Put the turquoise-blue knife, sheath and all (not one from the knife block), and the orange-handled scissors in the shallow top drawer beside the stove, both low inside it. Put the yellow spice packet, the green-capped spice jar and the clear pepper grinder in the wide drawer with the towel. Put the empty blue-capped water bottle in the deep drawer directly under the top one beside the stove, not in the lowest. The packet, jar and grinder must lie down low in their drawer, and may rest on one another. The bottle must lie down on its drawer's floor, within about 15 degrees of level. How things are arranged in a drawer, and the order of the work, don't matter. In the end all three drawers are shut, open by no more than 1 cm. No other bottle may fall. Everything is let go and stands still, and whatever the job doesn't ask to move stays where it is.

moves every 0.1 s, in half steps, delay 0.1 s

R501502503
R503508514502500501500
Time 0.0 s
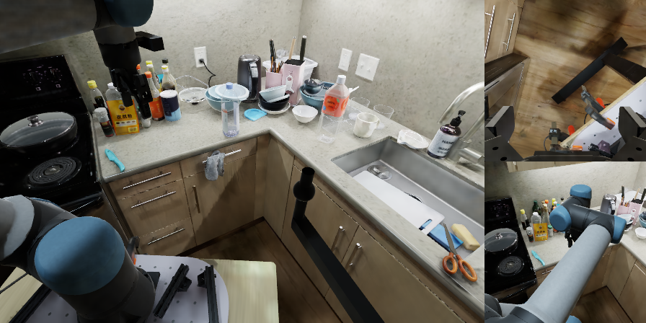C539 R432574392500600498571498429085

R506518531503502502500
R508530549506504506500
R511542563507504507500
R513552574509504508500
R514562584510506509500
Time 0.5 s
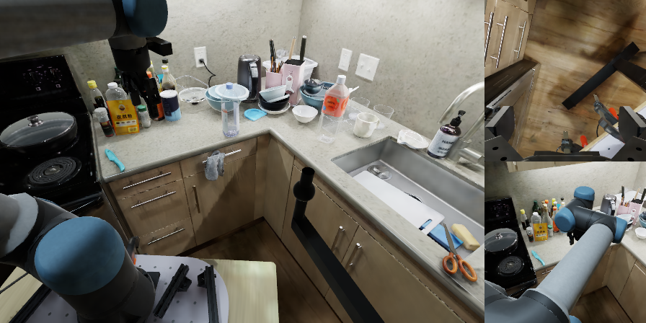C539 R435580403497600504569505428085

R515574592511508512500
R513584598513508513500
R514594601513508513500
R512602600514508514500
R511610599516508516500
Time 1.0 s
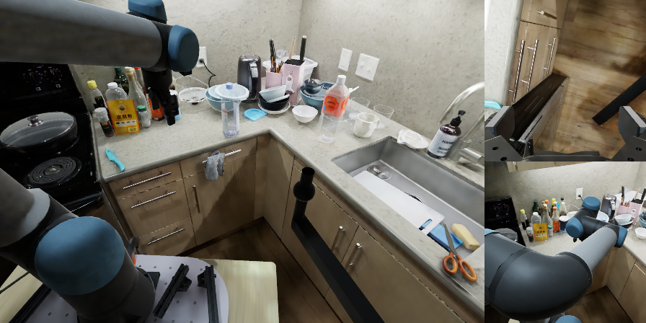C539 R438599426488598515564519425085

R507616594516508516500
R501620588516508516500
R498624578517508518500
R492626569517506518500
R488626557517506518500
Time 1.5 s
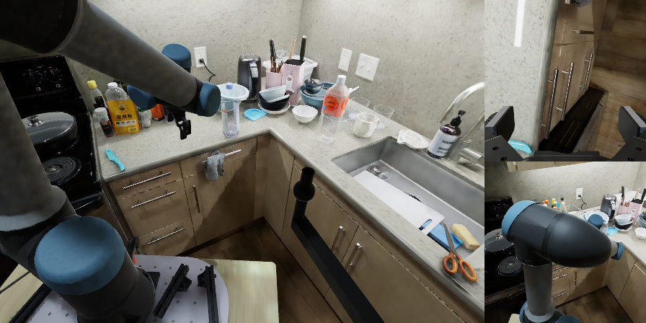C539 R439625447477592530556538426085

R483624547517506518500
R477622535517506521500
R472616524517504521500
R466610511517504518500
R464602500515504517500
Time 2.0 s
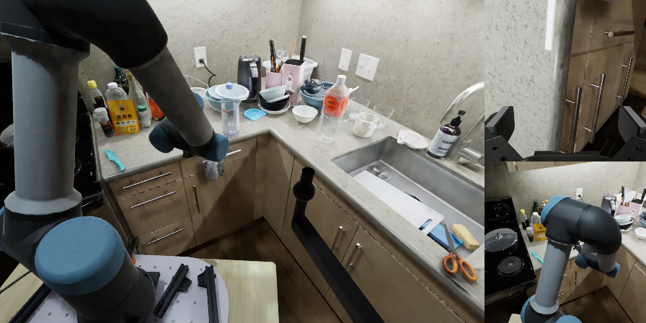C539 R433651456465582544546556432085

R459594489515504517500
R458584484514502519500
R455574477512502518500
R456566473512502515500
R455556467510502514500
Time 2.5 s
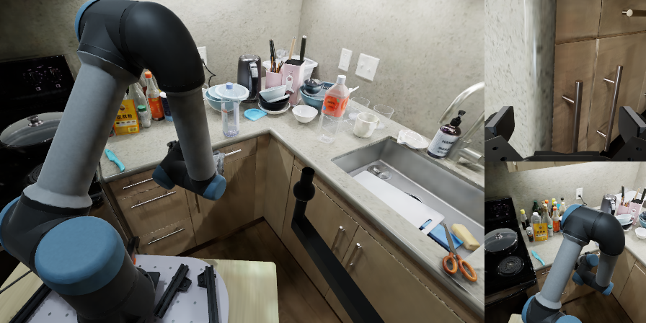C539 R424669453456572554537570438085

R459548465510500514500
R460540466508500513500
R465532467508500510500
R468526469506500509500
R475518473504500508500
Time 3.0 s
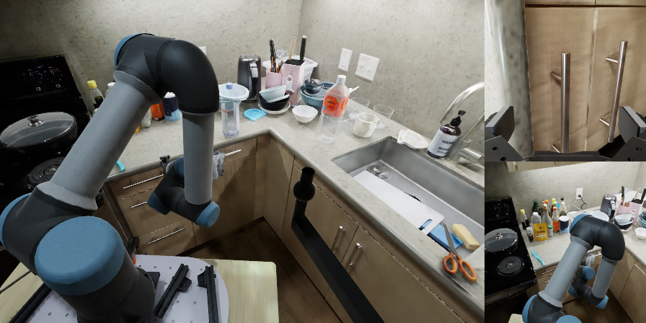C539 R416677447451563560531577444085

R480514479503500507500
R487508487
R494506491
R498504496
R498504496
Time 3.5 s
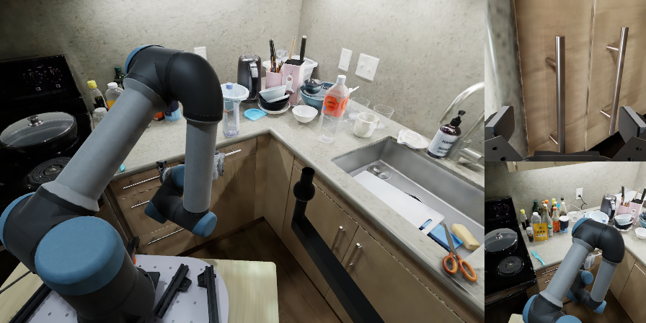C539 R413679445449561561529579446085

R498502496
R496502495
R498502496
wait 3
R494508506504500501479
R488516514508502503479
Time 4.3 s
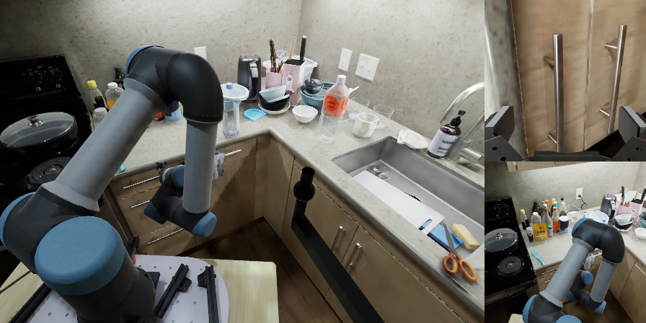C539 R413679444449561561529579446084

R482522519511504502479
R482520519508504503495
R481520518509504501500
R484518516508502503500
R484518516509504501479
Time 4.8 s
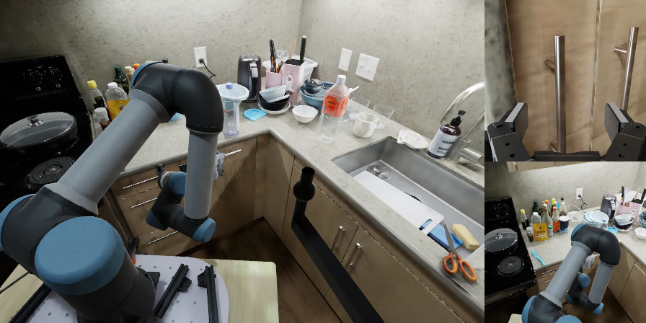C539 R409684448450555567526583451063

R486518517508502503479
R482520519509504501480
R482522519509502501495
R481520518509504501500
R487514513506502502500
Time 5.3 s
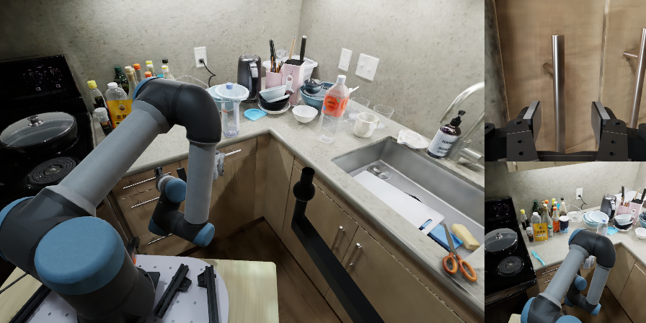C539 R406688452451550571523587456042

R486514514506502502500
R486516517506502502500
R483518522506502502500
R487512515
R488512518504500501500
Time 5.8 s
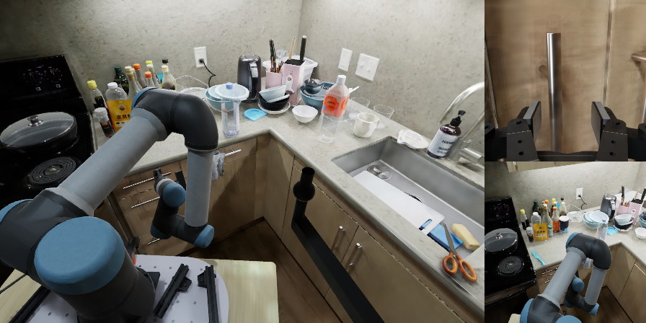C539 R403692456451546574521589459042

R487514520
R485516522503500502500
R496510502492498497500
R506504487483496493500
R510498478475494490500
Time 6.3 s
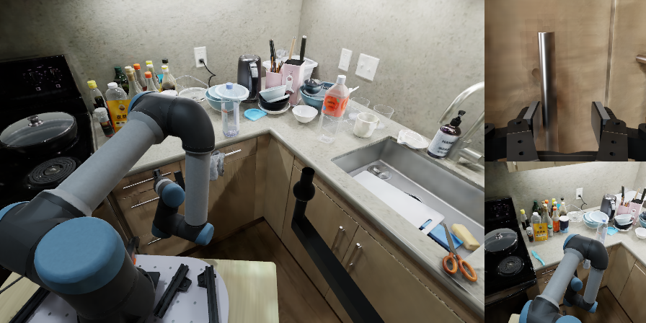C539 R401695458451549572523587456042

R511496483473494489500
R510496485472494488500
R510498485472494488500
R513498480471494490500
R514498476470494492500
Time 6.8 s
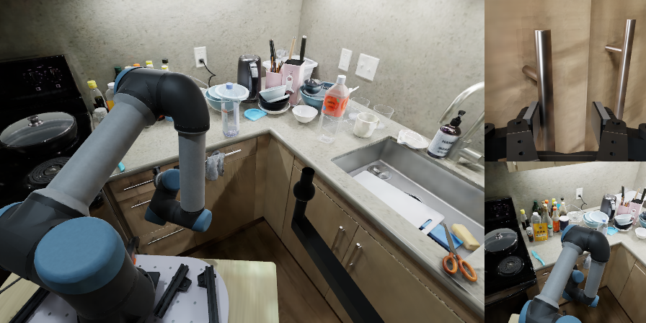C539 R403694453452567557532574440042

R517500471470494492500
R518500469470494492500
R513502477480496494500
R512500479483496496500
R513500477487496498500
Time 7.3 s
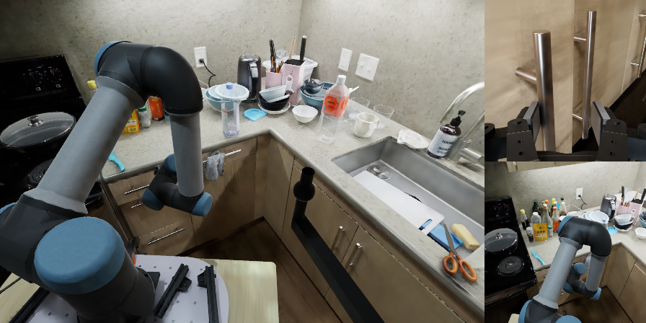C539 R406694448453578541537560429042

R517498468484496499500
R517500468486496500500
R517500471486496500500
R517498471486496500500
R518498469487496501500
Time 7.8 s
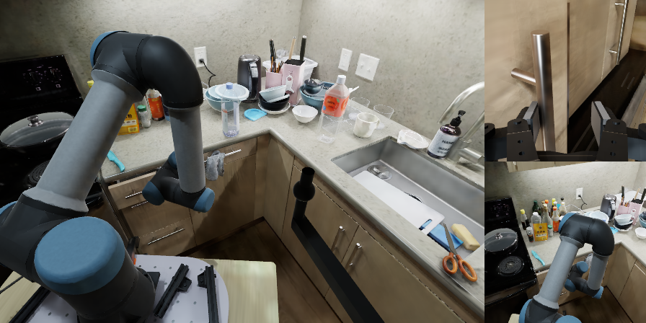C539 R409694441452582530540551424042

R518498469487496501500
R519498472489496502500
R518496473490498501500
R519496472490498501500
R519496472491498499500
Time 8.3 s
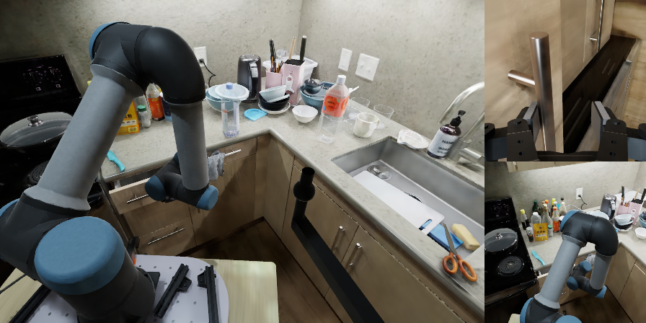C539 R413694434450584521541545421042

R520496470492496502500
R519498472493496500500
R515498478494498501500
R515498478
R517496475497500501500
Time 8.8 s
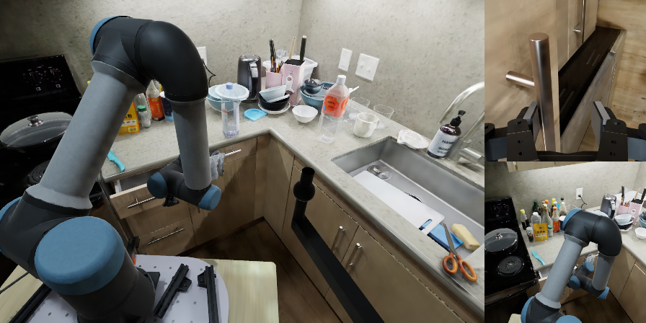C539 R415693429448584516542541419042

R519496472497498501500
R519496472496498502500
R519496472
R519496472497498501500
R515498481
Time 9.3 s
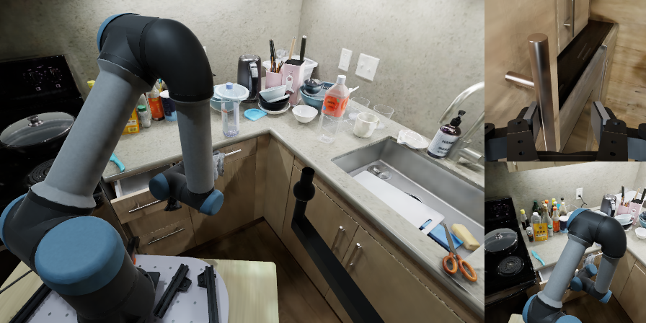C539 R419693422447584513543540419042

R514498483
R516498480499500502500
R519496472
R519496472496500502500
R519496472
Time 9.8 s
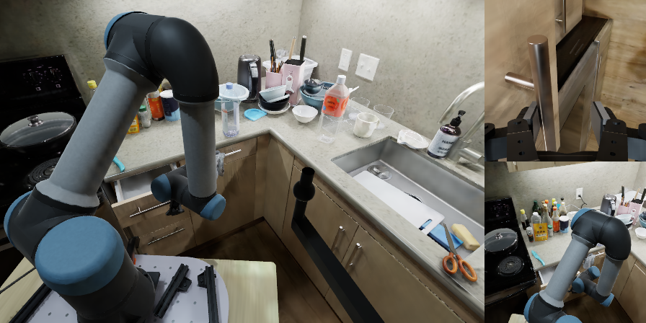C539 R422693416445583511543539418042

R521498473497498501500
R516498480
R515498481
R516496477497500501500
R519496472
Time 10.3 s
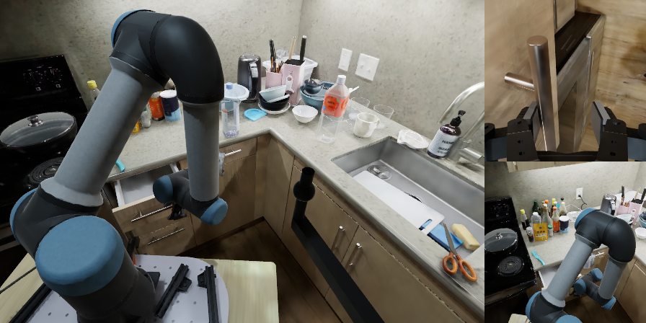C539 R425693411444583509543538418042

R519496472497498501500
R519498472499498502500
R519498472
R515498481
R515498481497498501500
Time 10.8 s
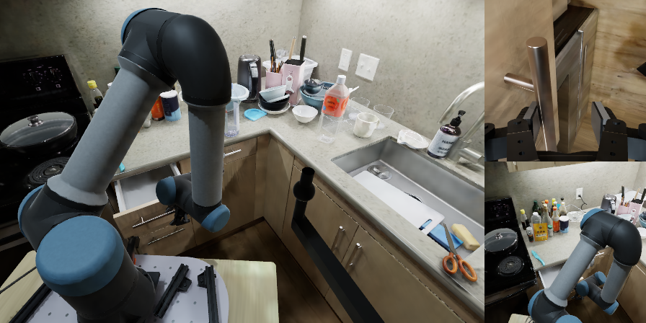C539 R428693404443582508543538418042

R517498478
R520498470
R520498470497498501500
R519498472
R519496472
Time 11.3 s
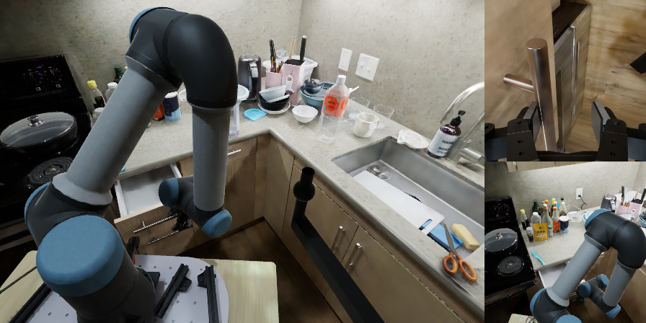C539 R431693398441581505543536418042

R515498481500500500500
R529468493
R544438503
R562418501498498499500
R566422499
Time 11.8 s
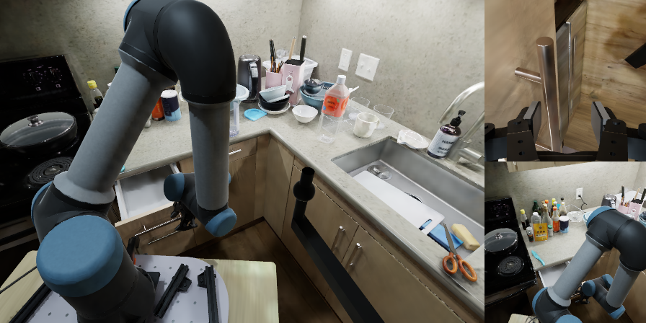C539 R438684396440580504543536417042

R572430493500492500524
R576434491501490503524
R552460494502492501523
R526480498500498500510
R506498502
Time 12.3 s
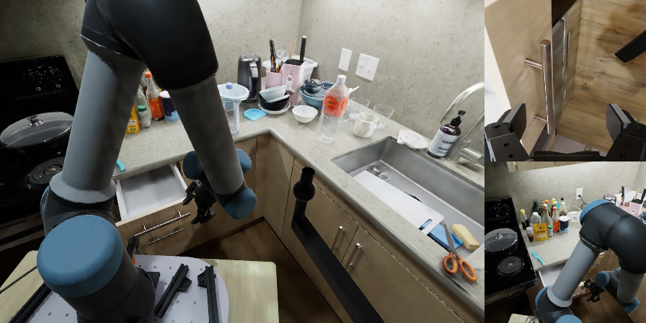C539 R450673394439579500547536419066

R506496502
R505498503
R503498502
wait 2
R506500502
R517502504501496498500
R536504507499492497500
R554508510498488499500
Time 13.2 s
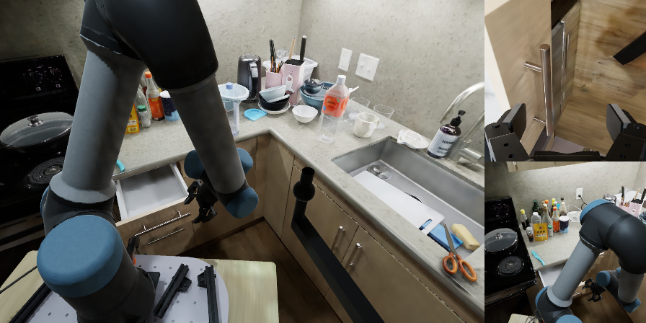C539 R453673395440580500549536421066

R573510513496486499500
R589512514496482499500
R604512514496480499500
R616512513496476499500
R629508512494474501500
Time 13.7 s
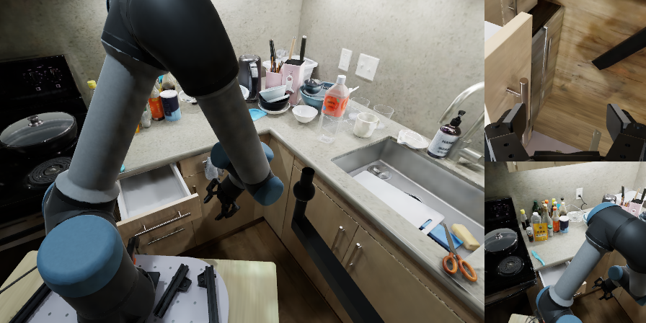C539 R474675399442581489560533427066

R639504512493470500500
R647500507492468502500
R652496503493466503500
R657490500493466507500
R659484496492464509500
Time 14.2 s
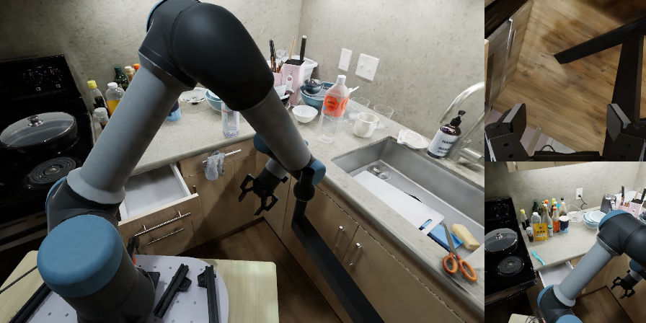C539 R509673401446579470577530443066

R659476489492464509500
R657470482491462510500
R653464477491462513500
R648462474490462515500
R641456470492462516500
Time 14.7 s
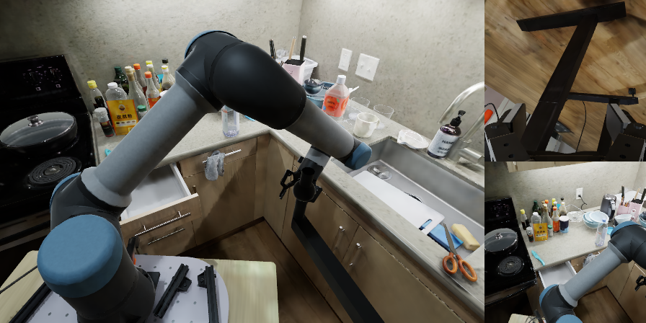C539 R545665397452572450588534466066

R633452464490462518500
R623450460489464519500
R614450456489466519500
R602448456491468520500
R593448454491468520500
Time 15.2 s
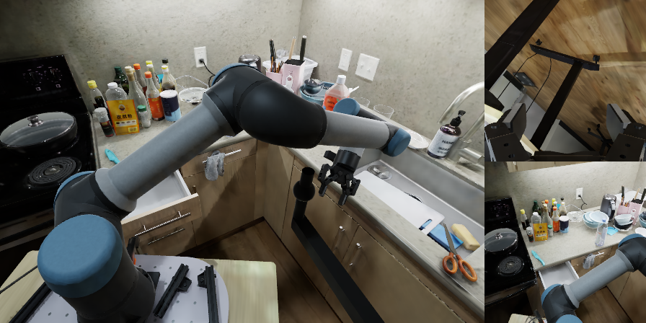C539 R574651389460562432589545489066

R581450455491470520500
R571454456491474520500
R560458458492476519500
R551464460493480517500
R542468463493482517500
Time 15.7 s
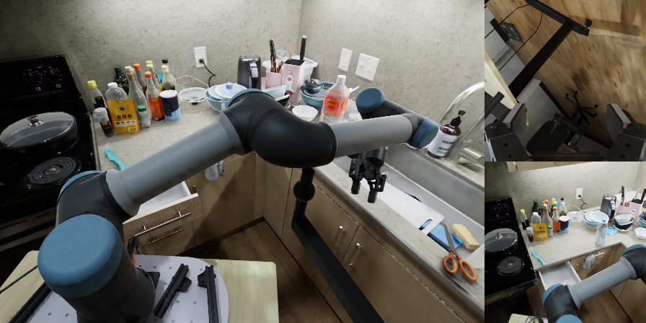C539 R590639379468552421582557504066

R534474467494484516500
R525482473494486513500
R518488481496490509500
R509494490498496506500
R503502495
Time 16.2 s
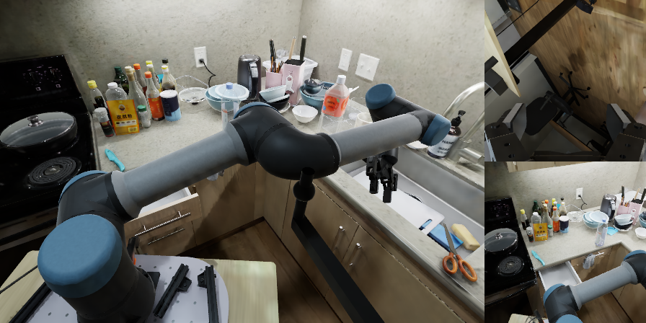C539 R596633374471547416577564509066

R499508497
R499510497
R498508499
R500506500
R500504500
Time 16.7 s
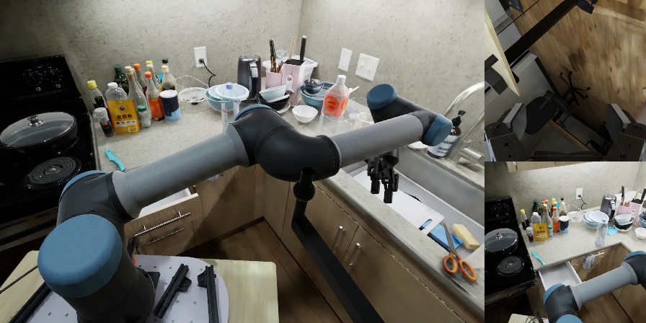C539 R596633374471546416576564509066

R500504500
hold
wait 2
R507506497501502496500
R527520492507510483500
R557540483515520467500
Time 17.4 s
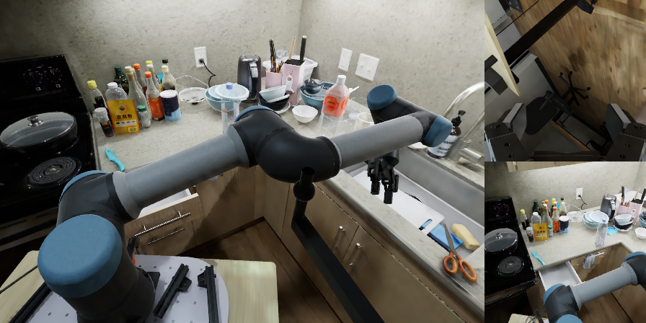C539 R598635373471548417578562508066

R590556474524530451500
R614562466527536441500
R634562458530542434500
R644554450531544429500
R646542444531542429500
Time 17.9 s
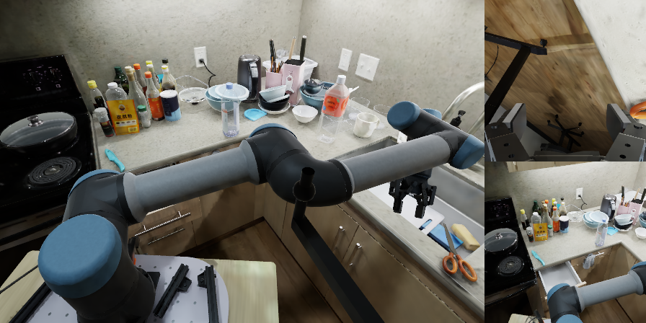C539 R624647365480576439598519491066

R637526443529538435500
R621514446526532443500
R593504454522526457500
R559500470513516473500
R526500486506506487500
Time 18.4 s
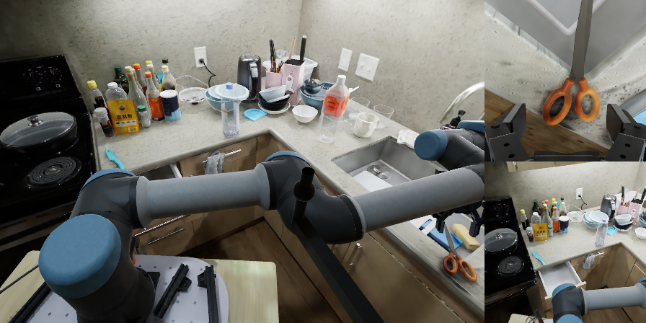C539 R648650355501590456594484469066

R507500497
hold
hold
hold
R500512500506502502500
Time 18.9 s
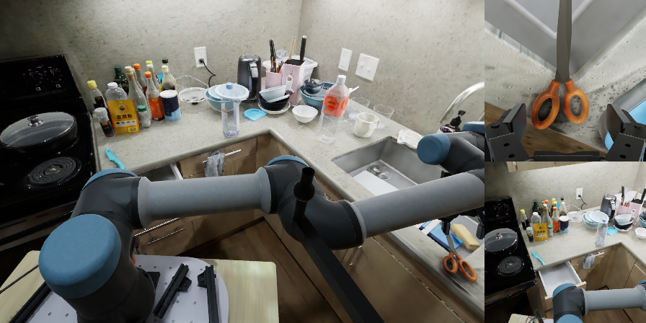C539 R650650354504591458593481467066

R504532501521502505500
R509556501540502505500
R517564504554502505500
R518562505559502501500
R519544508553502500500
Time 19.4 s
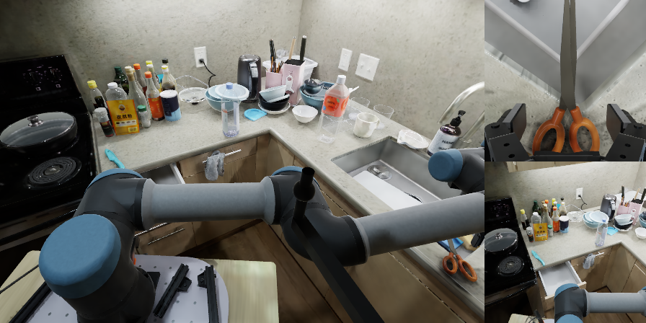C539 R652660354501598482592493463066

R514526504537500498500
R506512502517500500500
R503504499
hold
hold
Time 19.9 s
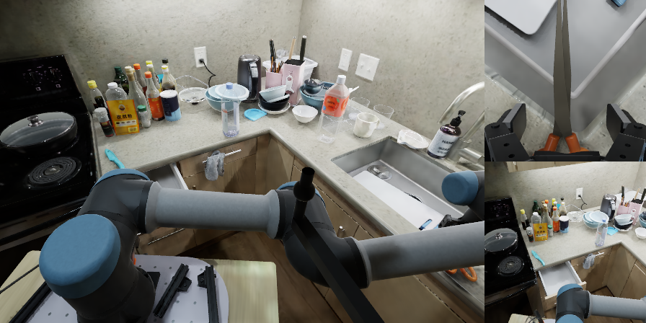C539 R654665355501600503592500461066

R500496500
R500496500
hold
hold
hold
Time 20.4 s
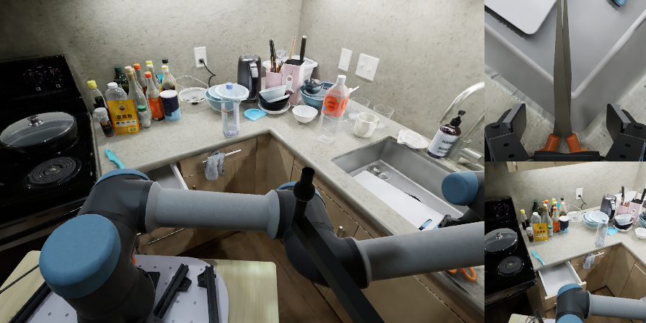C539 R654664355501600503592500461066

hold
R500500500500500500466
R500502500500500500466
R500502500500500500467
R500504500499500502483
hold
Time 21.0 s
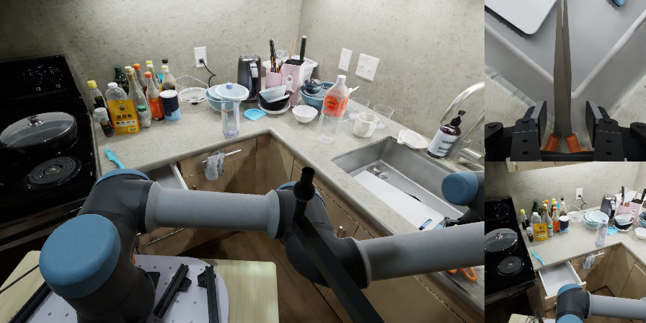C539 R654665355501600503592500461032

R502502501
R501496503
R501496503
R501496503
hold
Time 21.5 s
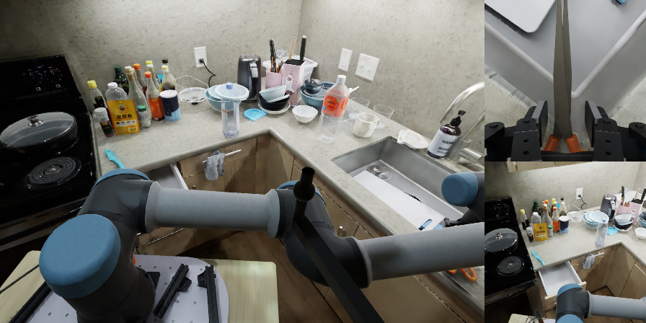C539 R654666355500600503592501461032

hold
R501500503
hold
R502502501
hold
R500502500
hold
R500500500
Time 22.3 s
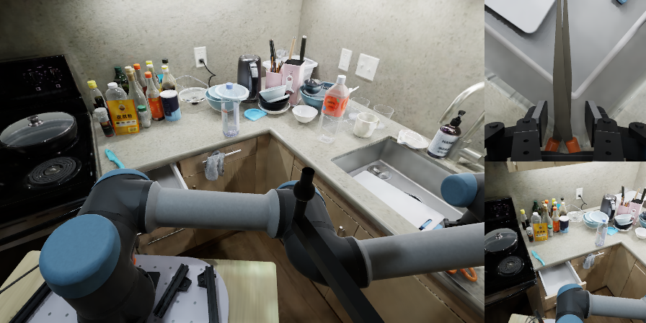C539 R654666355501600503592501461032

R500504500
R500504500
R500504500
R500504500
R500504500
R499506502
R499506502
R500506500
R500506500
R500500500
hold
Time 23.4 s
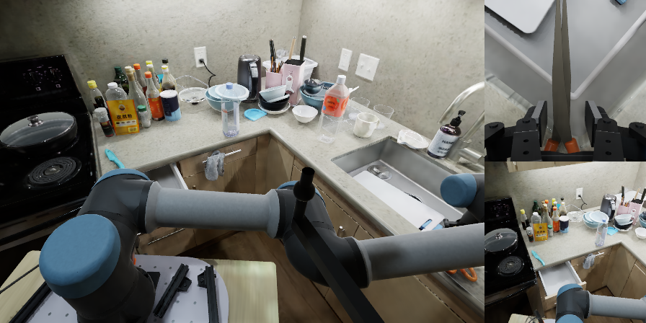C539 R654667355501600503592500461032

R500498500
hold
hold
R500498500500500500468
R499496502501500498468
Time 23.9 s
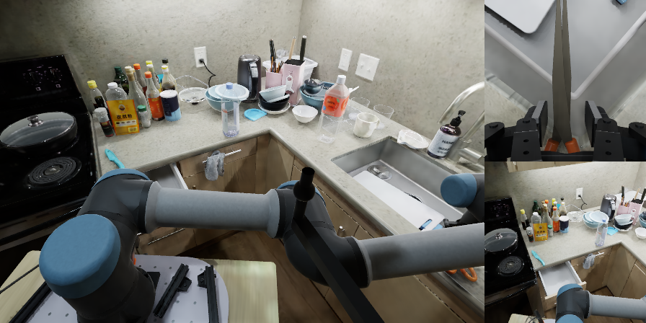C539 R654667355501600503592501461032

R499496502501500498469
R500500500500500500500
R500500500500500500504
hold
hold
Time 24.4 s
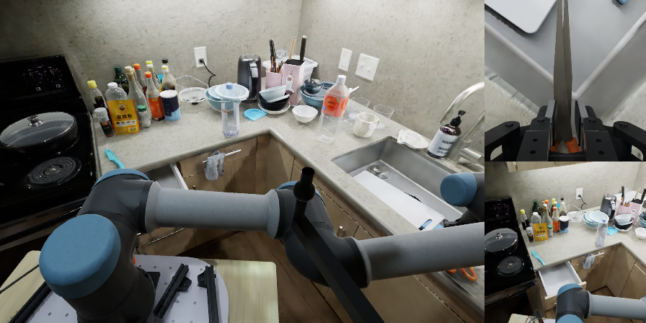C539 R654666355501600503592501461018

hold
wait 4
R500504500
hold
hold
R500502500500500500481
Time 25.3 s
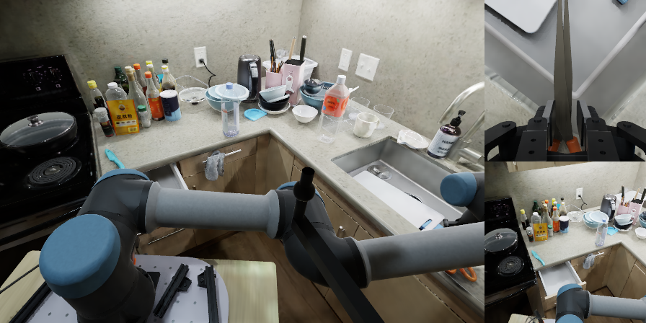C539 R654666355501600503592501461019

R500502500500500500481
R500502500500500500482
R500502500500500500485
R500502500500500500485
R500502500500500500485
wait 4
R492470516491500499490
R484438530481500497490
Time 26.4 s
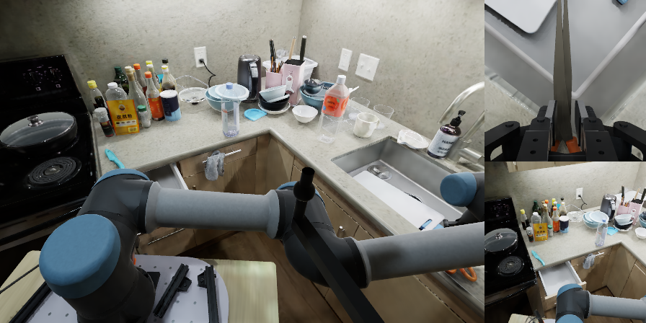C539 R654665355501600502592500461015

R475416551473500497490
R473410561473500497490
R468408570475500498490
R466406571477502499490
R465408573484502499490
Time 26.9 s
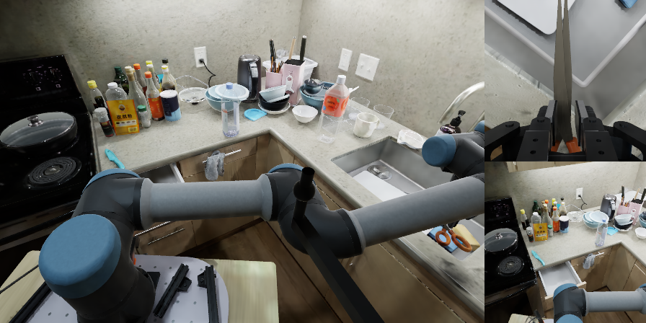C539 R646649369501598481592492462015

R463408576491502499490
R462412578496500499490
R461414580
R476438549
R491462520
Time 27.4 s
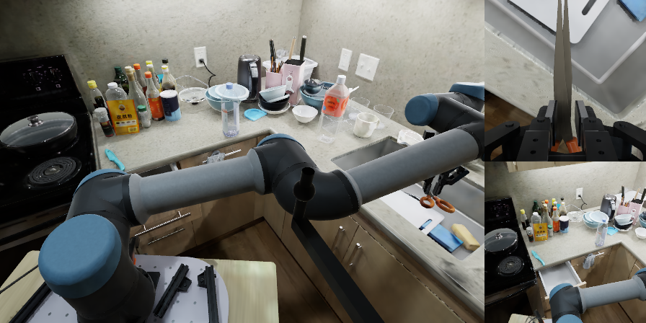C539 R638634386500597476592491462015

R500482500
R500486500
R501486498
R501490498
R502490501
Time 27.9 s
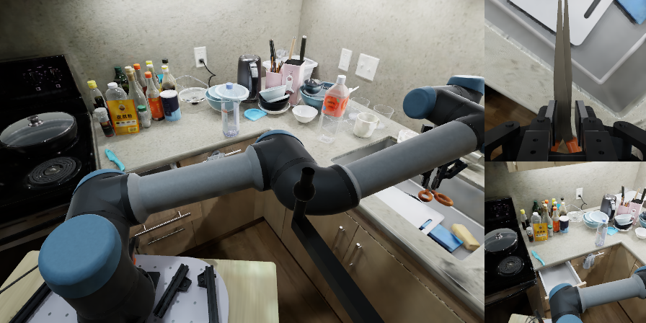C539 R638633386501597476592490462015

R503492499
R501494498
R500496500
hold
R500504500
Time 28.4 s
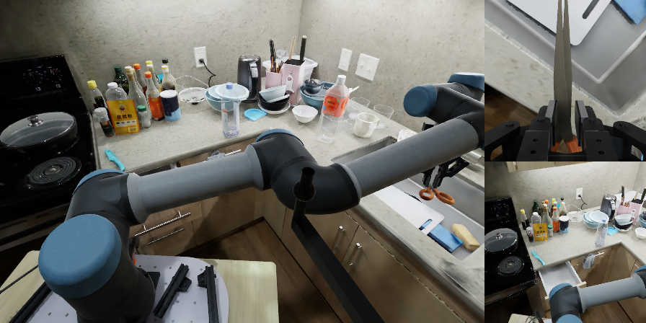C539 R638632386501597476592490462015

hold
hold
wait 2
R492498502499496504490
R464500503502488518490
R425498507505476539490
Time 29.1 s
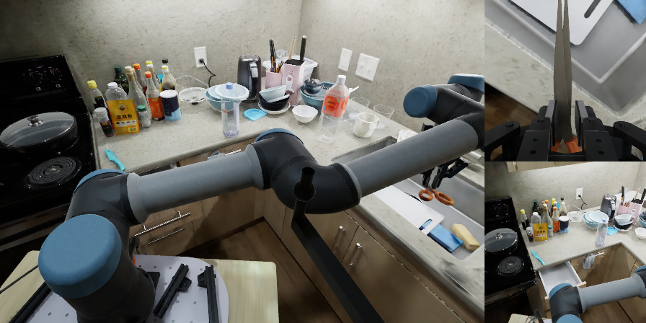C539 R636632386498597476593493465015

R383492513510464557490
R351476513516458569490
R330458516525456577490
R317440517532460582490
R319422515536464579490
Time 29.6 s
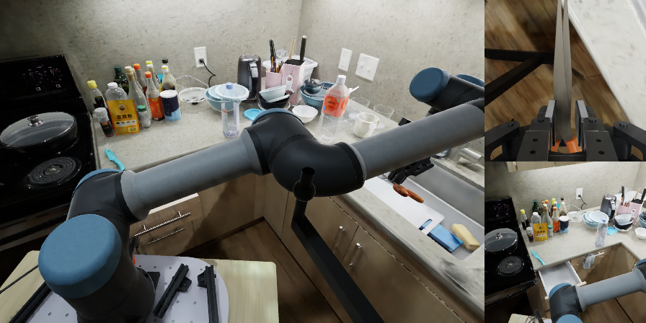C539 R602626389453586483588548498015

R331412514536472572490
R355410511534480561490
R390422510528488548490
R432448507519494529490
R471476504508498513490
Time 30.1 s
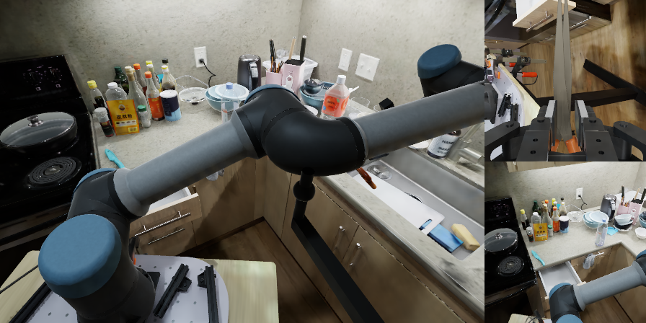C539 R572609392421560491557579525015

R493494500
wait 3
R498500503
R494506516501496498490
R488514533501492496490
R479524553501488491490
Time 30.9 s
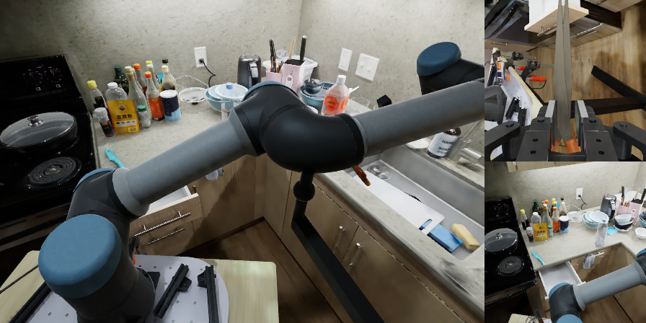C539 R570609394421560490556578527015

R470532569502486489490
R461538587503484488490
R450544599502480487490
R435550611504476483490
R421554618505474482490
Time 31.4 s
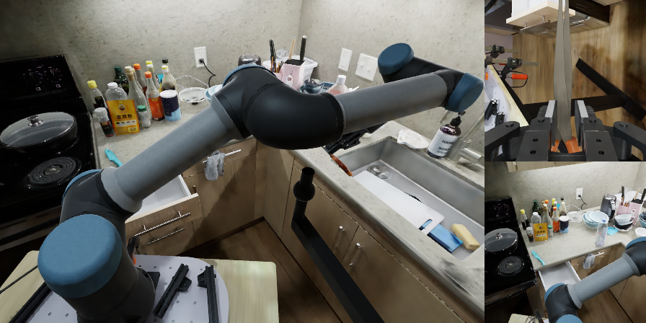C539 R561618413429568480559572536015

R406558622508472481490
R390560624508472481490
R372564621509468480490
R354564616510468478490
R340566609513466477490
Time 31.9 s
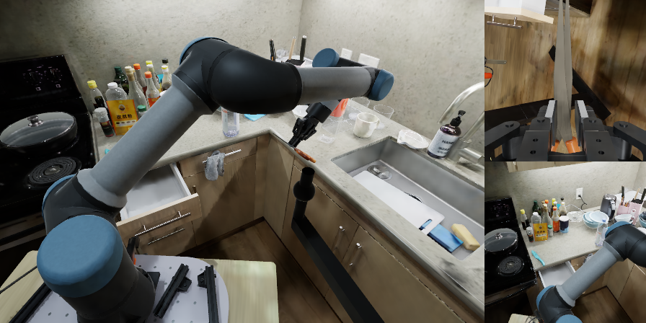C539 R535633441447580471559559555015

R326564597515466478490
R313562584516466480490
R303558567518466481490
R296554548518466481490
R294550530519466482490
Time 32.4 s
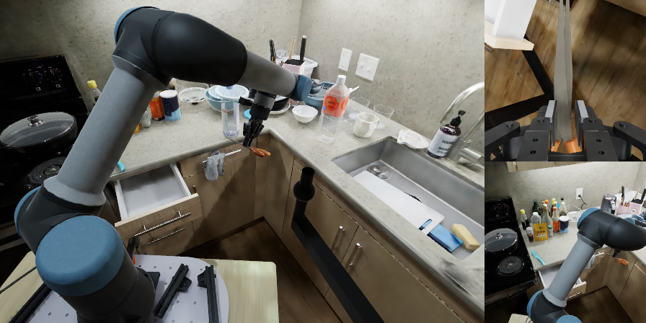C539 R493647459469591471549541577015

R295546511518466483490
R297542494520466485490
R304536476519468486490
R313530463521470487490
R326524450521472490490
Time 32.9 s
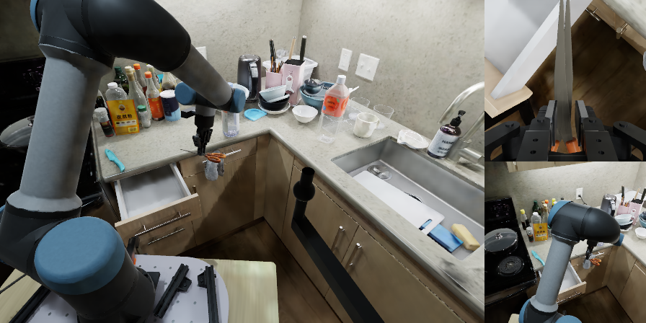C539 R447657457487597480531523592015

R338520439520472492490
R354516433519474493490
R371512430516476494490
R388508430516480494490
R405504434515482496490
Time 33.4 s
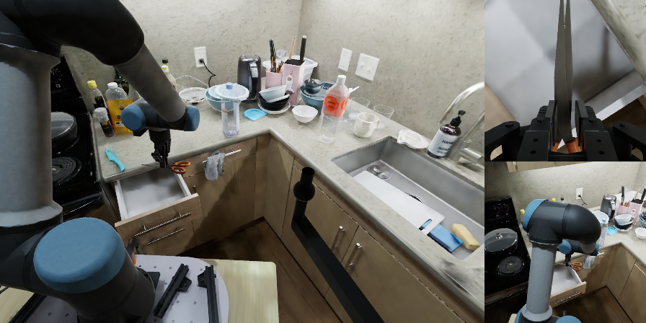C539 R415660442495600493513508599015

R424504441512484496490
R441502451508488498490
R458502462506492499490
R472500477504494501490
R488500489
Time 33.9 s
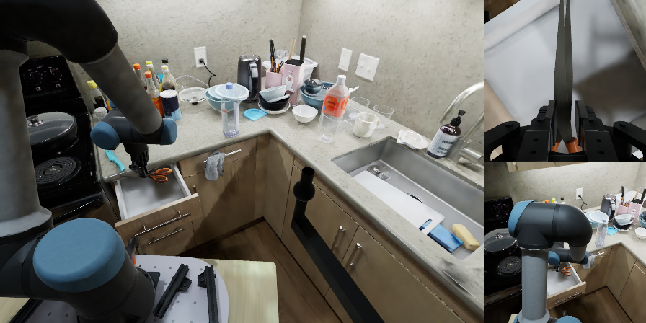C539 R402661432497600499504501600015

R495500497
hold
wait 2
R500512500
R500524500
R500534500500502500490
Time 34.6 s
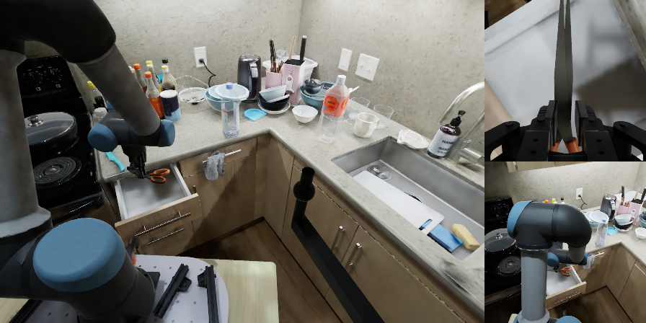C539 R402662432497600500503500600015

R498536499
R499538497
R499538497
R501538498
R501530498
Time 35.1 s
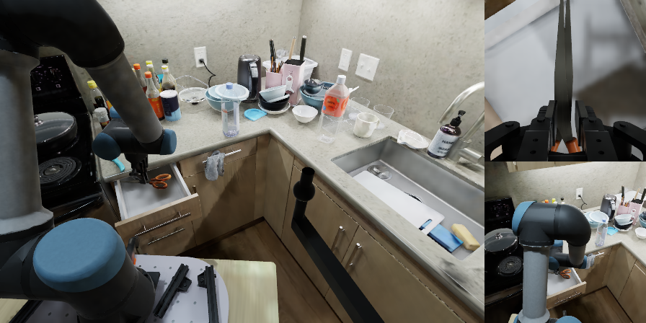C539 R401669432497600501504500600015

R504528501498510499490
R508530503498516499490
R509536504500520500490
R509534504500518500490
R513532506499522502490
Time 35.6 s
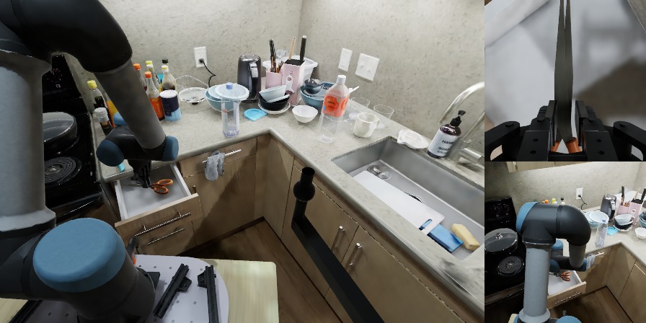C539 R403675432497600501514499599015

R514532507497526501490
R516534508499530502490
R511524505500520500490
R512524503500520500490
R513526506500522500490
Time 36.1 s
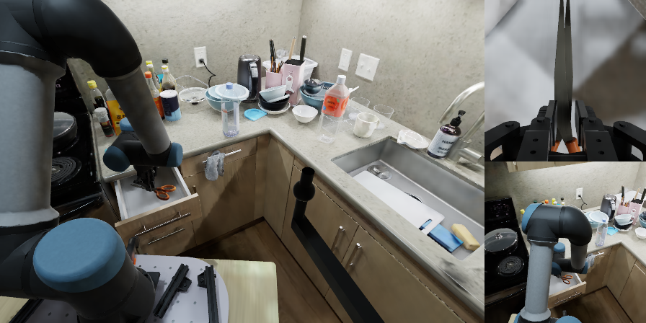C539 R405681434497600501531500595015

R516534508500528500490
R513522506500518500490
R512522503499520502490
R514526504499522502490
R516534508499530502490
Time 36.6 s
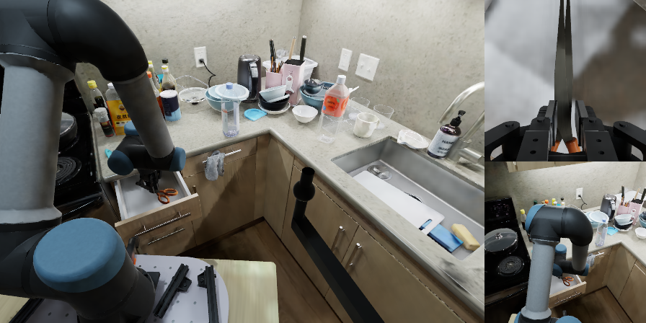C539 R408686435497600502548500588015

R511524505498518499490
R511524505498520499490
R513526506500522500490
R516534508499530502490
R511524505499520502490
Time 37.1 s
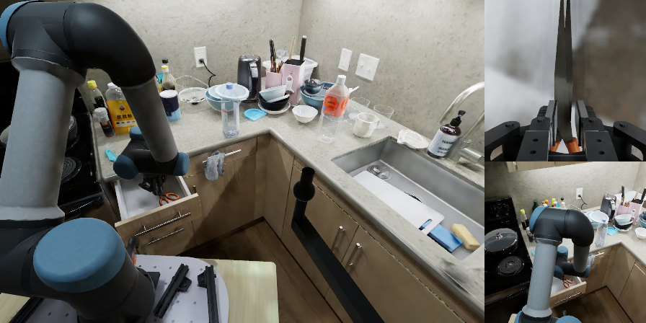C539 R410690437497600503562500579015

R511524505500520500490
R511526505500522500490
R516532506500528500490
R516530506499524502490
R514526504499522502490
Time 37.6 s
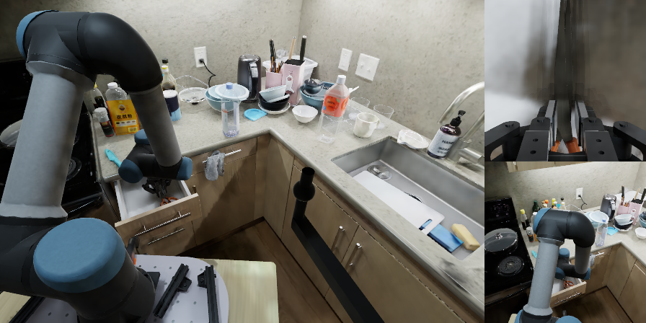C539 R412696439497600504576500565015

R508518503497514501516
R504510501498506499516
R503506499500500500516
R502506497500500500508
R501506496
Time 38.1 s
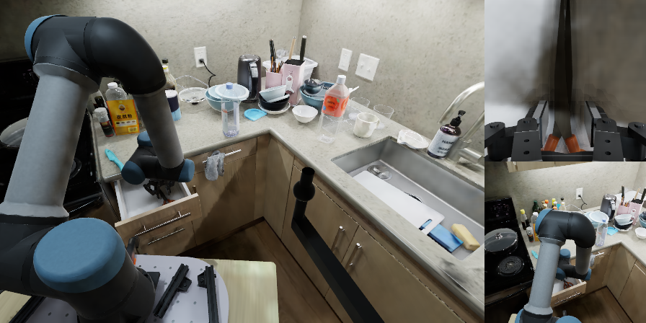C539 R413697439497600504580500560031

R501506496
R499504497
hold
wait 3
R498460503
R497418505
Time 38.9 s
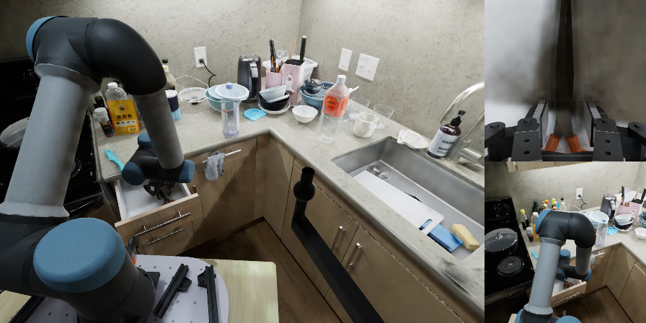C539 R413697439497600503580500560031

R491384510
R486382514500498500500
R481382521498496499507
R480384523499496497507
R487424515501498498507
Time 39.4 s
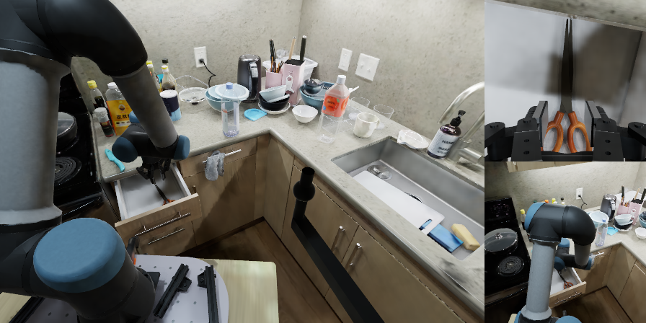C539 R410672442498600502579501562038

R494464508
R501494503
R501494503
R501494503
R499494502
R500496500
hold
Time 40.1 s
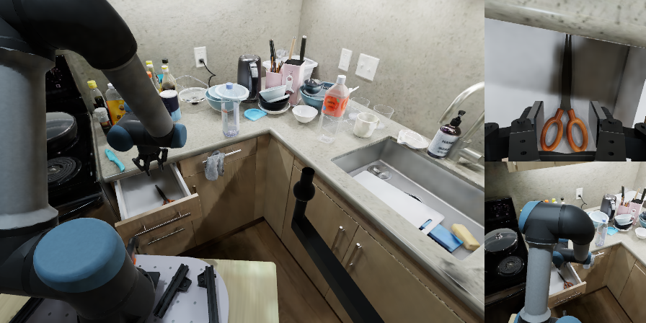C539 R410667443498600502579500562038

hold
R477490516500498500500
R418468551498494499500
R338436584497490498500
R278410587495488497500
R270406562497490498500
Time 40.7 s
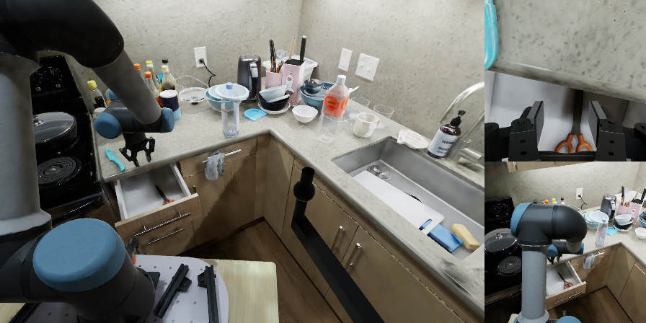C539 R386657455499600501575500566038

R328430529497492498500
R417470509
R479498498
R501508498
R501506498
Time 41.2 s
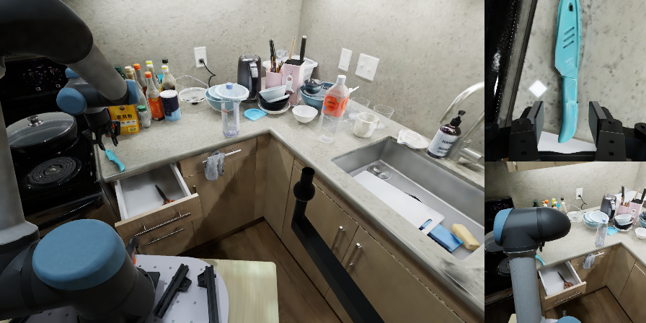C539 R364647459500600500573500568038

R500506500
R501506498
R500504500
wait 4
R501514498
R503526499500502500500
R506534499
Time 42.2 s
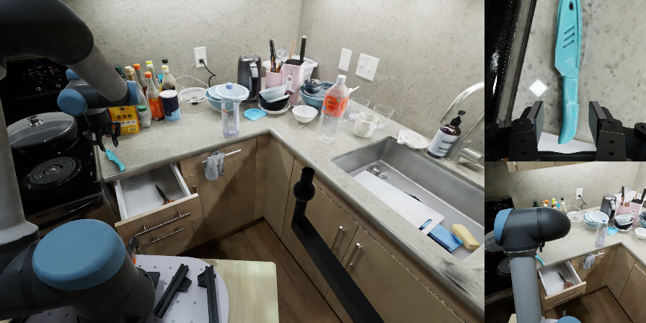C539 R364650459500600500573500568038

R506532499
R507532500
R507534500500502500500
R504524501
R503524499500502500512
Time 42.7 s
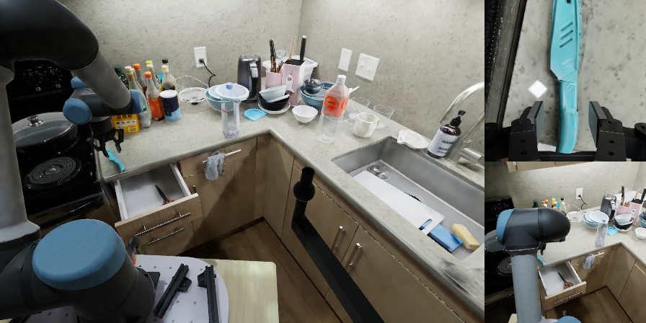C539 R365657459500600500574500567038

R503526499500502500512
R503534499500500500511
R503534499
R503528499
R503528499
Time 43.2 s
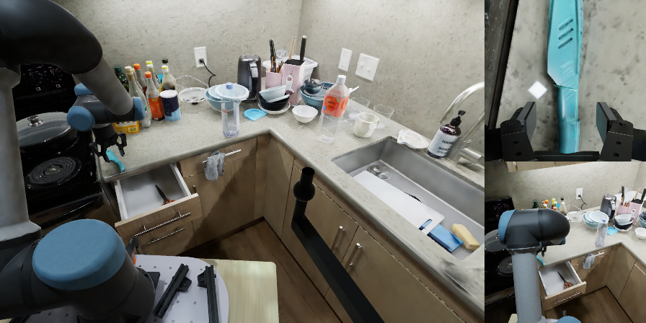C539 R365663459500600500574500567050

R503528499
R503520499500502500460
R503510499500502500460
R503502499500502500460
R503502499500500500467
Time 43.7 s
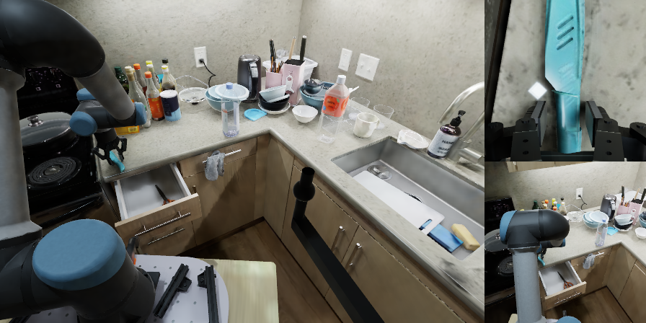C539 R365666459500600500574500567020

R503500499500500500480
R503500499500500500479
R503500499500500500479
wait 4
R511480488500506500490
R518462476500512500490
R535442451500526500490
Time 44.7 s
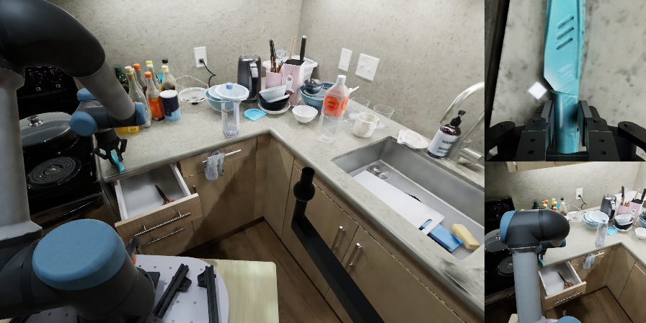C539 R367664457500600500576500564020

R547438438500534500490
R555432426500540500490
R555432429500538500490
R554432428503540499490
R554432428503540499490
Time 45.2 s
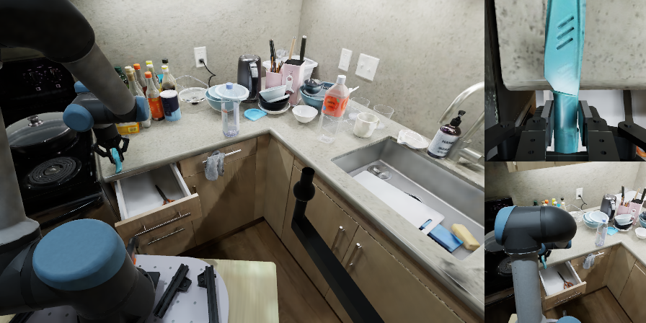C539 R379651441500600499592500540020

R555432426503540499490
R555432426500538500490
R555432426500538500490
R554432428500540500490
R555432426502540501490
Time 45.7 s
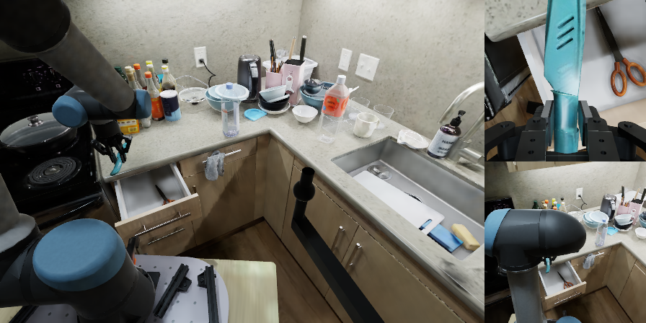C539 R391636423500600499600500510020

R555434426502540501490
R534456453502524501490
R514480483500510500490
hold
hold
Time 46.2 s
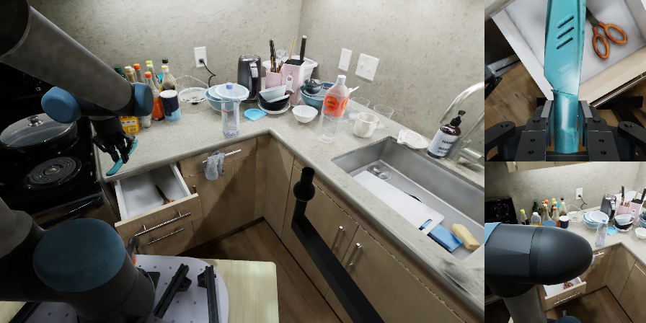C539 R398628414500600499600500493020

hold
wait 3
R499508504
R504538515503502499490
R509580526500506500490
R516616530500508500490
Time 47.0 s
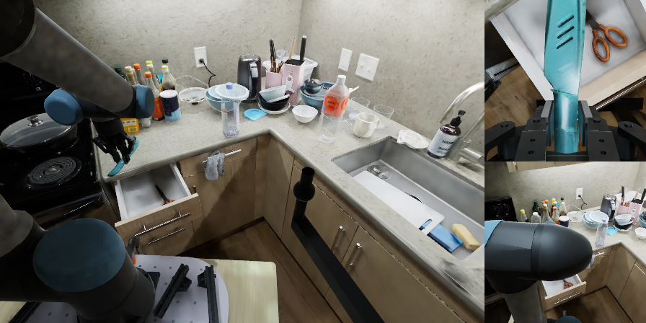C539 R398632415500600500600500492020

R518638527498510499490
R520644516500510500490
R518636505498508499490
R515610496499506502490
R509572494
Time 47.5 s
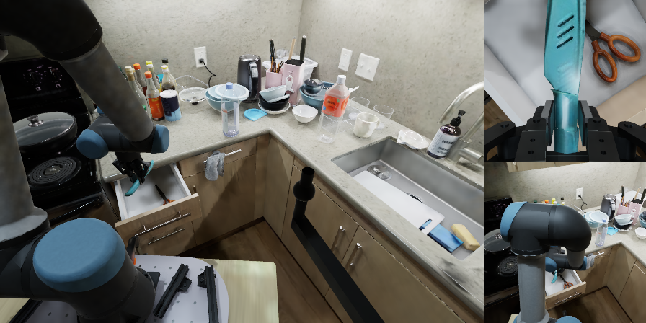C539 R402663420500600500599500485020

R506534494
R503512495
R502504497
R502504497
R502504497
R502504497
hold
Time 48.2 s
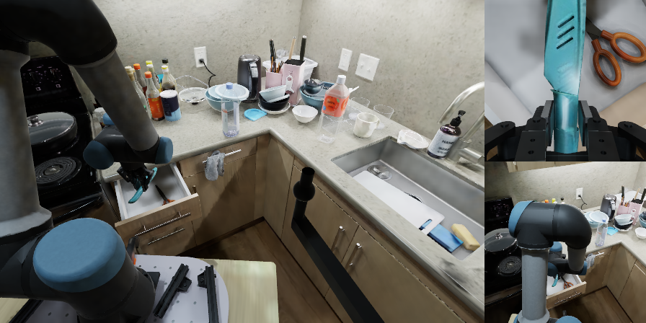C539 R403668420499600500599501484020

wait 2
R500512500
R497524501500496500490
R497534501500492500490
R496534502500490500490
R496532502500492500490
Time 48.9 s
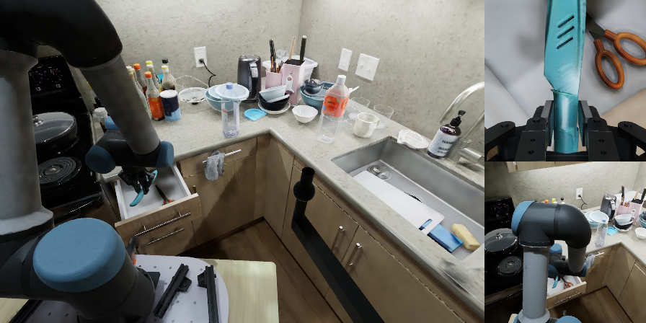C539 R403673419499600499599501488020

R496522502
R496522502501490498490
R492524504501482498490
R491530506500476500490
R492526504500480500490
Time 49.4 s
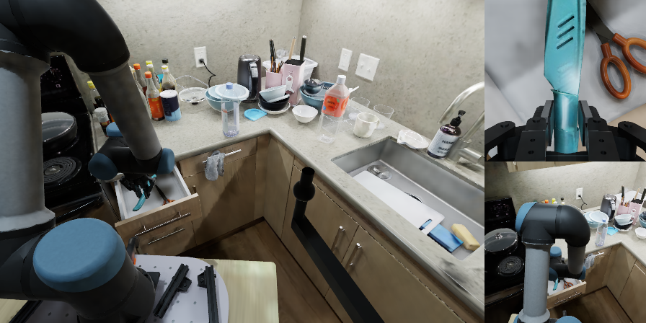C539 R402679420500600499600500498020

R492526504500482500490
R492528504502480501490
R491532506502478501490
R492528504502480501490
R492526504501480498490
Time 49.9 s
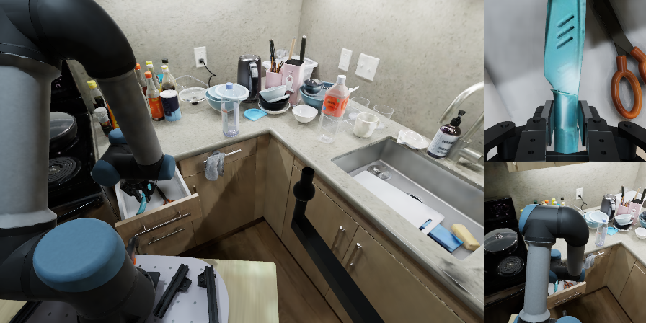C539 R401686421500600500599500513020

R491528503500480500490
R489532505500478500490
R492528504500482500490
R492526504500480500490
R492528504500480500490
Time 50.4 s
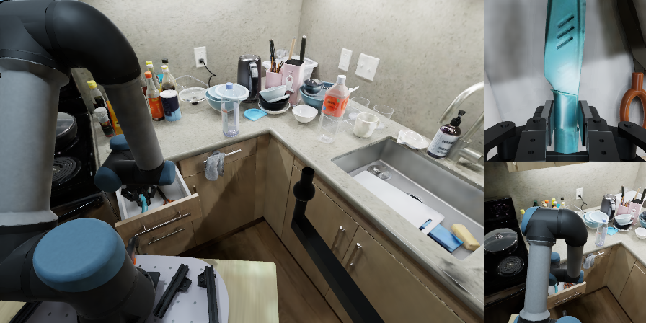C539 R400692421500600499596500528020

R489532505502476501490
R492522504503484499490
R493516503502488501490
R493514503500490500490
R493512503500490500516
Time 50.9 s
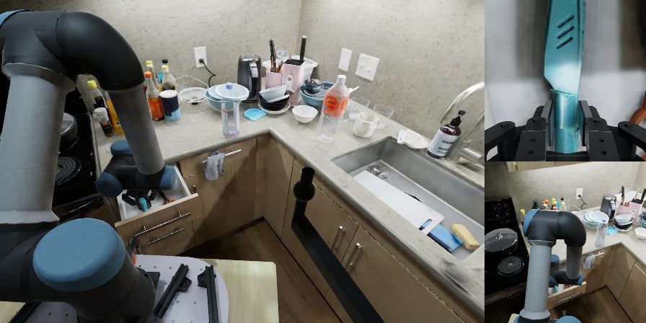C539 R398697422499600500592501540020

R496506502500494500516
R499500502500498500516
R499500502500500500509
hold
hold
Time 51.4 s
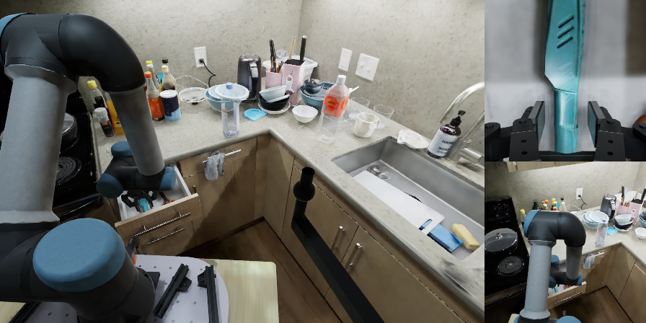C539 R398698422500600500591500542036

hold
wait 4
R507460493
R516420487
R541396472502498501488
R560404461503498499488
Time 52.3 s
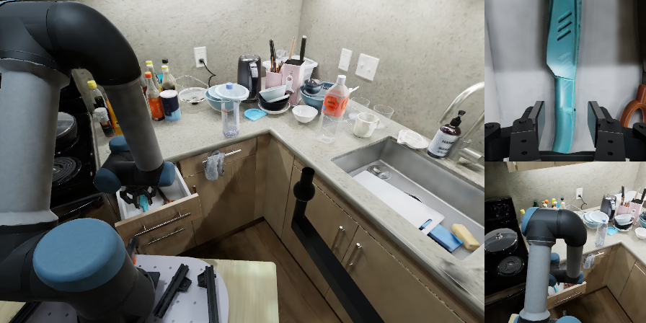C539 R401687420500600500591500542036

R576412452503498499478
R577414450503498499489
R550446469502498501490
R523474487
hold
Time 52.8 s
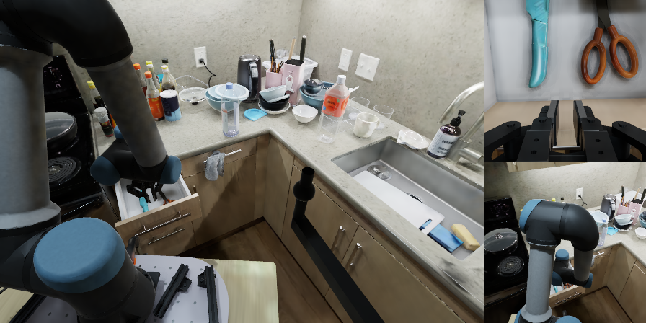C539 R413673411499600501590500544014

hold
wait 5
R509500494
R521500487
R528500483
R529500486502498501500
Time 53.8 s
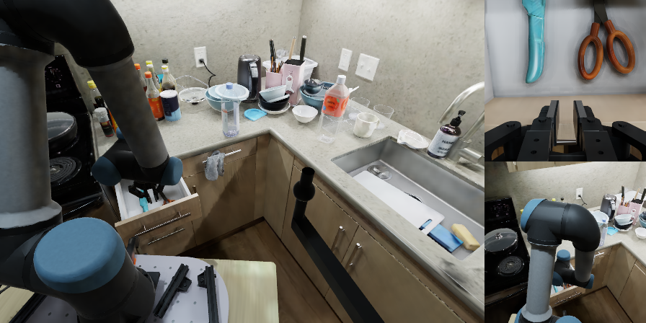C539 R417672409499600501590500544014

R529500486
R529500486
R529500486
R527500485
R527502485503498499500
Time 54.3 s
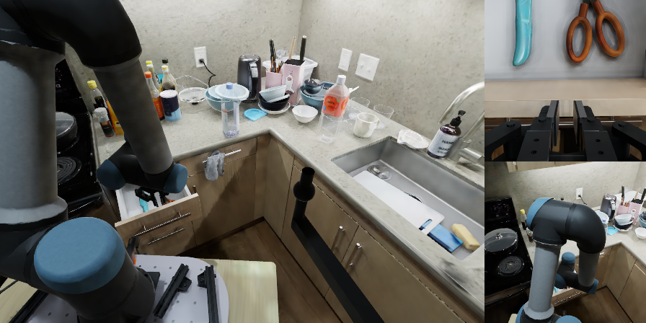C539 R423673405499600501589501545014

R529502486
R529502486
R527504485
R527504485
R529504486502498501500
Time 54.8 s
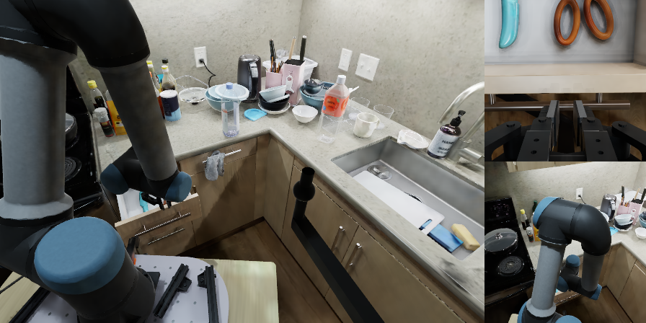C539 R429673402499600503589500546014

R528504483
R524504485
R521514487
R519522489
R518528488
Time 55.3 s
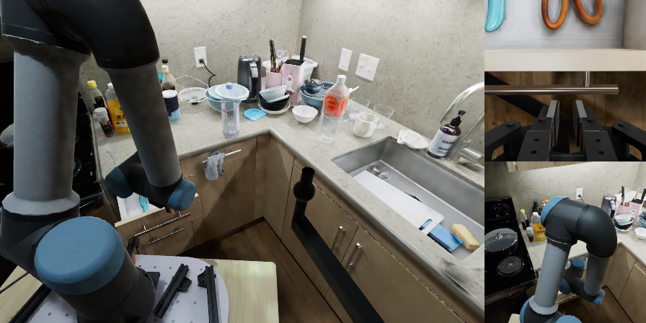C539 R435675399499600503589500546014

R518528488
R518528488
R518528488
R518528488
R511522491
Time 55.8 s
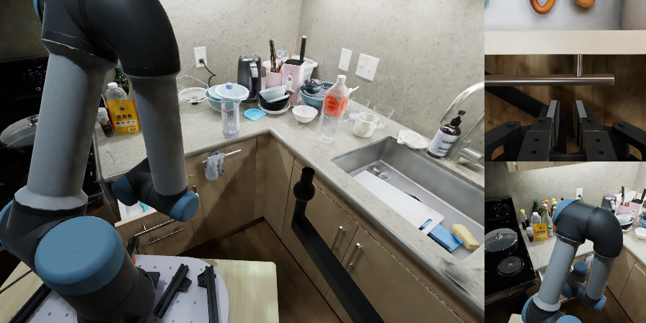C539 R440680397499600503589500546014

R507524497
R502528501
R502536504502498501500
R502536504
R502534504
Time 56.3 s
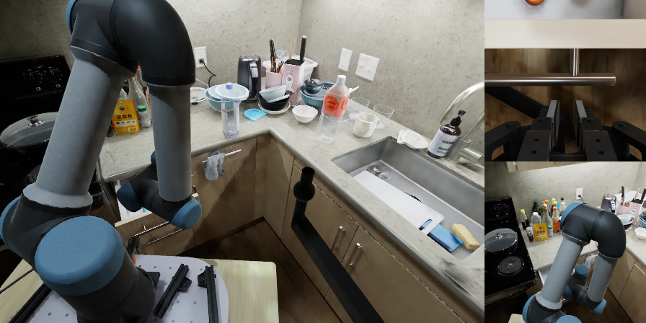C539 R441686397498600504588500547014

R502534504
R502524504
R497516512503500502500
R488508521507500504500
R484508528508500506500
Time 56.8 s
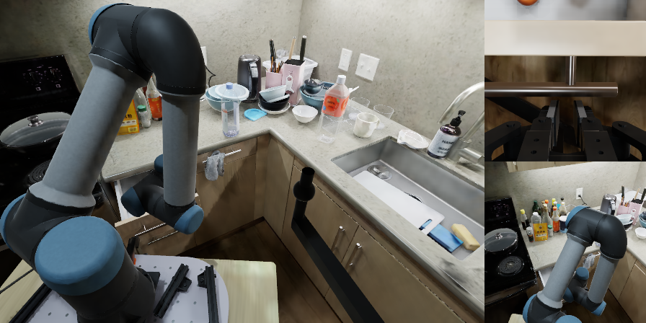C539 R440691399497600506588500547014

R483506529507500504500
R484506530507500504500
R482506531507500504500
R484508528507500504500
R484506528507500504500
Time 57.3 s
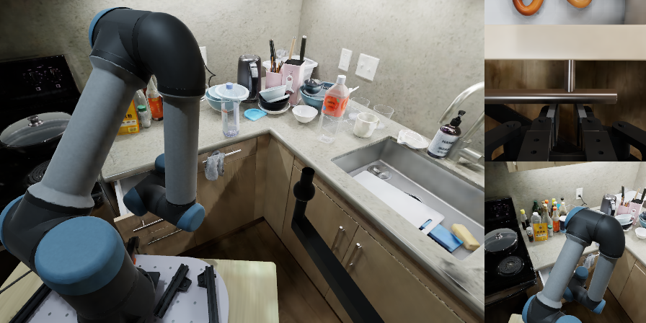C539 R437692406494599512588500547014

R484506528508500503500
R482504531508500503500
R482504531508500503500
R482504531507500504500
R480504530507500504500
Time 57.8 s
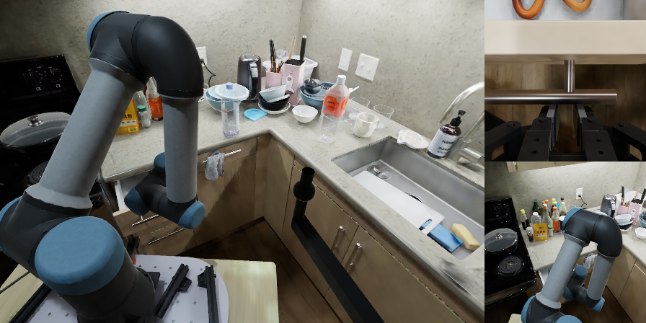C539 R434692412491598517589500546014

R482504531507500504500
R484504523507500504500
R484504523507498504500
R483504525507498504500
R482504531508500503500
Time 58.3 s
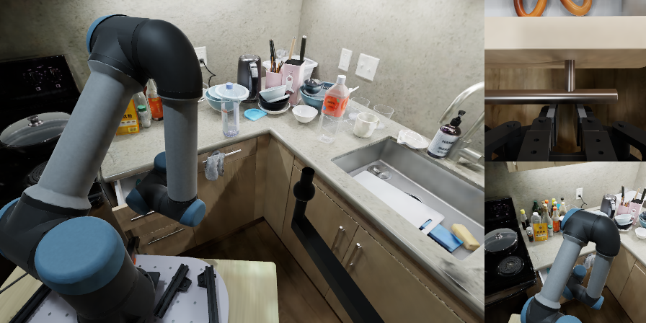C539 R431692418488597522588500547014

R482504531508500503500
R482504531508500503500
R482504531508500506500
R482504531508500506500
R485504522507500504500
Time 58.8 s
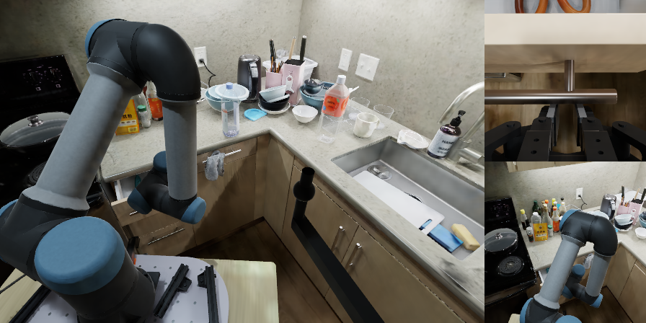C539 R427693425485595528589500546014

R485504522505498503500
R483504525508500503500
R480506533509500504500
R480506530509500504500
R480504530508498506500
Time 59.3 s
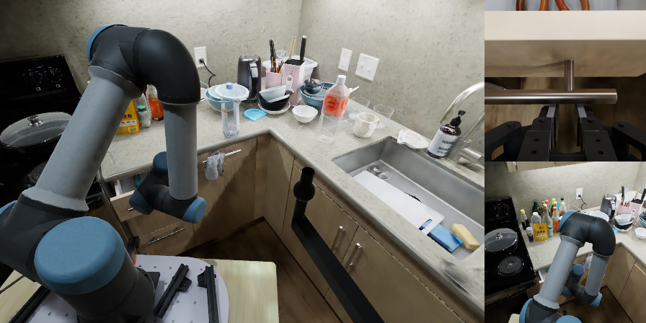C539 R424693431483592534589500546014

R480504530508498506500
R480504530508500506500
R485504522505500503500
R485504522507500504500
R483504525507500504500
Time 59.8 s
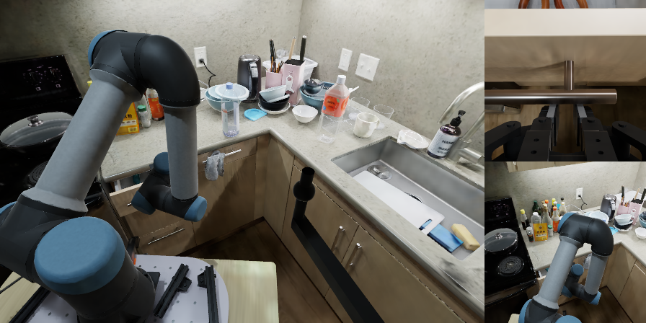C539 R421693436480590539588500547014

R479504532511500505500
R480504530509500504500
R480504530511498505500
R480504530508498506500
R480504530510498507500
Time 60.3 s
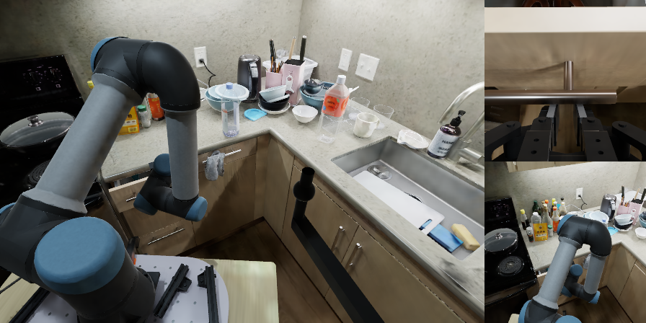C539 R418694443476586546588500547014

R484504523507500504500
R484504523508500503500
R483504525508500503500
R480504530509500504500
R481504528510500507500
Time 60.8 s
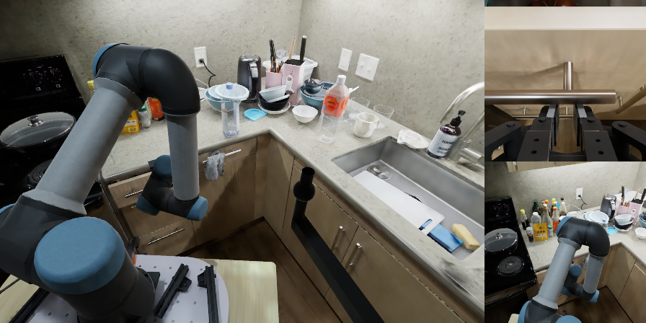C539 R415694449474582551589500546014

R480504530510500507500
R478504529510498507500
R480504530509500504500
R484504520507500504500
R487504515
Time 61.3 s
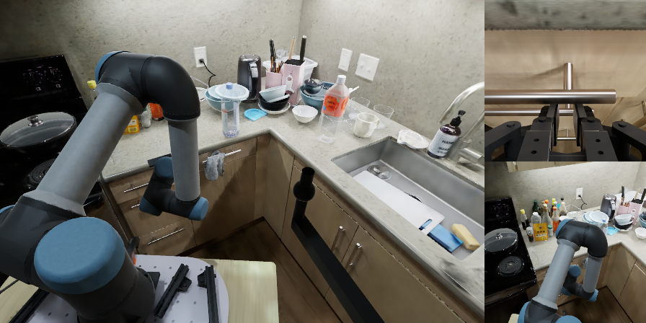C539 R411694456471577557589500546014

R488504511
R488504514
R489504512
R489504512
R489502512
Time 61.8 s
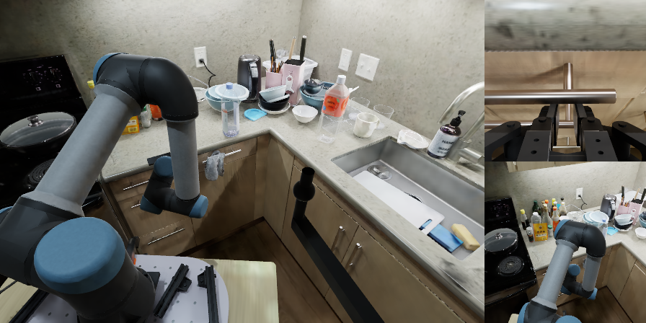C539 R410694459470576557589500546014

R493498503
R500494493
R515472464499502502500
R526452443498504503500
R527444431493510510526
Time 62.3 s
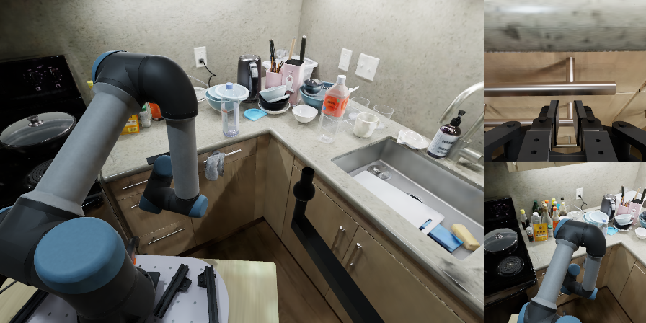C539 R410692455470577556589501546014

R521448440490516515526
R512470465492512512525
R504486486497506505512
hold
hold
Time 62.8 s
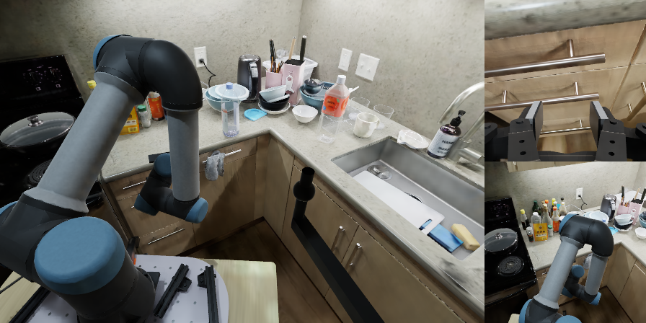C539 R414684446468577555592510539040

hold
R499502502499502502500
R499506502497506508500
R499514502493514514500
R499524502487520523500
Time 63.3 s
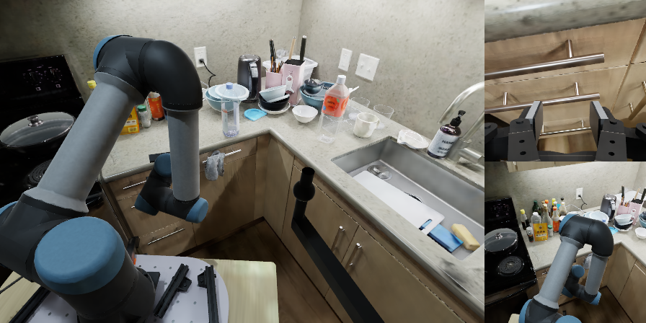C539 R414684446468577555592513536040

R499534504483528529500
R499540504481532535500
R498544503476538539500
R499546502474540543500
R499548502470544545500
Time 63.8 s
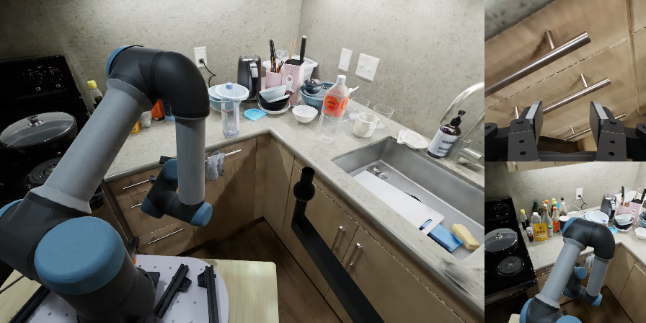C539 R413692447460576552590543506040

R497552501470544545500
R497552501469546546500
R498550499469544546500
R498546499468542544500
R497544498469538542500
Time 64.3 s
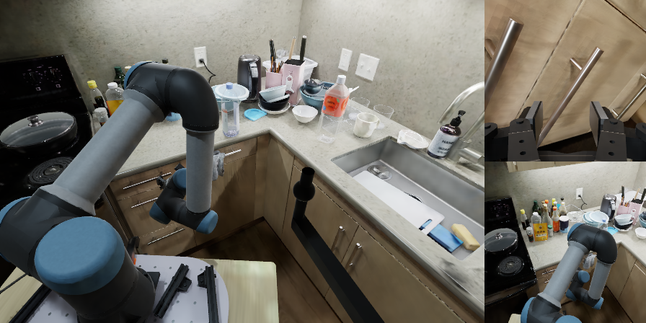C539 R413703448452572550564568465040

R497540498470536538500
R498536496475532534500
R499530497478526526500
R501524496484518520500
R499516497489512512500
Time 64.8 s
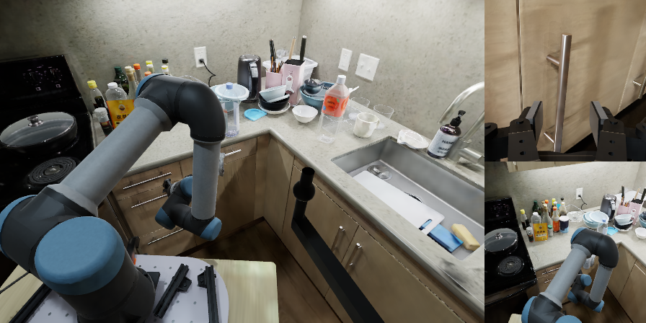C539 R412709448446569549536571440040

R499510497496506507500
R499506497
R499504497
R499504497
R499504497
R499504497
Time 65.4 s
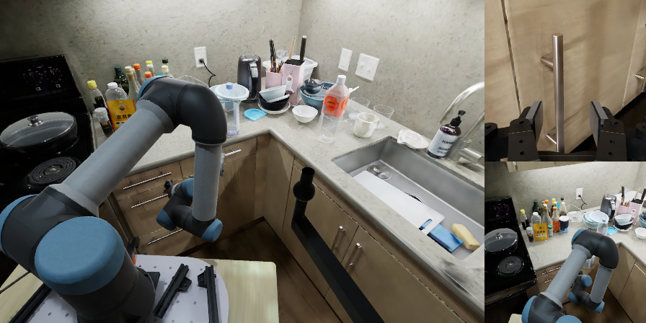C539 R412710448445568549533571438040

hold
hold
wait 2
R494508506503500499500
R487516513506502499500
R480522515506504499500
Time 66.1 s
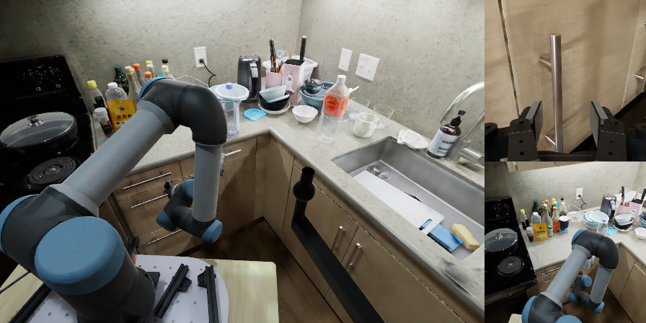C539 R412712448446567550533572438040

R478522514506504499500
R478522514506504499500
R478522514508504498500
R478522514507504500500
R478522514507502500500
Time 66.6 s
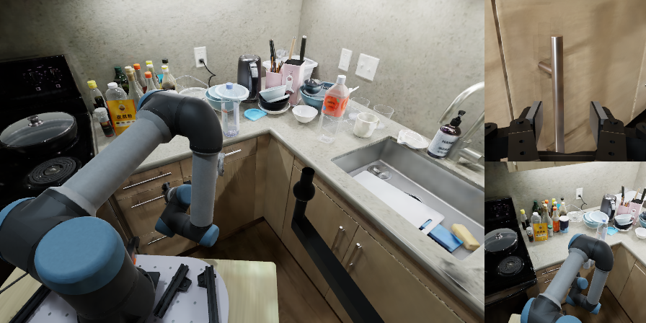C539 R407717452448565556531575441040

R480522515506502499500
R483516510
R483518510503502499500
R481518514504502501500
R482520517
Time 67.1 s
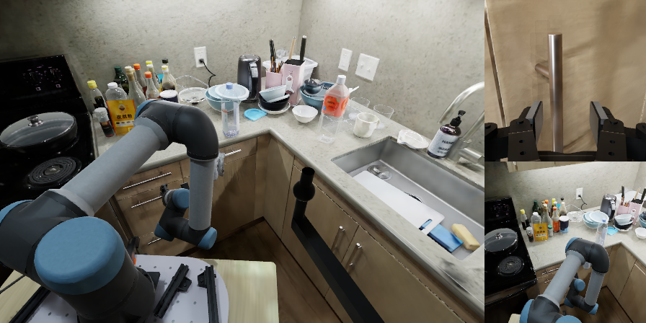C539 R404721455449563559530577443040

R482520517503500502500
R482522517503500502500
R484518513
R496508495494498498500
R507502478486496496500
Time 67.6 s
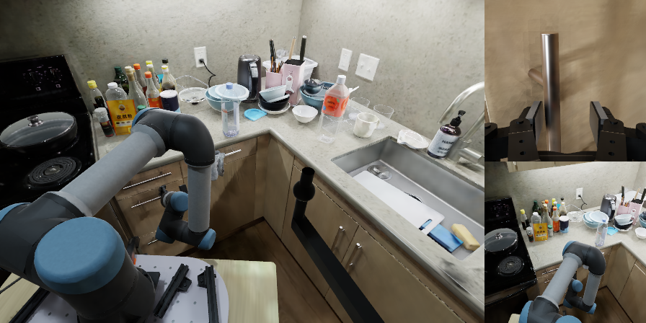C539 R401725458449562560529578444040

R515498471479494495500
R516498472477492494500
R515498471475492495500
R515498471476492496500
R516498470475492498500
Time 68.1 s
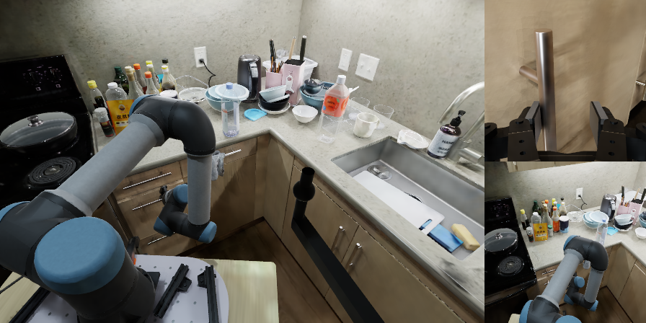C539 R404725452448573545535566434040

R517498468477492499500
R513500477482494498500
R513500477486496500500
R514500476487496501500
R517498468486494503500
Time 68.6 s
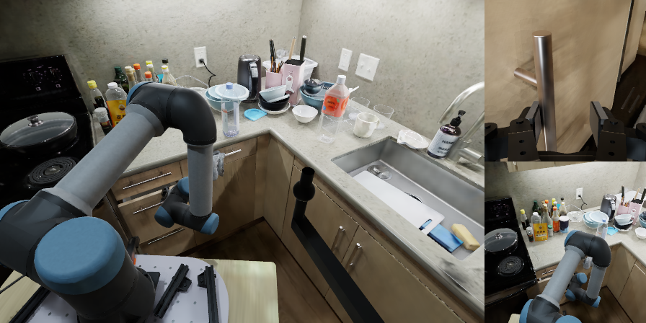C539 R407725446446578532538557427040

R517498468486494503500
R512498479492496502500
R512498479492496502500
R513498477491496503500
R518498469488494504500
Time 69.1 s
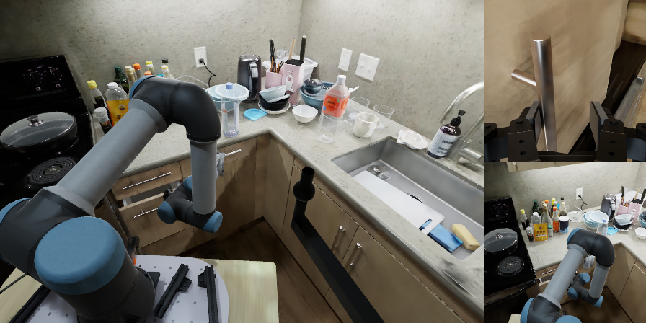C539 R409724441443578525539552424040

R518498469488494504500
R515498474489494502500
R515498474491496503500
R516496472492496502500
R518496469493496503500
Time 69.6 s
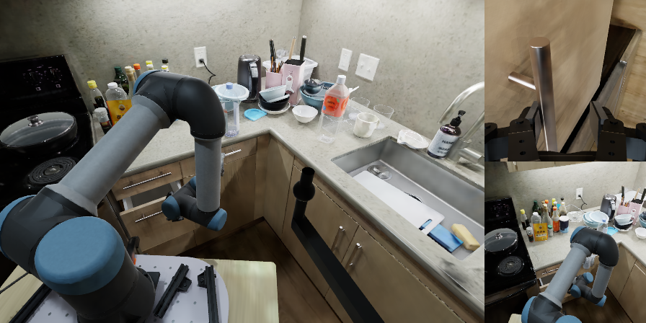C539 R413724434439578515541547422040

R517496471492496502500
R517498471492496504500
R515496478493496503500
R515496478
R516496477497498501500
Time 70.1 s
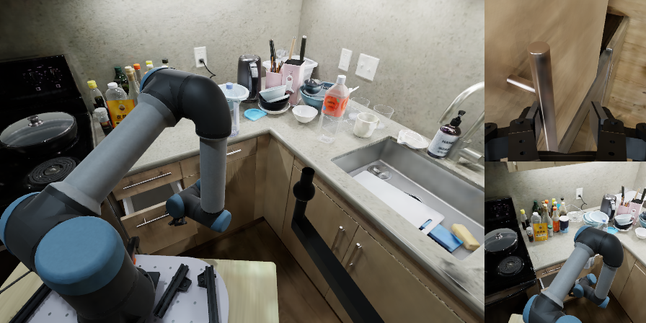C539 R416724428436577509542544421040

R517498471
R517498471498498503500
R517496471
R517496471498498503500
R513496480
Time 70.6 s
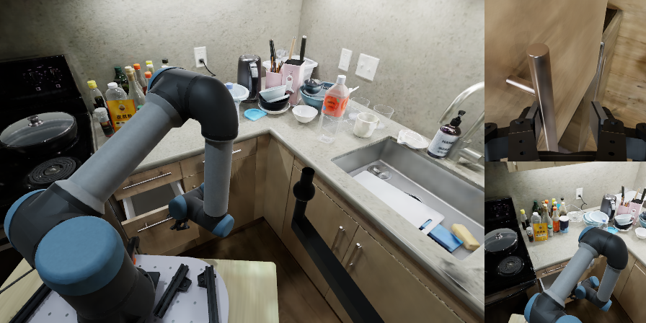C539 R419724421435575508541544420040

R513498480497498501500
R515496478497498501500
R517496471497496501500
R517496471498496503500
R517498471
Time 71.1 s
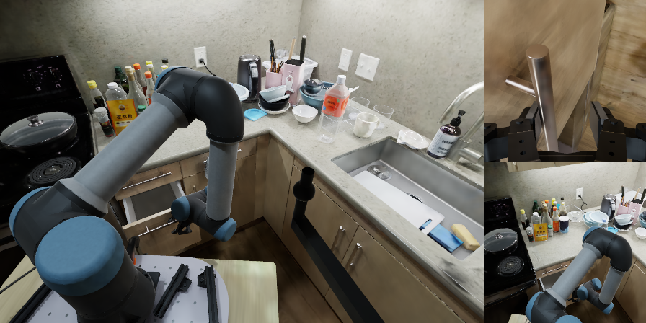C539 R422724417433574505542543420040

R517496471498498503500
R513498477
R513498477
R514498476497498501500
R518498469
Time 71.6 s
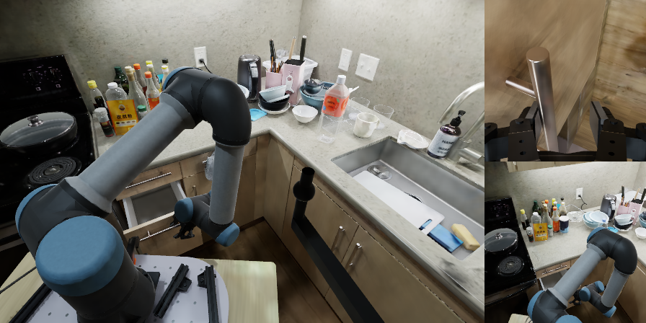C539 R425724410432573504542543420040

R518498469496498502500
R517496471498498503500
R517496471
R513498477
R537466491
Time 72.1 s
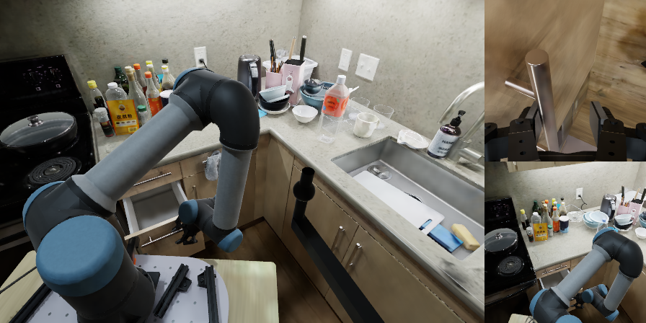C539 R429724404430571502542543420040

R560434504
R566414520504500493500
R551418532509500487500
R528422552515502474505
R515424563518502469505
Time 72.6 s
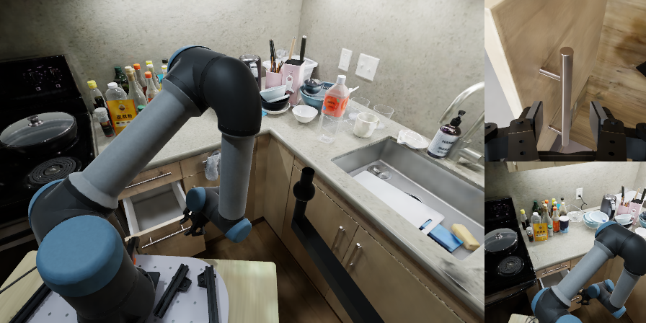C539 R440708409435576505544543421040

R505426571522502464507
R505426571522502467500
R504424573523504465506
R504424573522504467500
R504422573522504464506
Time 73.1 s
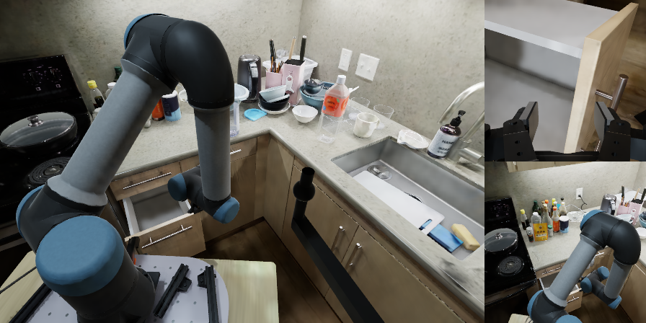C539 R441692425458588521554543427050

R504422573521502466500
R502422572523502465505
R502424572522502467500
R501450544515502478500
R501476520507500490500
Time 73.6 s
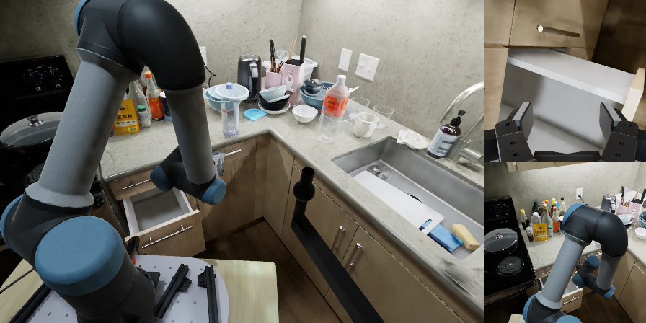C539 R442676440482591536563539433055

R499494502
R499494502
R499496502
R499496502
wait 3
R510494514503500495500
R539482550512496479500
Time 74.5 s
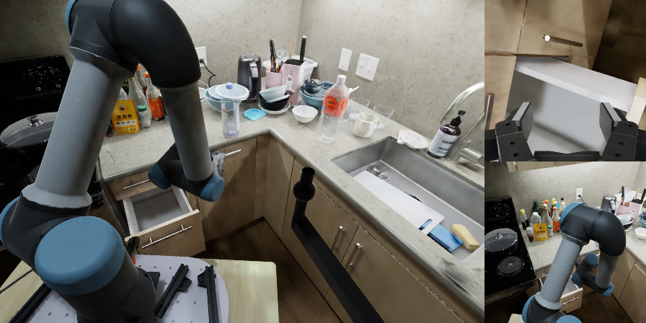C539 R442675441483591537563539433055

R575458604525490456500
R603426651537488434500
R613386682546490420500
R608344691554496413500
R590310681558502414500
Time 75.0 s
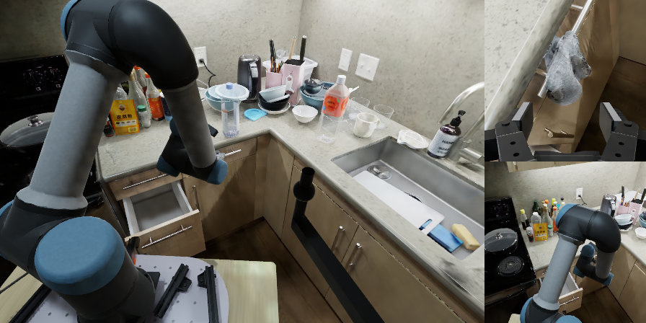C539 R464654474523574563583519447055

R566292653560510422500
R540296616557516433500
R519318576550518447500
R504360544540516462500
R498416521526512479500
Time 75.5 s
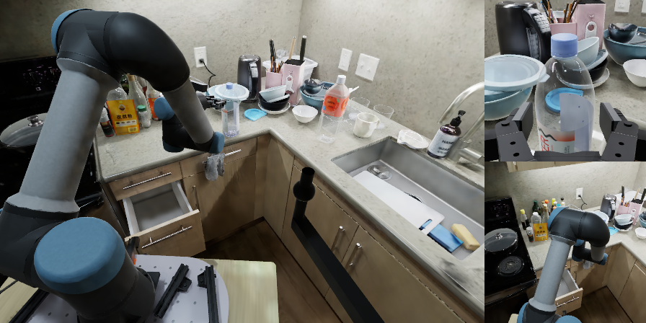C539 R474609500557520579581500441055

R499470509511506491500
hold
R500510500
R500510500
R500510500
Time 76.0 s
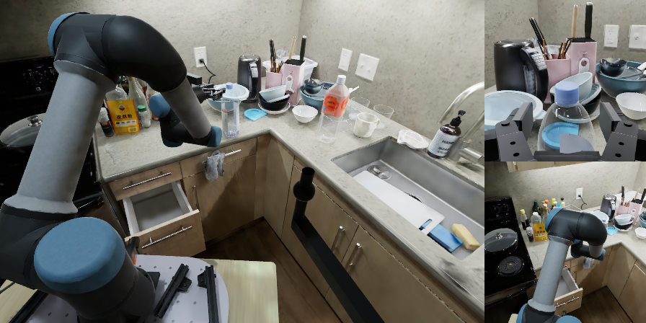C539 R474604501560514579579500439055

R502506501
hold
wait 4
R508502510
R514504519
R519504525
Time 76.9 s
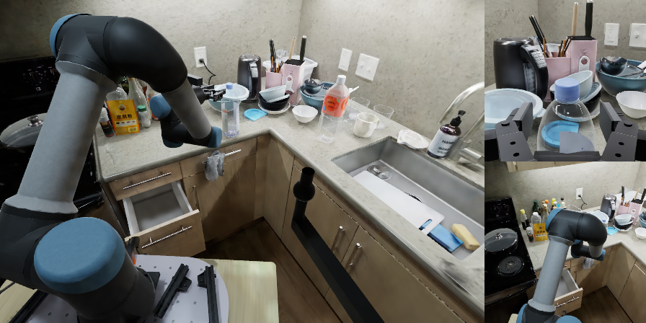C539 R475605502560514579580500439055

R517504521
R519504522
R519504522
R522504525
R518504519
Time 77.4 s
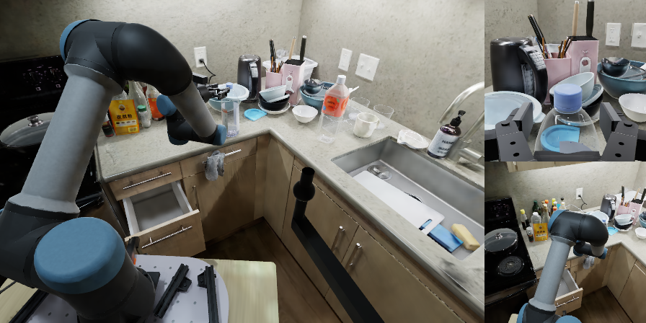C539 R479606508560514579580500439055

R517504521
R519504522
R521504526
R518504519
R517504521
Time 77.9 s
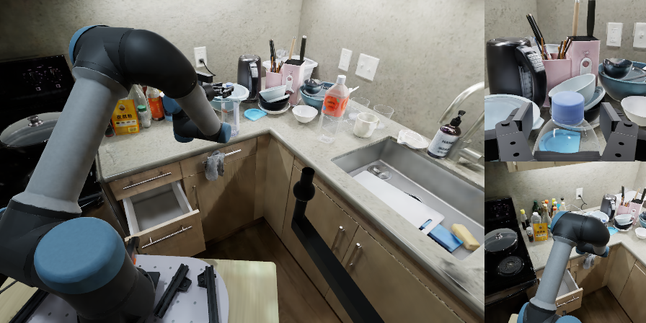C539 R483607513560514579580500439055

R519504522
R521504526
R518504519
R511502512500500500460
R505502503500500500460
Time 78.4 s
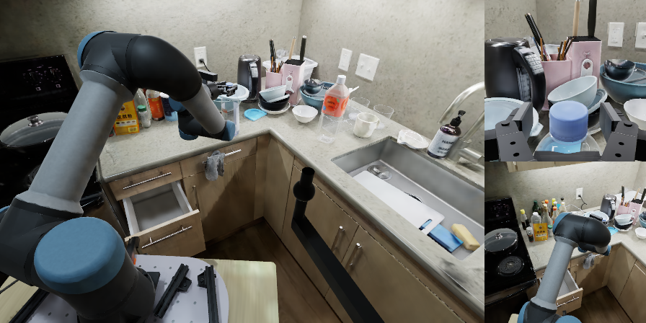C539 R486608517560514579580500439054

R503500499500500500460
R501500498500500500461
R501500498500500500473
R500500500500500500473
R500500500500500500476
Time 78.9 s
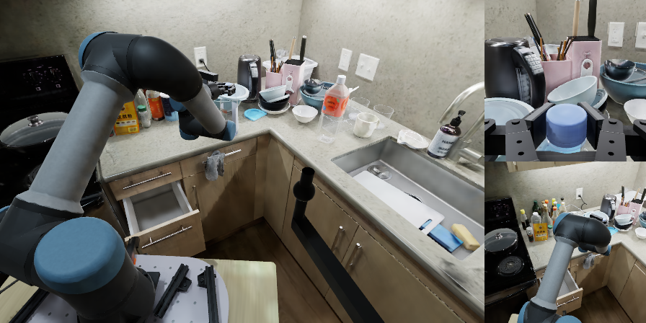C539 R486608517560514579580500439013

R500500500500500500487
hold
hold
hold
hold
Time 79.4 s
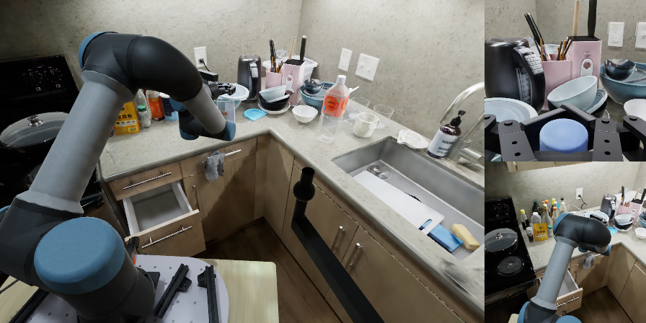C539 R486608517560514579580500439000

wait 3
R490478486
R480456472
R460434444
R449428429
R438424417
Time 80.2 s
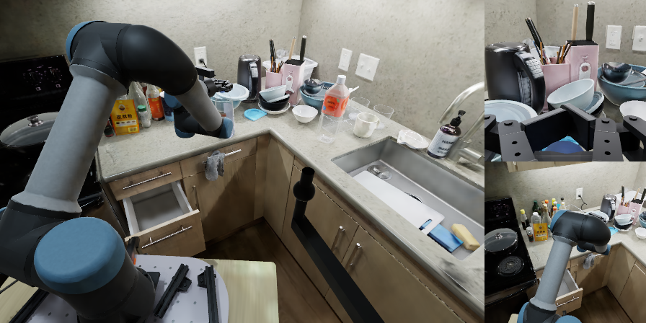C539 R481600509560515579579499439000

R438422420
R437422419
R438422417
R438422417
R438422417
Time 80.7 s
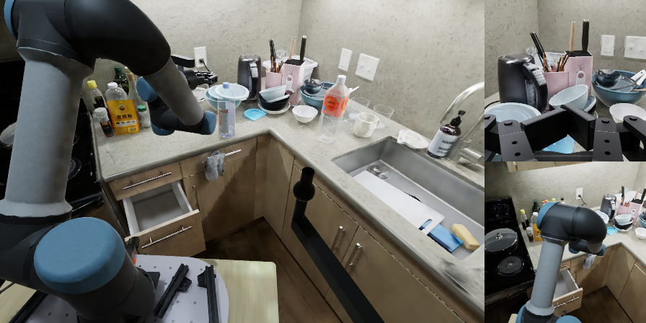C539 R467584490560515579579499439000

R438422417
R438424417
R460448449
R481474478
R497494501
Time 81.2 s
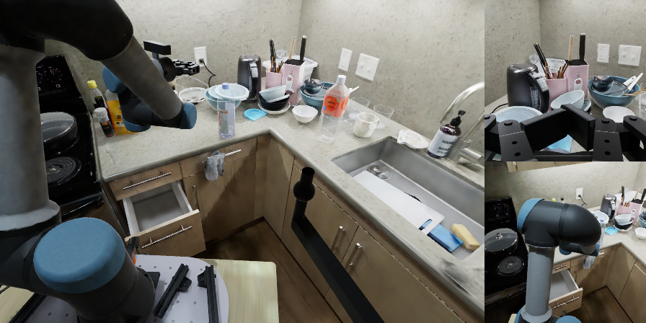C539 R457572476560514579579499439000

R496496499
R497494501
R497496501
hold
hold
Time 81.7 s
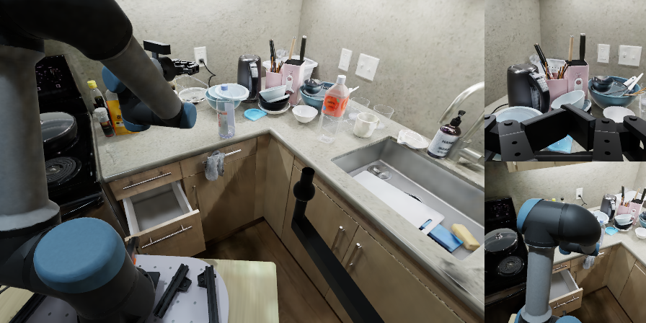C539 R457572476560514579580499439000

hold
hold
hold
hold
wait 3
R504508505500500500533
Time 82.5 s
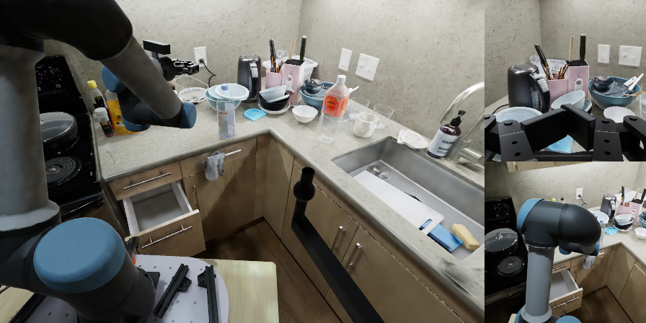C539 R457572476560514579580499439000

R507518512500500500533
R510528517500500500532
R510532517500500500519
R512534518500500500506
R512534518
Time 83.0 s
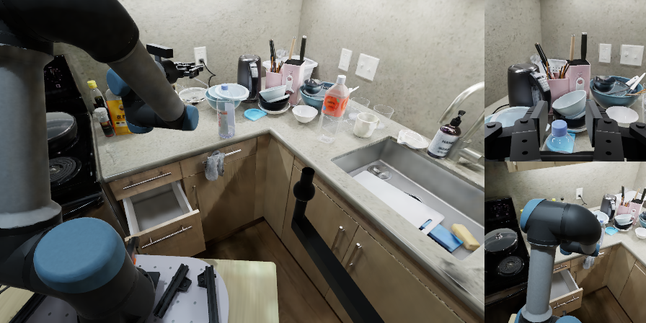C539 R458576479560513579580500440033

R512532518
R513534516497500501527
R513534516497500501527
R515536517497500501526
R515536517500500500513
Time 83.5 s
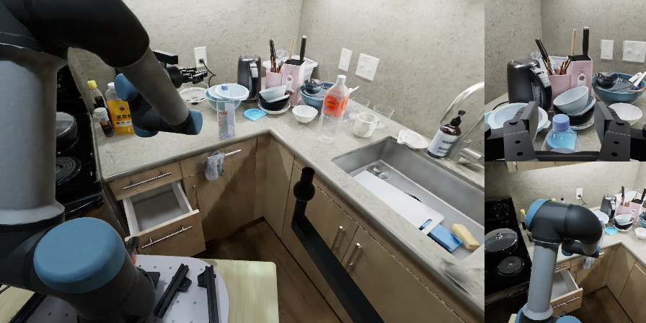C539 R460581483560514579580500440059

R515536517
R513536516
R512534518
R513536516
R513536516
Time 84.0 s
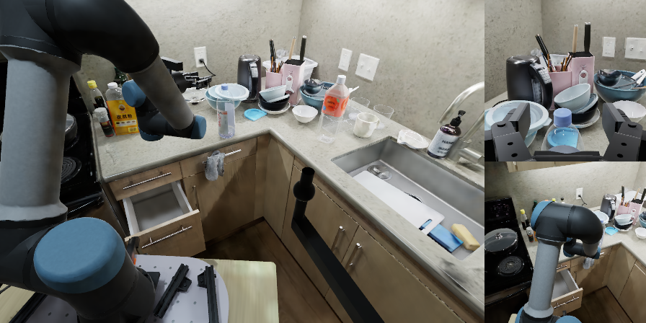C539 R462587487559513579580500440060

R513536516
R515536517
R515536517
R513536516
R512534515
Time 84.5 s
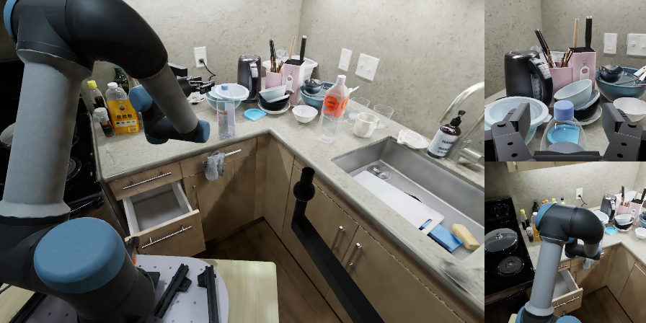C539 R464593490559513579580500440060

R510526509
R510524509
R509524508
R510528509
R509526508
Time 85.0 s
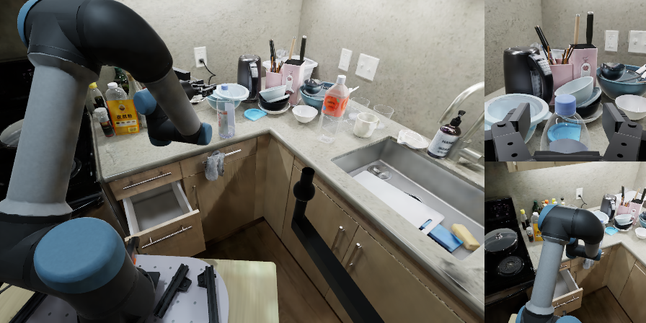C539 R465597493559513579580500440060

R510524507
R510522507
R510520507
R507520507
R507518504
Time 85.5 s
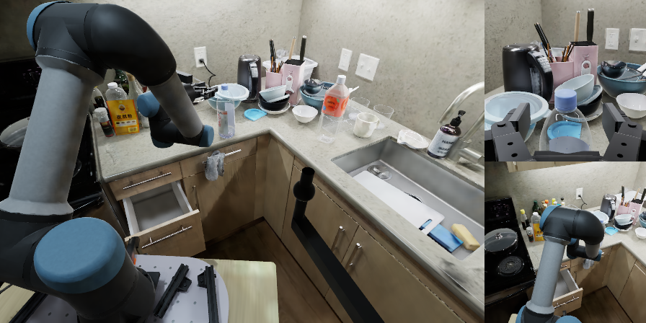C539 R467600495559513579580500440060

R507518504
R507518504
R507518504
R506516502
R506516502
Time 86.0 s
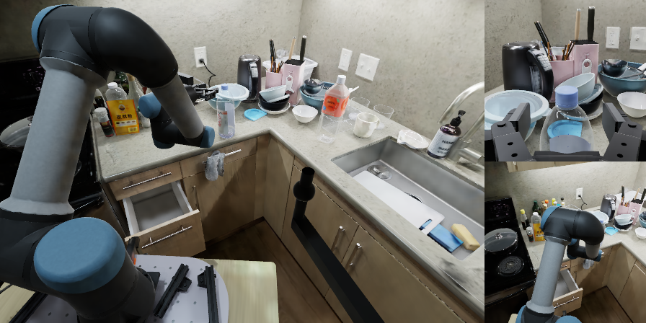C539 R467601496559513579580500440060

R506516502
R508516503
R508514503
R506514502
R506514502
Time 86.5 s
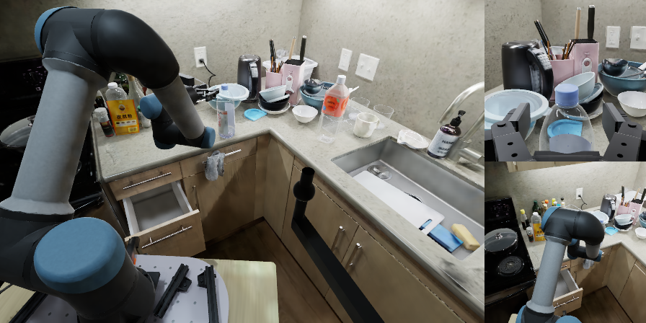C539 R467602496559513579580500440060

R506516502
R506516502
R506516502
R506516502
R506514502
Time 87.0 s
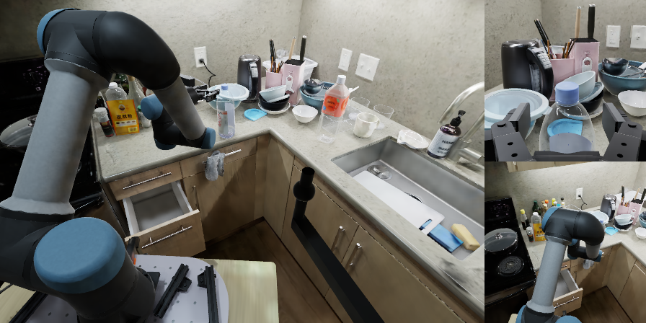C539 R468604497559513579580500440060

R504512501
R504510501
R506512499
R504508501
R503504499
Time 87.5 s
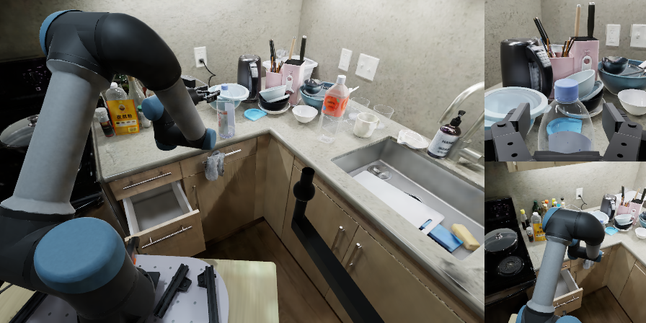C539 R468605497560513579580500440060

hold
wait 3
R506504509
R514504519
R518506527
R515504520
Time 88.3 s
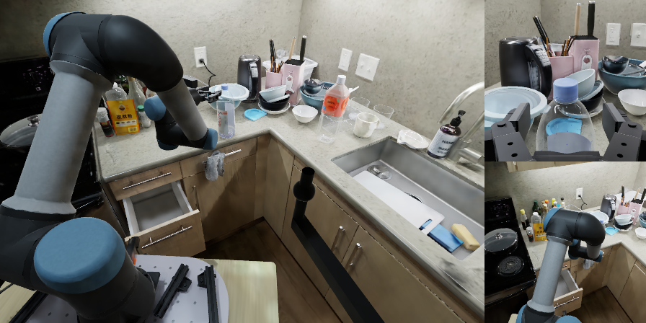C539 R470605499560514579580500440060

R515504520
R517504521
R520504528
R514504522
R514502522
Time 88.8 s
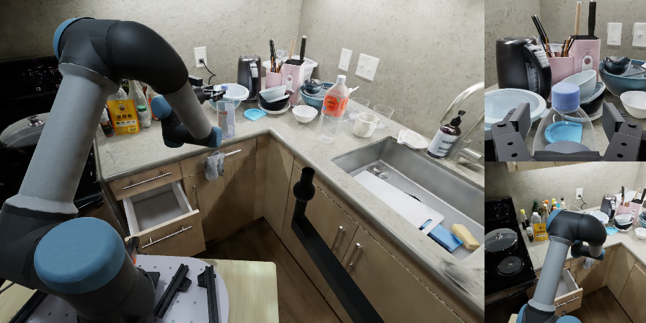C539 R474607505560514579580500440060

R514504522
R519504525
R515504520
R515502520
R516504523
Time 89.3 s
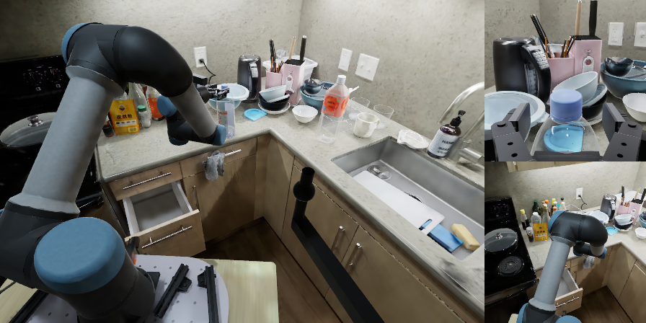C539 R477607509560514579580500440060

R520504528
R515504520
R508502510500500500460
R501500503500500500460
R501500503500500500460
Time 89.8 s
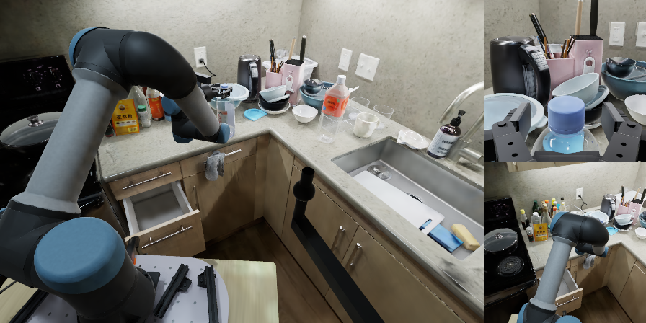C539 R480608513560514579580500440043

R499498502500500500460
R500500500500500500472
R500500500500500500472
R500500500500500500472
hold
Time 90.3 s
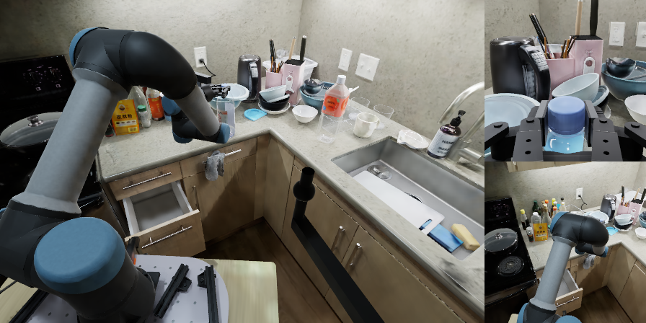C539 R480608513560514579580500440028

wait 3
R491480489
R484462477
R469442453
R459436436
R450430423
R449428422
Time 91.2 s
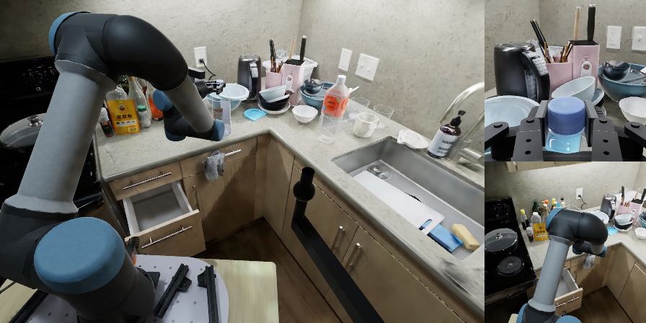C539 R474598502560515579580500440028

R449428422
R449428422
R449428422
R449428422
R449428422
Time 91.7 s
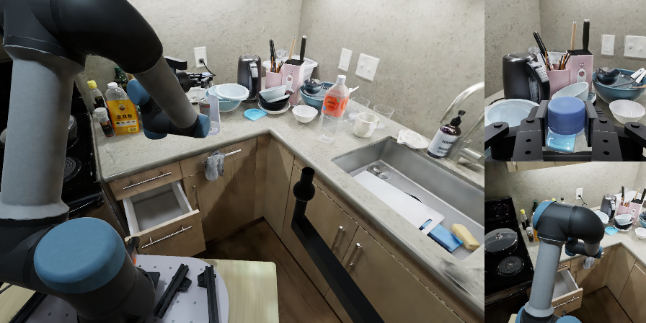C539 R463584484560514579580499440028

R449428422
R467452452
R485476480
R498494499
R498494499
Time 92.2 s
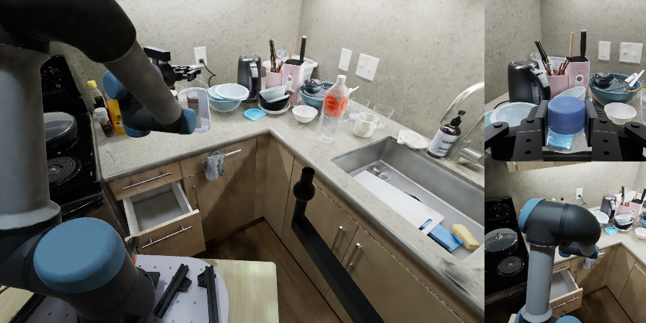C539 R456576475560514579580500440028

R498494499
R498494499
R498496499
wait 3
R500504500499500502490
R503516502494502506490
R505534503491502510490
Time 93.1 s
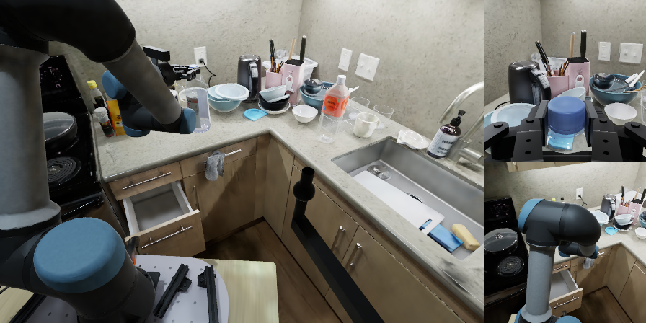C539 R456576475560515579580500440028

R508556506486504517490
R509574504482506524490
R513594499477510530490
R512610489473512533490
R513622480471516536490
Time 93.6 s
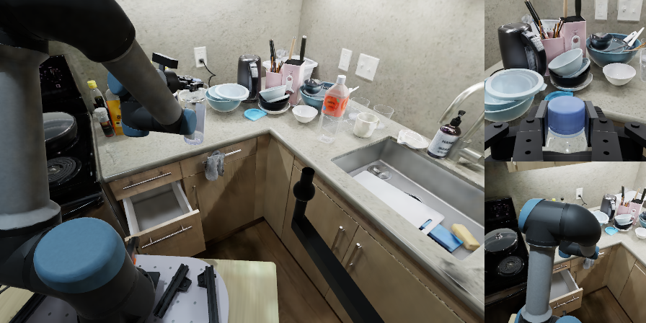C539 R458594475559538572576506435028

R511632469468520536490
R509638455466524540490
R504642440464528539490
R501642426462532539490
R499636412459536535490
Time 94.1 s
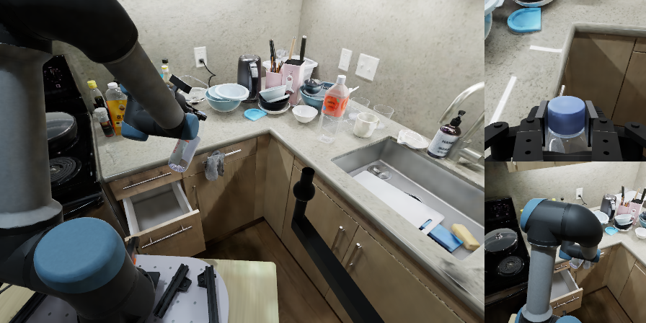C539 R459624464553571546559507420028

R494630397459538533490
R489618387458540530490
R485606379459540525490
R482590377458540523490
R480576376462540518490
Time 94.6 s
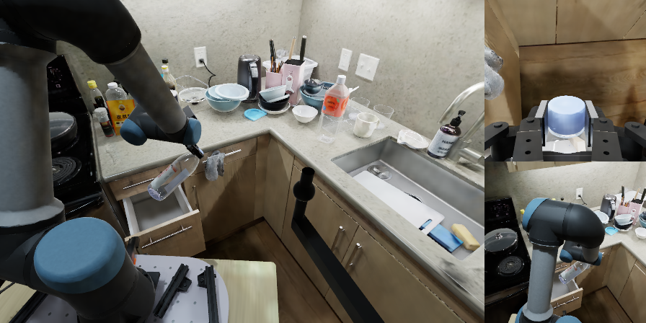C539 R455650439542591503532488406028

R479562380464538514490
R478548386466534511490
R478536396467530509490
R482524408472526505490
R485516425476522503490
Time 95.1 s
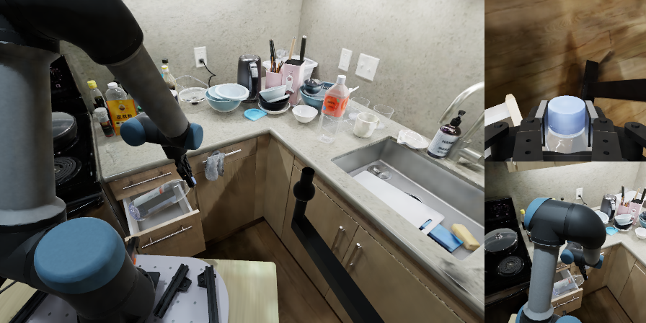C539 R450660414531590469509465407028

R489510444482516502490
R493506467489510502490
R498504484496504499490
R500504493
R502502497
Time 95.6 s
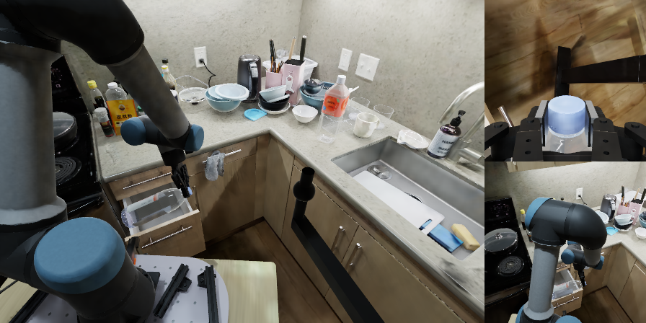C539 R448661407528587460503458409028

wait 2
R498508503500502500490
R492524519507506497490
R485550540514512490490
R475576558523518484490
R464598572529524481490
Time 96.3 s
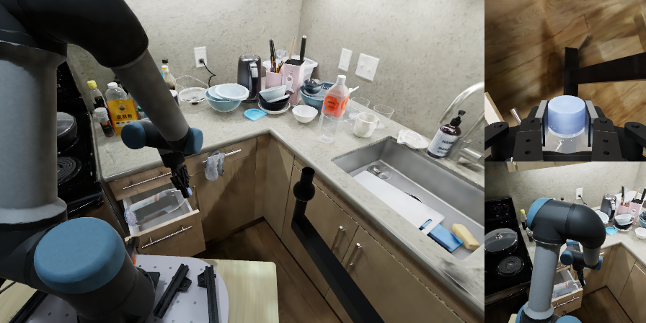C539 R446669413530589465494465406028

R451616576536528483490
R439630577540530484490
R430640568543532486490
R422644558547534488490
R419644542546536492490
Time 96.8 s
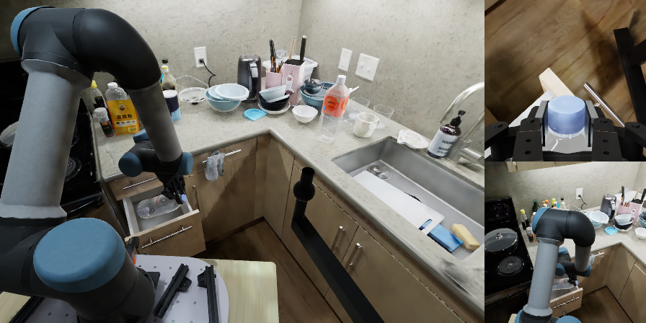C539 R433698429536592487468499405028

R417638526545534494490
R420626511542532499490
R428610500538528501490
R441592491531524504490
R455570489522516503490
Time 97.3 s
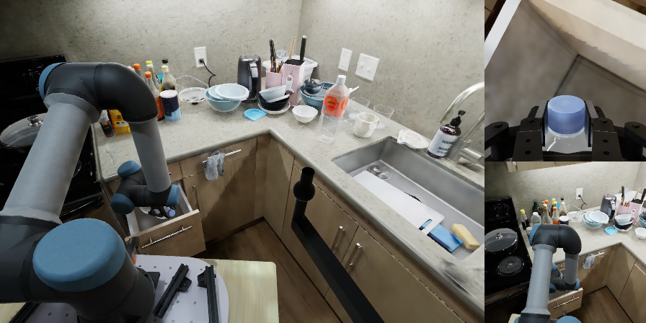C539 R416725433536593508446528421028

R472544491513510502490
R486520496506504502490
R497508498
R499504497
R499504497
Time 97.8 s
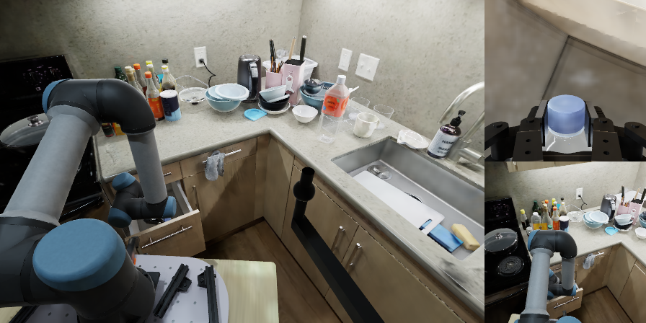C539 R412730432536593513443533425028

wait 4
R494510501498506506490
R489522502497514512490
R485530504494518516490
R488526504496516514490
R488524504496514514490
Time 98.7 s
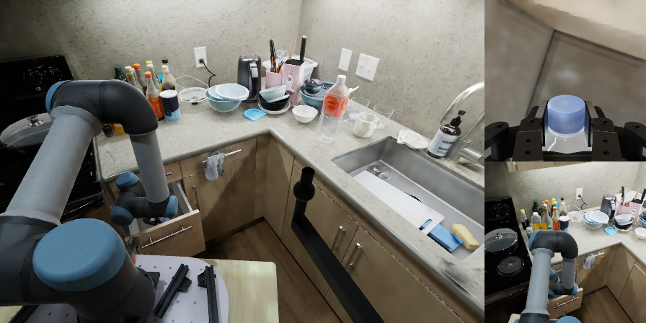C539 R410734432529595507434526430028

R486526503496516517490
R485530504495518518490
R488526504496516514490
R488526504496516514490
R488526504496516514490
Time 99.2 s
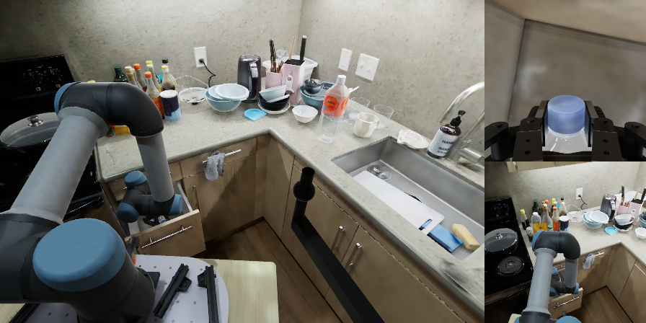C539 R406740433518598501423515438028

R485530504495520518490
R488524504496516514490
R488526504496516514490
R488526504496516514490
R485530504495518518490
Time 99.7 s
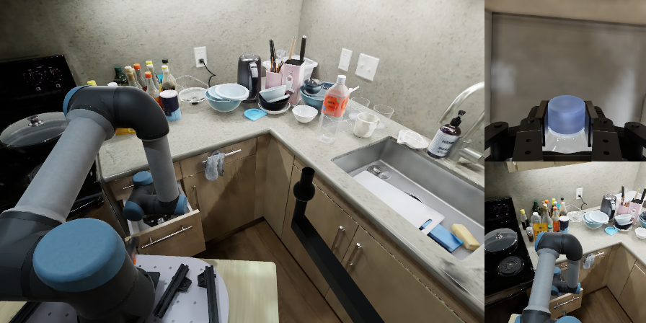C539 R403746434506600496415503448028

R488524504496516517490
R488526504494516516490
R488526504496518514490
R485530504494518516490
R488524504497516515490
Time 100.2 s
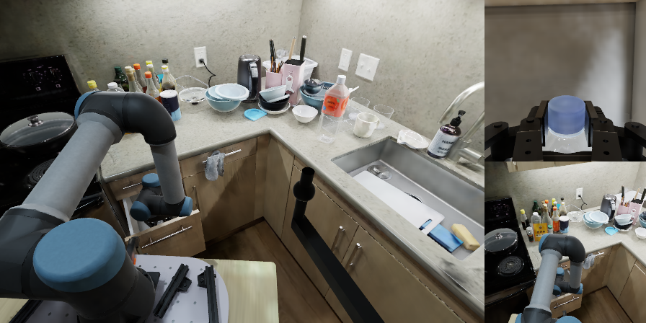C539 R400752435492599493409490460028

R488526504496516517490
R488526504496516517490
R485530504494518516490
R488524504496516514490
R494514501497510508522
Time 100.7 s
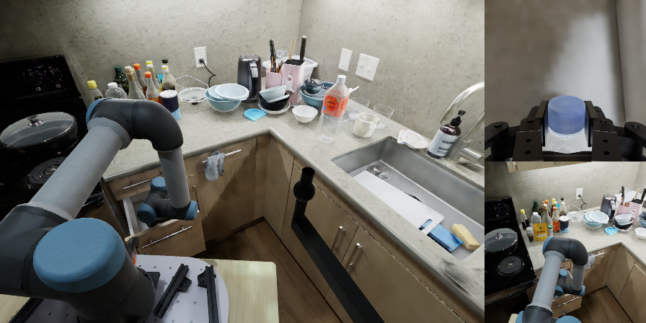C539 R396758436479597492407478472028

R500504500498504503522
R503500499500500500522
R502500501500500500515
hold
hold
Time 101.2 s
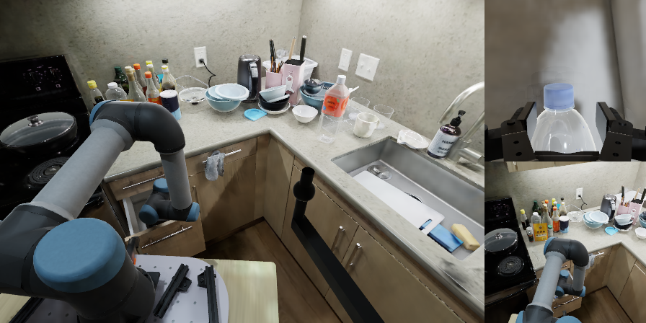C539 R396759436478597492406476474050

hold
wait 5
R502452501
R505406503
R509370504
R515372503
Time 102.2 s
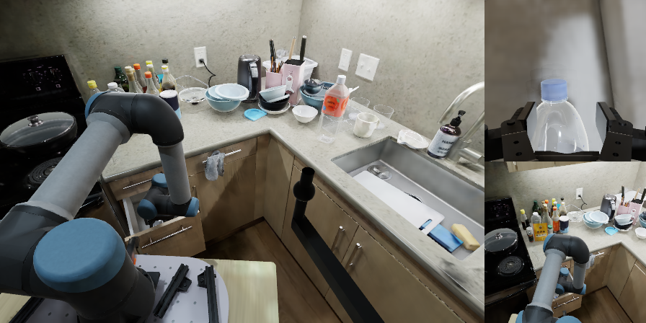C539 R397749436478597491406476474050

R522372493501498498494
R528374487501496496494
R536378479502496494487
R543380476502494494492
R552388465501492491486
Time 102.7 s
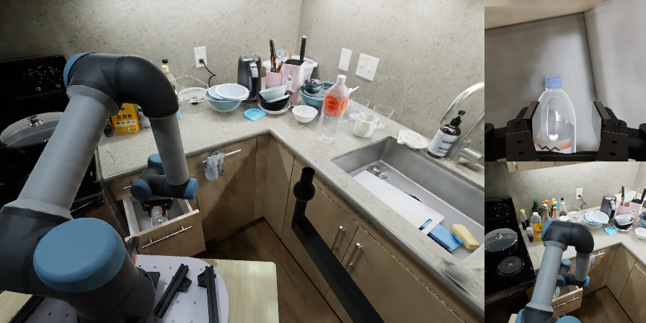C539 R403718432481598491406479472037

R557392461501490488492
R567404451502490487488
R572408447503488485495
R581418441502484482490
R583420440502482479495
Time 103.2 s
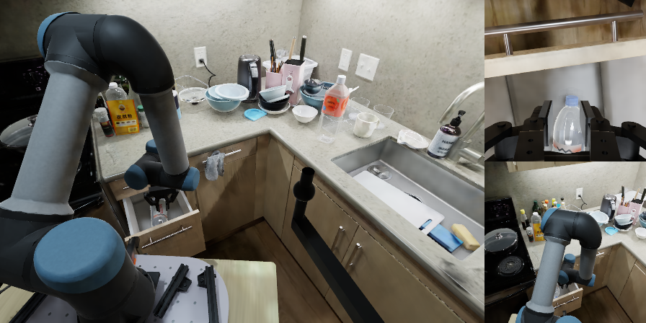C539 R418697420492599490408489463024

R586424440502482479490
R585424439503484481495
R555450462502490489495
R524476485501496496500
R502496504
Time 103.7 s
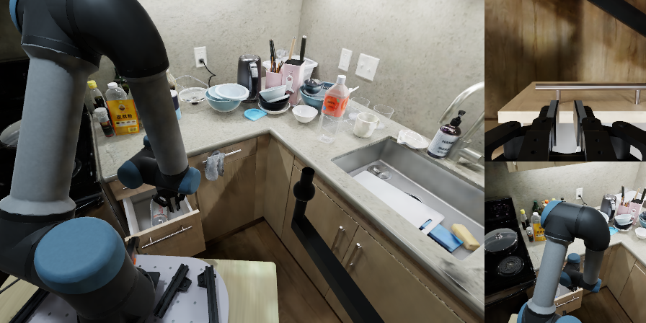C539 R433684409505599490411500453014

R501498503
R499498504
R499498504
hold
hold
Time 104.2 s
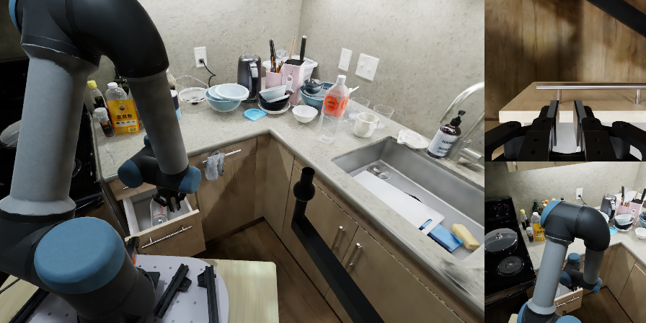C539 R433684409505599490411500454014

hold
R501510498
R502522497
R503532495
R504534493
R504536493
R504536493
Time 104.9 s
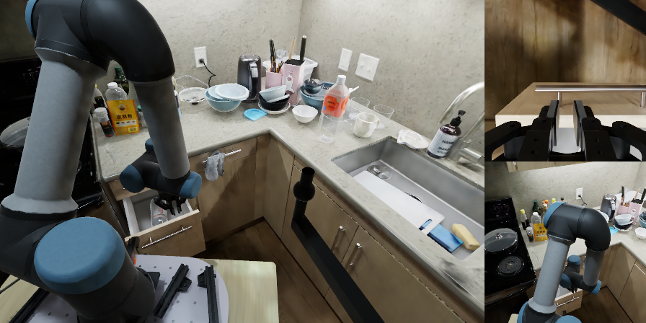C539 R434690408505599491412500453014

R504536493
R504526493
R504526493
R504528493
R506536492
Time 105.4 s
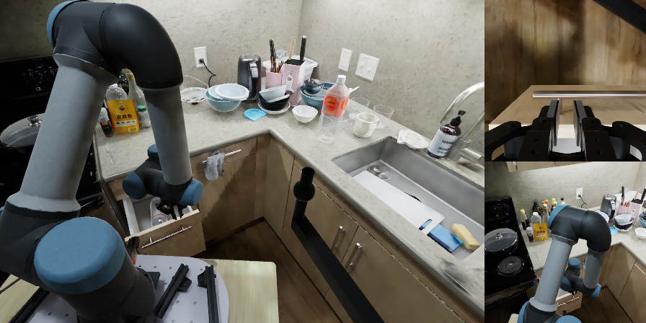C539 R434696408505599491412500453014

R506536492
R506536492
R506536492
R507536490
R506528492
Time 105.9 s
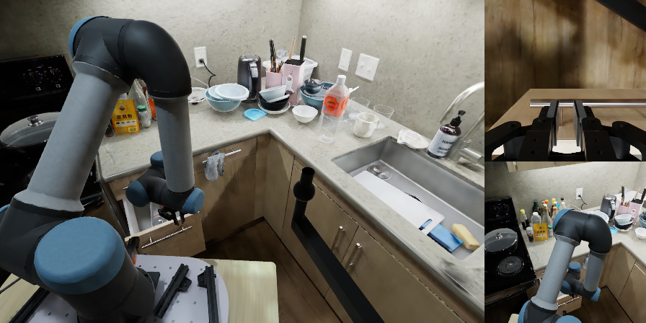C539 R435703407505599491412500453014

R504526493
R504530493
R504536491
R505536489
R506536492
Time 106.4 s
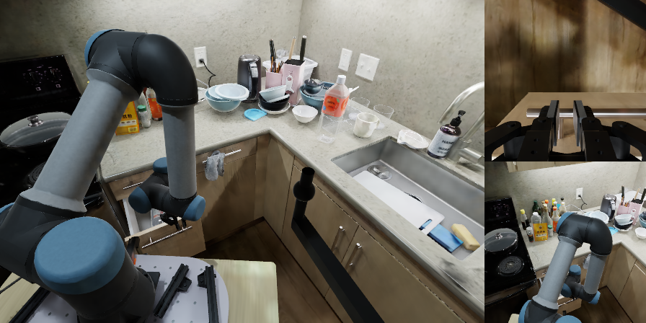C539 R436709406505599491412500453014

R506536492
R506536492
R504526491
R501526498502500501500
R497528505
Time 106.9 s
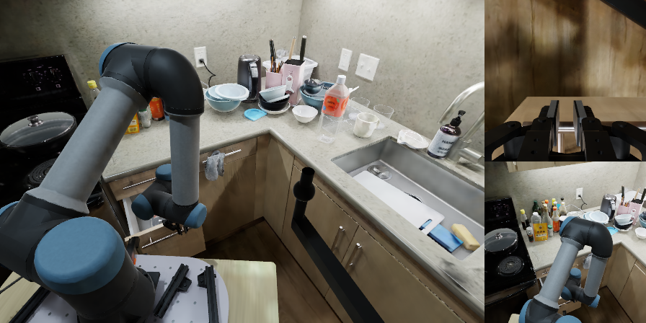C539 R437715405505599491412500453014

R494534508503500502500
R494534508503500502500
R494532506505500503500
R491524513507500504500
R487514520507500504500
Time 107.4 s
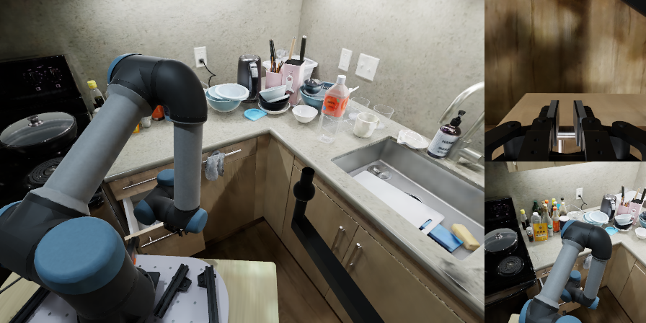C539 R435721408503600495412500453014

R484506528508500506500
R484506528508500506500
R484506528508500506500
R482506527507500504500
R481506528507500504500
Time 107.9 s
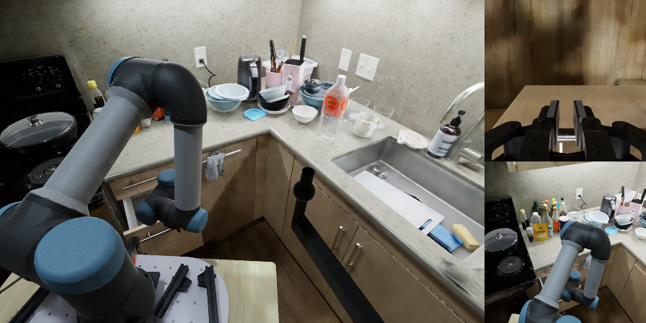C539 R432722414499600502412500453014

R486506517505500503500
R488506518507500504500
R486506517507500504500
R483506525508500506500
R482506527507500504500
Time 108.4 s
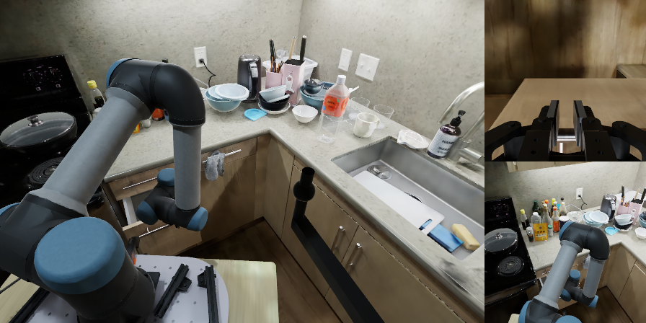C539 R429722420496600507412500453014

R481506528508500506500
R481506528509500504500
R482506527509500504500
R486506517
R486506517505500503500
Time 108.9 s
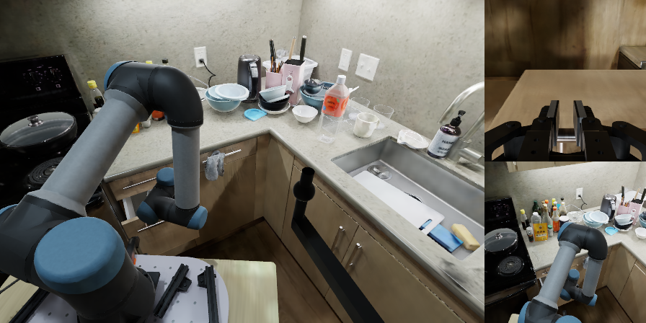C539 R426723427493599514411501454014

R485506519507500504500
R482506527510500507500
R482506527510500507500
R482506527508500506500
R482506527508500506500
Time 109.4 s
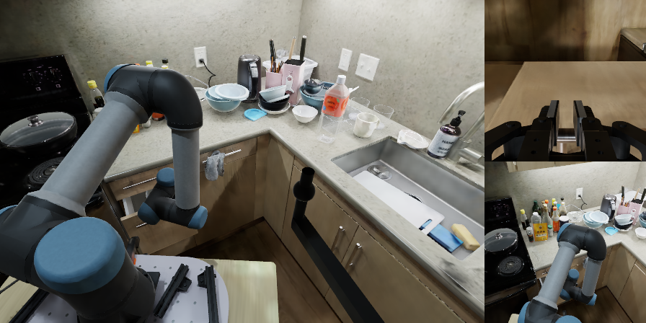C539 R423723432490597521411501454014

R482506527508500506500
R486506517507498504500
R486506517507498504500
R485506519508500506500
R482506527510500507500
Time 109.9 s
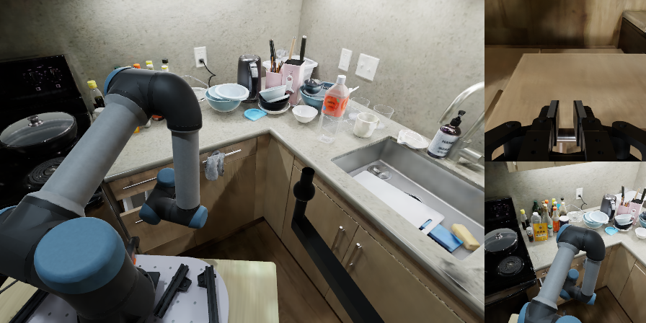C539 R420723438486595527412500453014

R482506527511500505500
R481506528511500505500
R482506527511500505500
R482506527510500507500
R487506515507500504500
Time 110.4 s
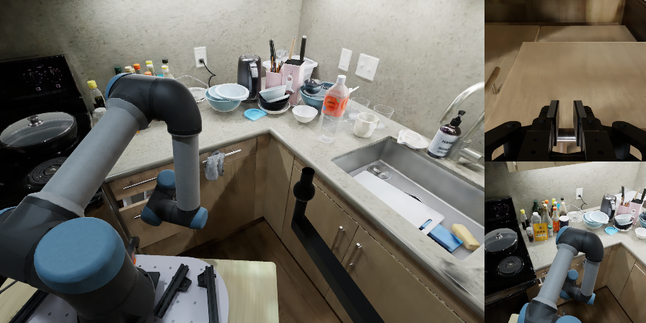C539 R416724445482592535411501453014

R486506517507500504500
R485506519507500504500
R482506527510500507500
R482506527510500507500
R482506527510498507500
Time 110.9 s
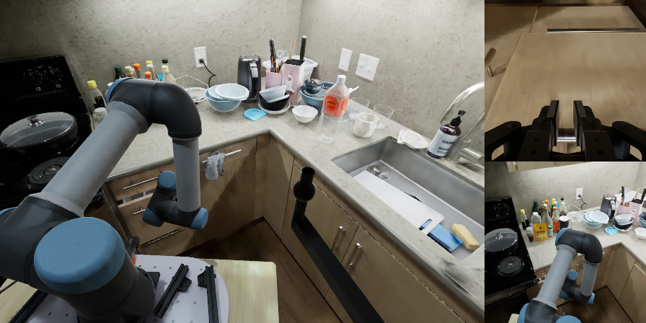C539 R413724450479589541411500454014

R482506527511498505500
R482506527511500505500
R486506517507500504500
R488506511
R489506509
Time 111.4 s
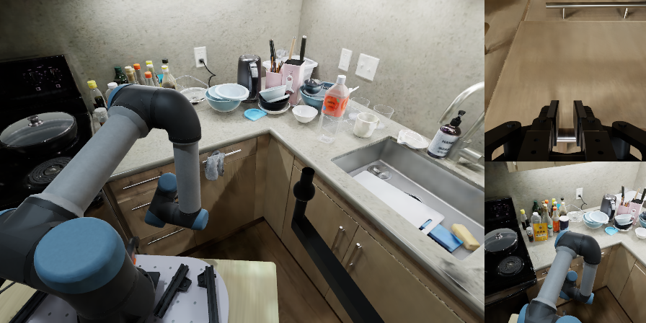C539 R410724456475585547412500453014

R489504517
R489504517
R495500504
R502494494
R521466466
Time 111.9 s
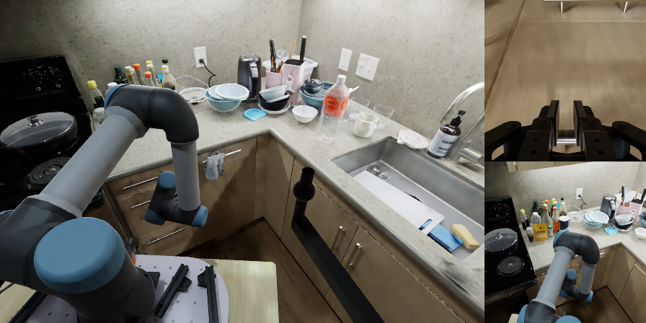C539 R409724458475585546412500453014

R537440445
R547416440
R550410451
R552404465
R554402469503498499500
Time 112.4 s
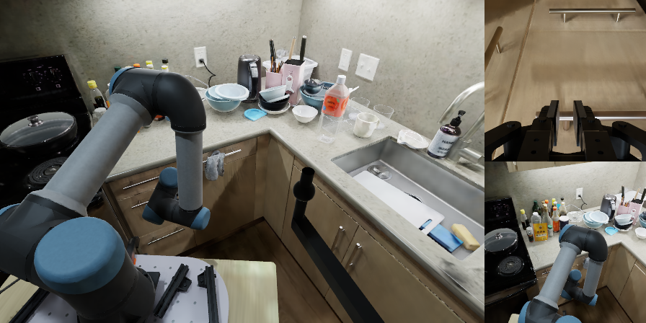C539 R418707447475585546412500453014

R558402474507492493526
R564406473511486488526
R543442483508488491525
R520476492504494498512
hold
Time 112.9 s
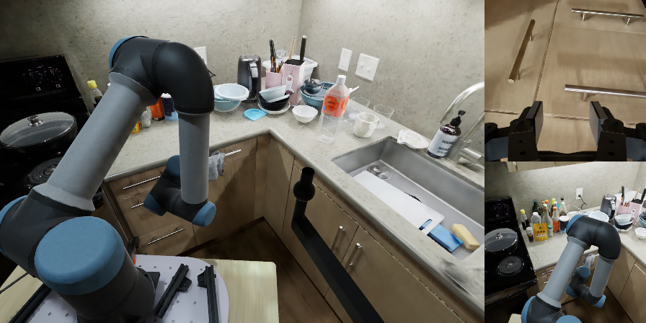C539 R428690443476584549415507447040

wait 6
R502502501
R506502506501496498500
R512504515503490495500
R519504522507484493500
R526504532510480492500
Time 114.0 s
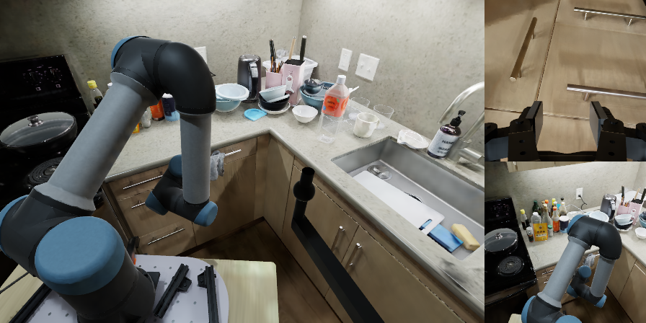C539 R430691445475583550419510443040

R533504537511476491500
R540502544513472487500
R545502547516470484500
R552500552518466483500
R555500554521464483500
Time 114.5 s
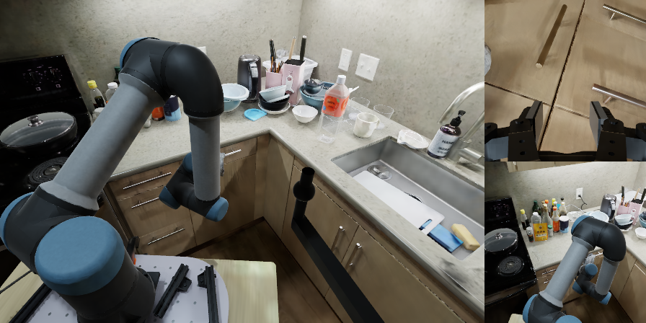C539 R439691454472580553435525428040

R561498556522462481500
R566496556523462480500
R571494555525462478500
R572490554526462476500
R575488553526462476500
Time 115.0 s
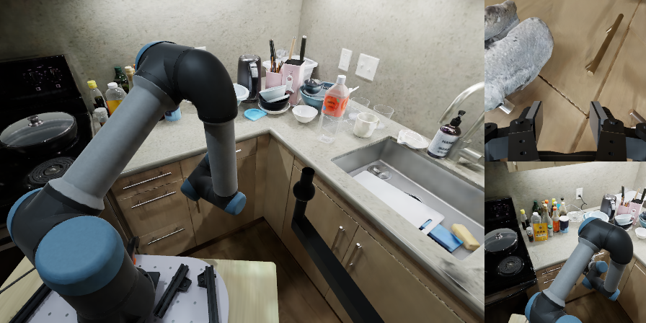C539 R455690467468574559464548420040

R577486550526464476500
R579486548527466475500
R577484542527466475500
R574482540527468475500
R573480535524470475500
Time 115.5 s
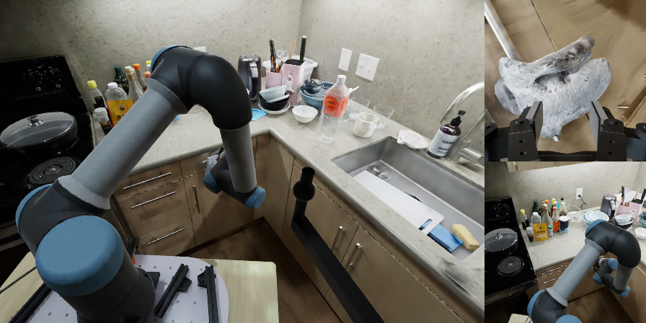C539 R473685478465568564498568427040

R568480531523474477500
R564482526521476480500
R556482524519480482500
R548486518516484484500
R539488514512486486500
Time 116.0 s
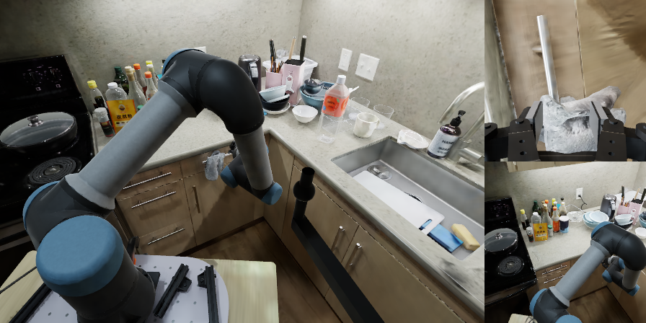C539 R487681484464563569522578441040

R529492510509490490500
R517496507506494494500
R508500503
hold
hold
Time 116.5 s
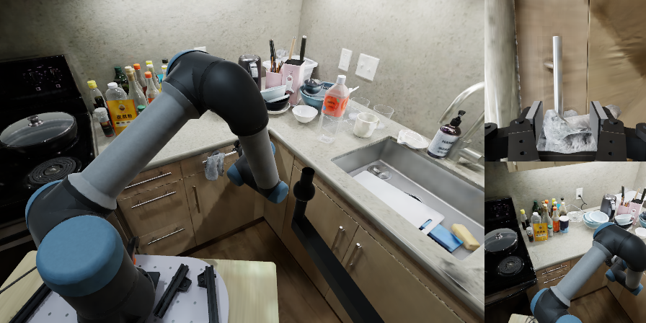C539 R490679485463561570528579445040

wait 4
R496508509504500501500
R492514516506500502500
R487520523509500504500
R484520523508500506500
R484522523508500506500
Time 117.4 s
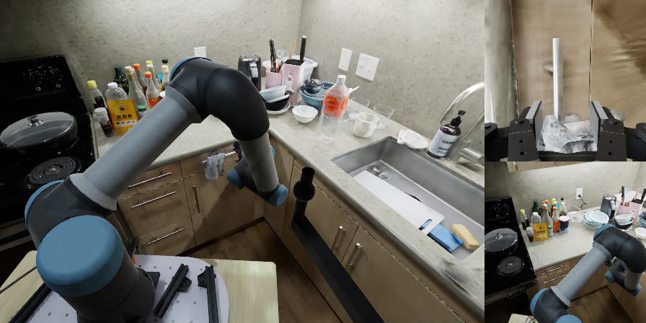C539 R489683489462557573527582449040

R487516520505500503500
R487516520506498502500
R485516522508498503500
R483520522508498506500
R482520524508500506500
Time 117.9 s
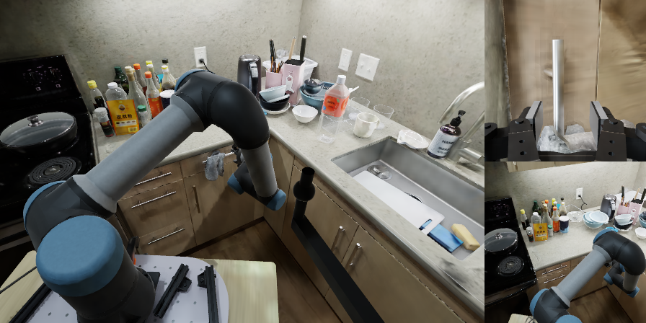C539 R487687493460552576524585454040

R482520524508500506500
R487514515505500503500
R487512515503500502500
R487512520503500502500
R482518527506500502500
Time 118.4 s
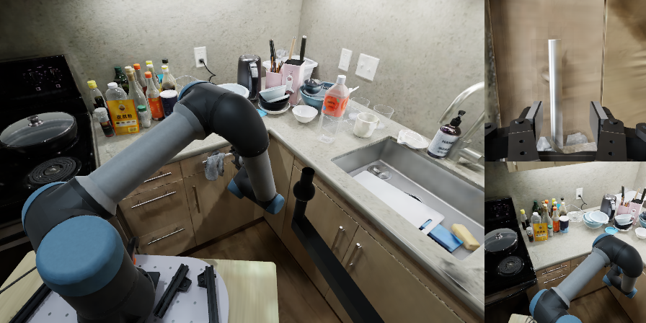C539 R485690497459547578522588458040

R485514519
R485512519503498502500
R484512520503498502500
R484514520
R493510503492500497500
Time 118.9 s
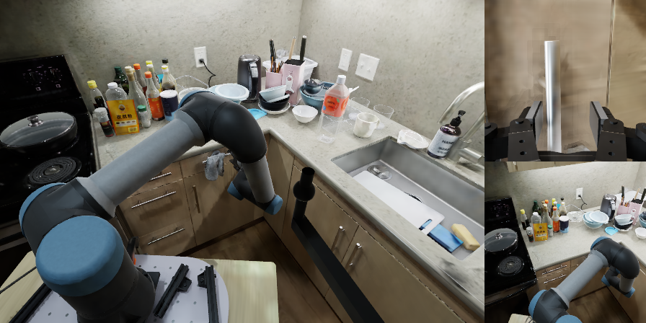C539 R482694502458544579521590461040

R502504487483500493500
R506498480475500488500
R507496483474500485500
R507496483471500483500
R508496481472498484500
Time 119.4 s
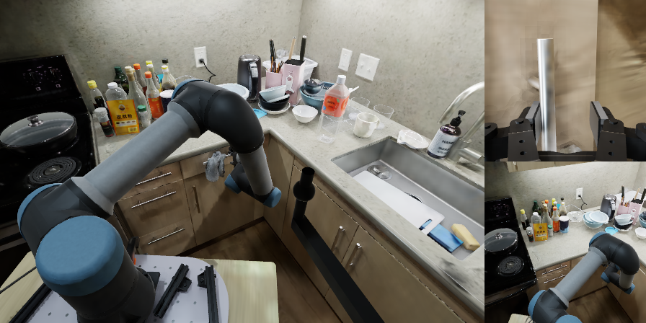C539 R484694498463561570528579446040

R511498476470498484500
R511498473471500485500
R513498470473500487500
R514498468477500487500
R513498470481500489500
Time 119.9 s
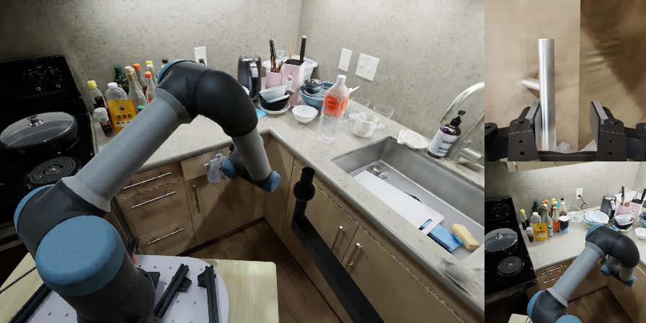C539 R487694493470578556537563431040

R513500470486500493500
R513500470489500495500
R514500468491500496500
R515498467491500496500
R515498467491500496500
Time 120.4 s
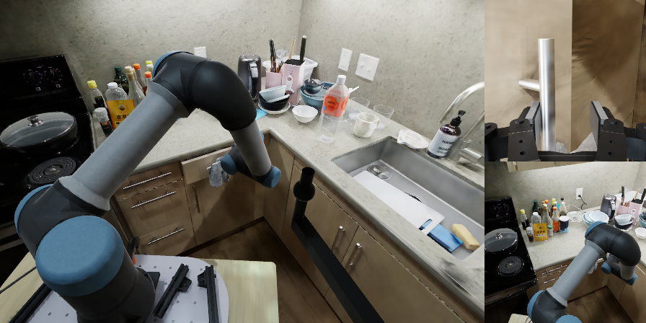C539 R490694486474584549539555426040

R512498472492500497500
R512498472495502497500
R515498471495500497500
R517498468495500497500
R517496468494500498500
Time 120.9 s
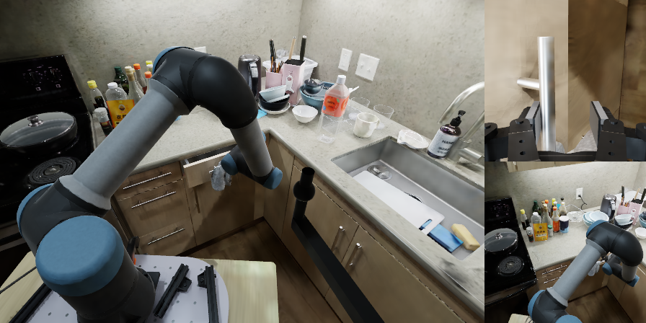C539 R493694480476586545541551424040

R518496466494502498500
R518496466495500497500
R514496476
R514496476497500498500
R514496476
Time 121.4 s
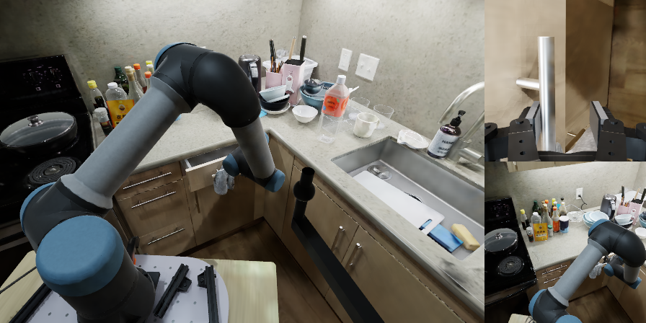C539 R496694474477588543541548423040

R517494468
R517494468
R518494469497500498500
R518494469
R514496476
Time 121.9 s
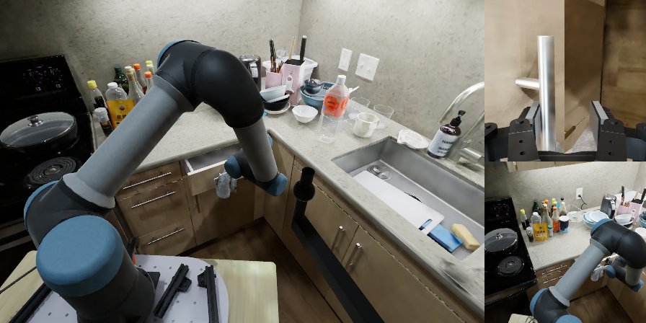C539 R499694468478589541542546422040

R514494476
R516494477
R518494469
R518494469
R518494469498500499500
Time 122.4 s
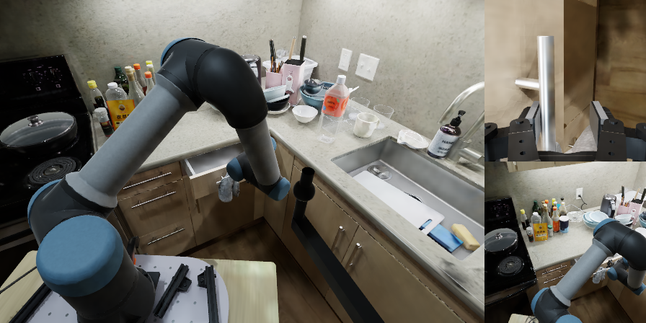C539 R503694462478589541541546422040

R517494471
R515494478
R516494477
R515494474
R518494469498500499500
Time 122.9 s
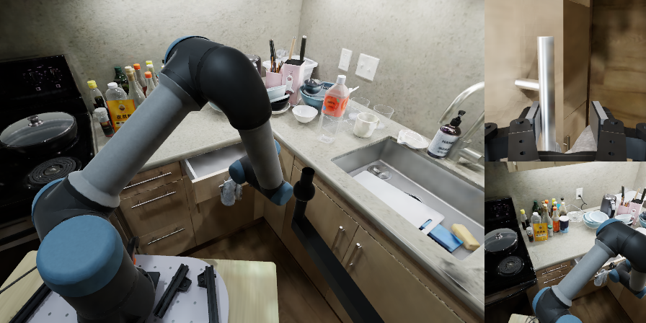C539 R506694456478589540542546421040

R517494471
R517494471
R518494469499502497500
R514494476
R513494477
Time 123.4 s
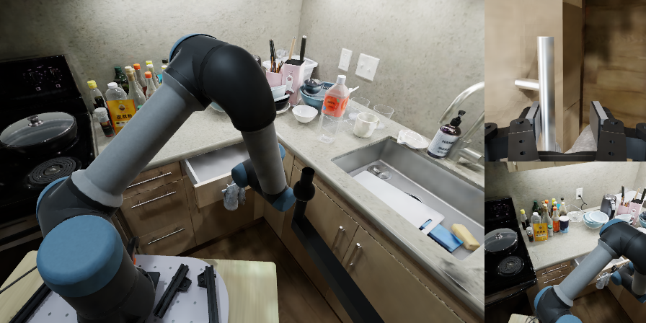C539 R509694450479589540542545421040

R514494476
R518494469498500499500
R518494469
R518494469
R518494469
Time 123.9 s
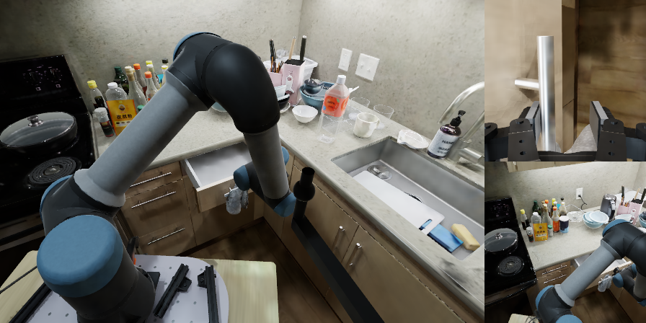C539 R512694444479590539542544421040

R516494477
R516494477498500499500
R514494476
R518492469
R518492469
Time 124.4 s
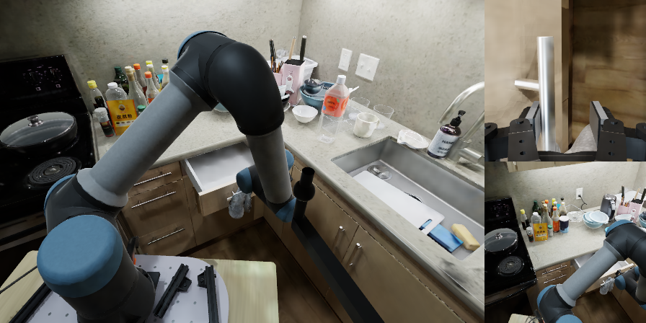C539 R515694438479590538542544420040

R518494469498500499500
R518494469
R514494476
R515456474
R516416472
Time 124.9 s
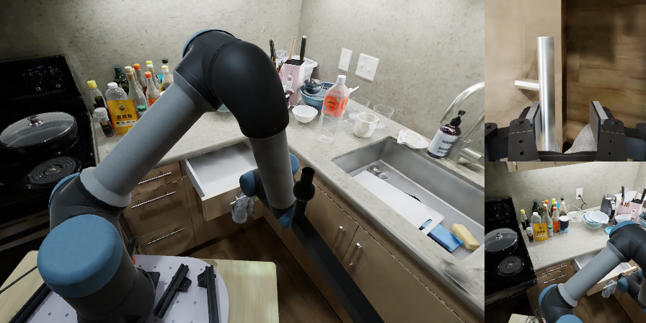C539 R518693432479590538542543420040

R512386472502494497500
R503388478505486496500
R490388491509474494500
R481388499513468495500
R472388505514464493495
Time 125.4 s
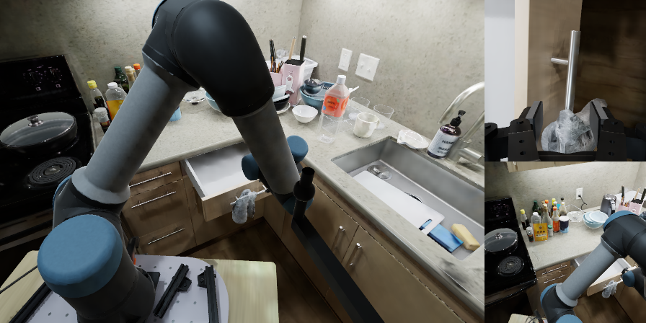C539 R518670428477589539551545427040

R469388506515464496495
R469388506513464495493
R469386506515464496500
R471386507516464494495
R470386509516464494500
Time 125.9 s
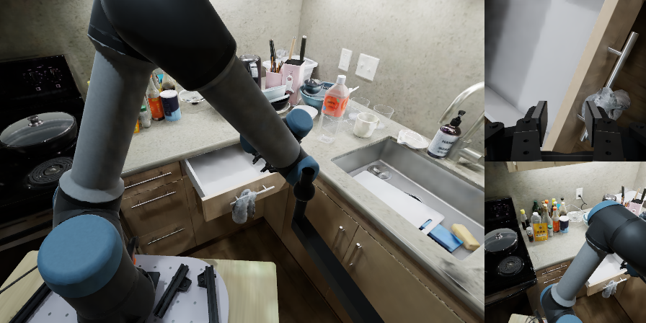C539 R511644429467585541572551452032

R481426507511478495500
R492464504504490498500
R499494502
R499496502
R497498501
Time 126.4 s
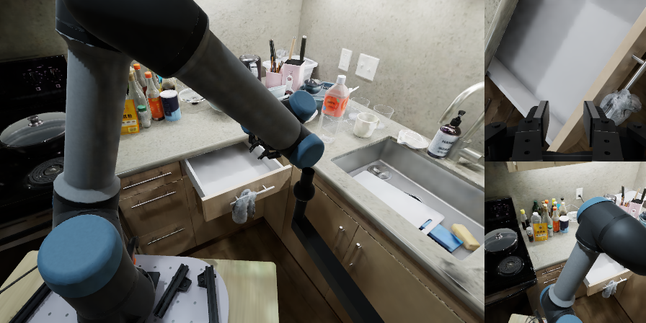C539 R509635430465584541577551462030

R497496501
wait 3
R497498508501496498500
R493496529503488495500
R485490562507474493500
R471486596509460490500
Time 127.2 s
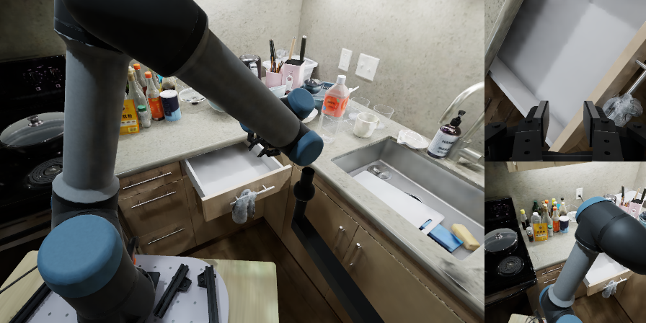C539 R508633435464584541581550468030

R453482627512446489500
R432482652516436487500
R406480673521426487500
R377478687524420485500
R343478693526414486500
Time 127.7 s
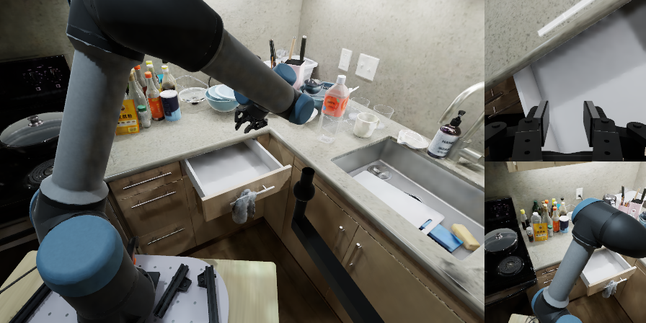C539 R491628470454583531589541520030

R309478690528410487500
R278480679529408488500
R252480661531406490500
R231484638532408492500
R221486611529410496500
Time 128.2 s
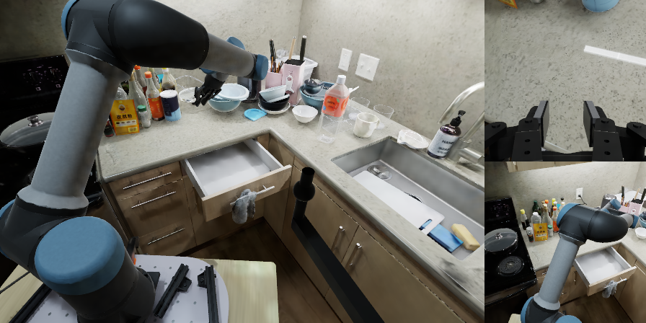C539 R440621510446583514552520583030

R219488581528416497500
R228490553527422499500
R246494529526430501500
R276498511522440503500
R314500498518450502500
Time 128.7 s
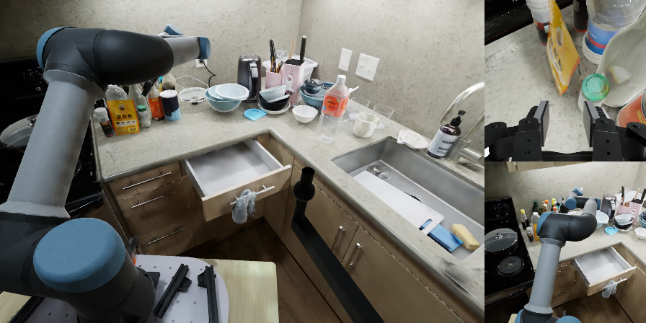C539 R379617522443582498495499600030

R361504491511462502500
R416506492506478502500
R465508495502490501500
R491508499
R499504502
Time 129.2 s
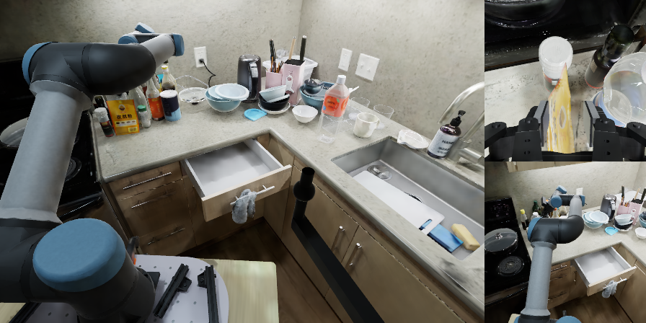C539 R360617521443582493477493597030

R500506500
R500506500
R500508500
R500504500
hold
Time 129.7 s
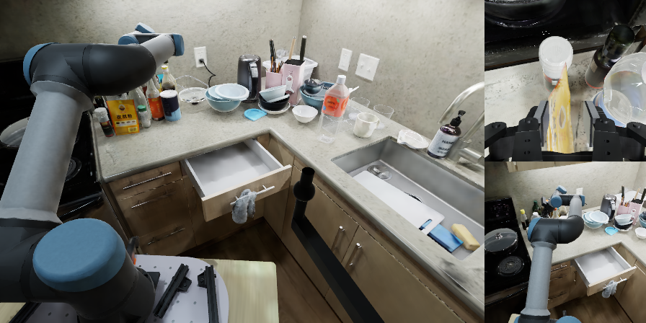C539 R360617521443582492477493597030

hold
hold
hold
R493510500499500504500
R487520501498498506500
R482528502497496508500
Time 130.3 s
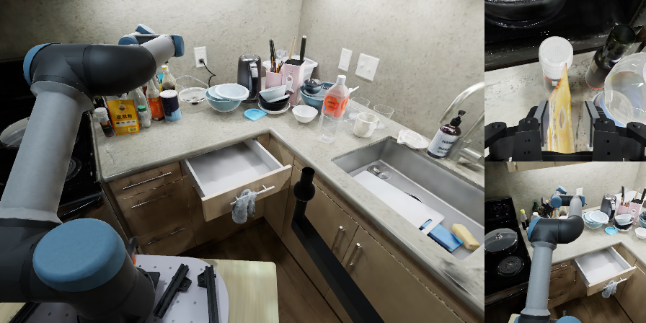C539 R359619521441580492477493597030

R483530500497496508500
R483528500496498509500
R482528498497498508500
R481528499
R481528497
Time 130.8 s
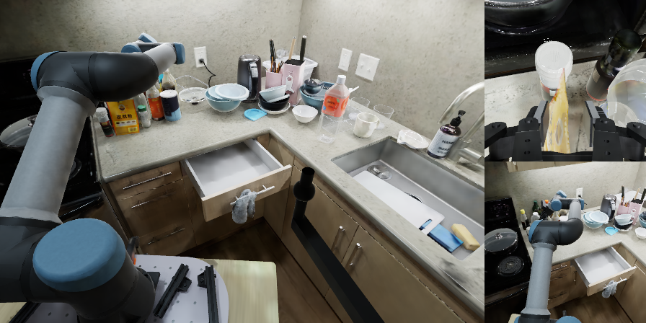C539 R355625521437577489475493597030

R482526498
R481526497
R481528497
R479530495
R484524494
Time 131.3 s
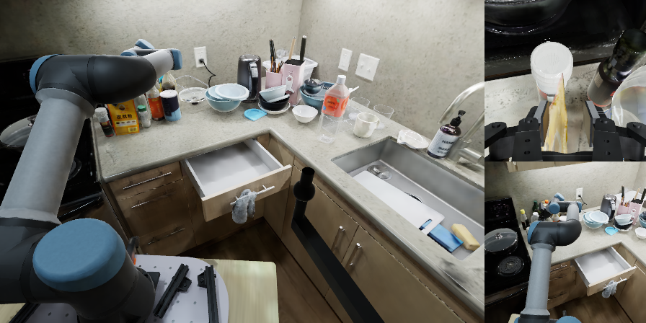C539 R351630520437577489475493597030

R491514496499500502470
R497508498499500502470
R498504499499500502471
R500504500498500499487
hold
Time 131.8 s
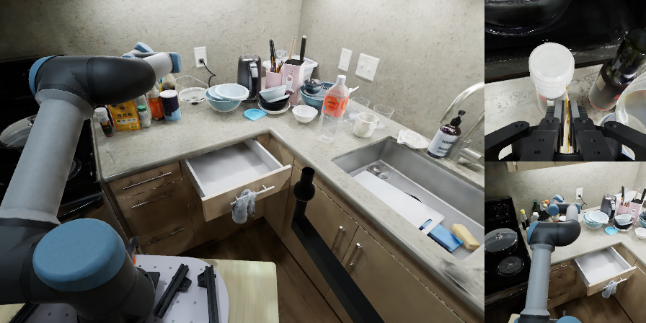C539 R350631520436576489475493597004

hold
hold
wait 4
R513480487503504499496
R524460475506510499496
R546436454509520497496
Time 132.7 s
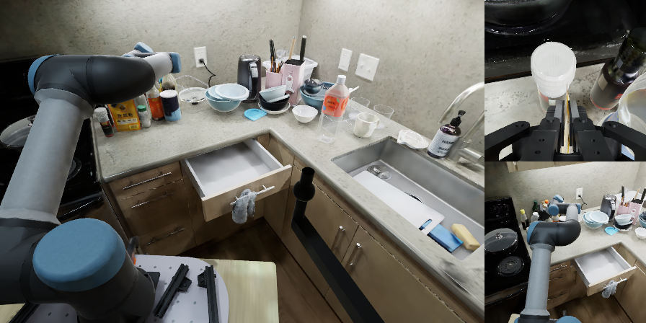C539 R351630518437577491477493597004

R558426443513526495496
R567420432514530493496
R566418434516530494496
R569420433516530494496
R569418433516530494496
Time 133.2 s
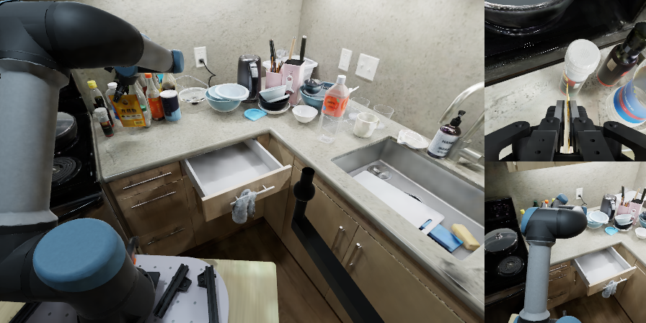C539 R363617504440579509496485599004

R570420432516530494496
R567420432516532494496
R569420430516532494496
R569420430516530494496
R571420430516530494496
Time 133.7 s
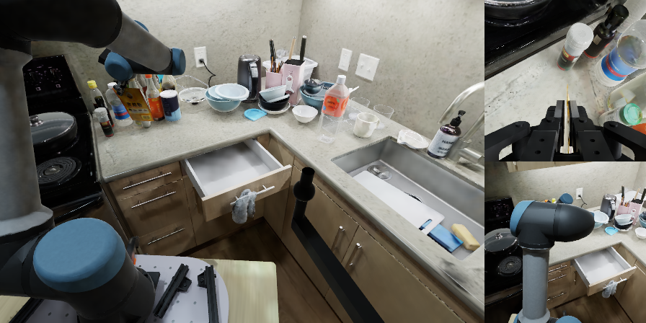C539 R380600486450580534521473594004

R570422432516530494496
R569422430516530494496
R569422430516530494496
R570422429516530494496
R570424429516530494496
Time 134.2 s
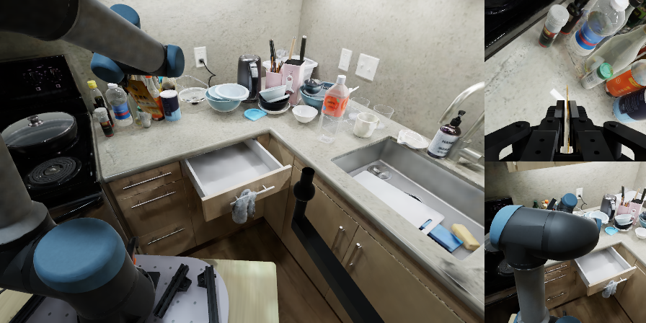C539 R396585470464577553540462583004

R544448452511520495496
R519472479507508497496
R503490499
R500492500
R500492500
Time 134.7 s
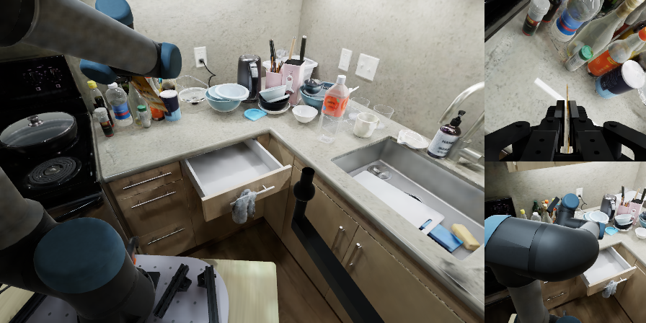C539 R401579465470575559546458578004

R500492500
R501494498
R500496500
hold
hold
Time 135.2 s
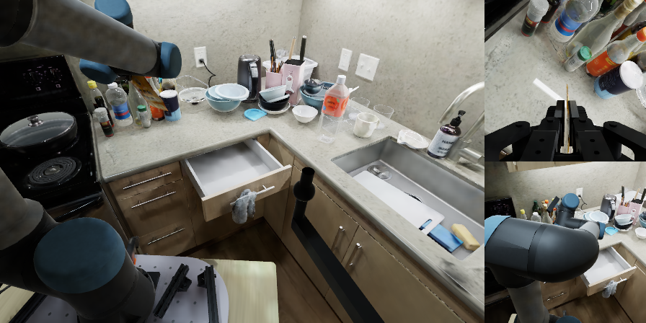C539 R401578464470575559546457578004

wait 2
R510504507500502500496
R534520525503506499496
R572542551506512499496
R612568573508518498496
R649590583508522498496
R677610581509526497496
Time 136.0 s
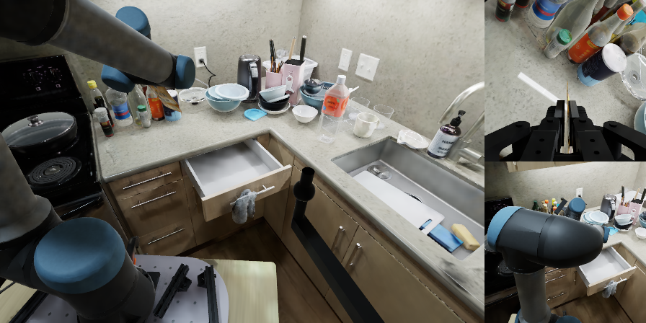C539 R419588476477572566553453570004

R697626570512528496496
R709636551513530495496
R712642532513530495496
R705642510511530495496
R687636491511528495496
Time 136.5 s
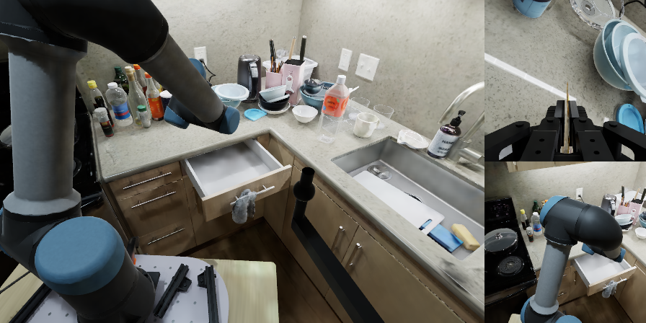C539 R465618487497565576565444551004

R663624477509526494496
R632606468508522496496
R599582470505516496496
R561552478503510499496
R527526489
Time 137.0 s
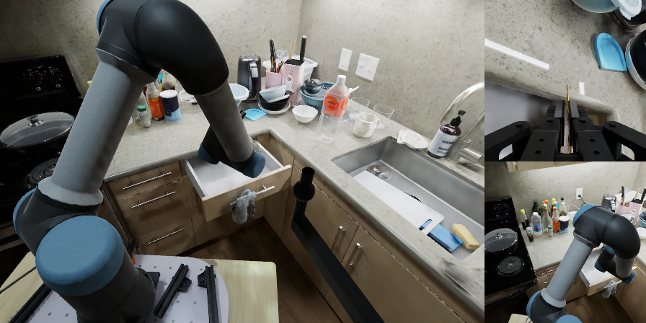C539 R494639481511560579569438537004

R508510496
R501506498
R501506498
R501506498
R501506498
R500504500
hold
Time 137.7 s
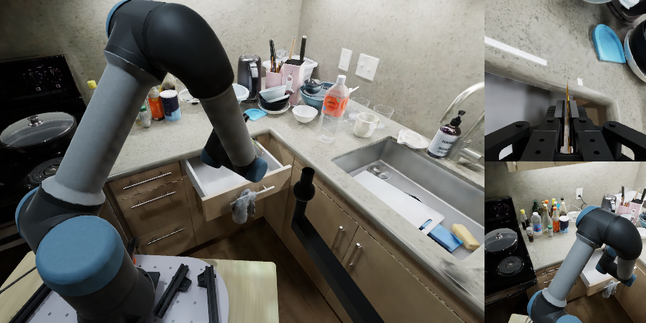C539 R495640481512560579570439537004

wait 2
R500514500
R500526500
R500534500
R500532500
R500532500
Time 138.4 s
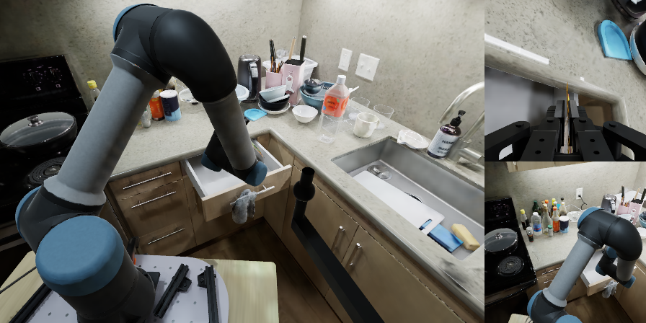C539 R494645481511561579570439537004

R500532500
R502530501
R502530501
R502530501
R502530501
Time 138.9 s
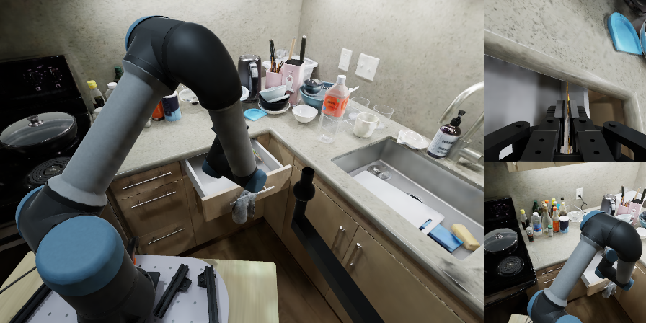C539 R494653481511561579570439537004

R503530502
R503530502
R503530502
R508528503
R511528505
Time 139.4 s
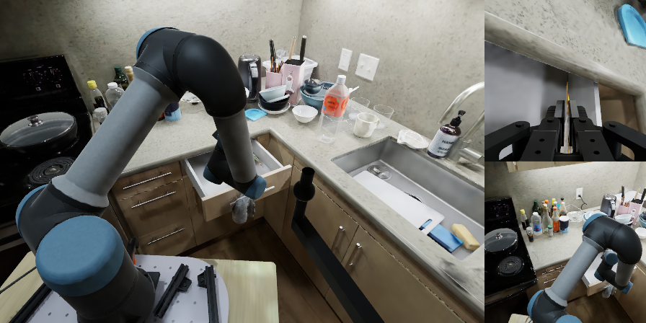C539 R495660481511561579570439537004

R514528507
R511520505
R511518505
R513520506
R516524508
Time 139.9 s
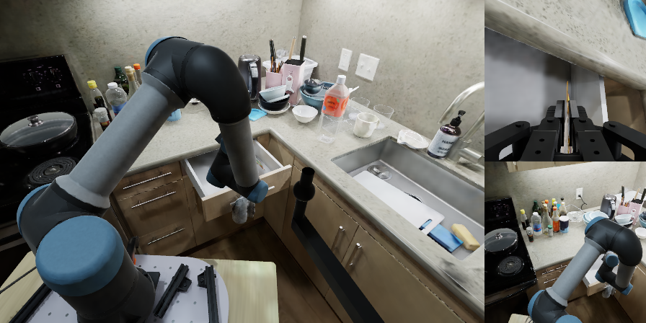C539 R498665482511561579570439537004

R518524510
R516524508
R516526508
R509516504501500498516
R506506502501500498516
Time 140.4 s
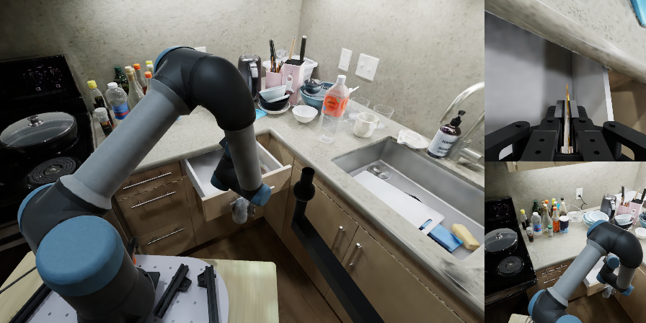C539 R501671484512560579570439537004

R501502498500500500516
R501502498498500499505
hold
hold
hold
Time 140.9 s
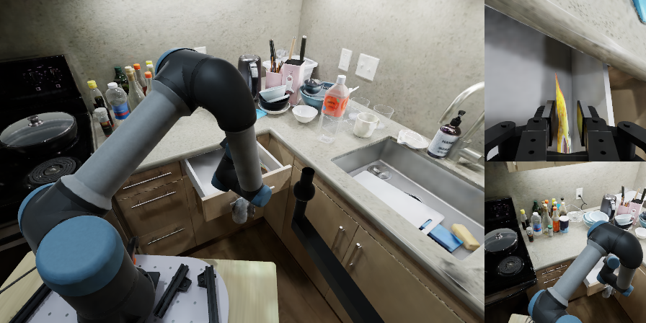C539 R501671484512561579569438537020

hold
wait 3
R497506498491508496511
R494514494480518491511
R492522490472524488520
R492522490470524487510
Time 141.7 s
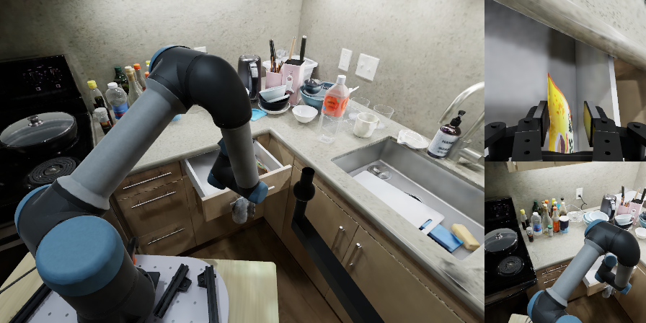C539 R501674483522568570570439537031

R492524490475520488518
R492524490476518489509
R494520491482516490508
R492522490481516492507
R491522492482516490507
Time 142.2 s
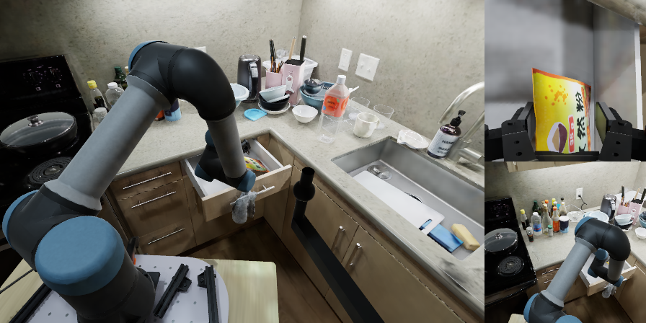C539 R499679480537577553571440538049

R491526492481514492507
R491528492484514492500
R492530490483514493500
R491534489481516492500
R493524493487510494500
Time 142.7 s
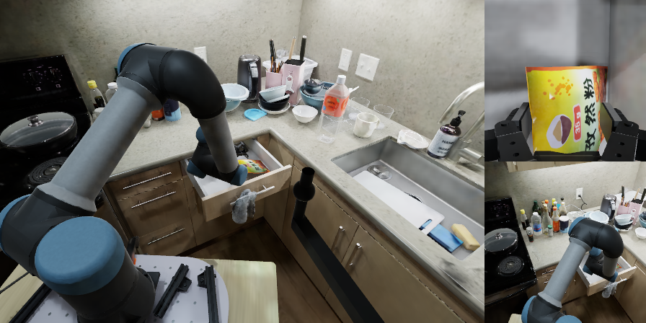C539 R497685478547580536571441538056

R493526493492506497500
R492528494494504498500
R490536493492506497500
R492536494493506496500
R493532493495504497500
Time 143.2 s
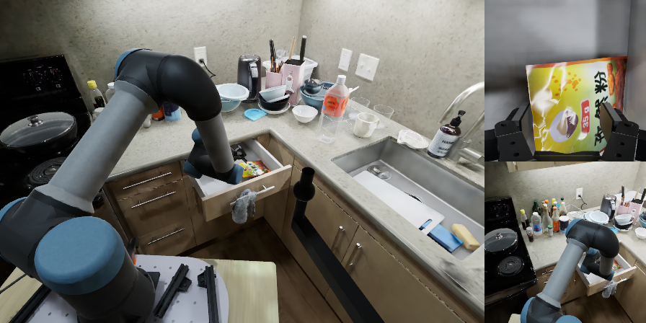C539 R496691476551581529571441538056

R481508489
R470486484
R458446484501500503500
R455418489
R438404506508498510500
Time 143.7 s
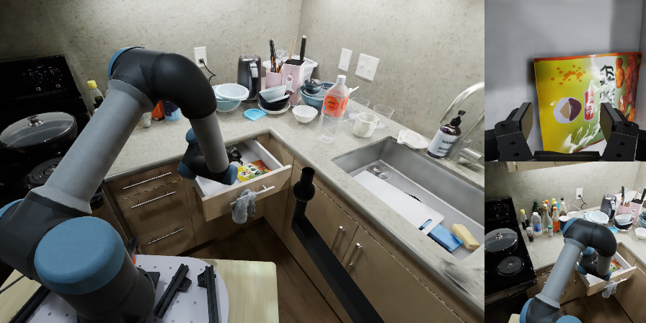C539 R489686473551582527572442538056

R422410522513496513500
R413416533518494519500
R409416535518494519500
R409416535517494521500
R409416535515494520500
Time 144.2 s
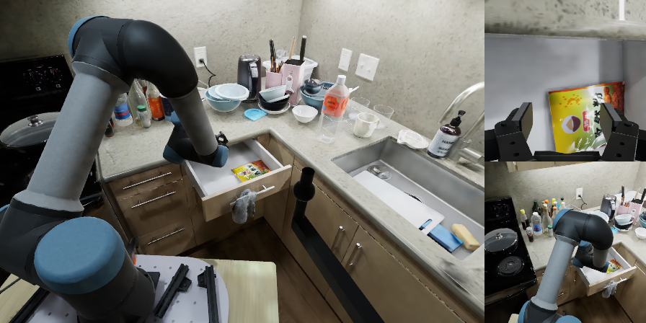C539 R470667479538584539578448535056

R442446521510496514500
R474474509506498506500
R499496502
R501496503
R501496503
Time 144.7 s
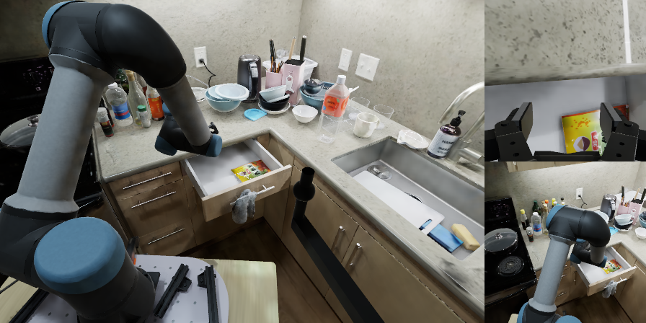C539 R463660481533584543580451534056

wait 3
R484496516505500503500
R443492556522500515500
R384482605540496530500
R321472640555492547500
R272460645561484560500
R238450628560478569500
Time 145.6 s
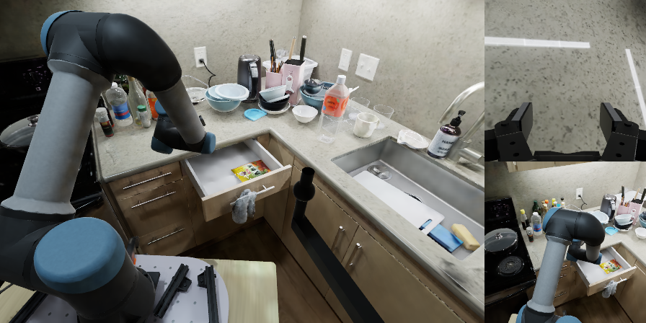C539 R435654505510571569590465524056

R231446591551472571500
R250450553540470563500
R295462521526472551500
R367480504515480532500
R439496498504490515500
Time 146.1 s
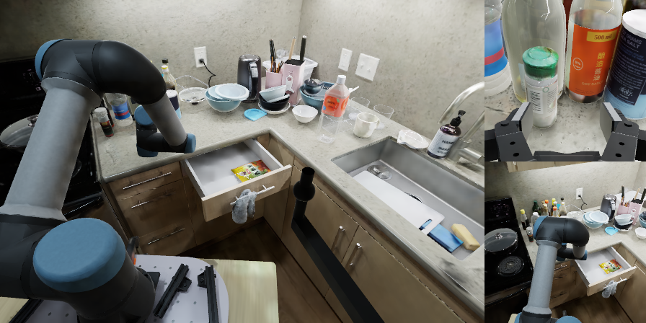C539 R383642518466542584593499538056

R485508497
R499510497
R499508497
R498508499
R498508499
R498506499
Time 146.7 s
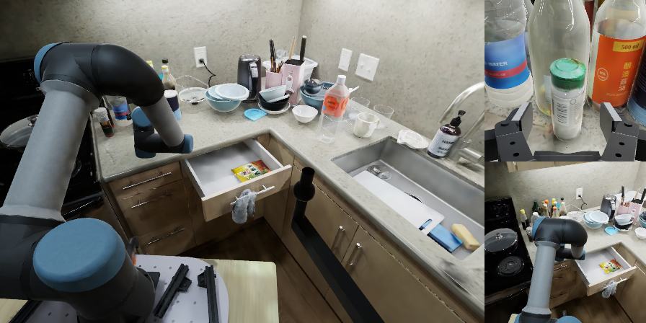C539 R382642518465541584592500539056

R499504497
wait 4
R495506511
R493510522
R490514529
R489514527
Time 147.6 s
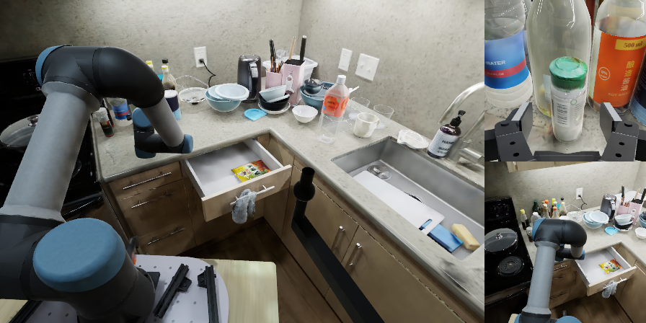C539 R381643520465541584592500539056

R492510519
R492510519
R492510523
R488514528
R488514528
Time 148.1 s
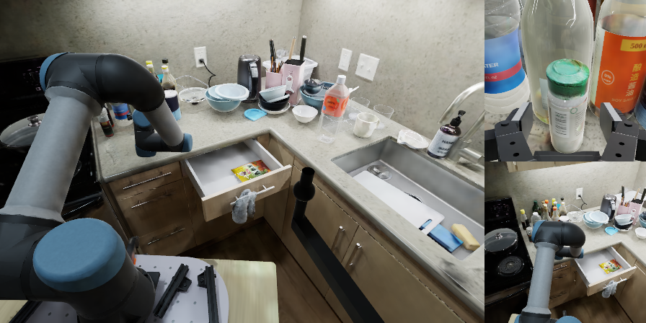C539 R379646525465541584592500539056

R491510520
R491510520
R492510523
R490514529
R490514529
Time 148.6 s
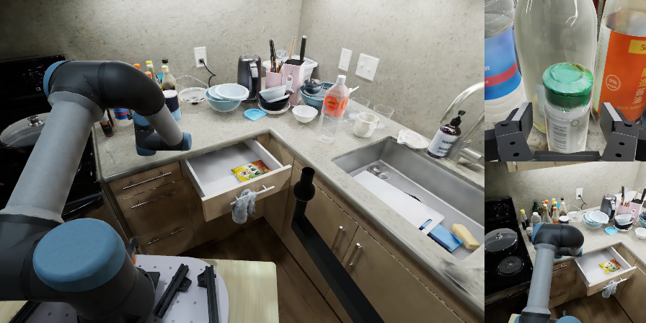C539 R376649531465541584592500539056

R492510519
R496504509500500500460
R499500502500500500460
R499500502500500500460
R499500502500500500461
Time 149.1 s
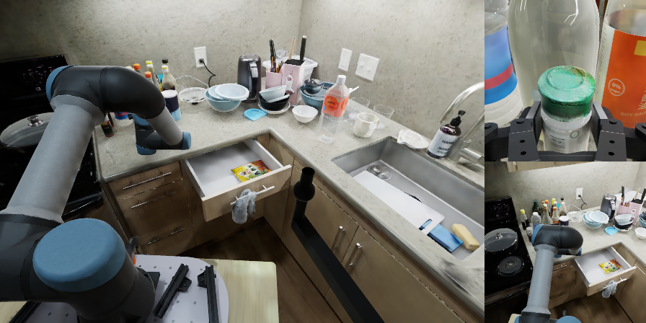C539 R376650533465541584592500539035

R499500502500500500465
R500500500500500500465
R500500500500500500465
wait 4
R506480487496504502490
R512462472491506503490
R525440445481514507490
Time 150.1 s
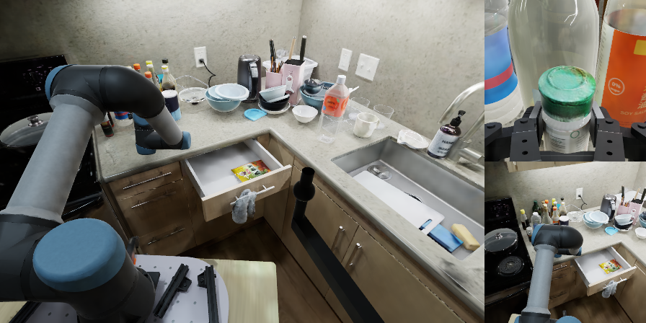C539 R376648531466543584593502537035

R535432430474518509490
R542426420471522512490
R542424420472522510490
R543424418472524510490
R544424416472524510490
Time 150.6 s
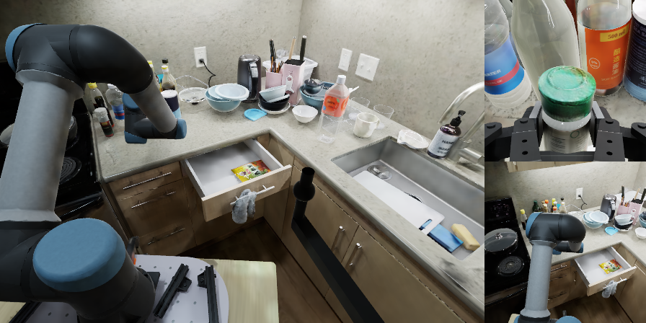C539 R384635513475559576597516520035

R544424416473522511490
R544424416473522511490
R544424416473522511490
R544426416471524512490
R544426416471522512490
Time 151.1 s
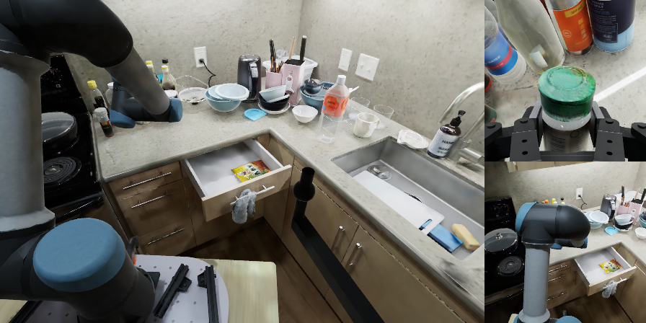C539 R393620493481574564596527498035

R543426415472522510490
R529450447484514506490
R515474478494508501490
R506494502
R504494501
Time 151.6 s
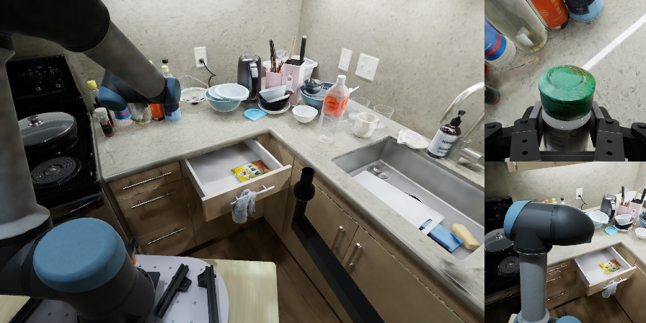C539 R398612482484582556594529484035

R502492501
R502492501
R502494501
R502496501
hold
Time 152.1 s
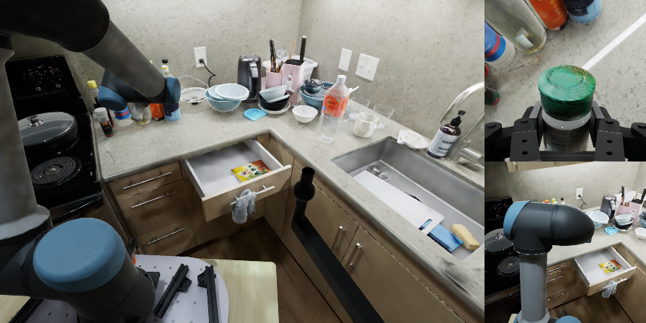C539 R398611483484581556594529484035

hold
R513508502496502502490
R548538504485510504490
R599582504469522506490
R645624496456532509490
R679650481445540514490
R698664457437548518490
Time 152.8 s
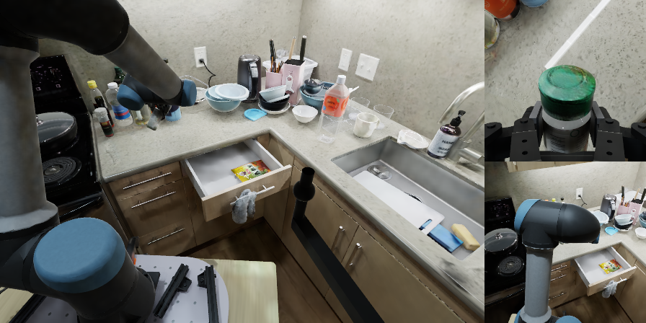C539 R421629482487592537588528461035

R701668430432552522490
R691660407432552526490
R673644390435550529490
R646622386441546527490
R613598393450538524490
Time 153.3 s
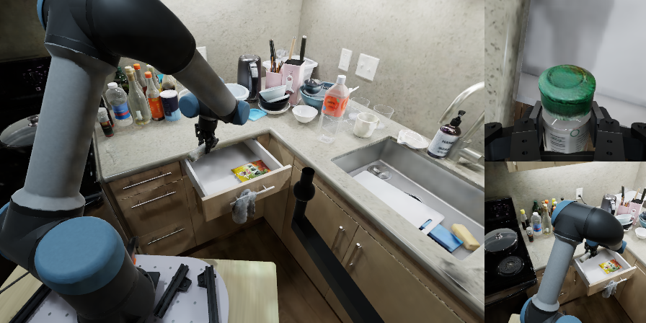C539 R464662461474596494559511420035

R580572414461528519490
R546544442477518513490
R520522475488508507490
R504510491
R498508496
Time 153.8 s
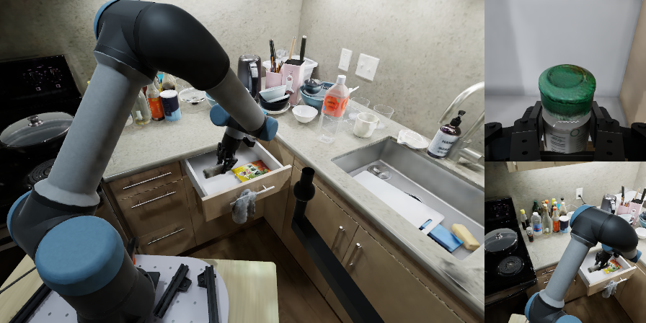C539 R475671450464592482547501412035

R496508495
R495508497
R497508498
R497506498
R498504499
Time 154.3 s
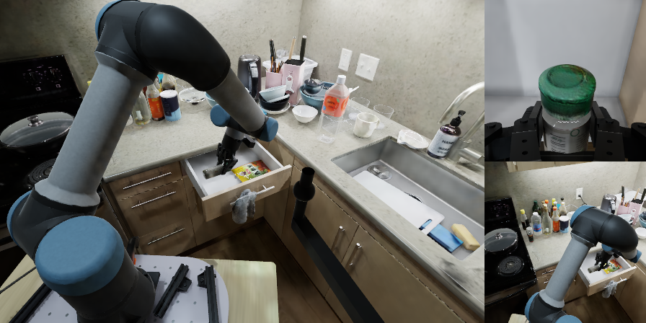C539 R475672450464591481547500412035

hold
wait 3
R500512500
R500524500
R500532500
R500532500
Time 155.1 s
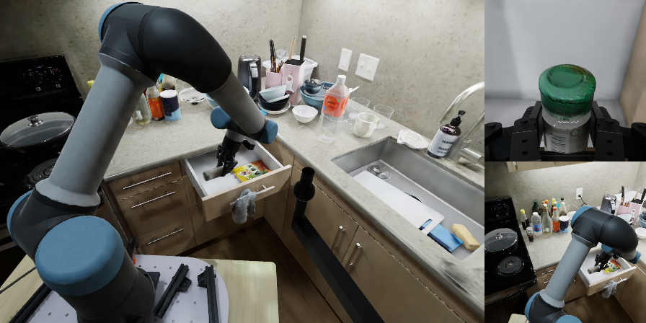C539 R474675449464591481547500412035

R500530500
R500532500
R500532500
R501532503
R501532503
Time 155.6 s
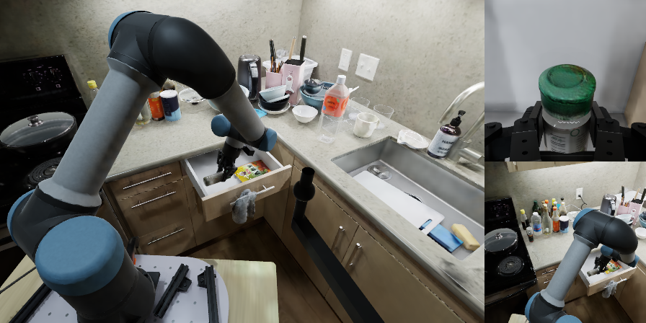C539 R474683449464591481547500412035

R501530503
R500530500
R502530501
R502532501
R502534501
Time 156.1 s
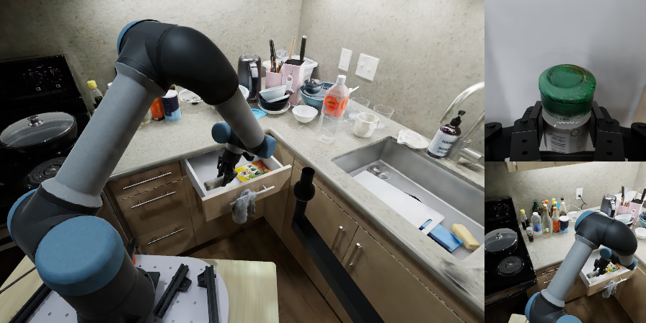C539 R474690449464591481547500412035

R502526501
R502524501
R502522501
R502516501500500500520
R502506501500500500520
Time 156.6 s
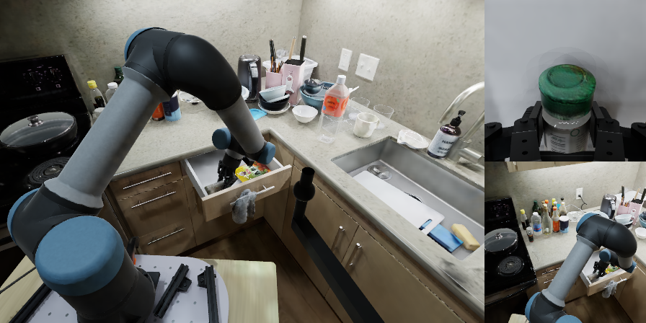C539 R474696449464591481547500412035

R502500501501500498520
R502500501501500498515
hold
hold
hold
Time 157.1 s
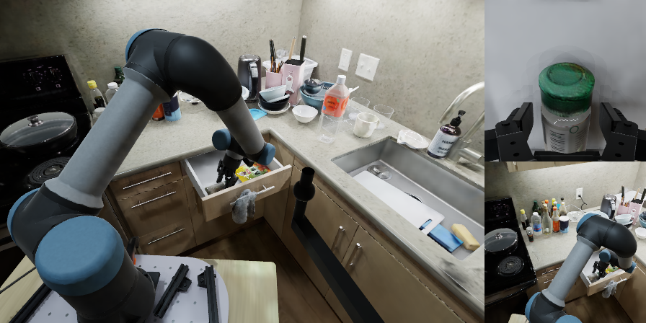C539 R474696449464591481547500412055

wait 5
R491458499503498499500
R485416497506496499500
R464392493514488497500
R450402488521482495500
R429412484529476493500
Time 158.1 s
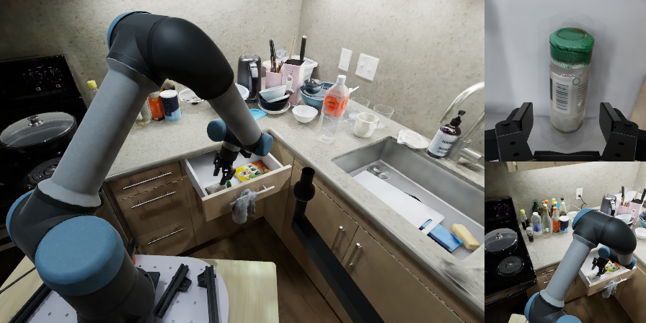C539 R469680448467593486552505415055

R423414482532476492500
R417416480533474491507
R417416480533474491507
R447448489521482495506
R478476497508492498500
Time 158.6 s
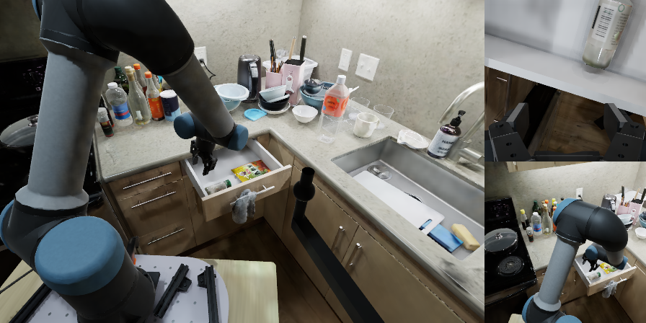C539 R453664444474596501567519428062

hold
hold
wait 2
R497500508503498499500
R489502527509492497500
R475504558519484493500
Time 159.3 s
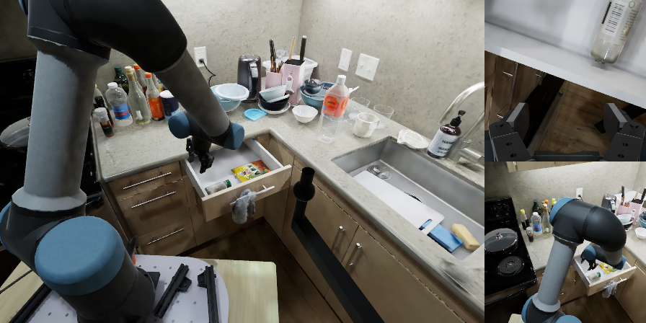C539 R451662445475597504569521431062

R458504587527474489500
R437502612535468487500
R415498631542460485500
R389494640549454485500
R363488642553450482500
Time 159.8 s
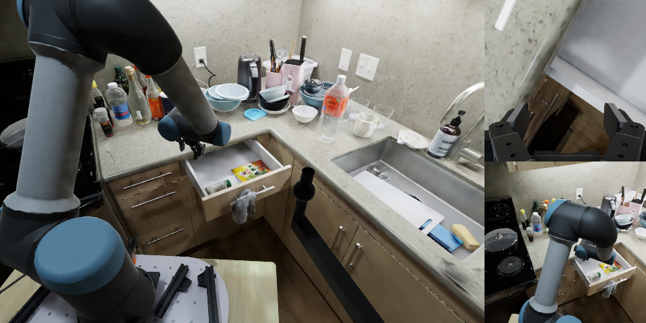C539 R436661471481595526587529460062

R339480635557448483500
R316472622559446484500
R301466602559444484500
R291464578558446486500
R290462554558450489500
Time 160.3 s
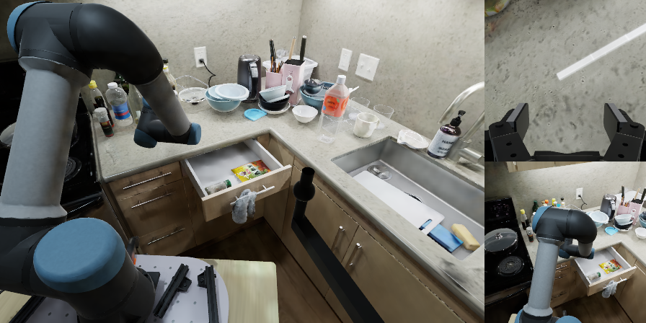C539 R394653498474577559596523513062

R296462531554454491500
R310464510552458491500
R330470494543462493500
R361476484537470496500
R396484483527478496500
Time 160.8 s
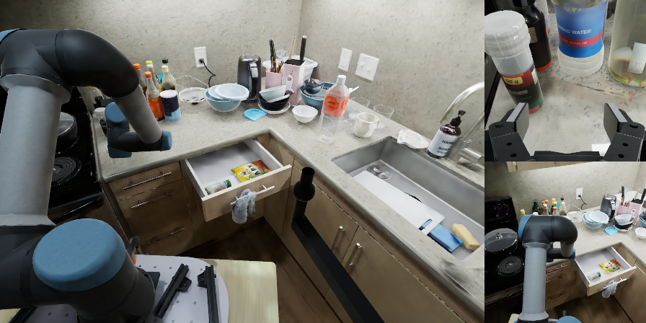C539 R353644501456552573587504549062

R437492486517488500500
R471502493507494500500
R495506497
R501508498
R501506498
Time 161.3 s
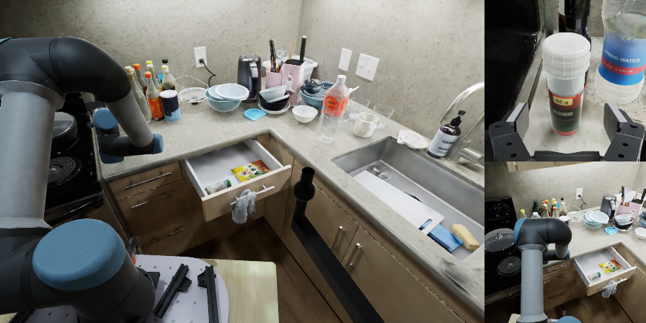C539 R345642500452547574584500554062

R500506500
R500506500
R500506500
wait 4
R494506508
R489512517
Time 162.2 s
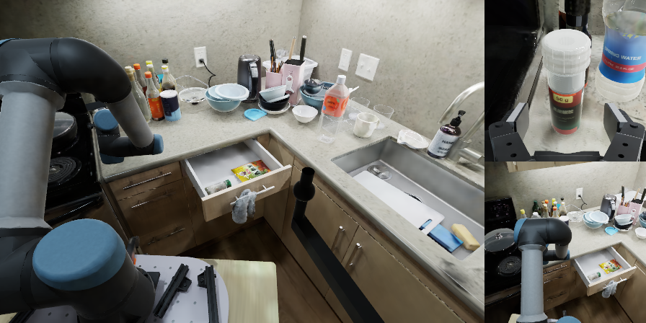C539 R345643500452547574584500554062

R484516523
R483516525
R488510518
R489512517
R486512517
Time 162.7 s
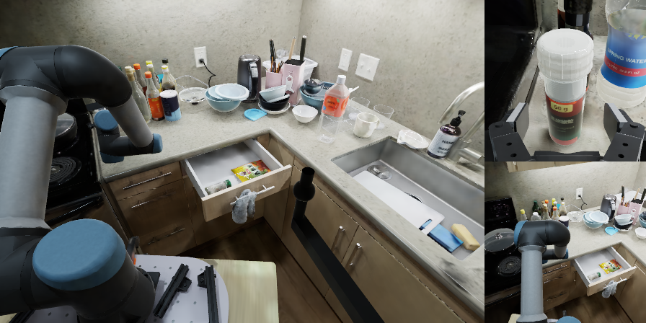C539 R342646505452547574584500554062

R482516524
R482516524
R489512517
R487512515
R485514519
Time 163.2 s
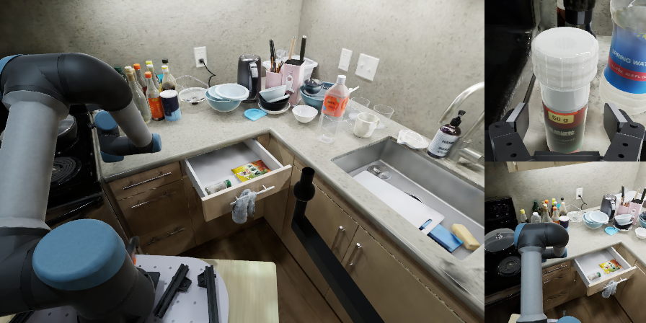C539 R339649509452547574584500554062

R482518524
R483516525
R489512517
R493506507500500500460
R497502501498500499460
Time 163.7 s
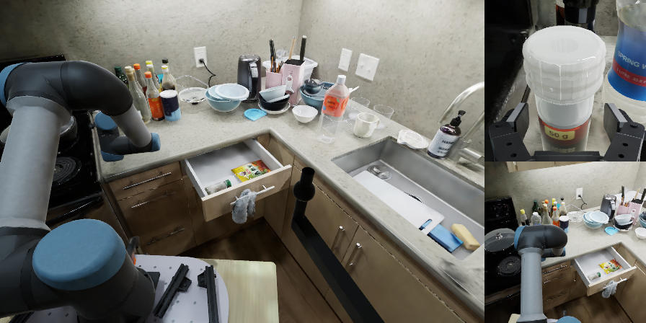C539 R336652514452547574584500554061

R498500499500500500460
R498500499500500500460
R498498499500500500461
R499498502500500500461
R499498502500500500461
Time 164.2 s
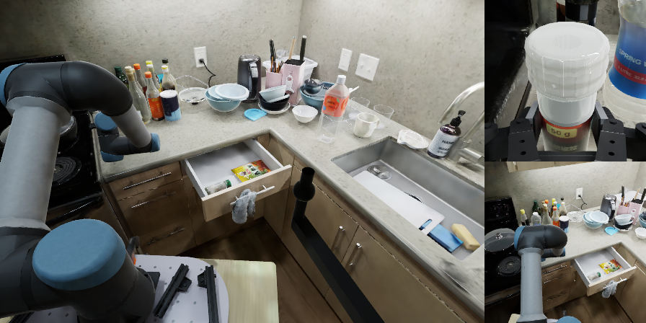C539 R336652513452547574584500554039

R500498500
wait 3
R513476492494504501490
R528454483489508502490
R557432466479516505490
R577428458476520508490
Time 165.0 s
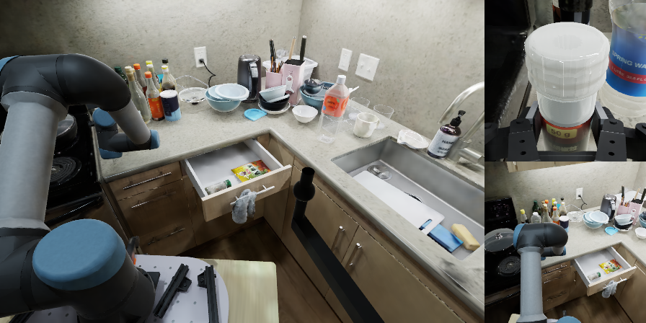C539 R340646510455552573586504550039

R590424449470524509490
R588424451470524509490
R590422449470526509490
R588422451471524507490
R590424449471524507490
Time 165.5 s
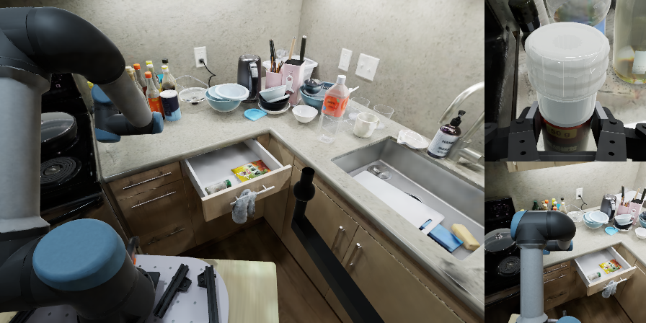C539 R360630498464566566593521530039

R590424449470524509490
R590424449470526509490
R590424449470526509490
R588426448471524507490
R589426447470524509490
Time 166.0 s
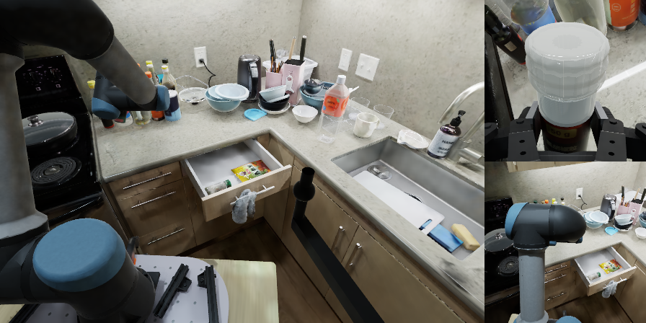C539 R379614486471579554595531505039

R588426448470524509490
R588426448470524509490
R556450468482516505490
R526474486493508503490
R503494502
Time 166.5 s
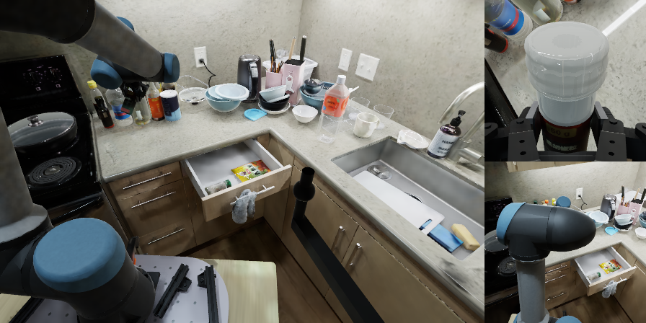C539 R394602476474587543593535486039

R503496502
R502496501
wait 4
R519516508494504501490
R566562520478516504490
R633626532456534509490
R691686527435550514490
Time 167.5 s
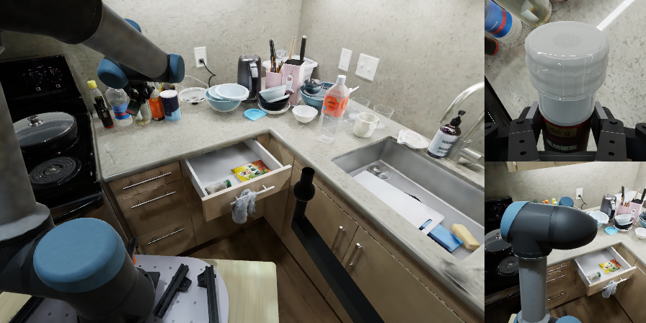C539 R404611480475591534590535473039

R727722506421562517490
R651652493446542512490
R653652470445542514490
R659662446440546517490
R638642453449540514490
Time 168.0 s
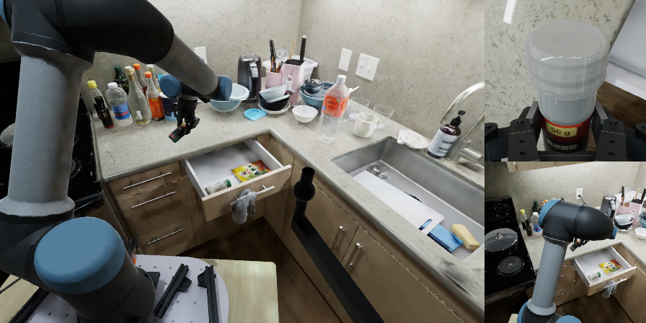C539 R446651477470595496565518427039

R608618443457534514490
R590602442461530515490
R589600439461530515490
R536548469481512507490
R508516488494502501490
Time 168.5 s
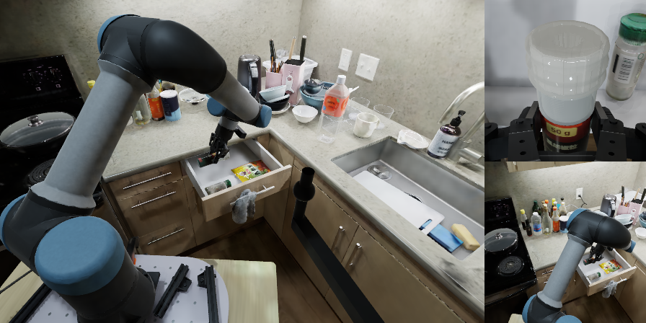C539 R466672466458588479546501411039

R499506497
R498506496
R498506496
R498506496
R498504499
hold
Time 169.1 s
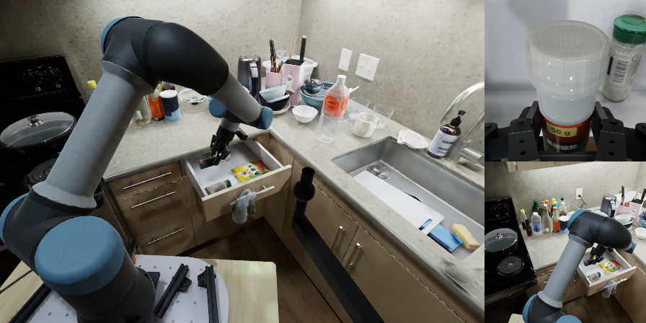C539 R466672465458588478547500411039

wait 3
R498514499
R500524500
R500534500
R500534500
R500530500
R500528500
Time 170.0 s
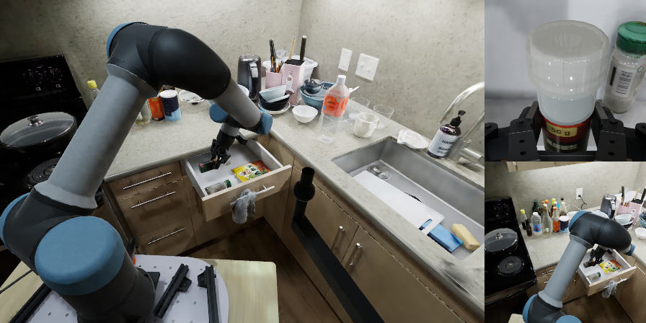C539 R466678465458588478547500412039

R499530502
R499534502
R501534503
R502528501
R502528501
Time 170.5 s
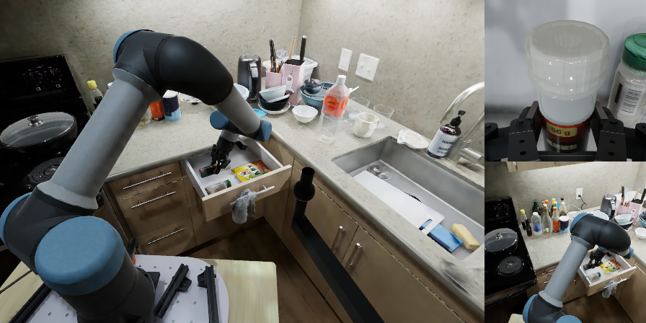C539 R466686465458588478547500412039

R502530501
R502534501
R502532501
R502522501
R502520501
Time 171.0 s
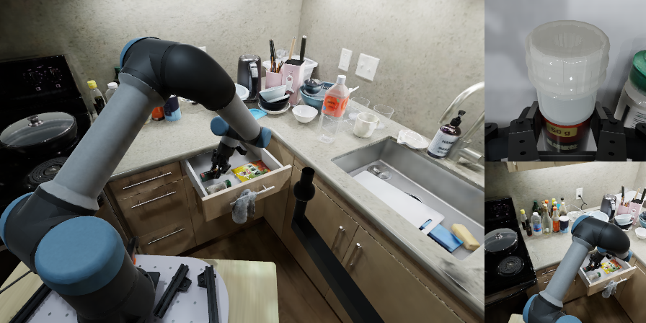C539 R466692465458588478547500412039

R502520501
R502516501500500500516
R502506501500500500516
R502500501500500500516
R502500501500500500512
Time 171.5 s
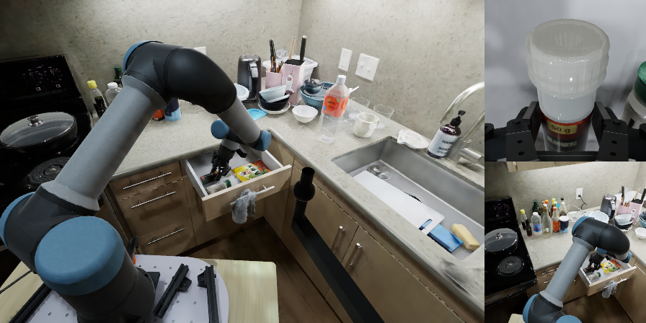C539 R466695465458588478547500412055

hold
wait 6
R506460494503496499500
R512418489506492499500
R532400474512482496491
R545410462515476496491
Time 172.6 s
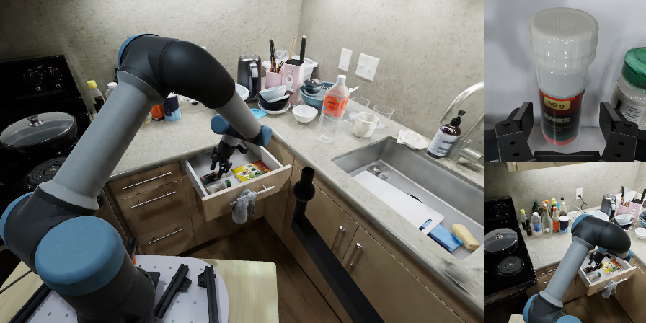C539 R468685463460589478551502414055

R561424449519468493484
R566428445522464493492
R571432442523462491485
R570430443523462491491
R570430443523462491484
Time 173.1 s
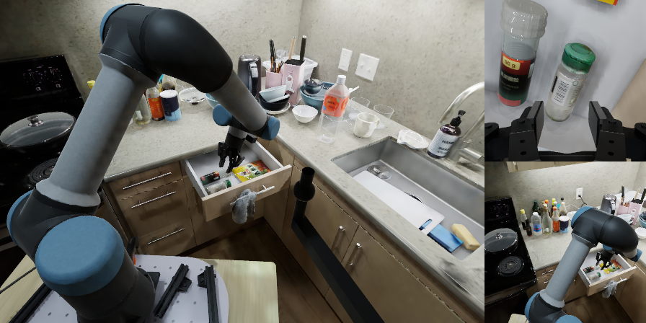C539 R482670450470594483573511433031

R570430443524462492491
R568432442523462494484
R568432442523462494492
R545454462515476496492
R520476485508492496500
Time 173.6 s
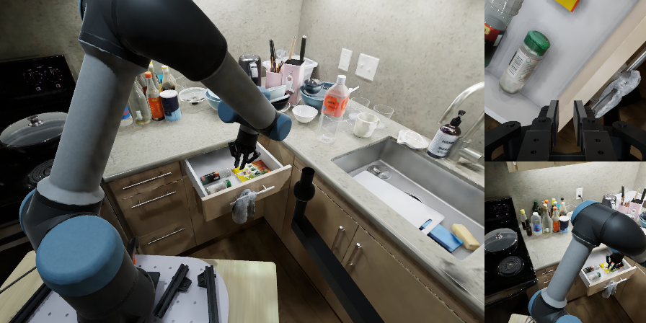C539 R497656438478597492590517459014

R502492501
R502494501
R502494501
R501494503
R500494500
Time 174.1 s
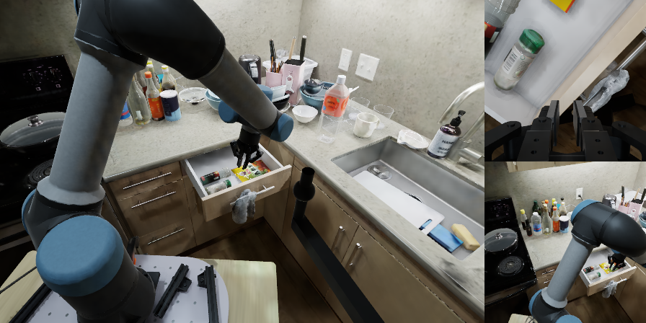C539 R497656438479597492589516458014

R500496500
hold
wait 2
R502502501500498500500
R509508501504492501500
R519518501509486501500
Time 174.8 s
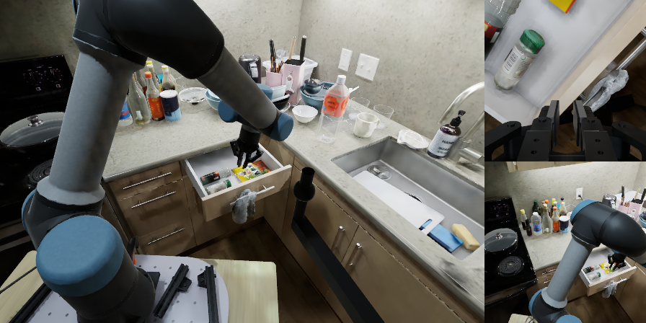C539 R497655438479598493590516460014

R527528499513478502500
R534538496518474502500
R541544494521468502500
R546550492523464501500
R550552490526460498500
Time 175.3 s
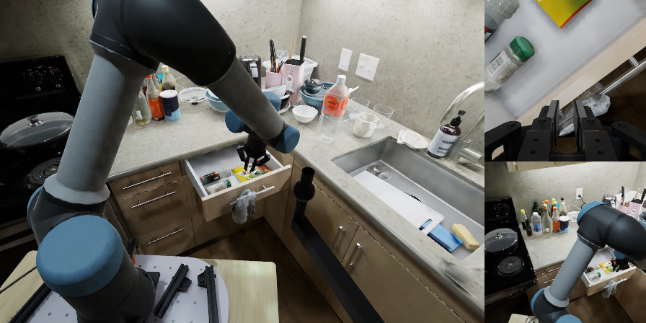C539 R505661438479598502596521480014

R549554487527458496500
R550554483526456493500
R550552483524456492500
R548550482524458490500
R544546481524462490500
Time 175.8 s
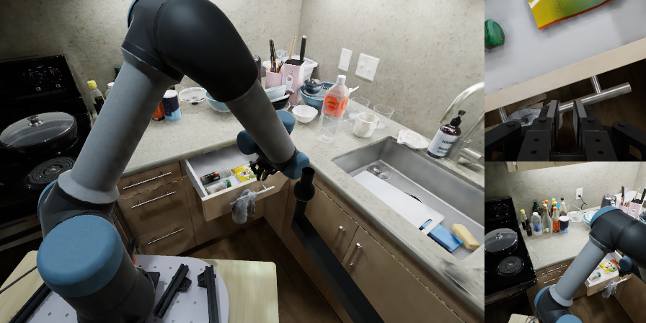C539 R518673435482597517597514521014

R538542480521464490500
R532536481517468490500
R524530482514474490500
R516524487510480492500
R508518491507488497500
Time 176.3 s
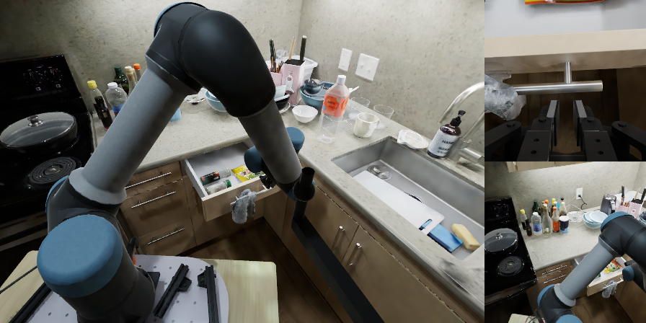C539 R526679432486595527589501545014

R502512494
R499508494
R498508496
R497508498
R497508498
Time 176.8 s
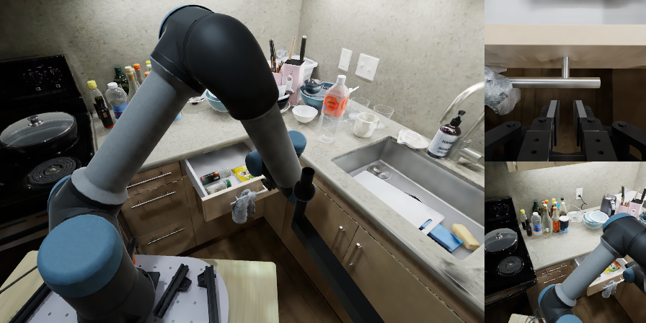C539 R527680431486595527588500547014

R498504499
hold
hold
R499514502
R498524503
R497532505
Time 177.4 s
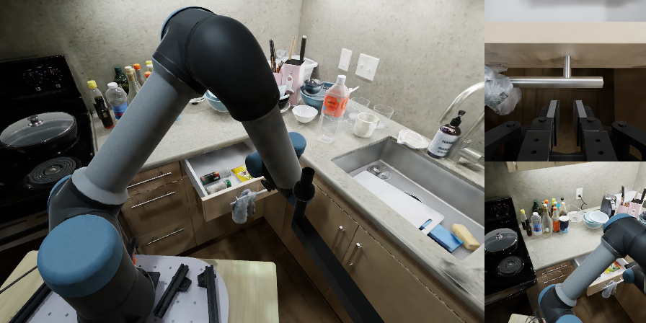C539 R526682431485595527588500547014

R497532508
R497532508
R497532508
R496528507
R492522516
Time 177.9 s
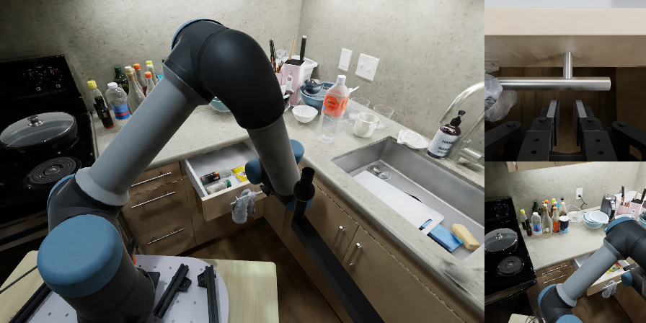C539 R526690432485595527588500547014

R488514525503500502500
R485510533
R483508532506500502500
R483508532
R483508532504500501500
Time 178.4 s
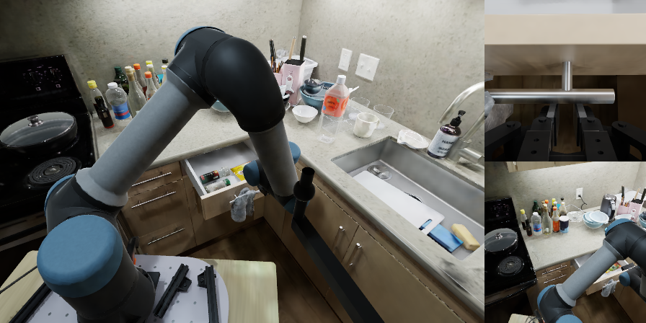C539 R523692438484594530589500546014

R487506523
R487502523503498502500
R485500526
R482500534505498503500
R481500535
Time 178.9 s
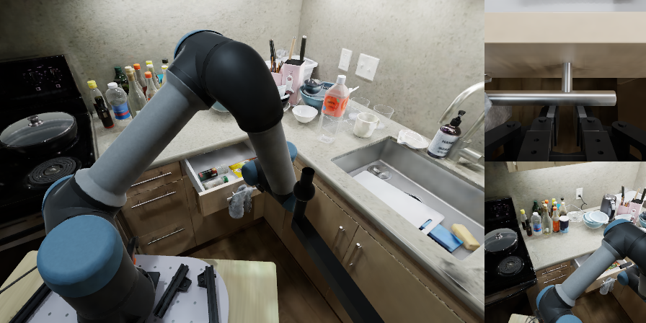C539 R520693443483593532588500547014

R482500534506500502500
R481500535
R482500534506500502500
R485500526
R485500526
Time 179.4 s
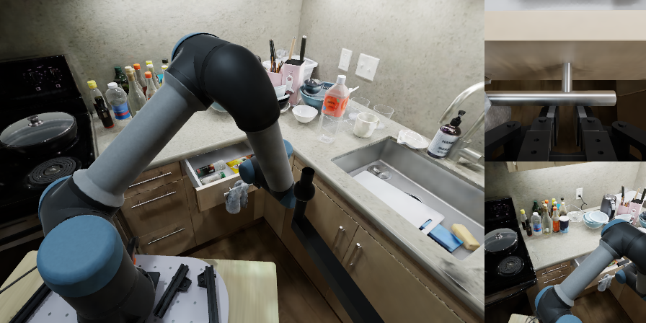C539 R517693449482592535589500546014

R484500528503500502500
R482500534
R482500534505498503500
R481500535
R479500534503498502500
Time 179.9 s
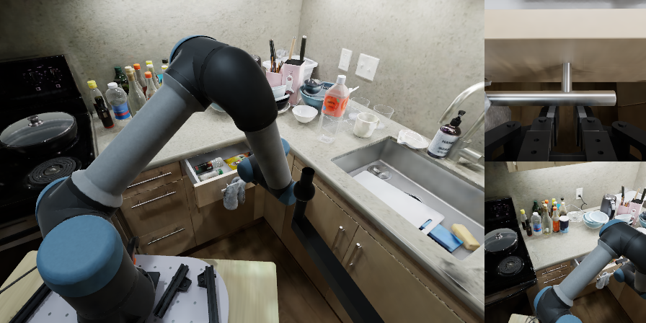C539 R514694455480591537588500547014

R479500534504500501500
R485500526
R485498526503500502500
R484498528503500502500
R480500533505500503500
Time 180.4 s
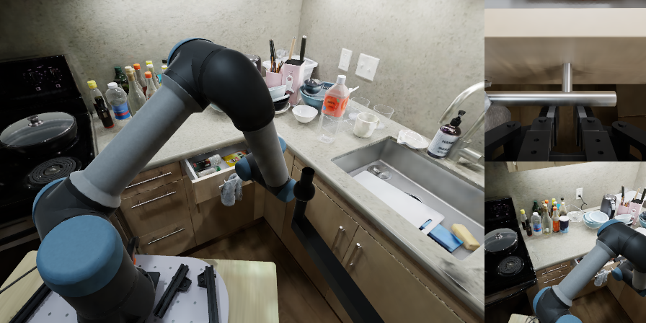C539 R511694461479590539589500546014

R481500535506498502500
R481500535
R481498535506498502500
R480498533
R485498526
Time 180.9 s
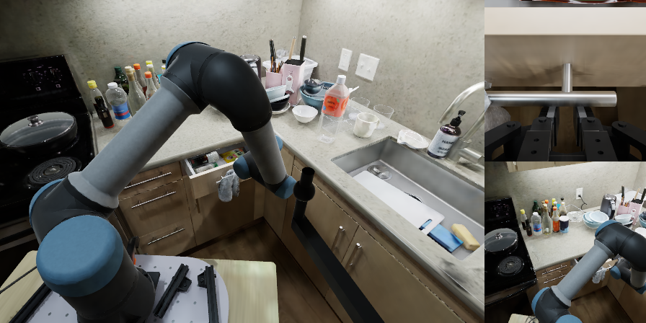C539 R507694468477588543588500547014

R485498526503500502500
R484498528
R481498535505500503500
R481500535506500502500
R481500535508500503500
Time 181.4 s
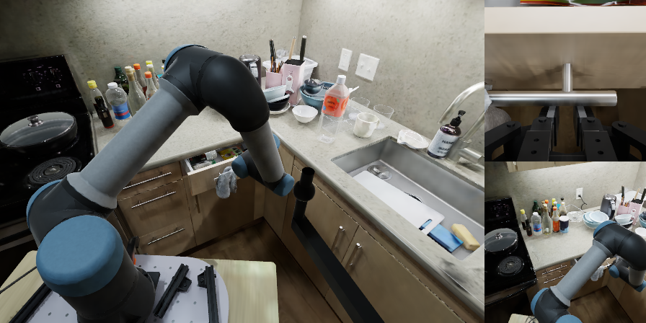C539 R504694474476586545589500546014

R480498533506500502500
R479498534505498503500
R485498526
R484498528503498502500
R484498528504500501500
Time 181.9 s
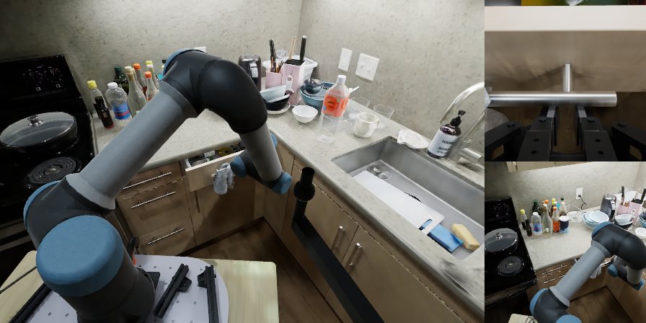C539 R501694479474584548588501547014

R479498534506500502500
R479498534506500502500
R479498534505498503500
R479498534505498503500
R479500534505498503500
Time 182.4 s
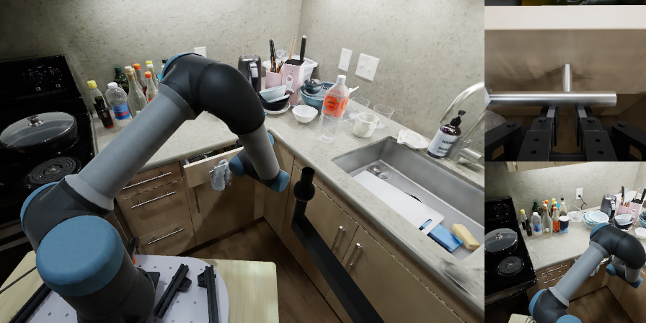C539 R498694486473582551588500547014

R485498526
R485498526504500501500
R484498528506500502500
R479498534506500502500
R479498534505500503500
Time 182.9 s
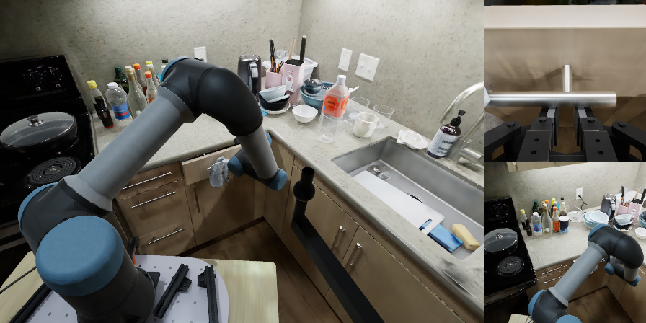C539 R495695491472579554589500546014

R479498534505500503500
R479498534506498502500
R479498534506498502500
R484498528
R487498520
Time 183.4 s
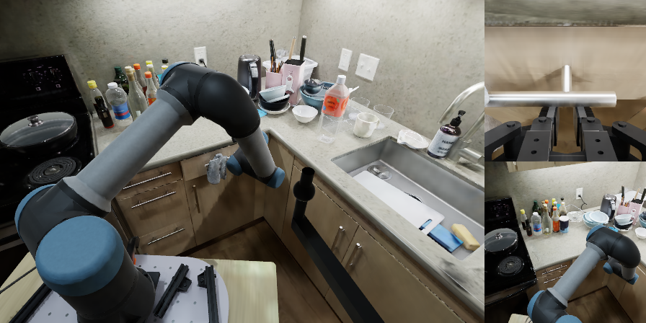C539 R492695498470577556589500547014

R489498517
R489498517
R488498518
R488498518
R488498518
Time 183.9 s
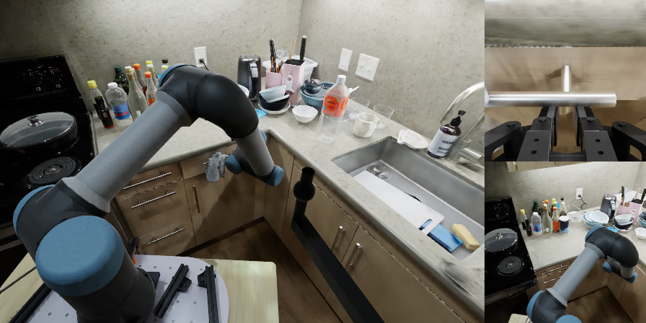C539 R490695501470577556588500547014

R493494507
R498490496
R515466467
R532442442
R542422427503500499519
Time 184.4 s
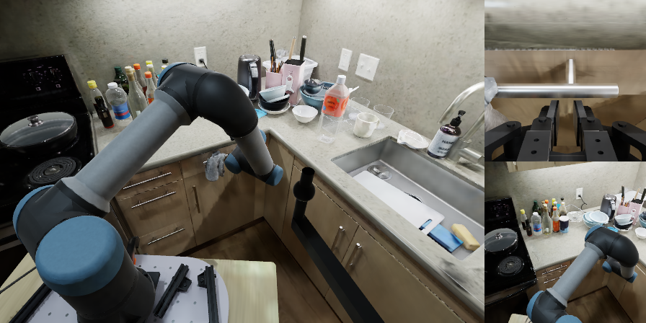C539 R492691496470577556588501547014

R544418428503500499519
R541416431501500498537
R542416430500500500524
R540416430501500498537
R542416430501500498526
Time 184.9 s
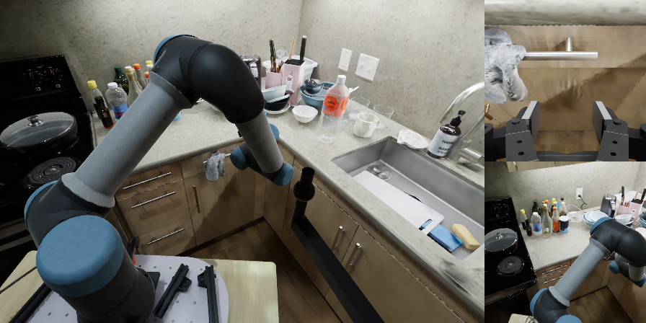C539 R501674479469577556588501547051

R526442457501500498519
R514470483500500500509
R501492503
R502494501
R502492501
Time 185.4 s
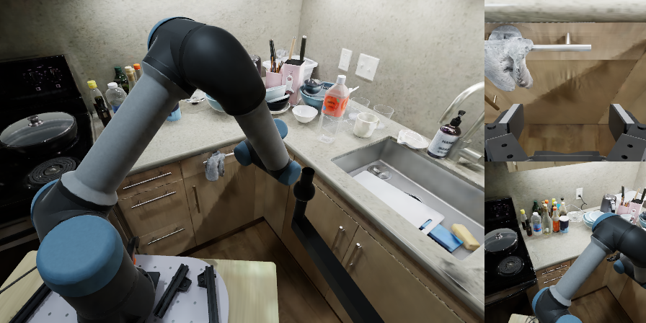C539 R504668474469577556588501547070

R501492503
R501494503
hold
hold
hold
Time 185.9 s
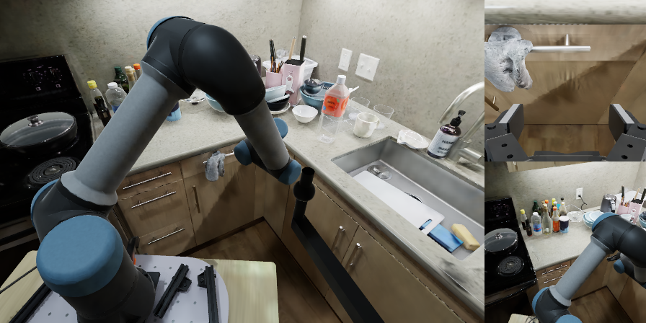C539 R504667474470577557588500547070

hold
hold
hold
hold
hold
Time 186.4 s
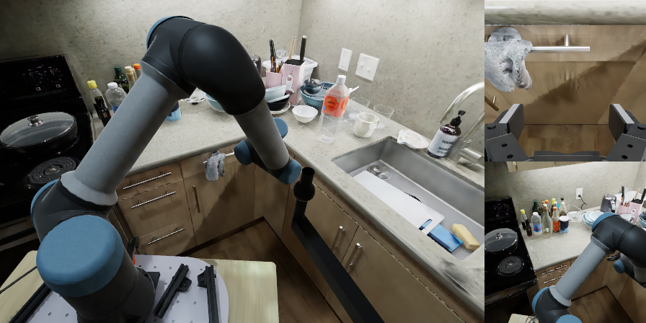C539 R504667474470577557588500547070

hold
hold
hold
hold
hold
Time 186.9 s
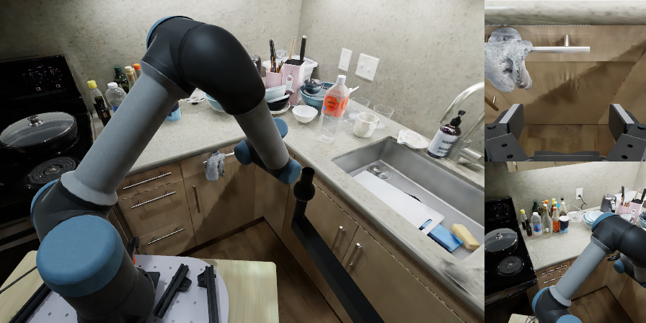C539 R504667474470577557588500547070

done
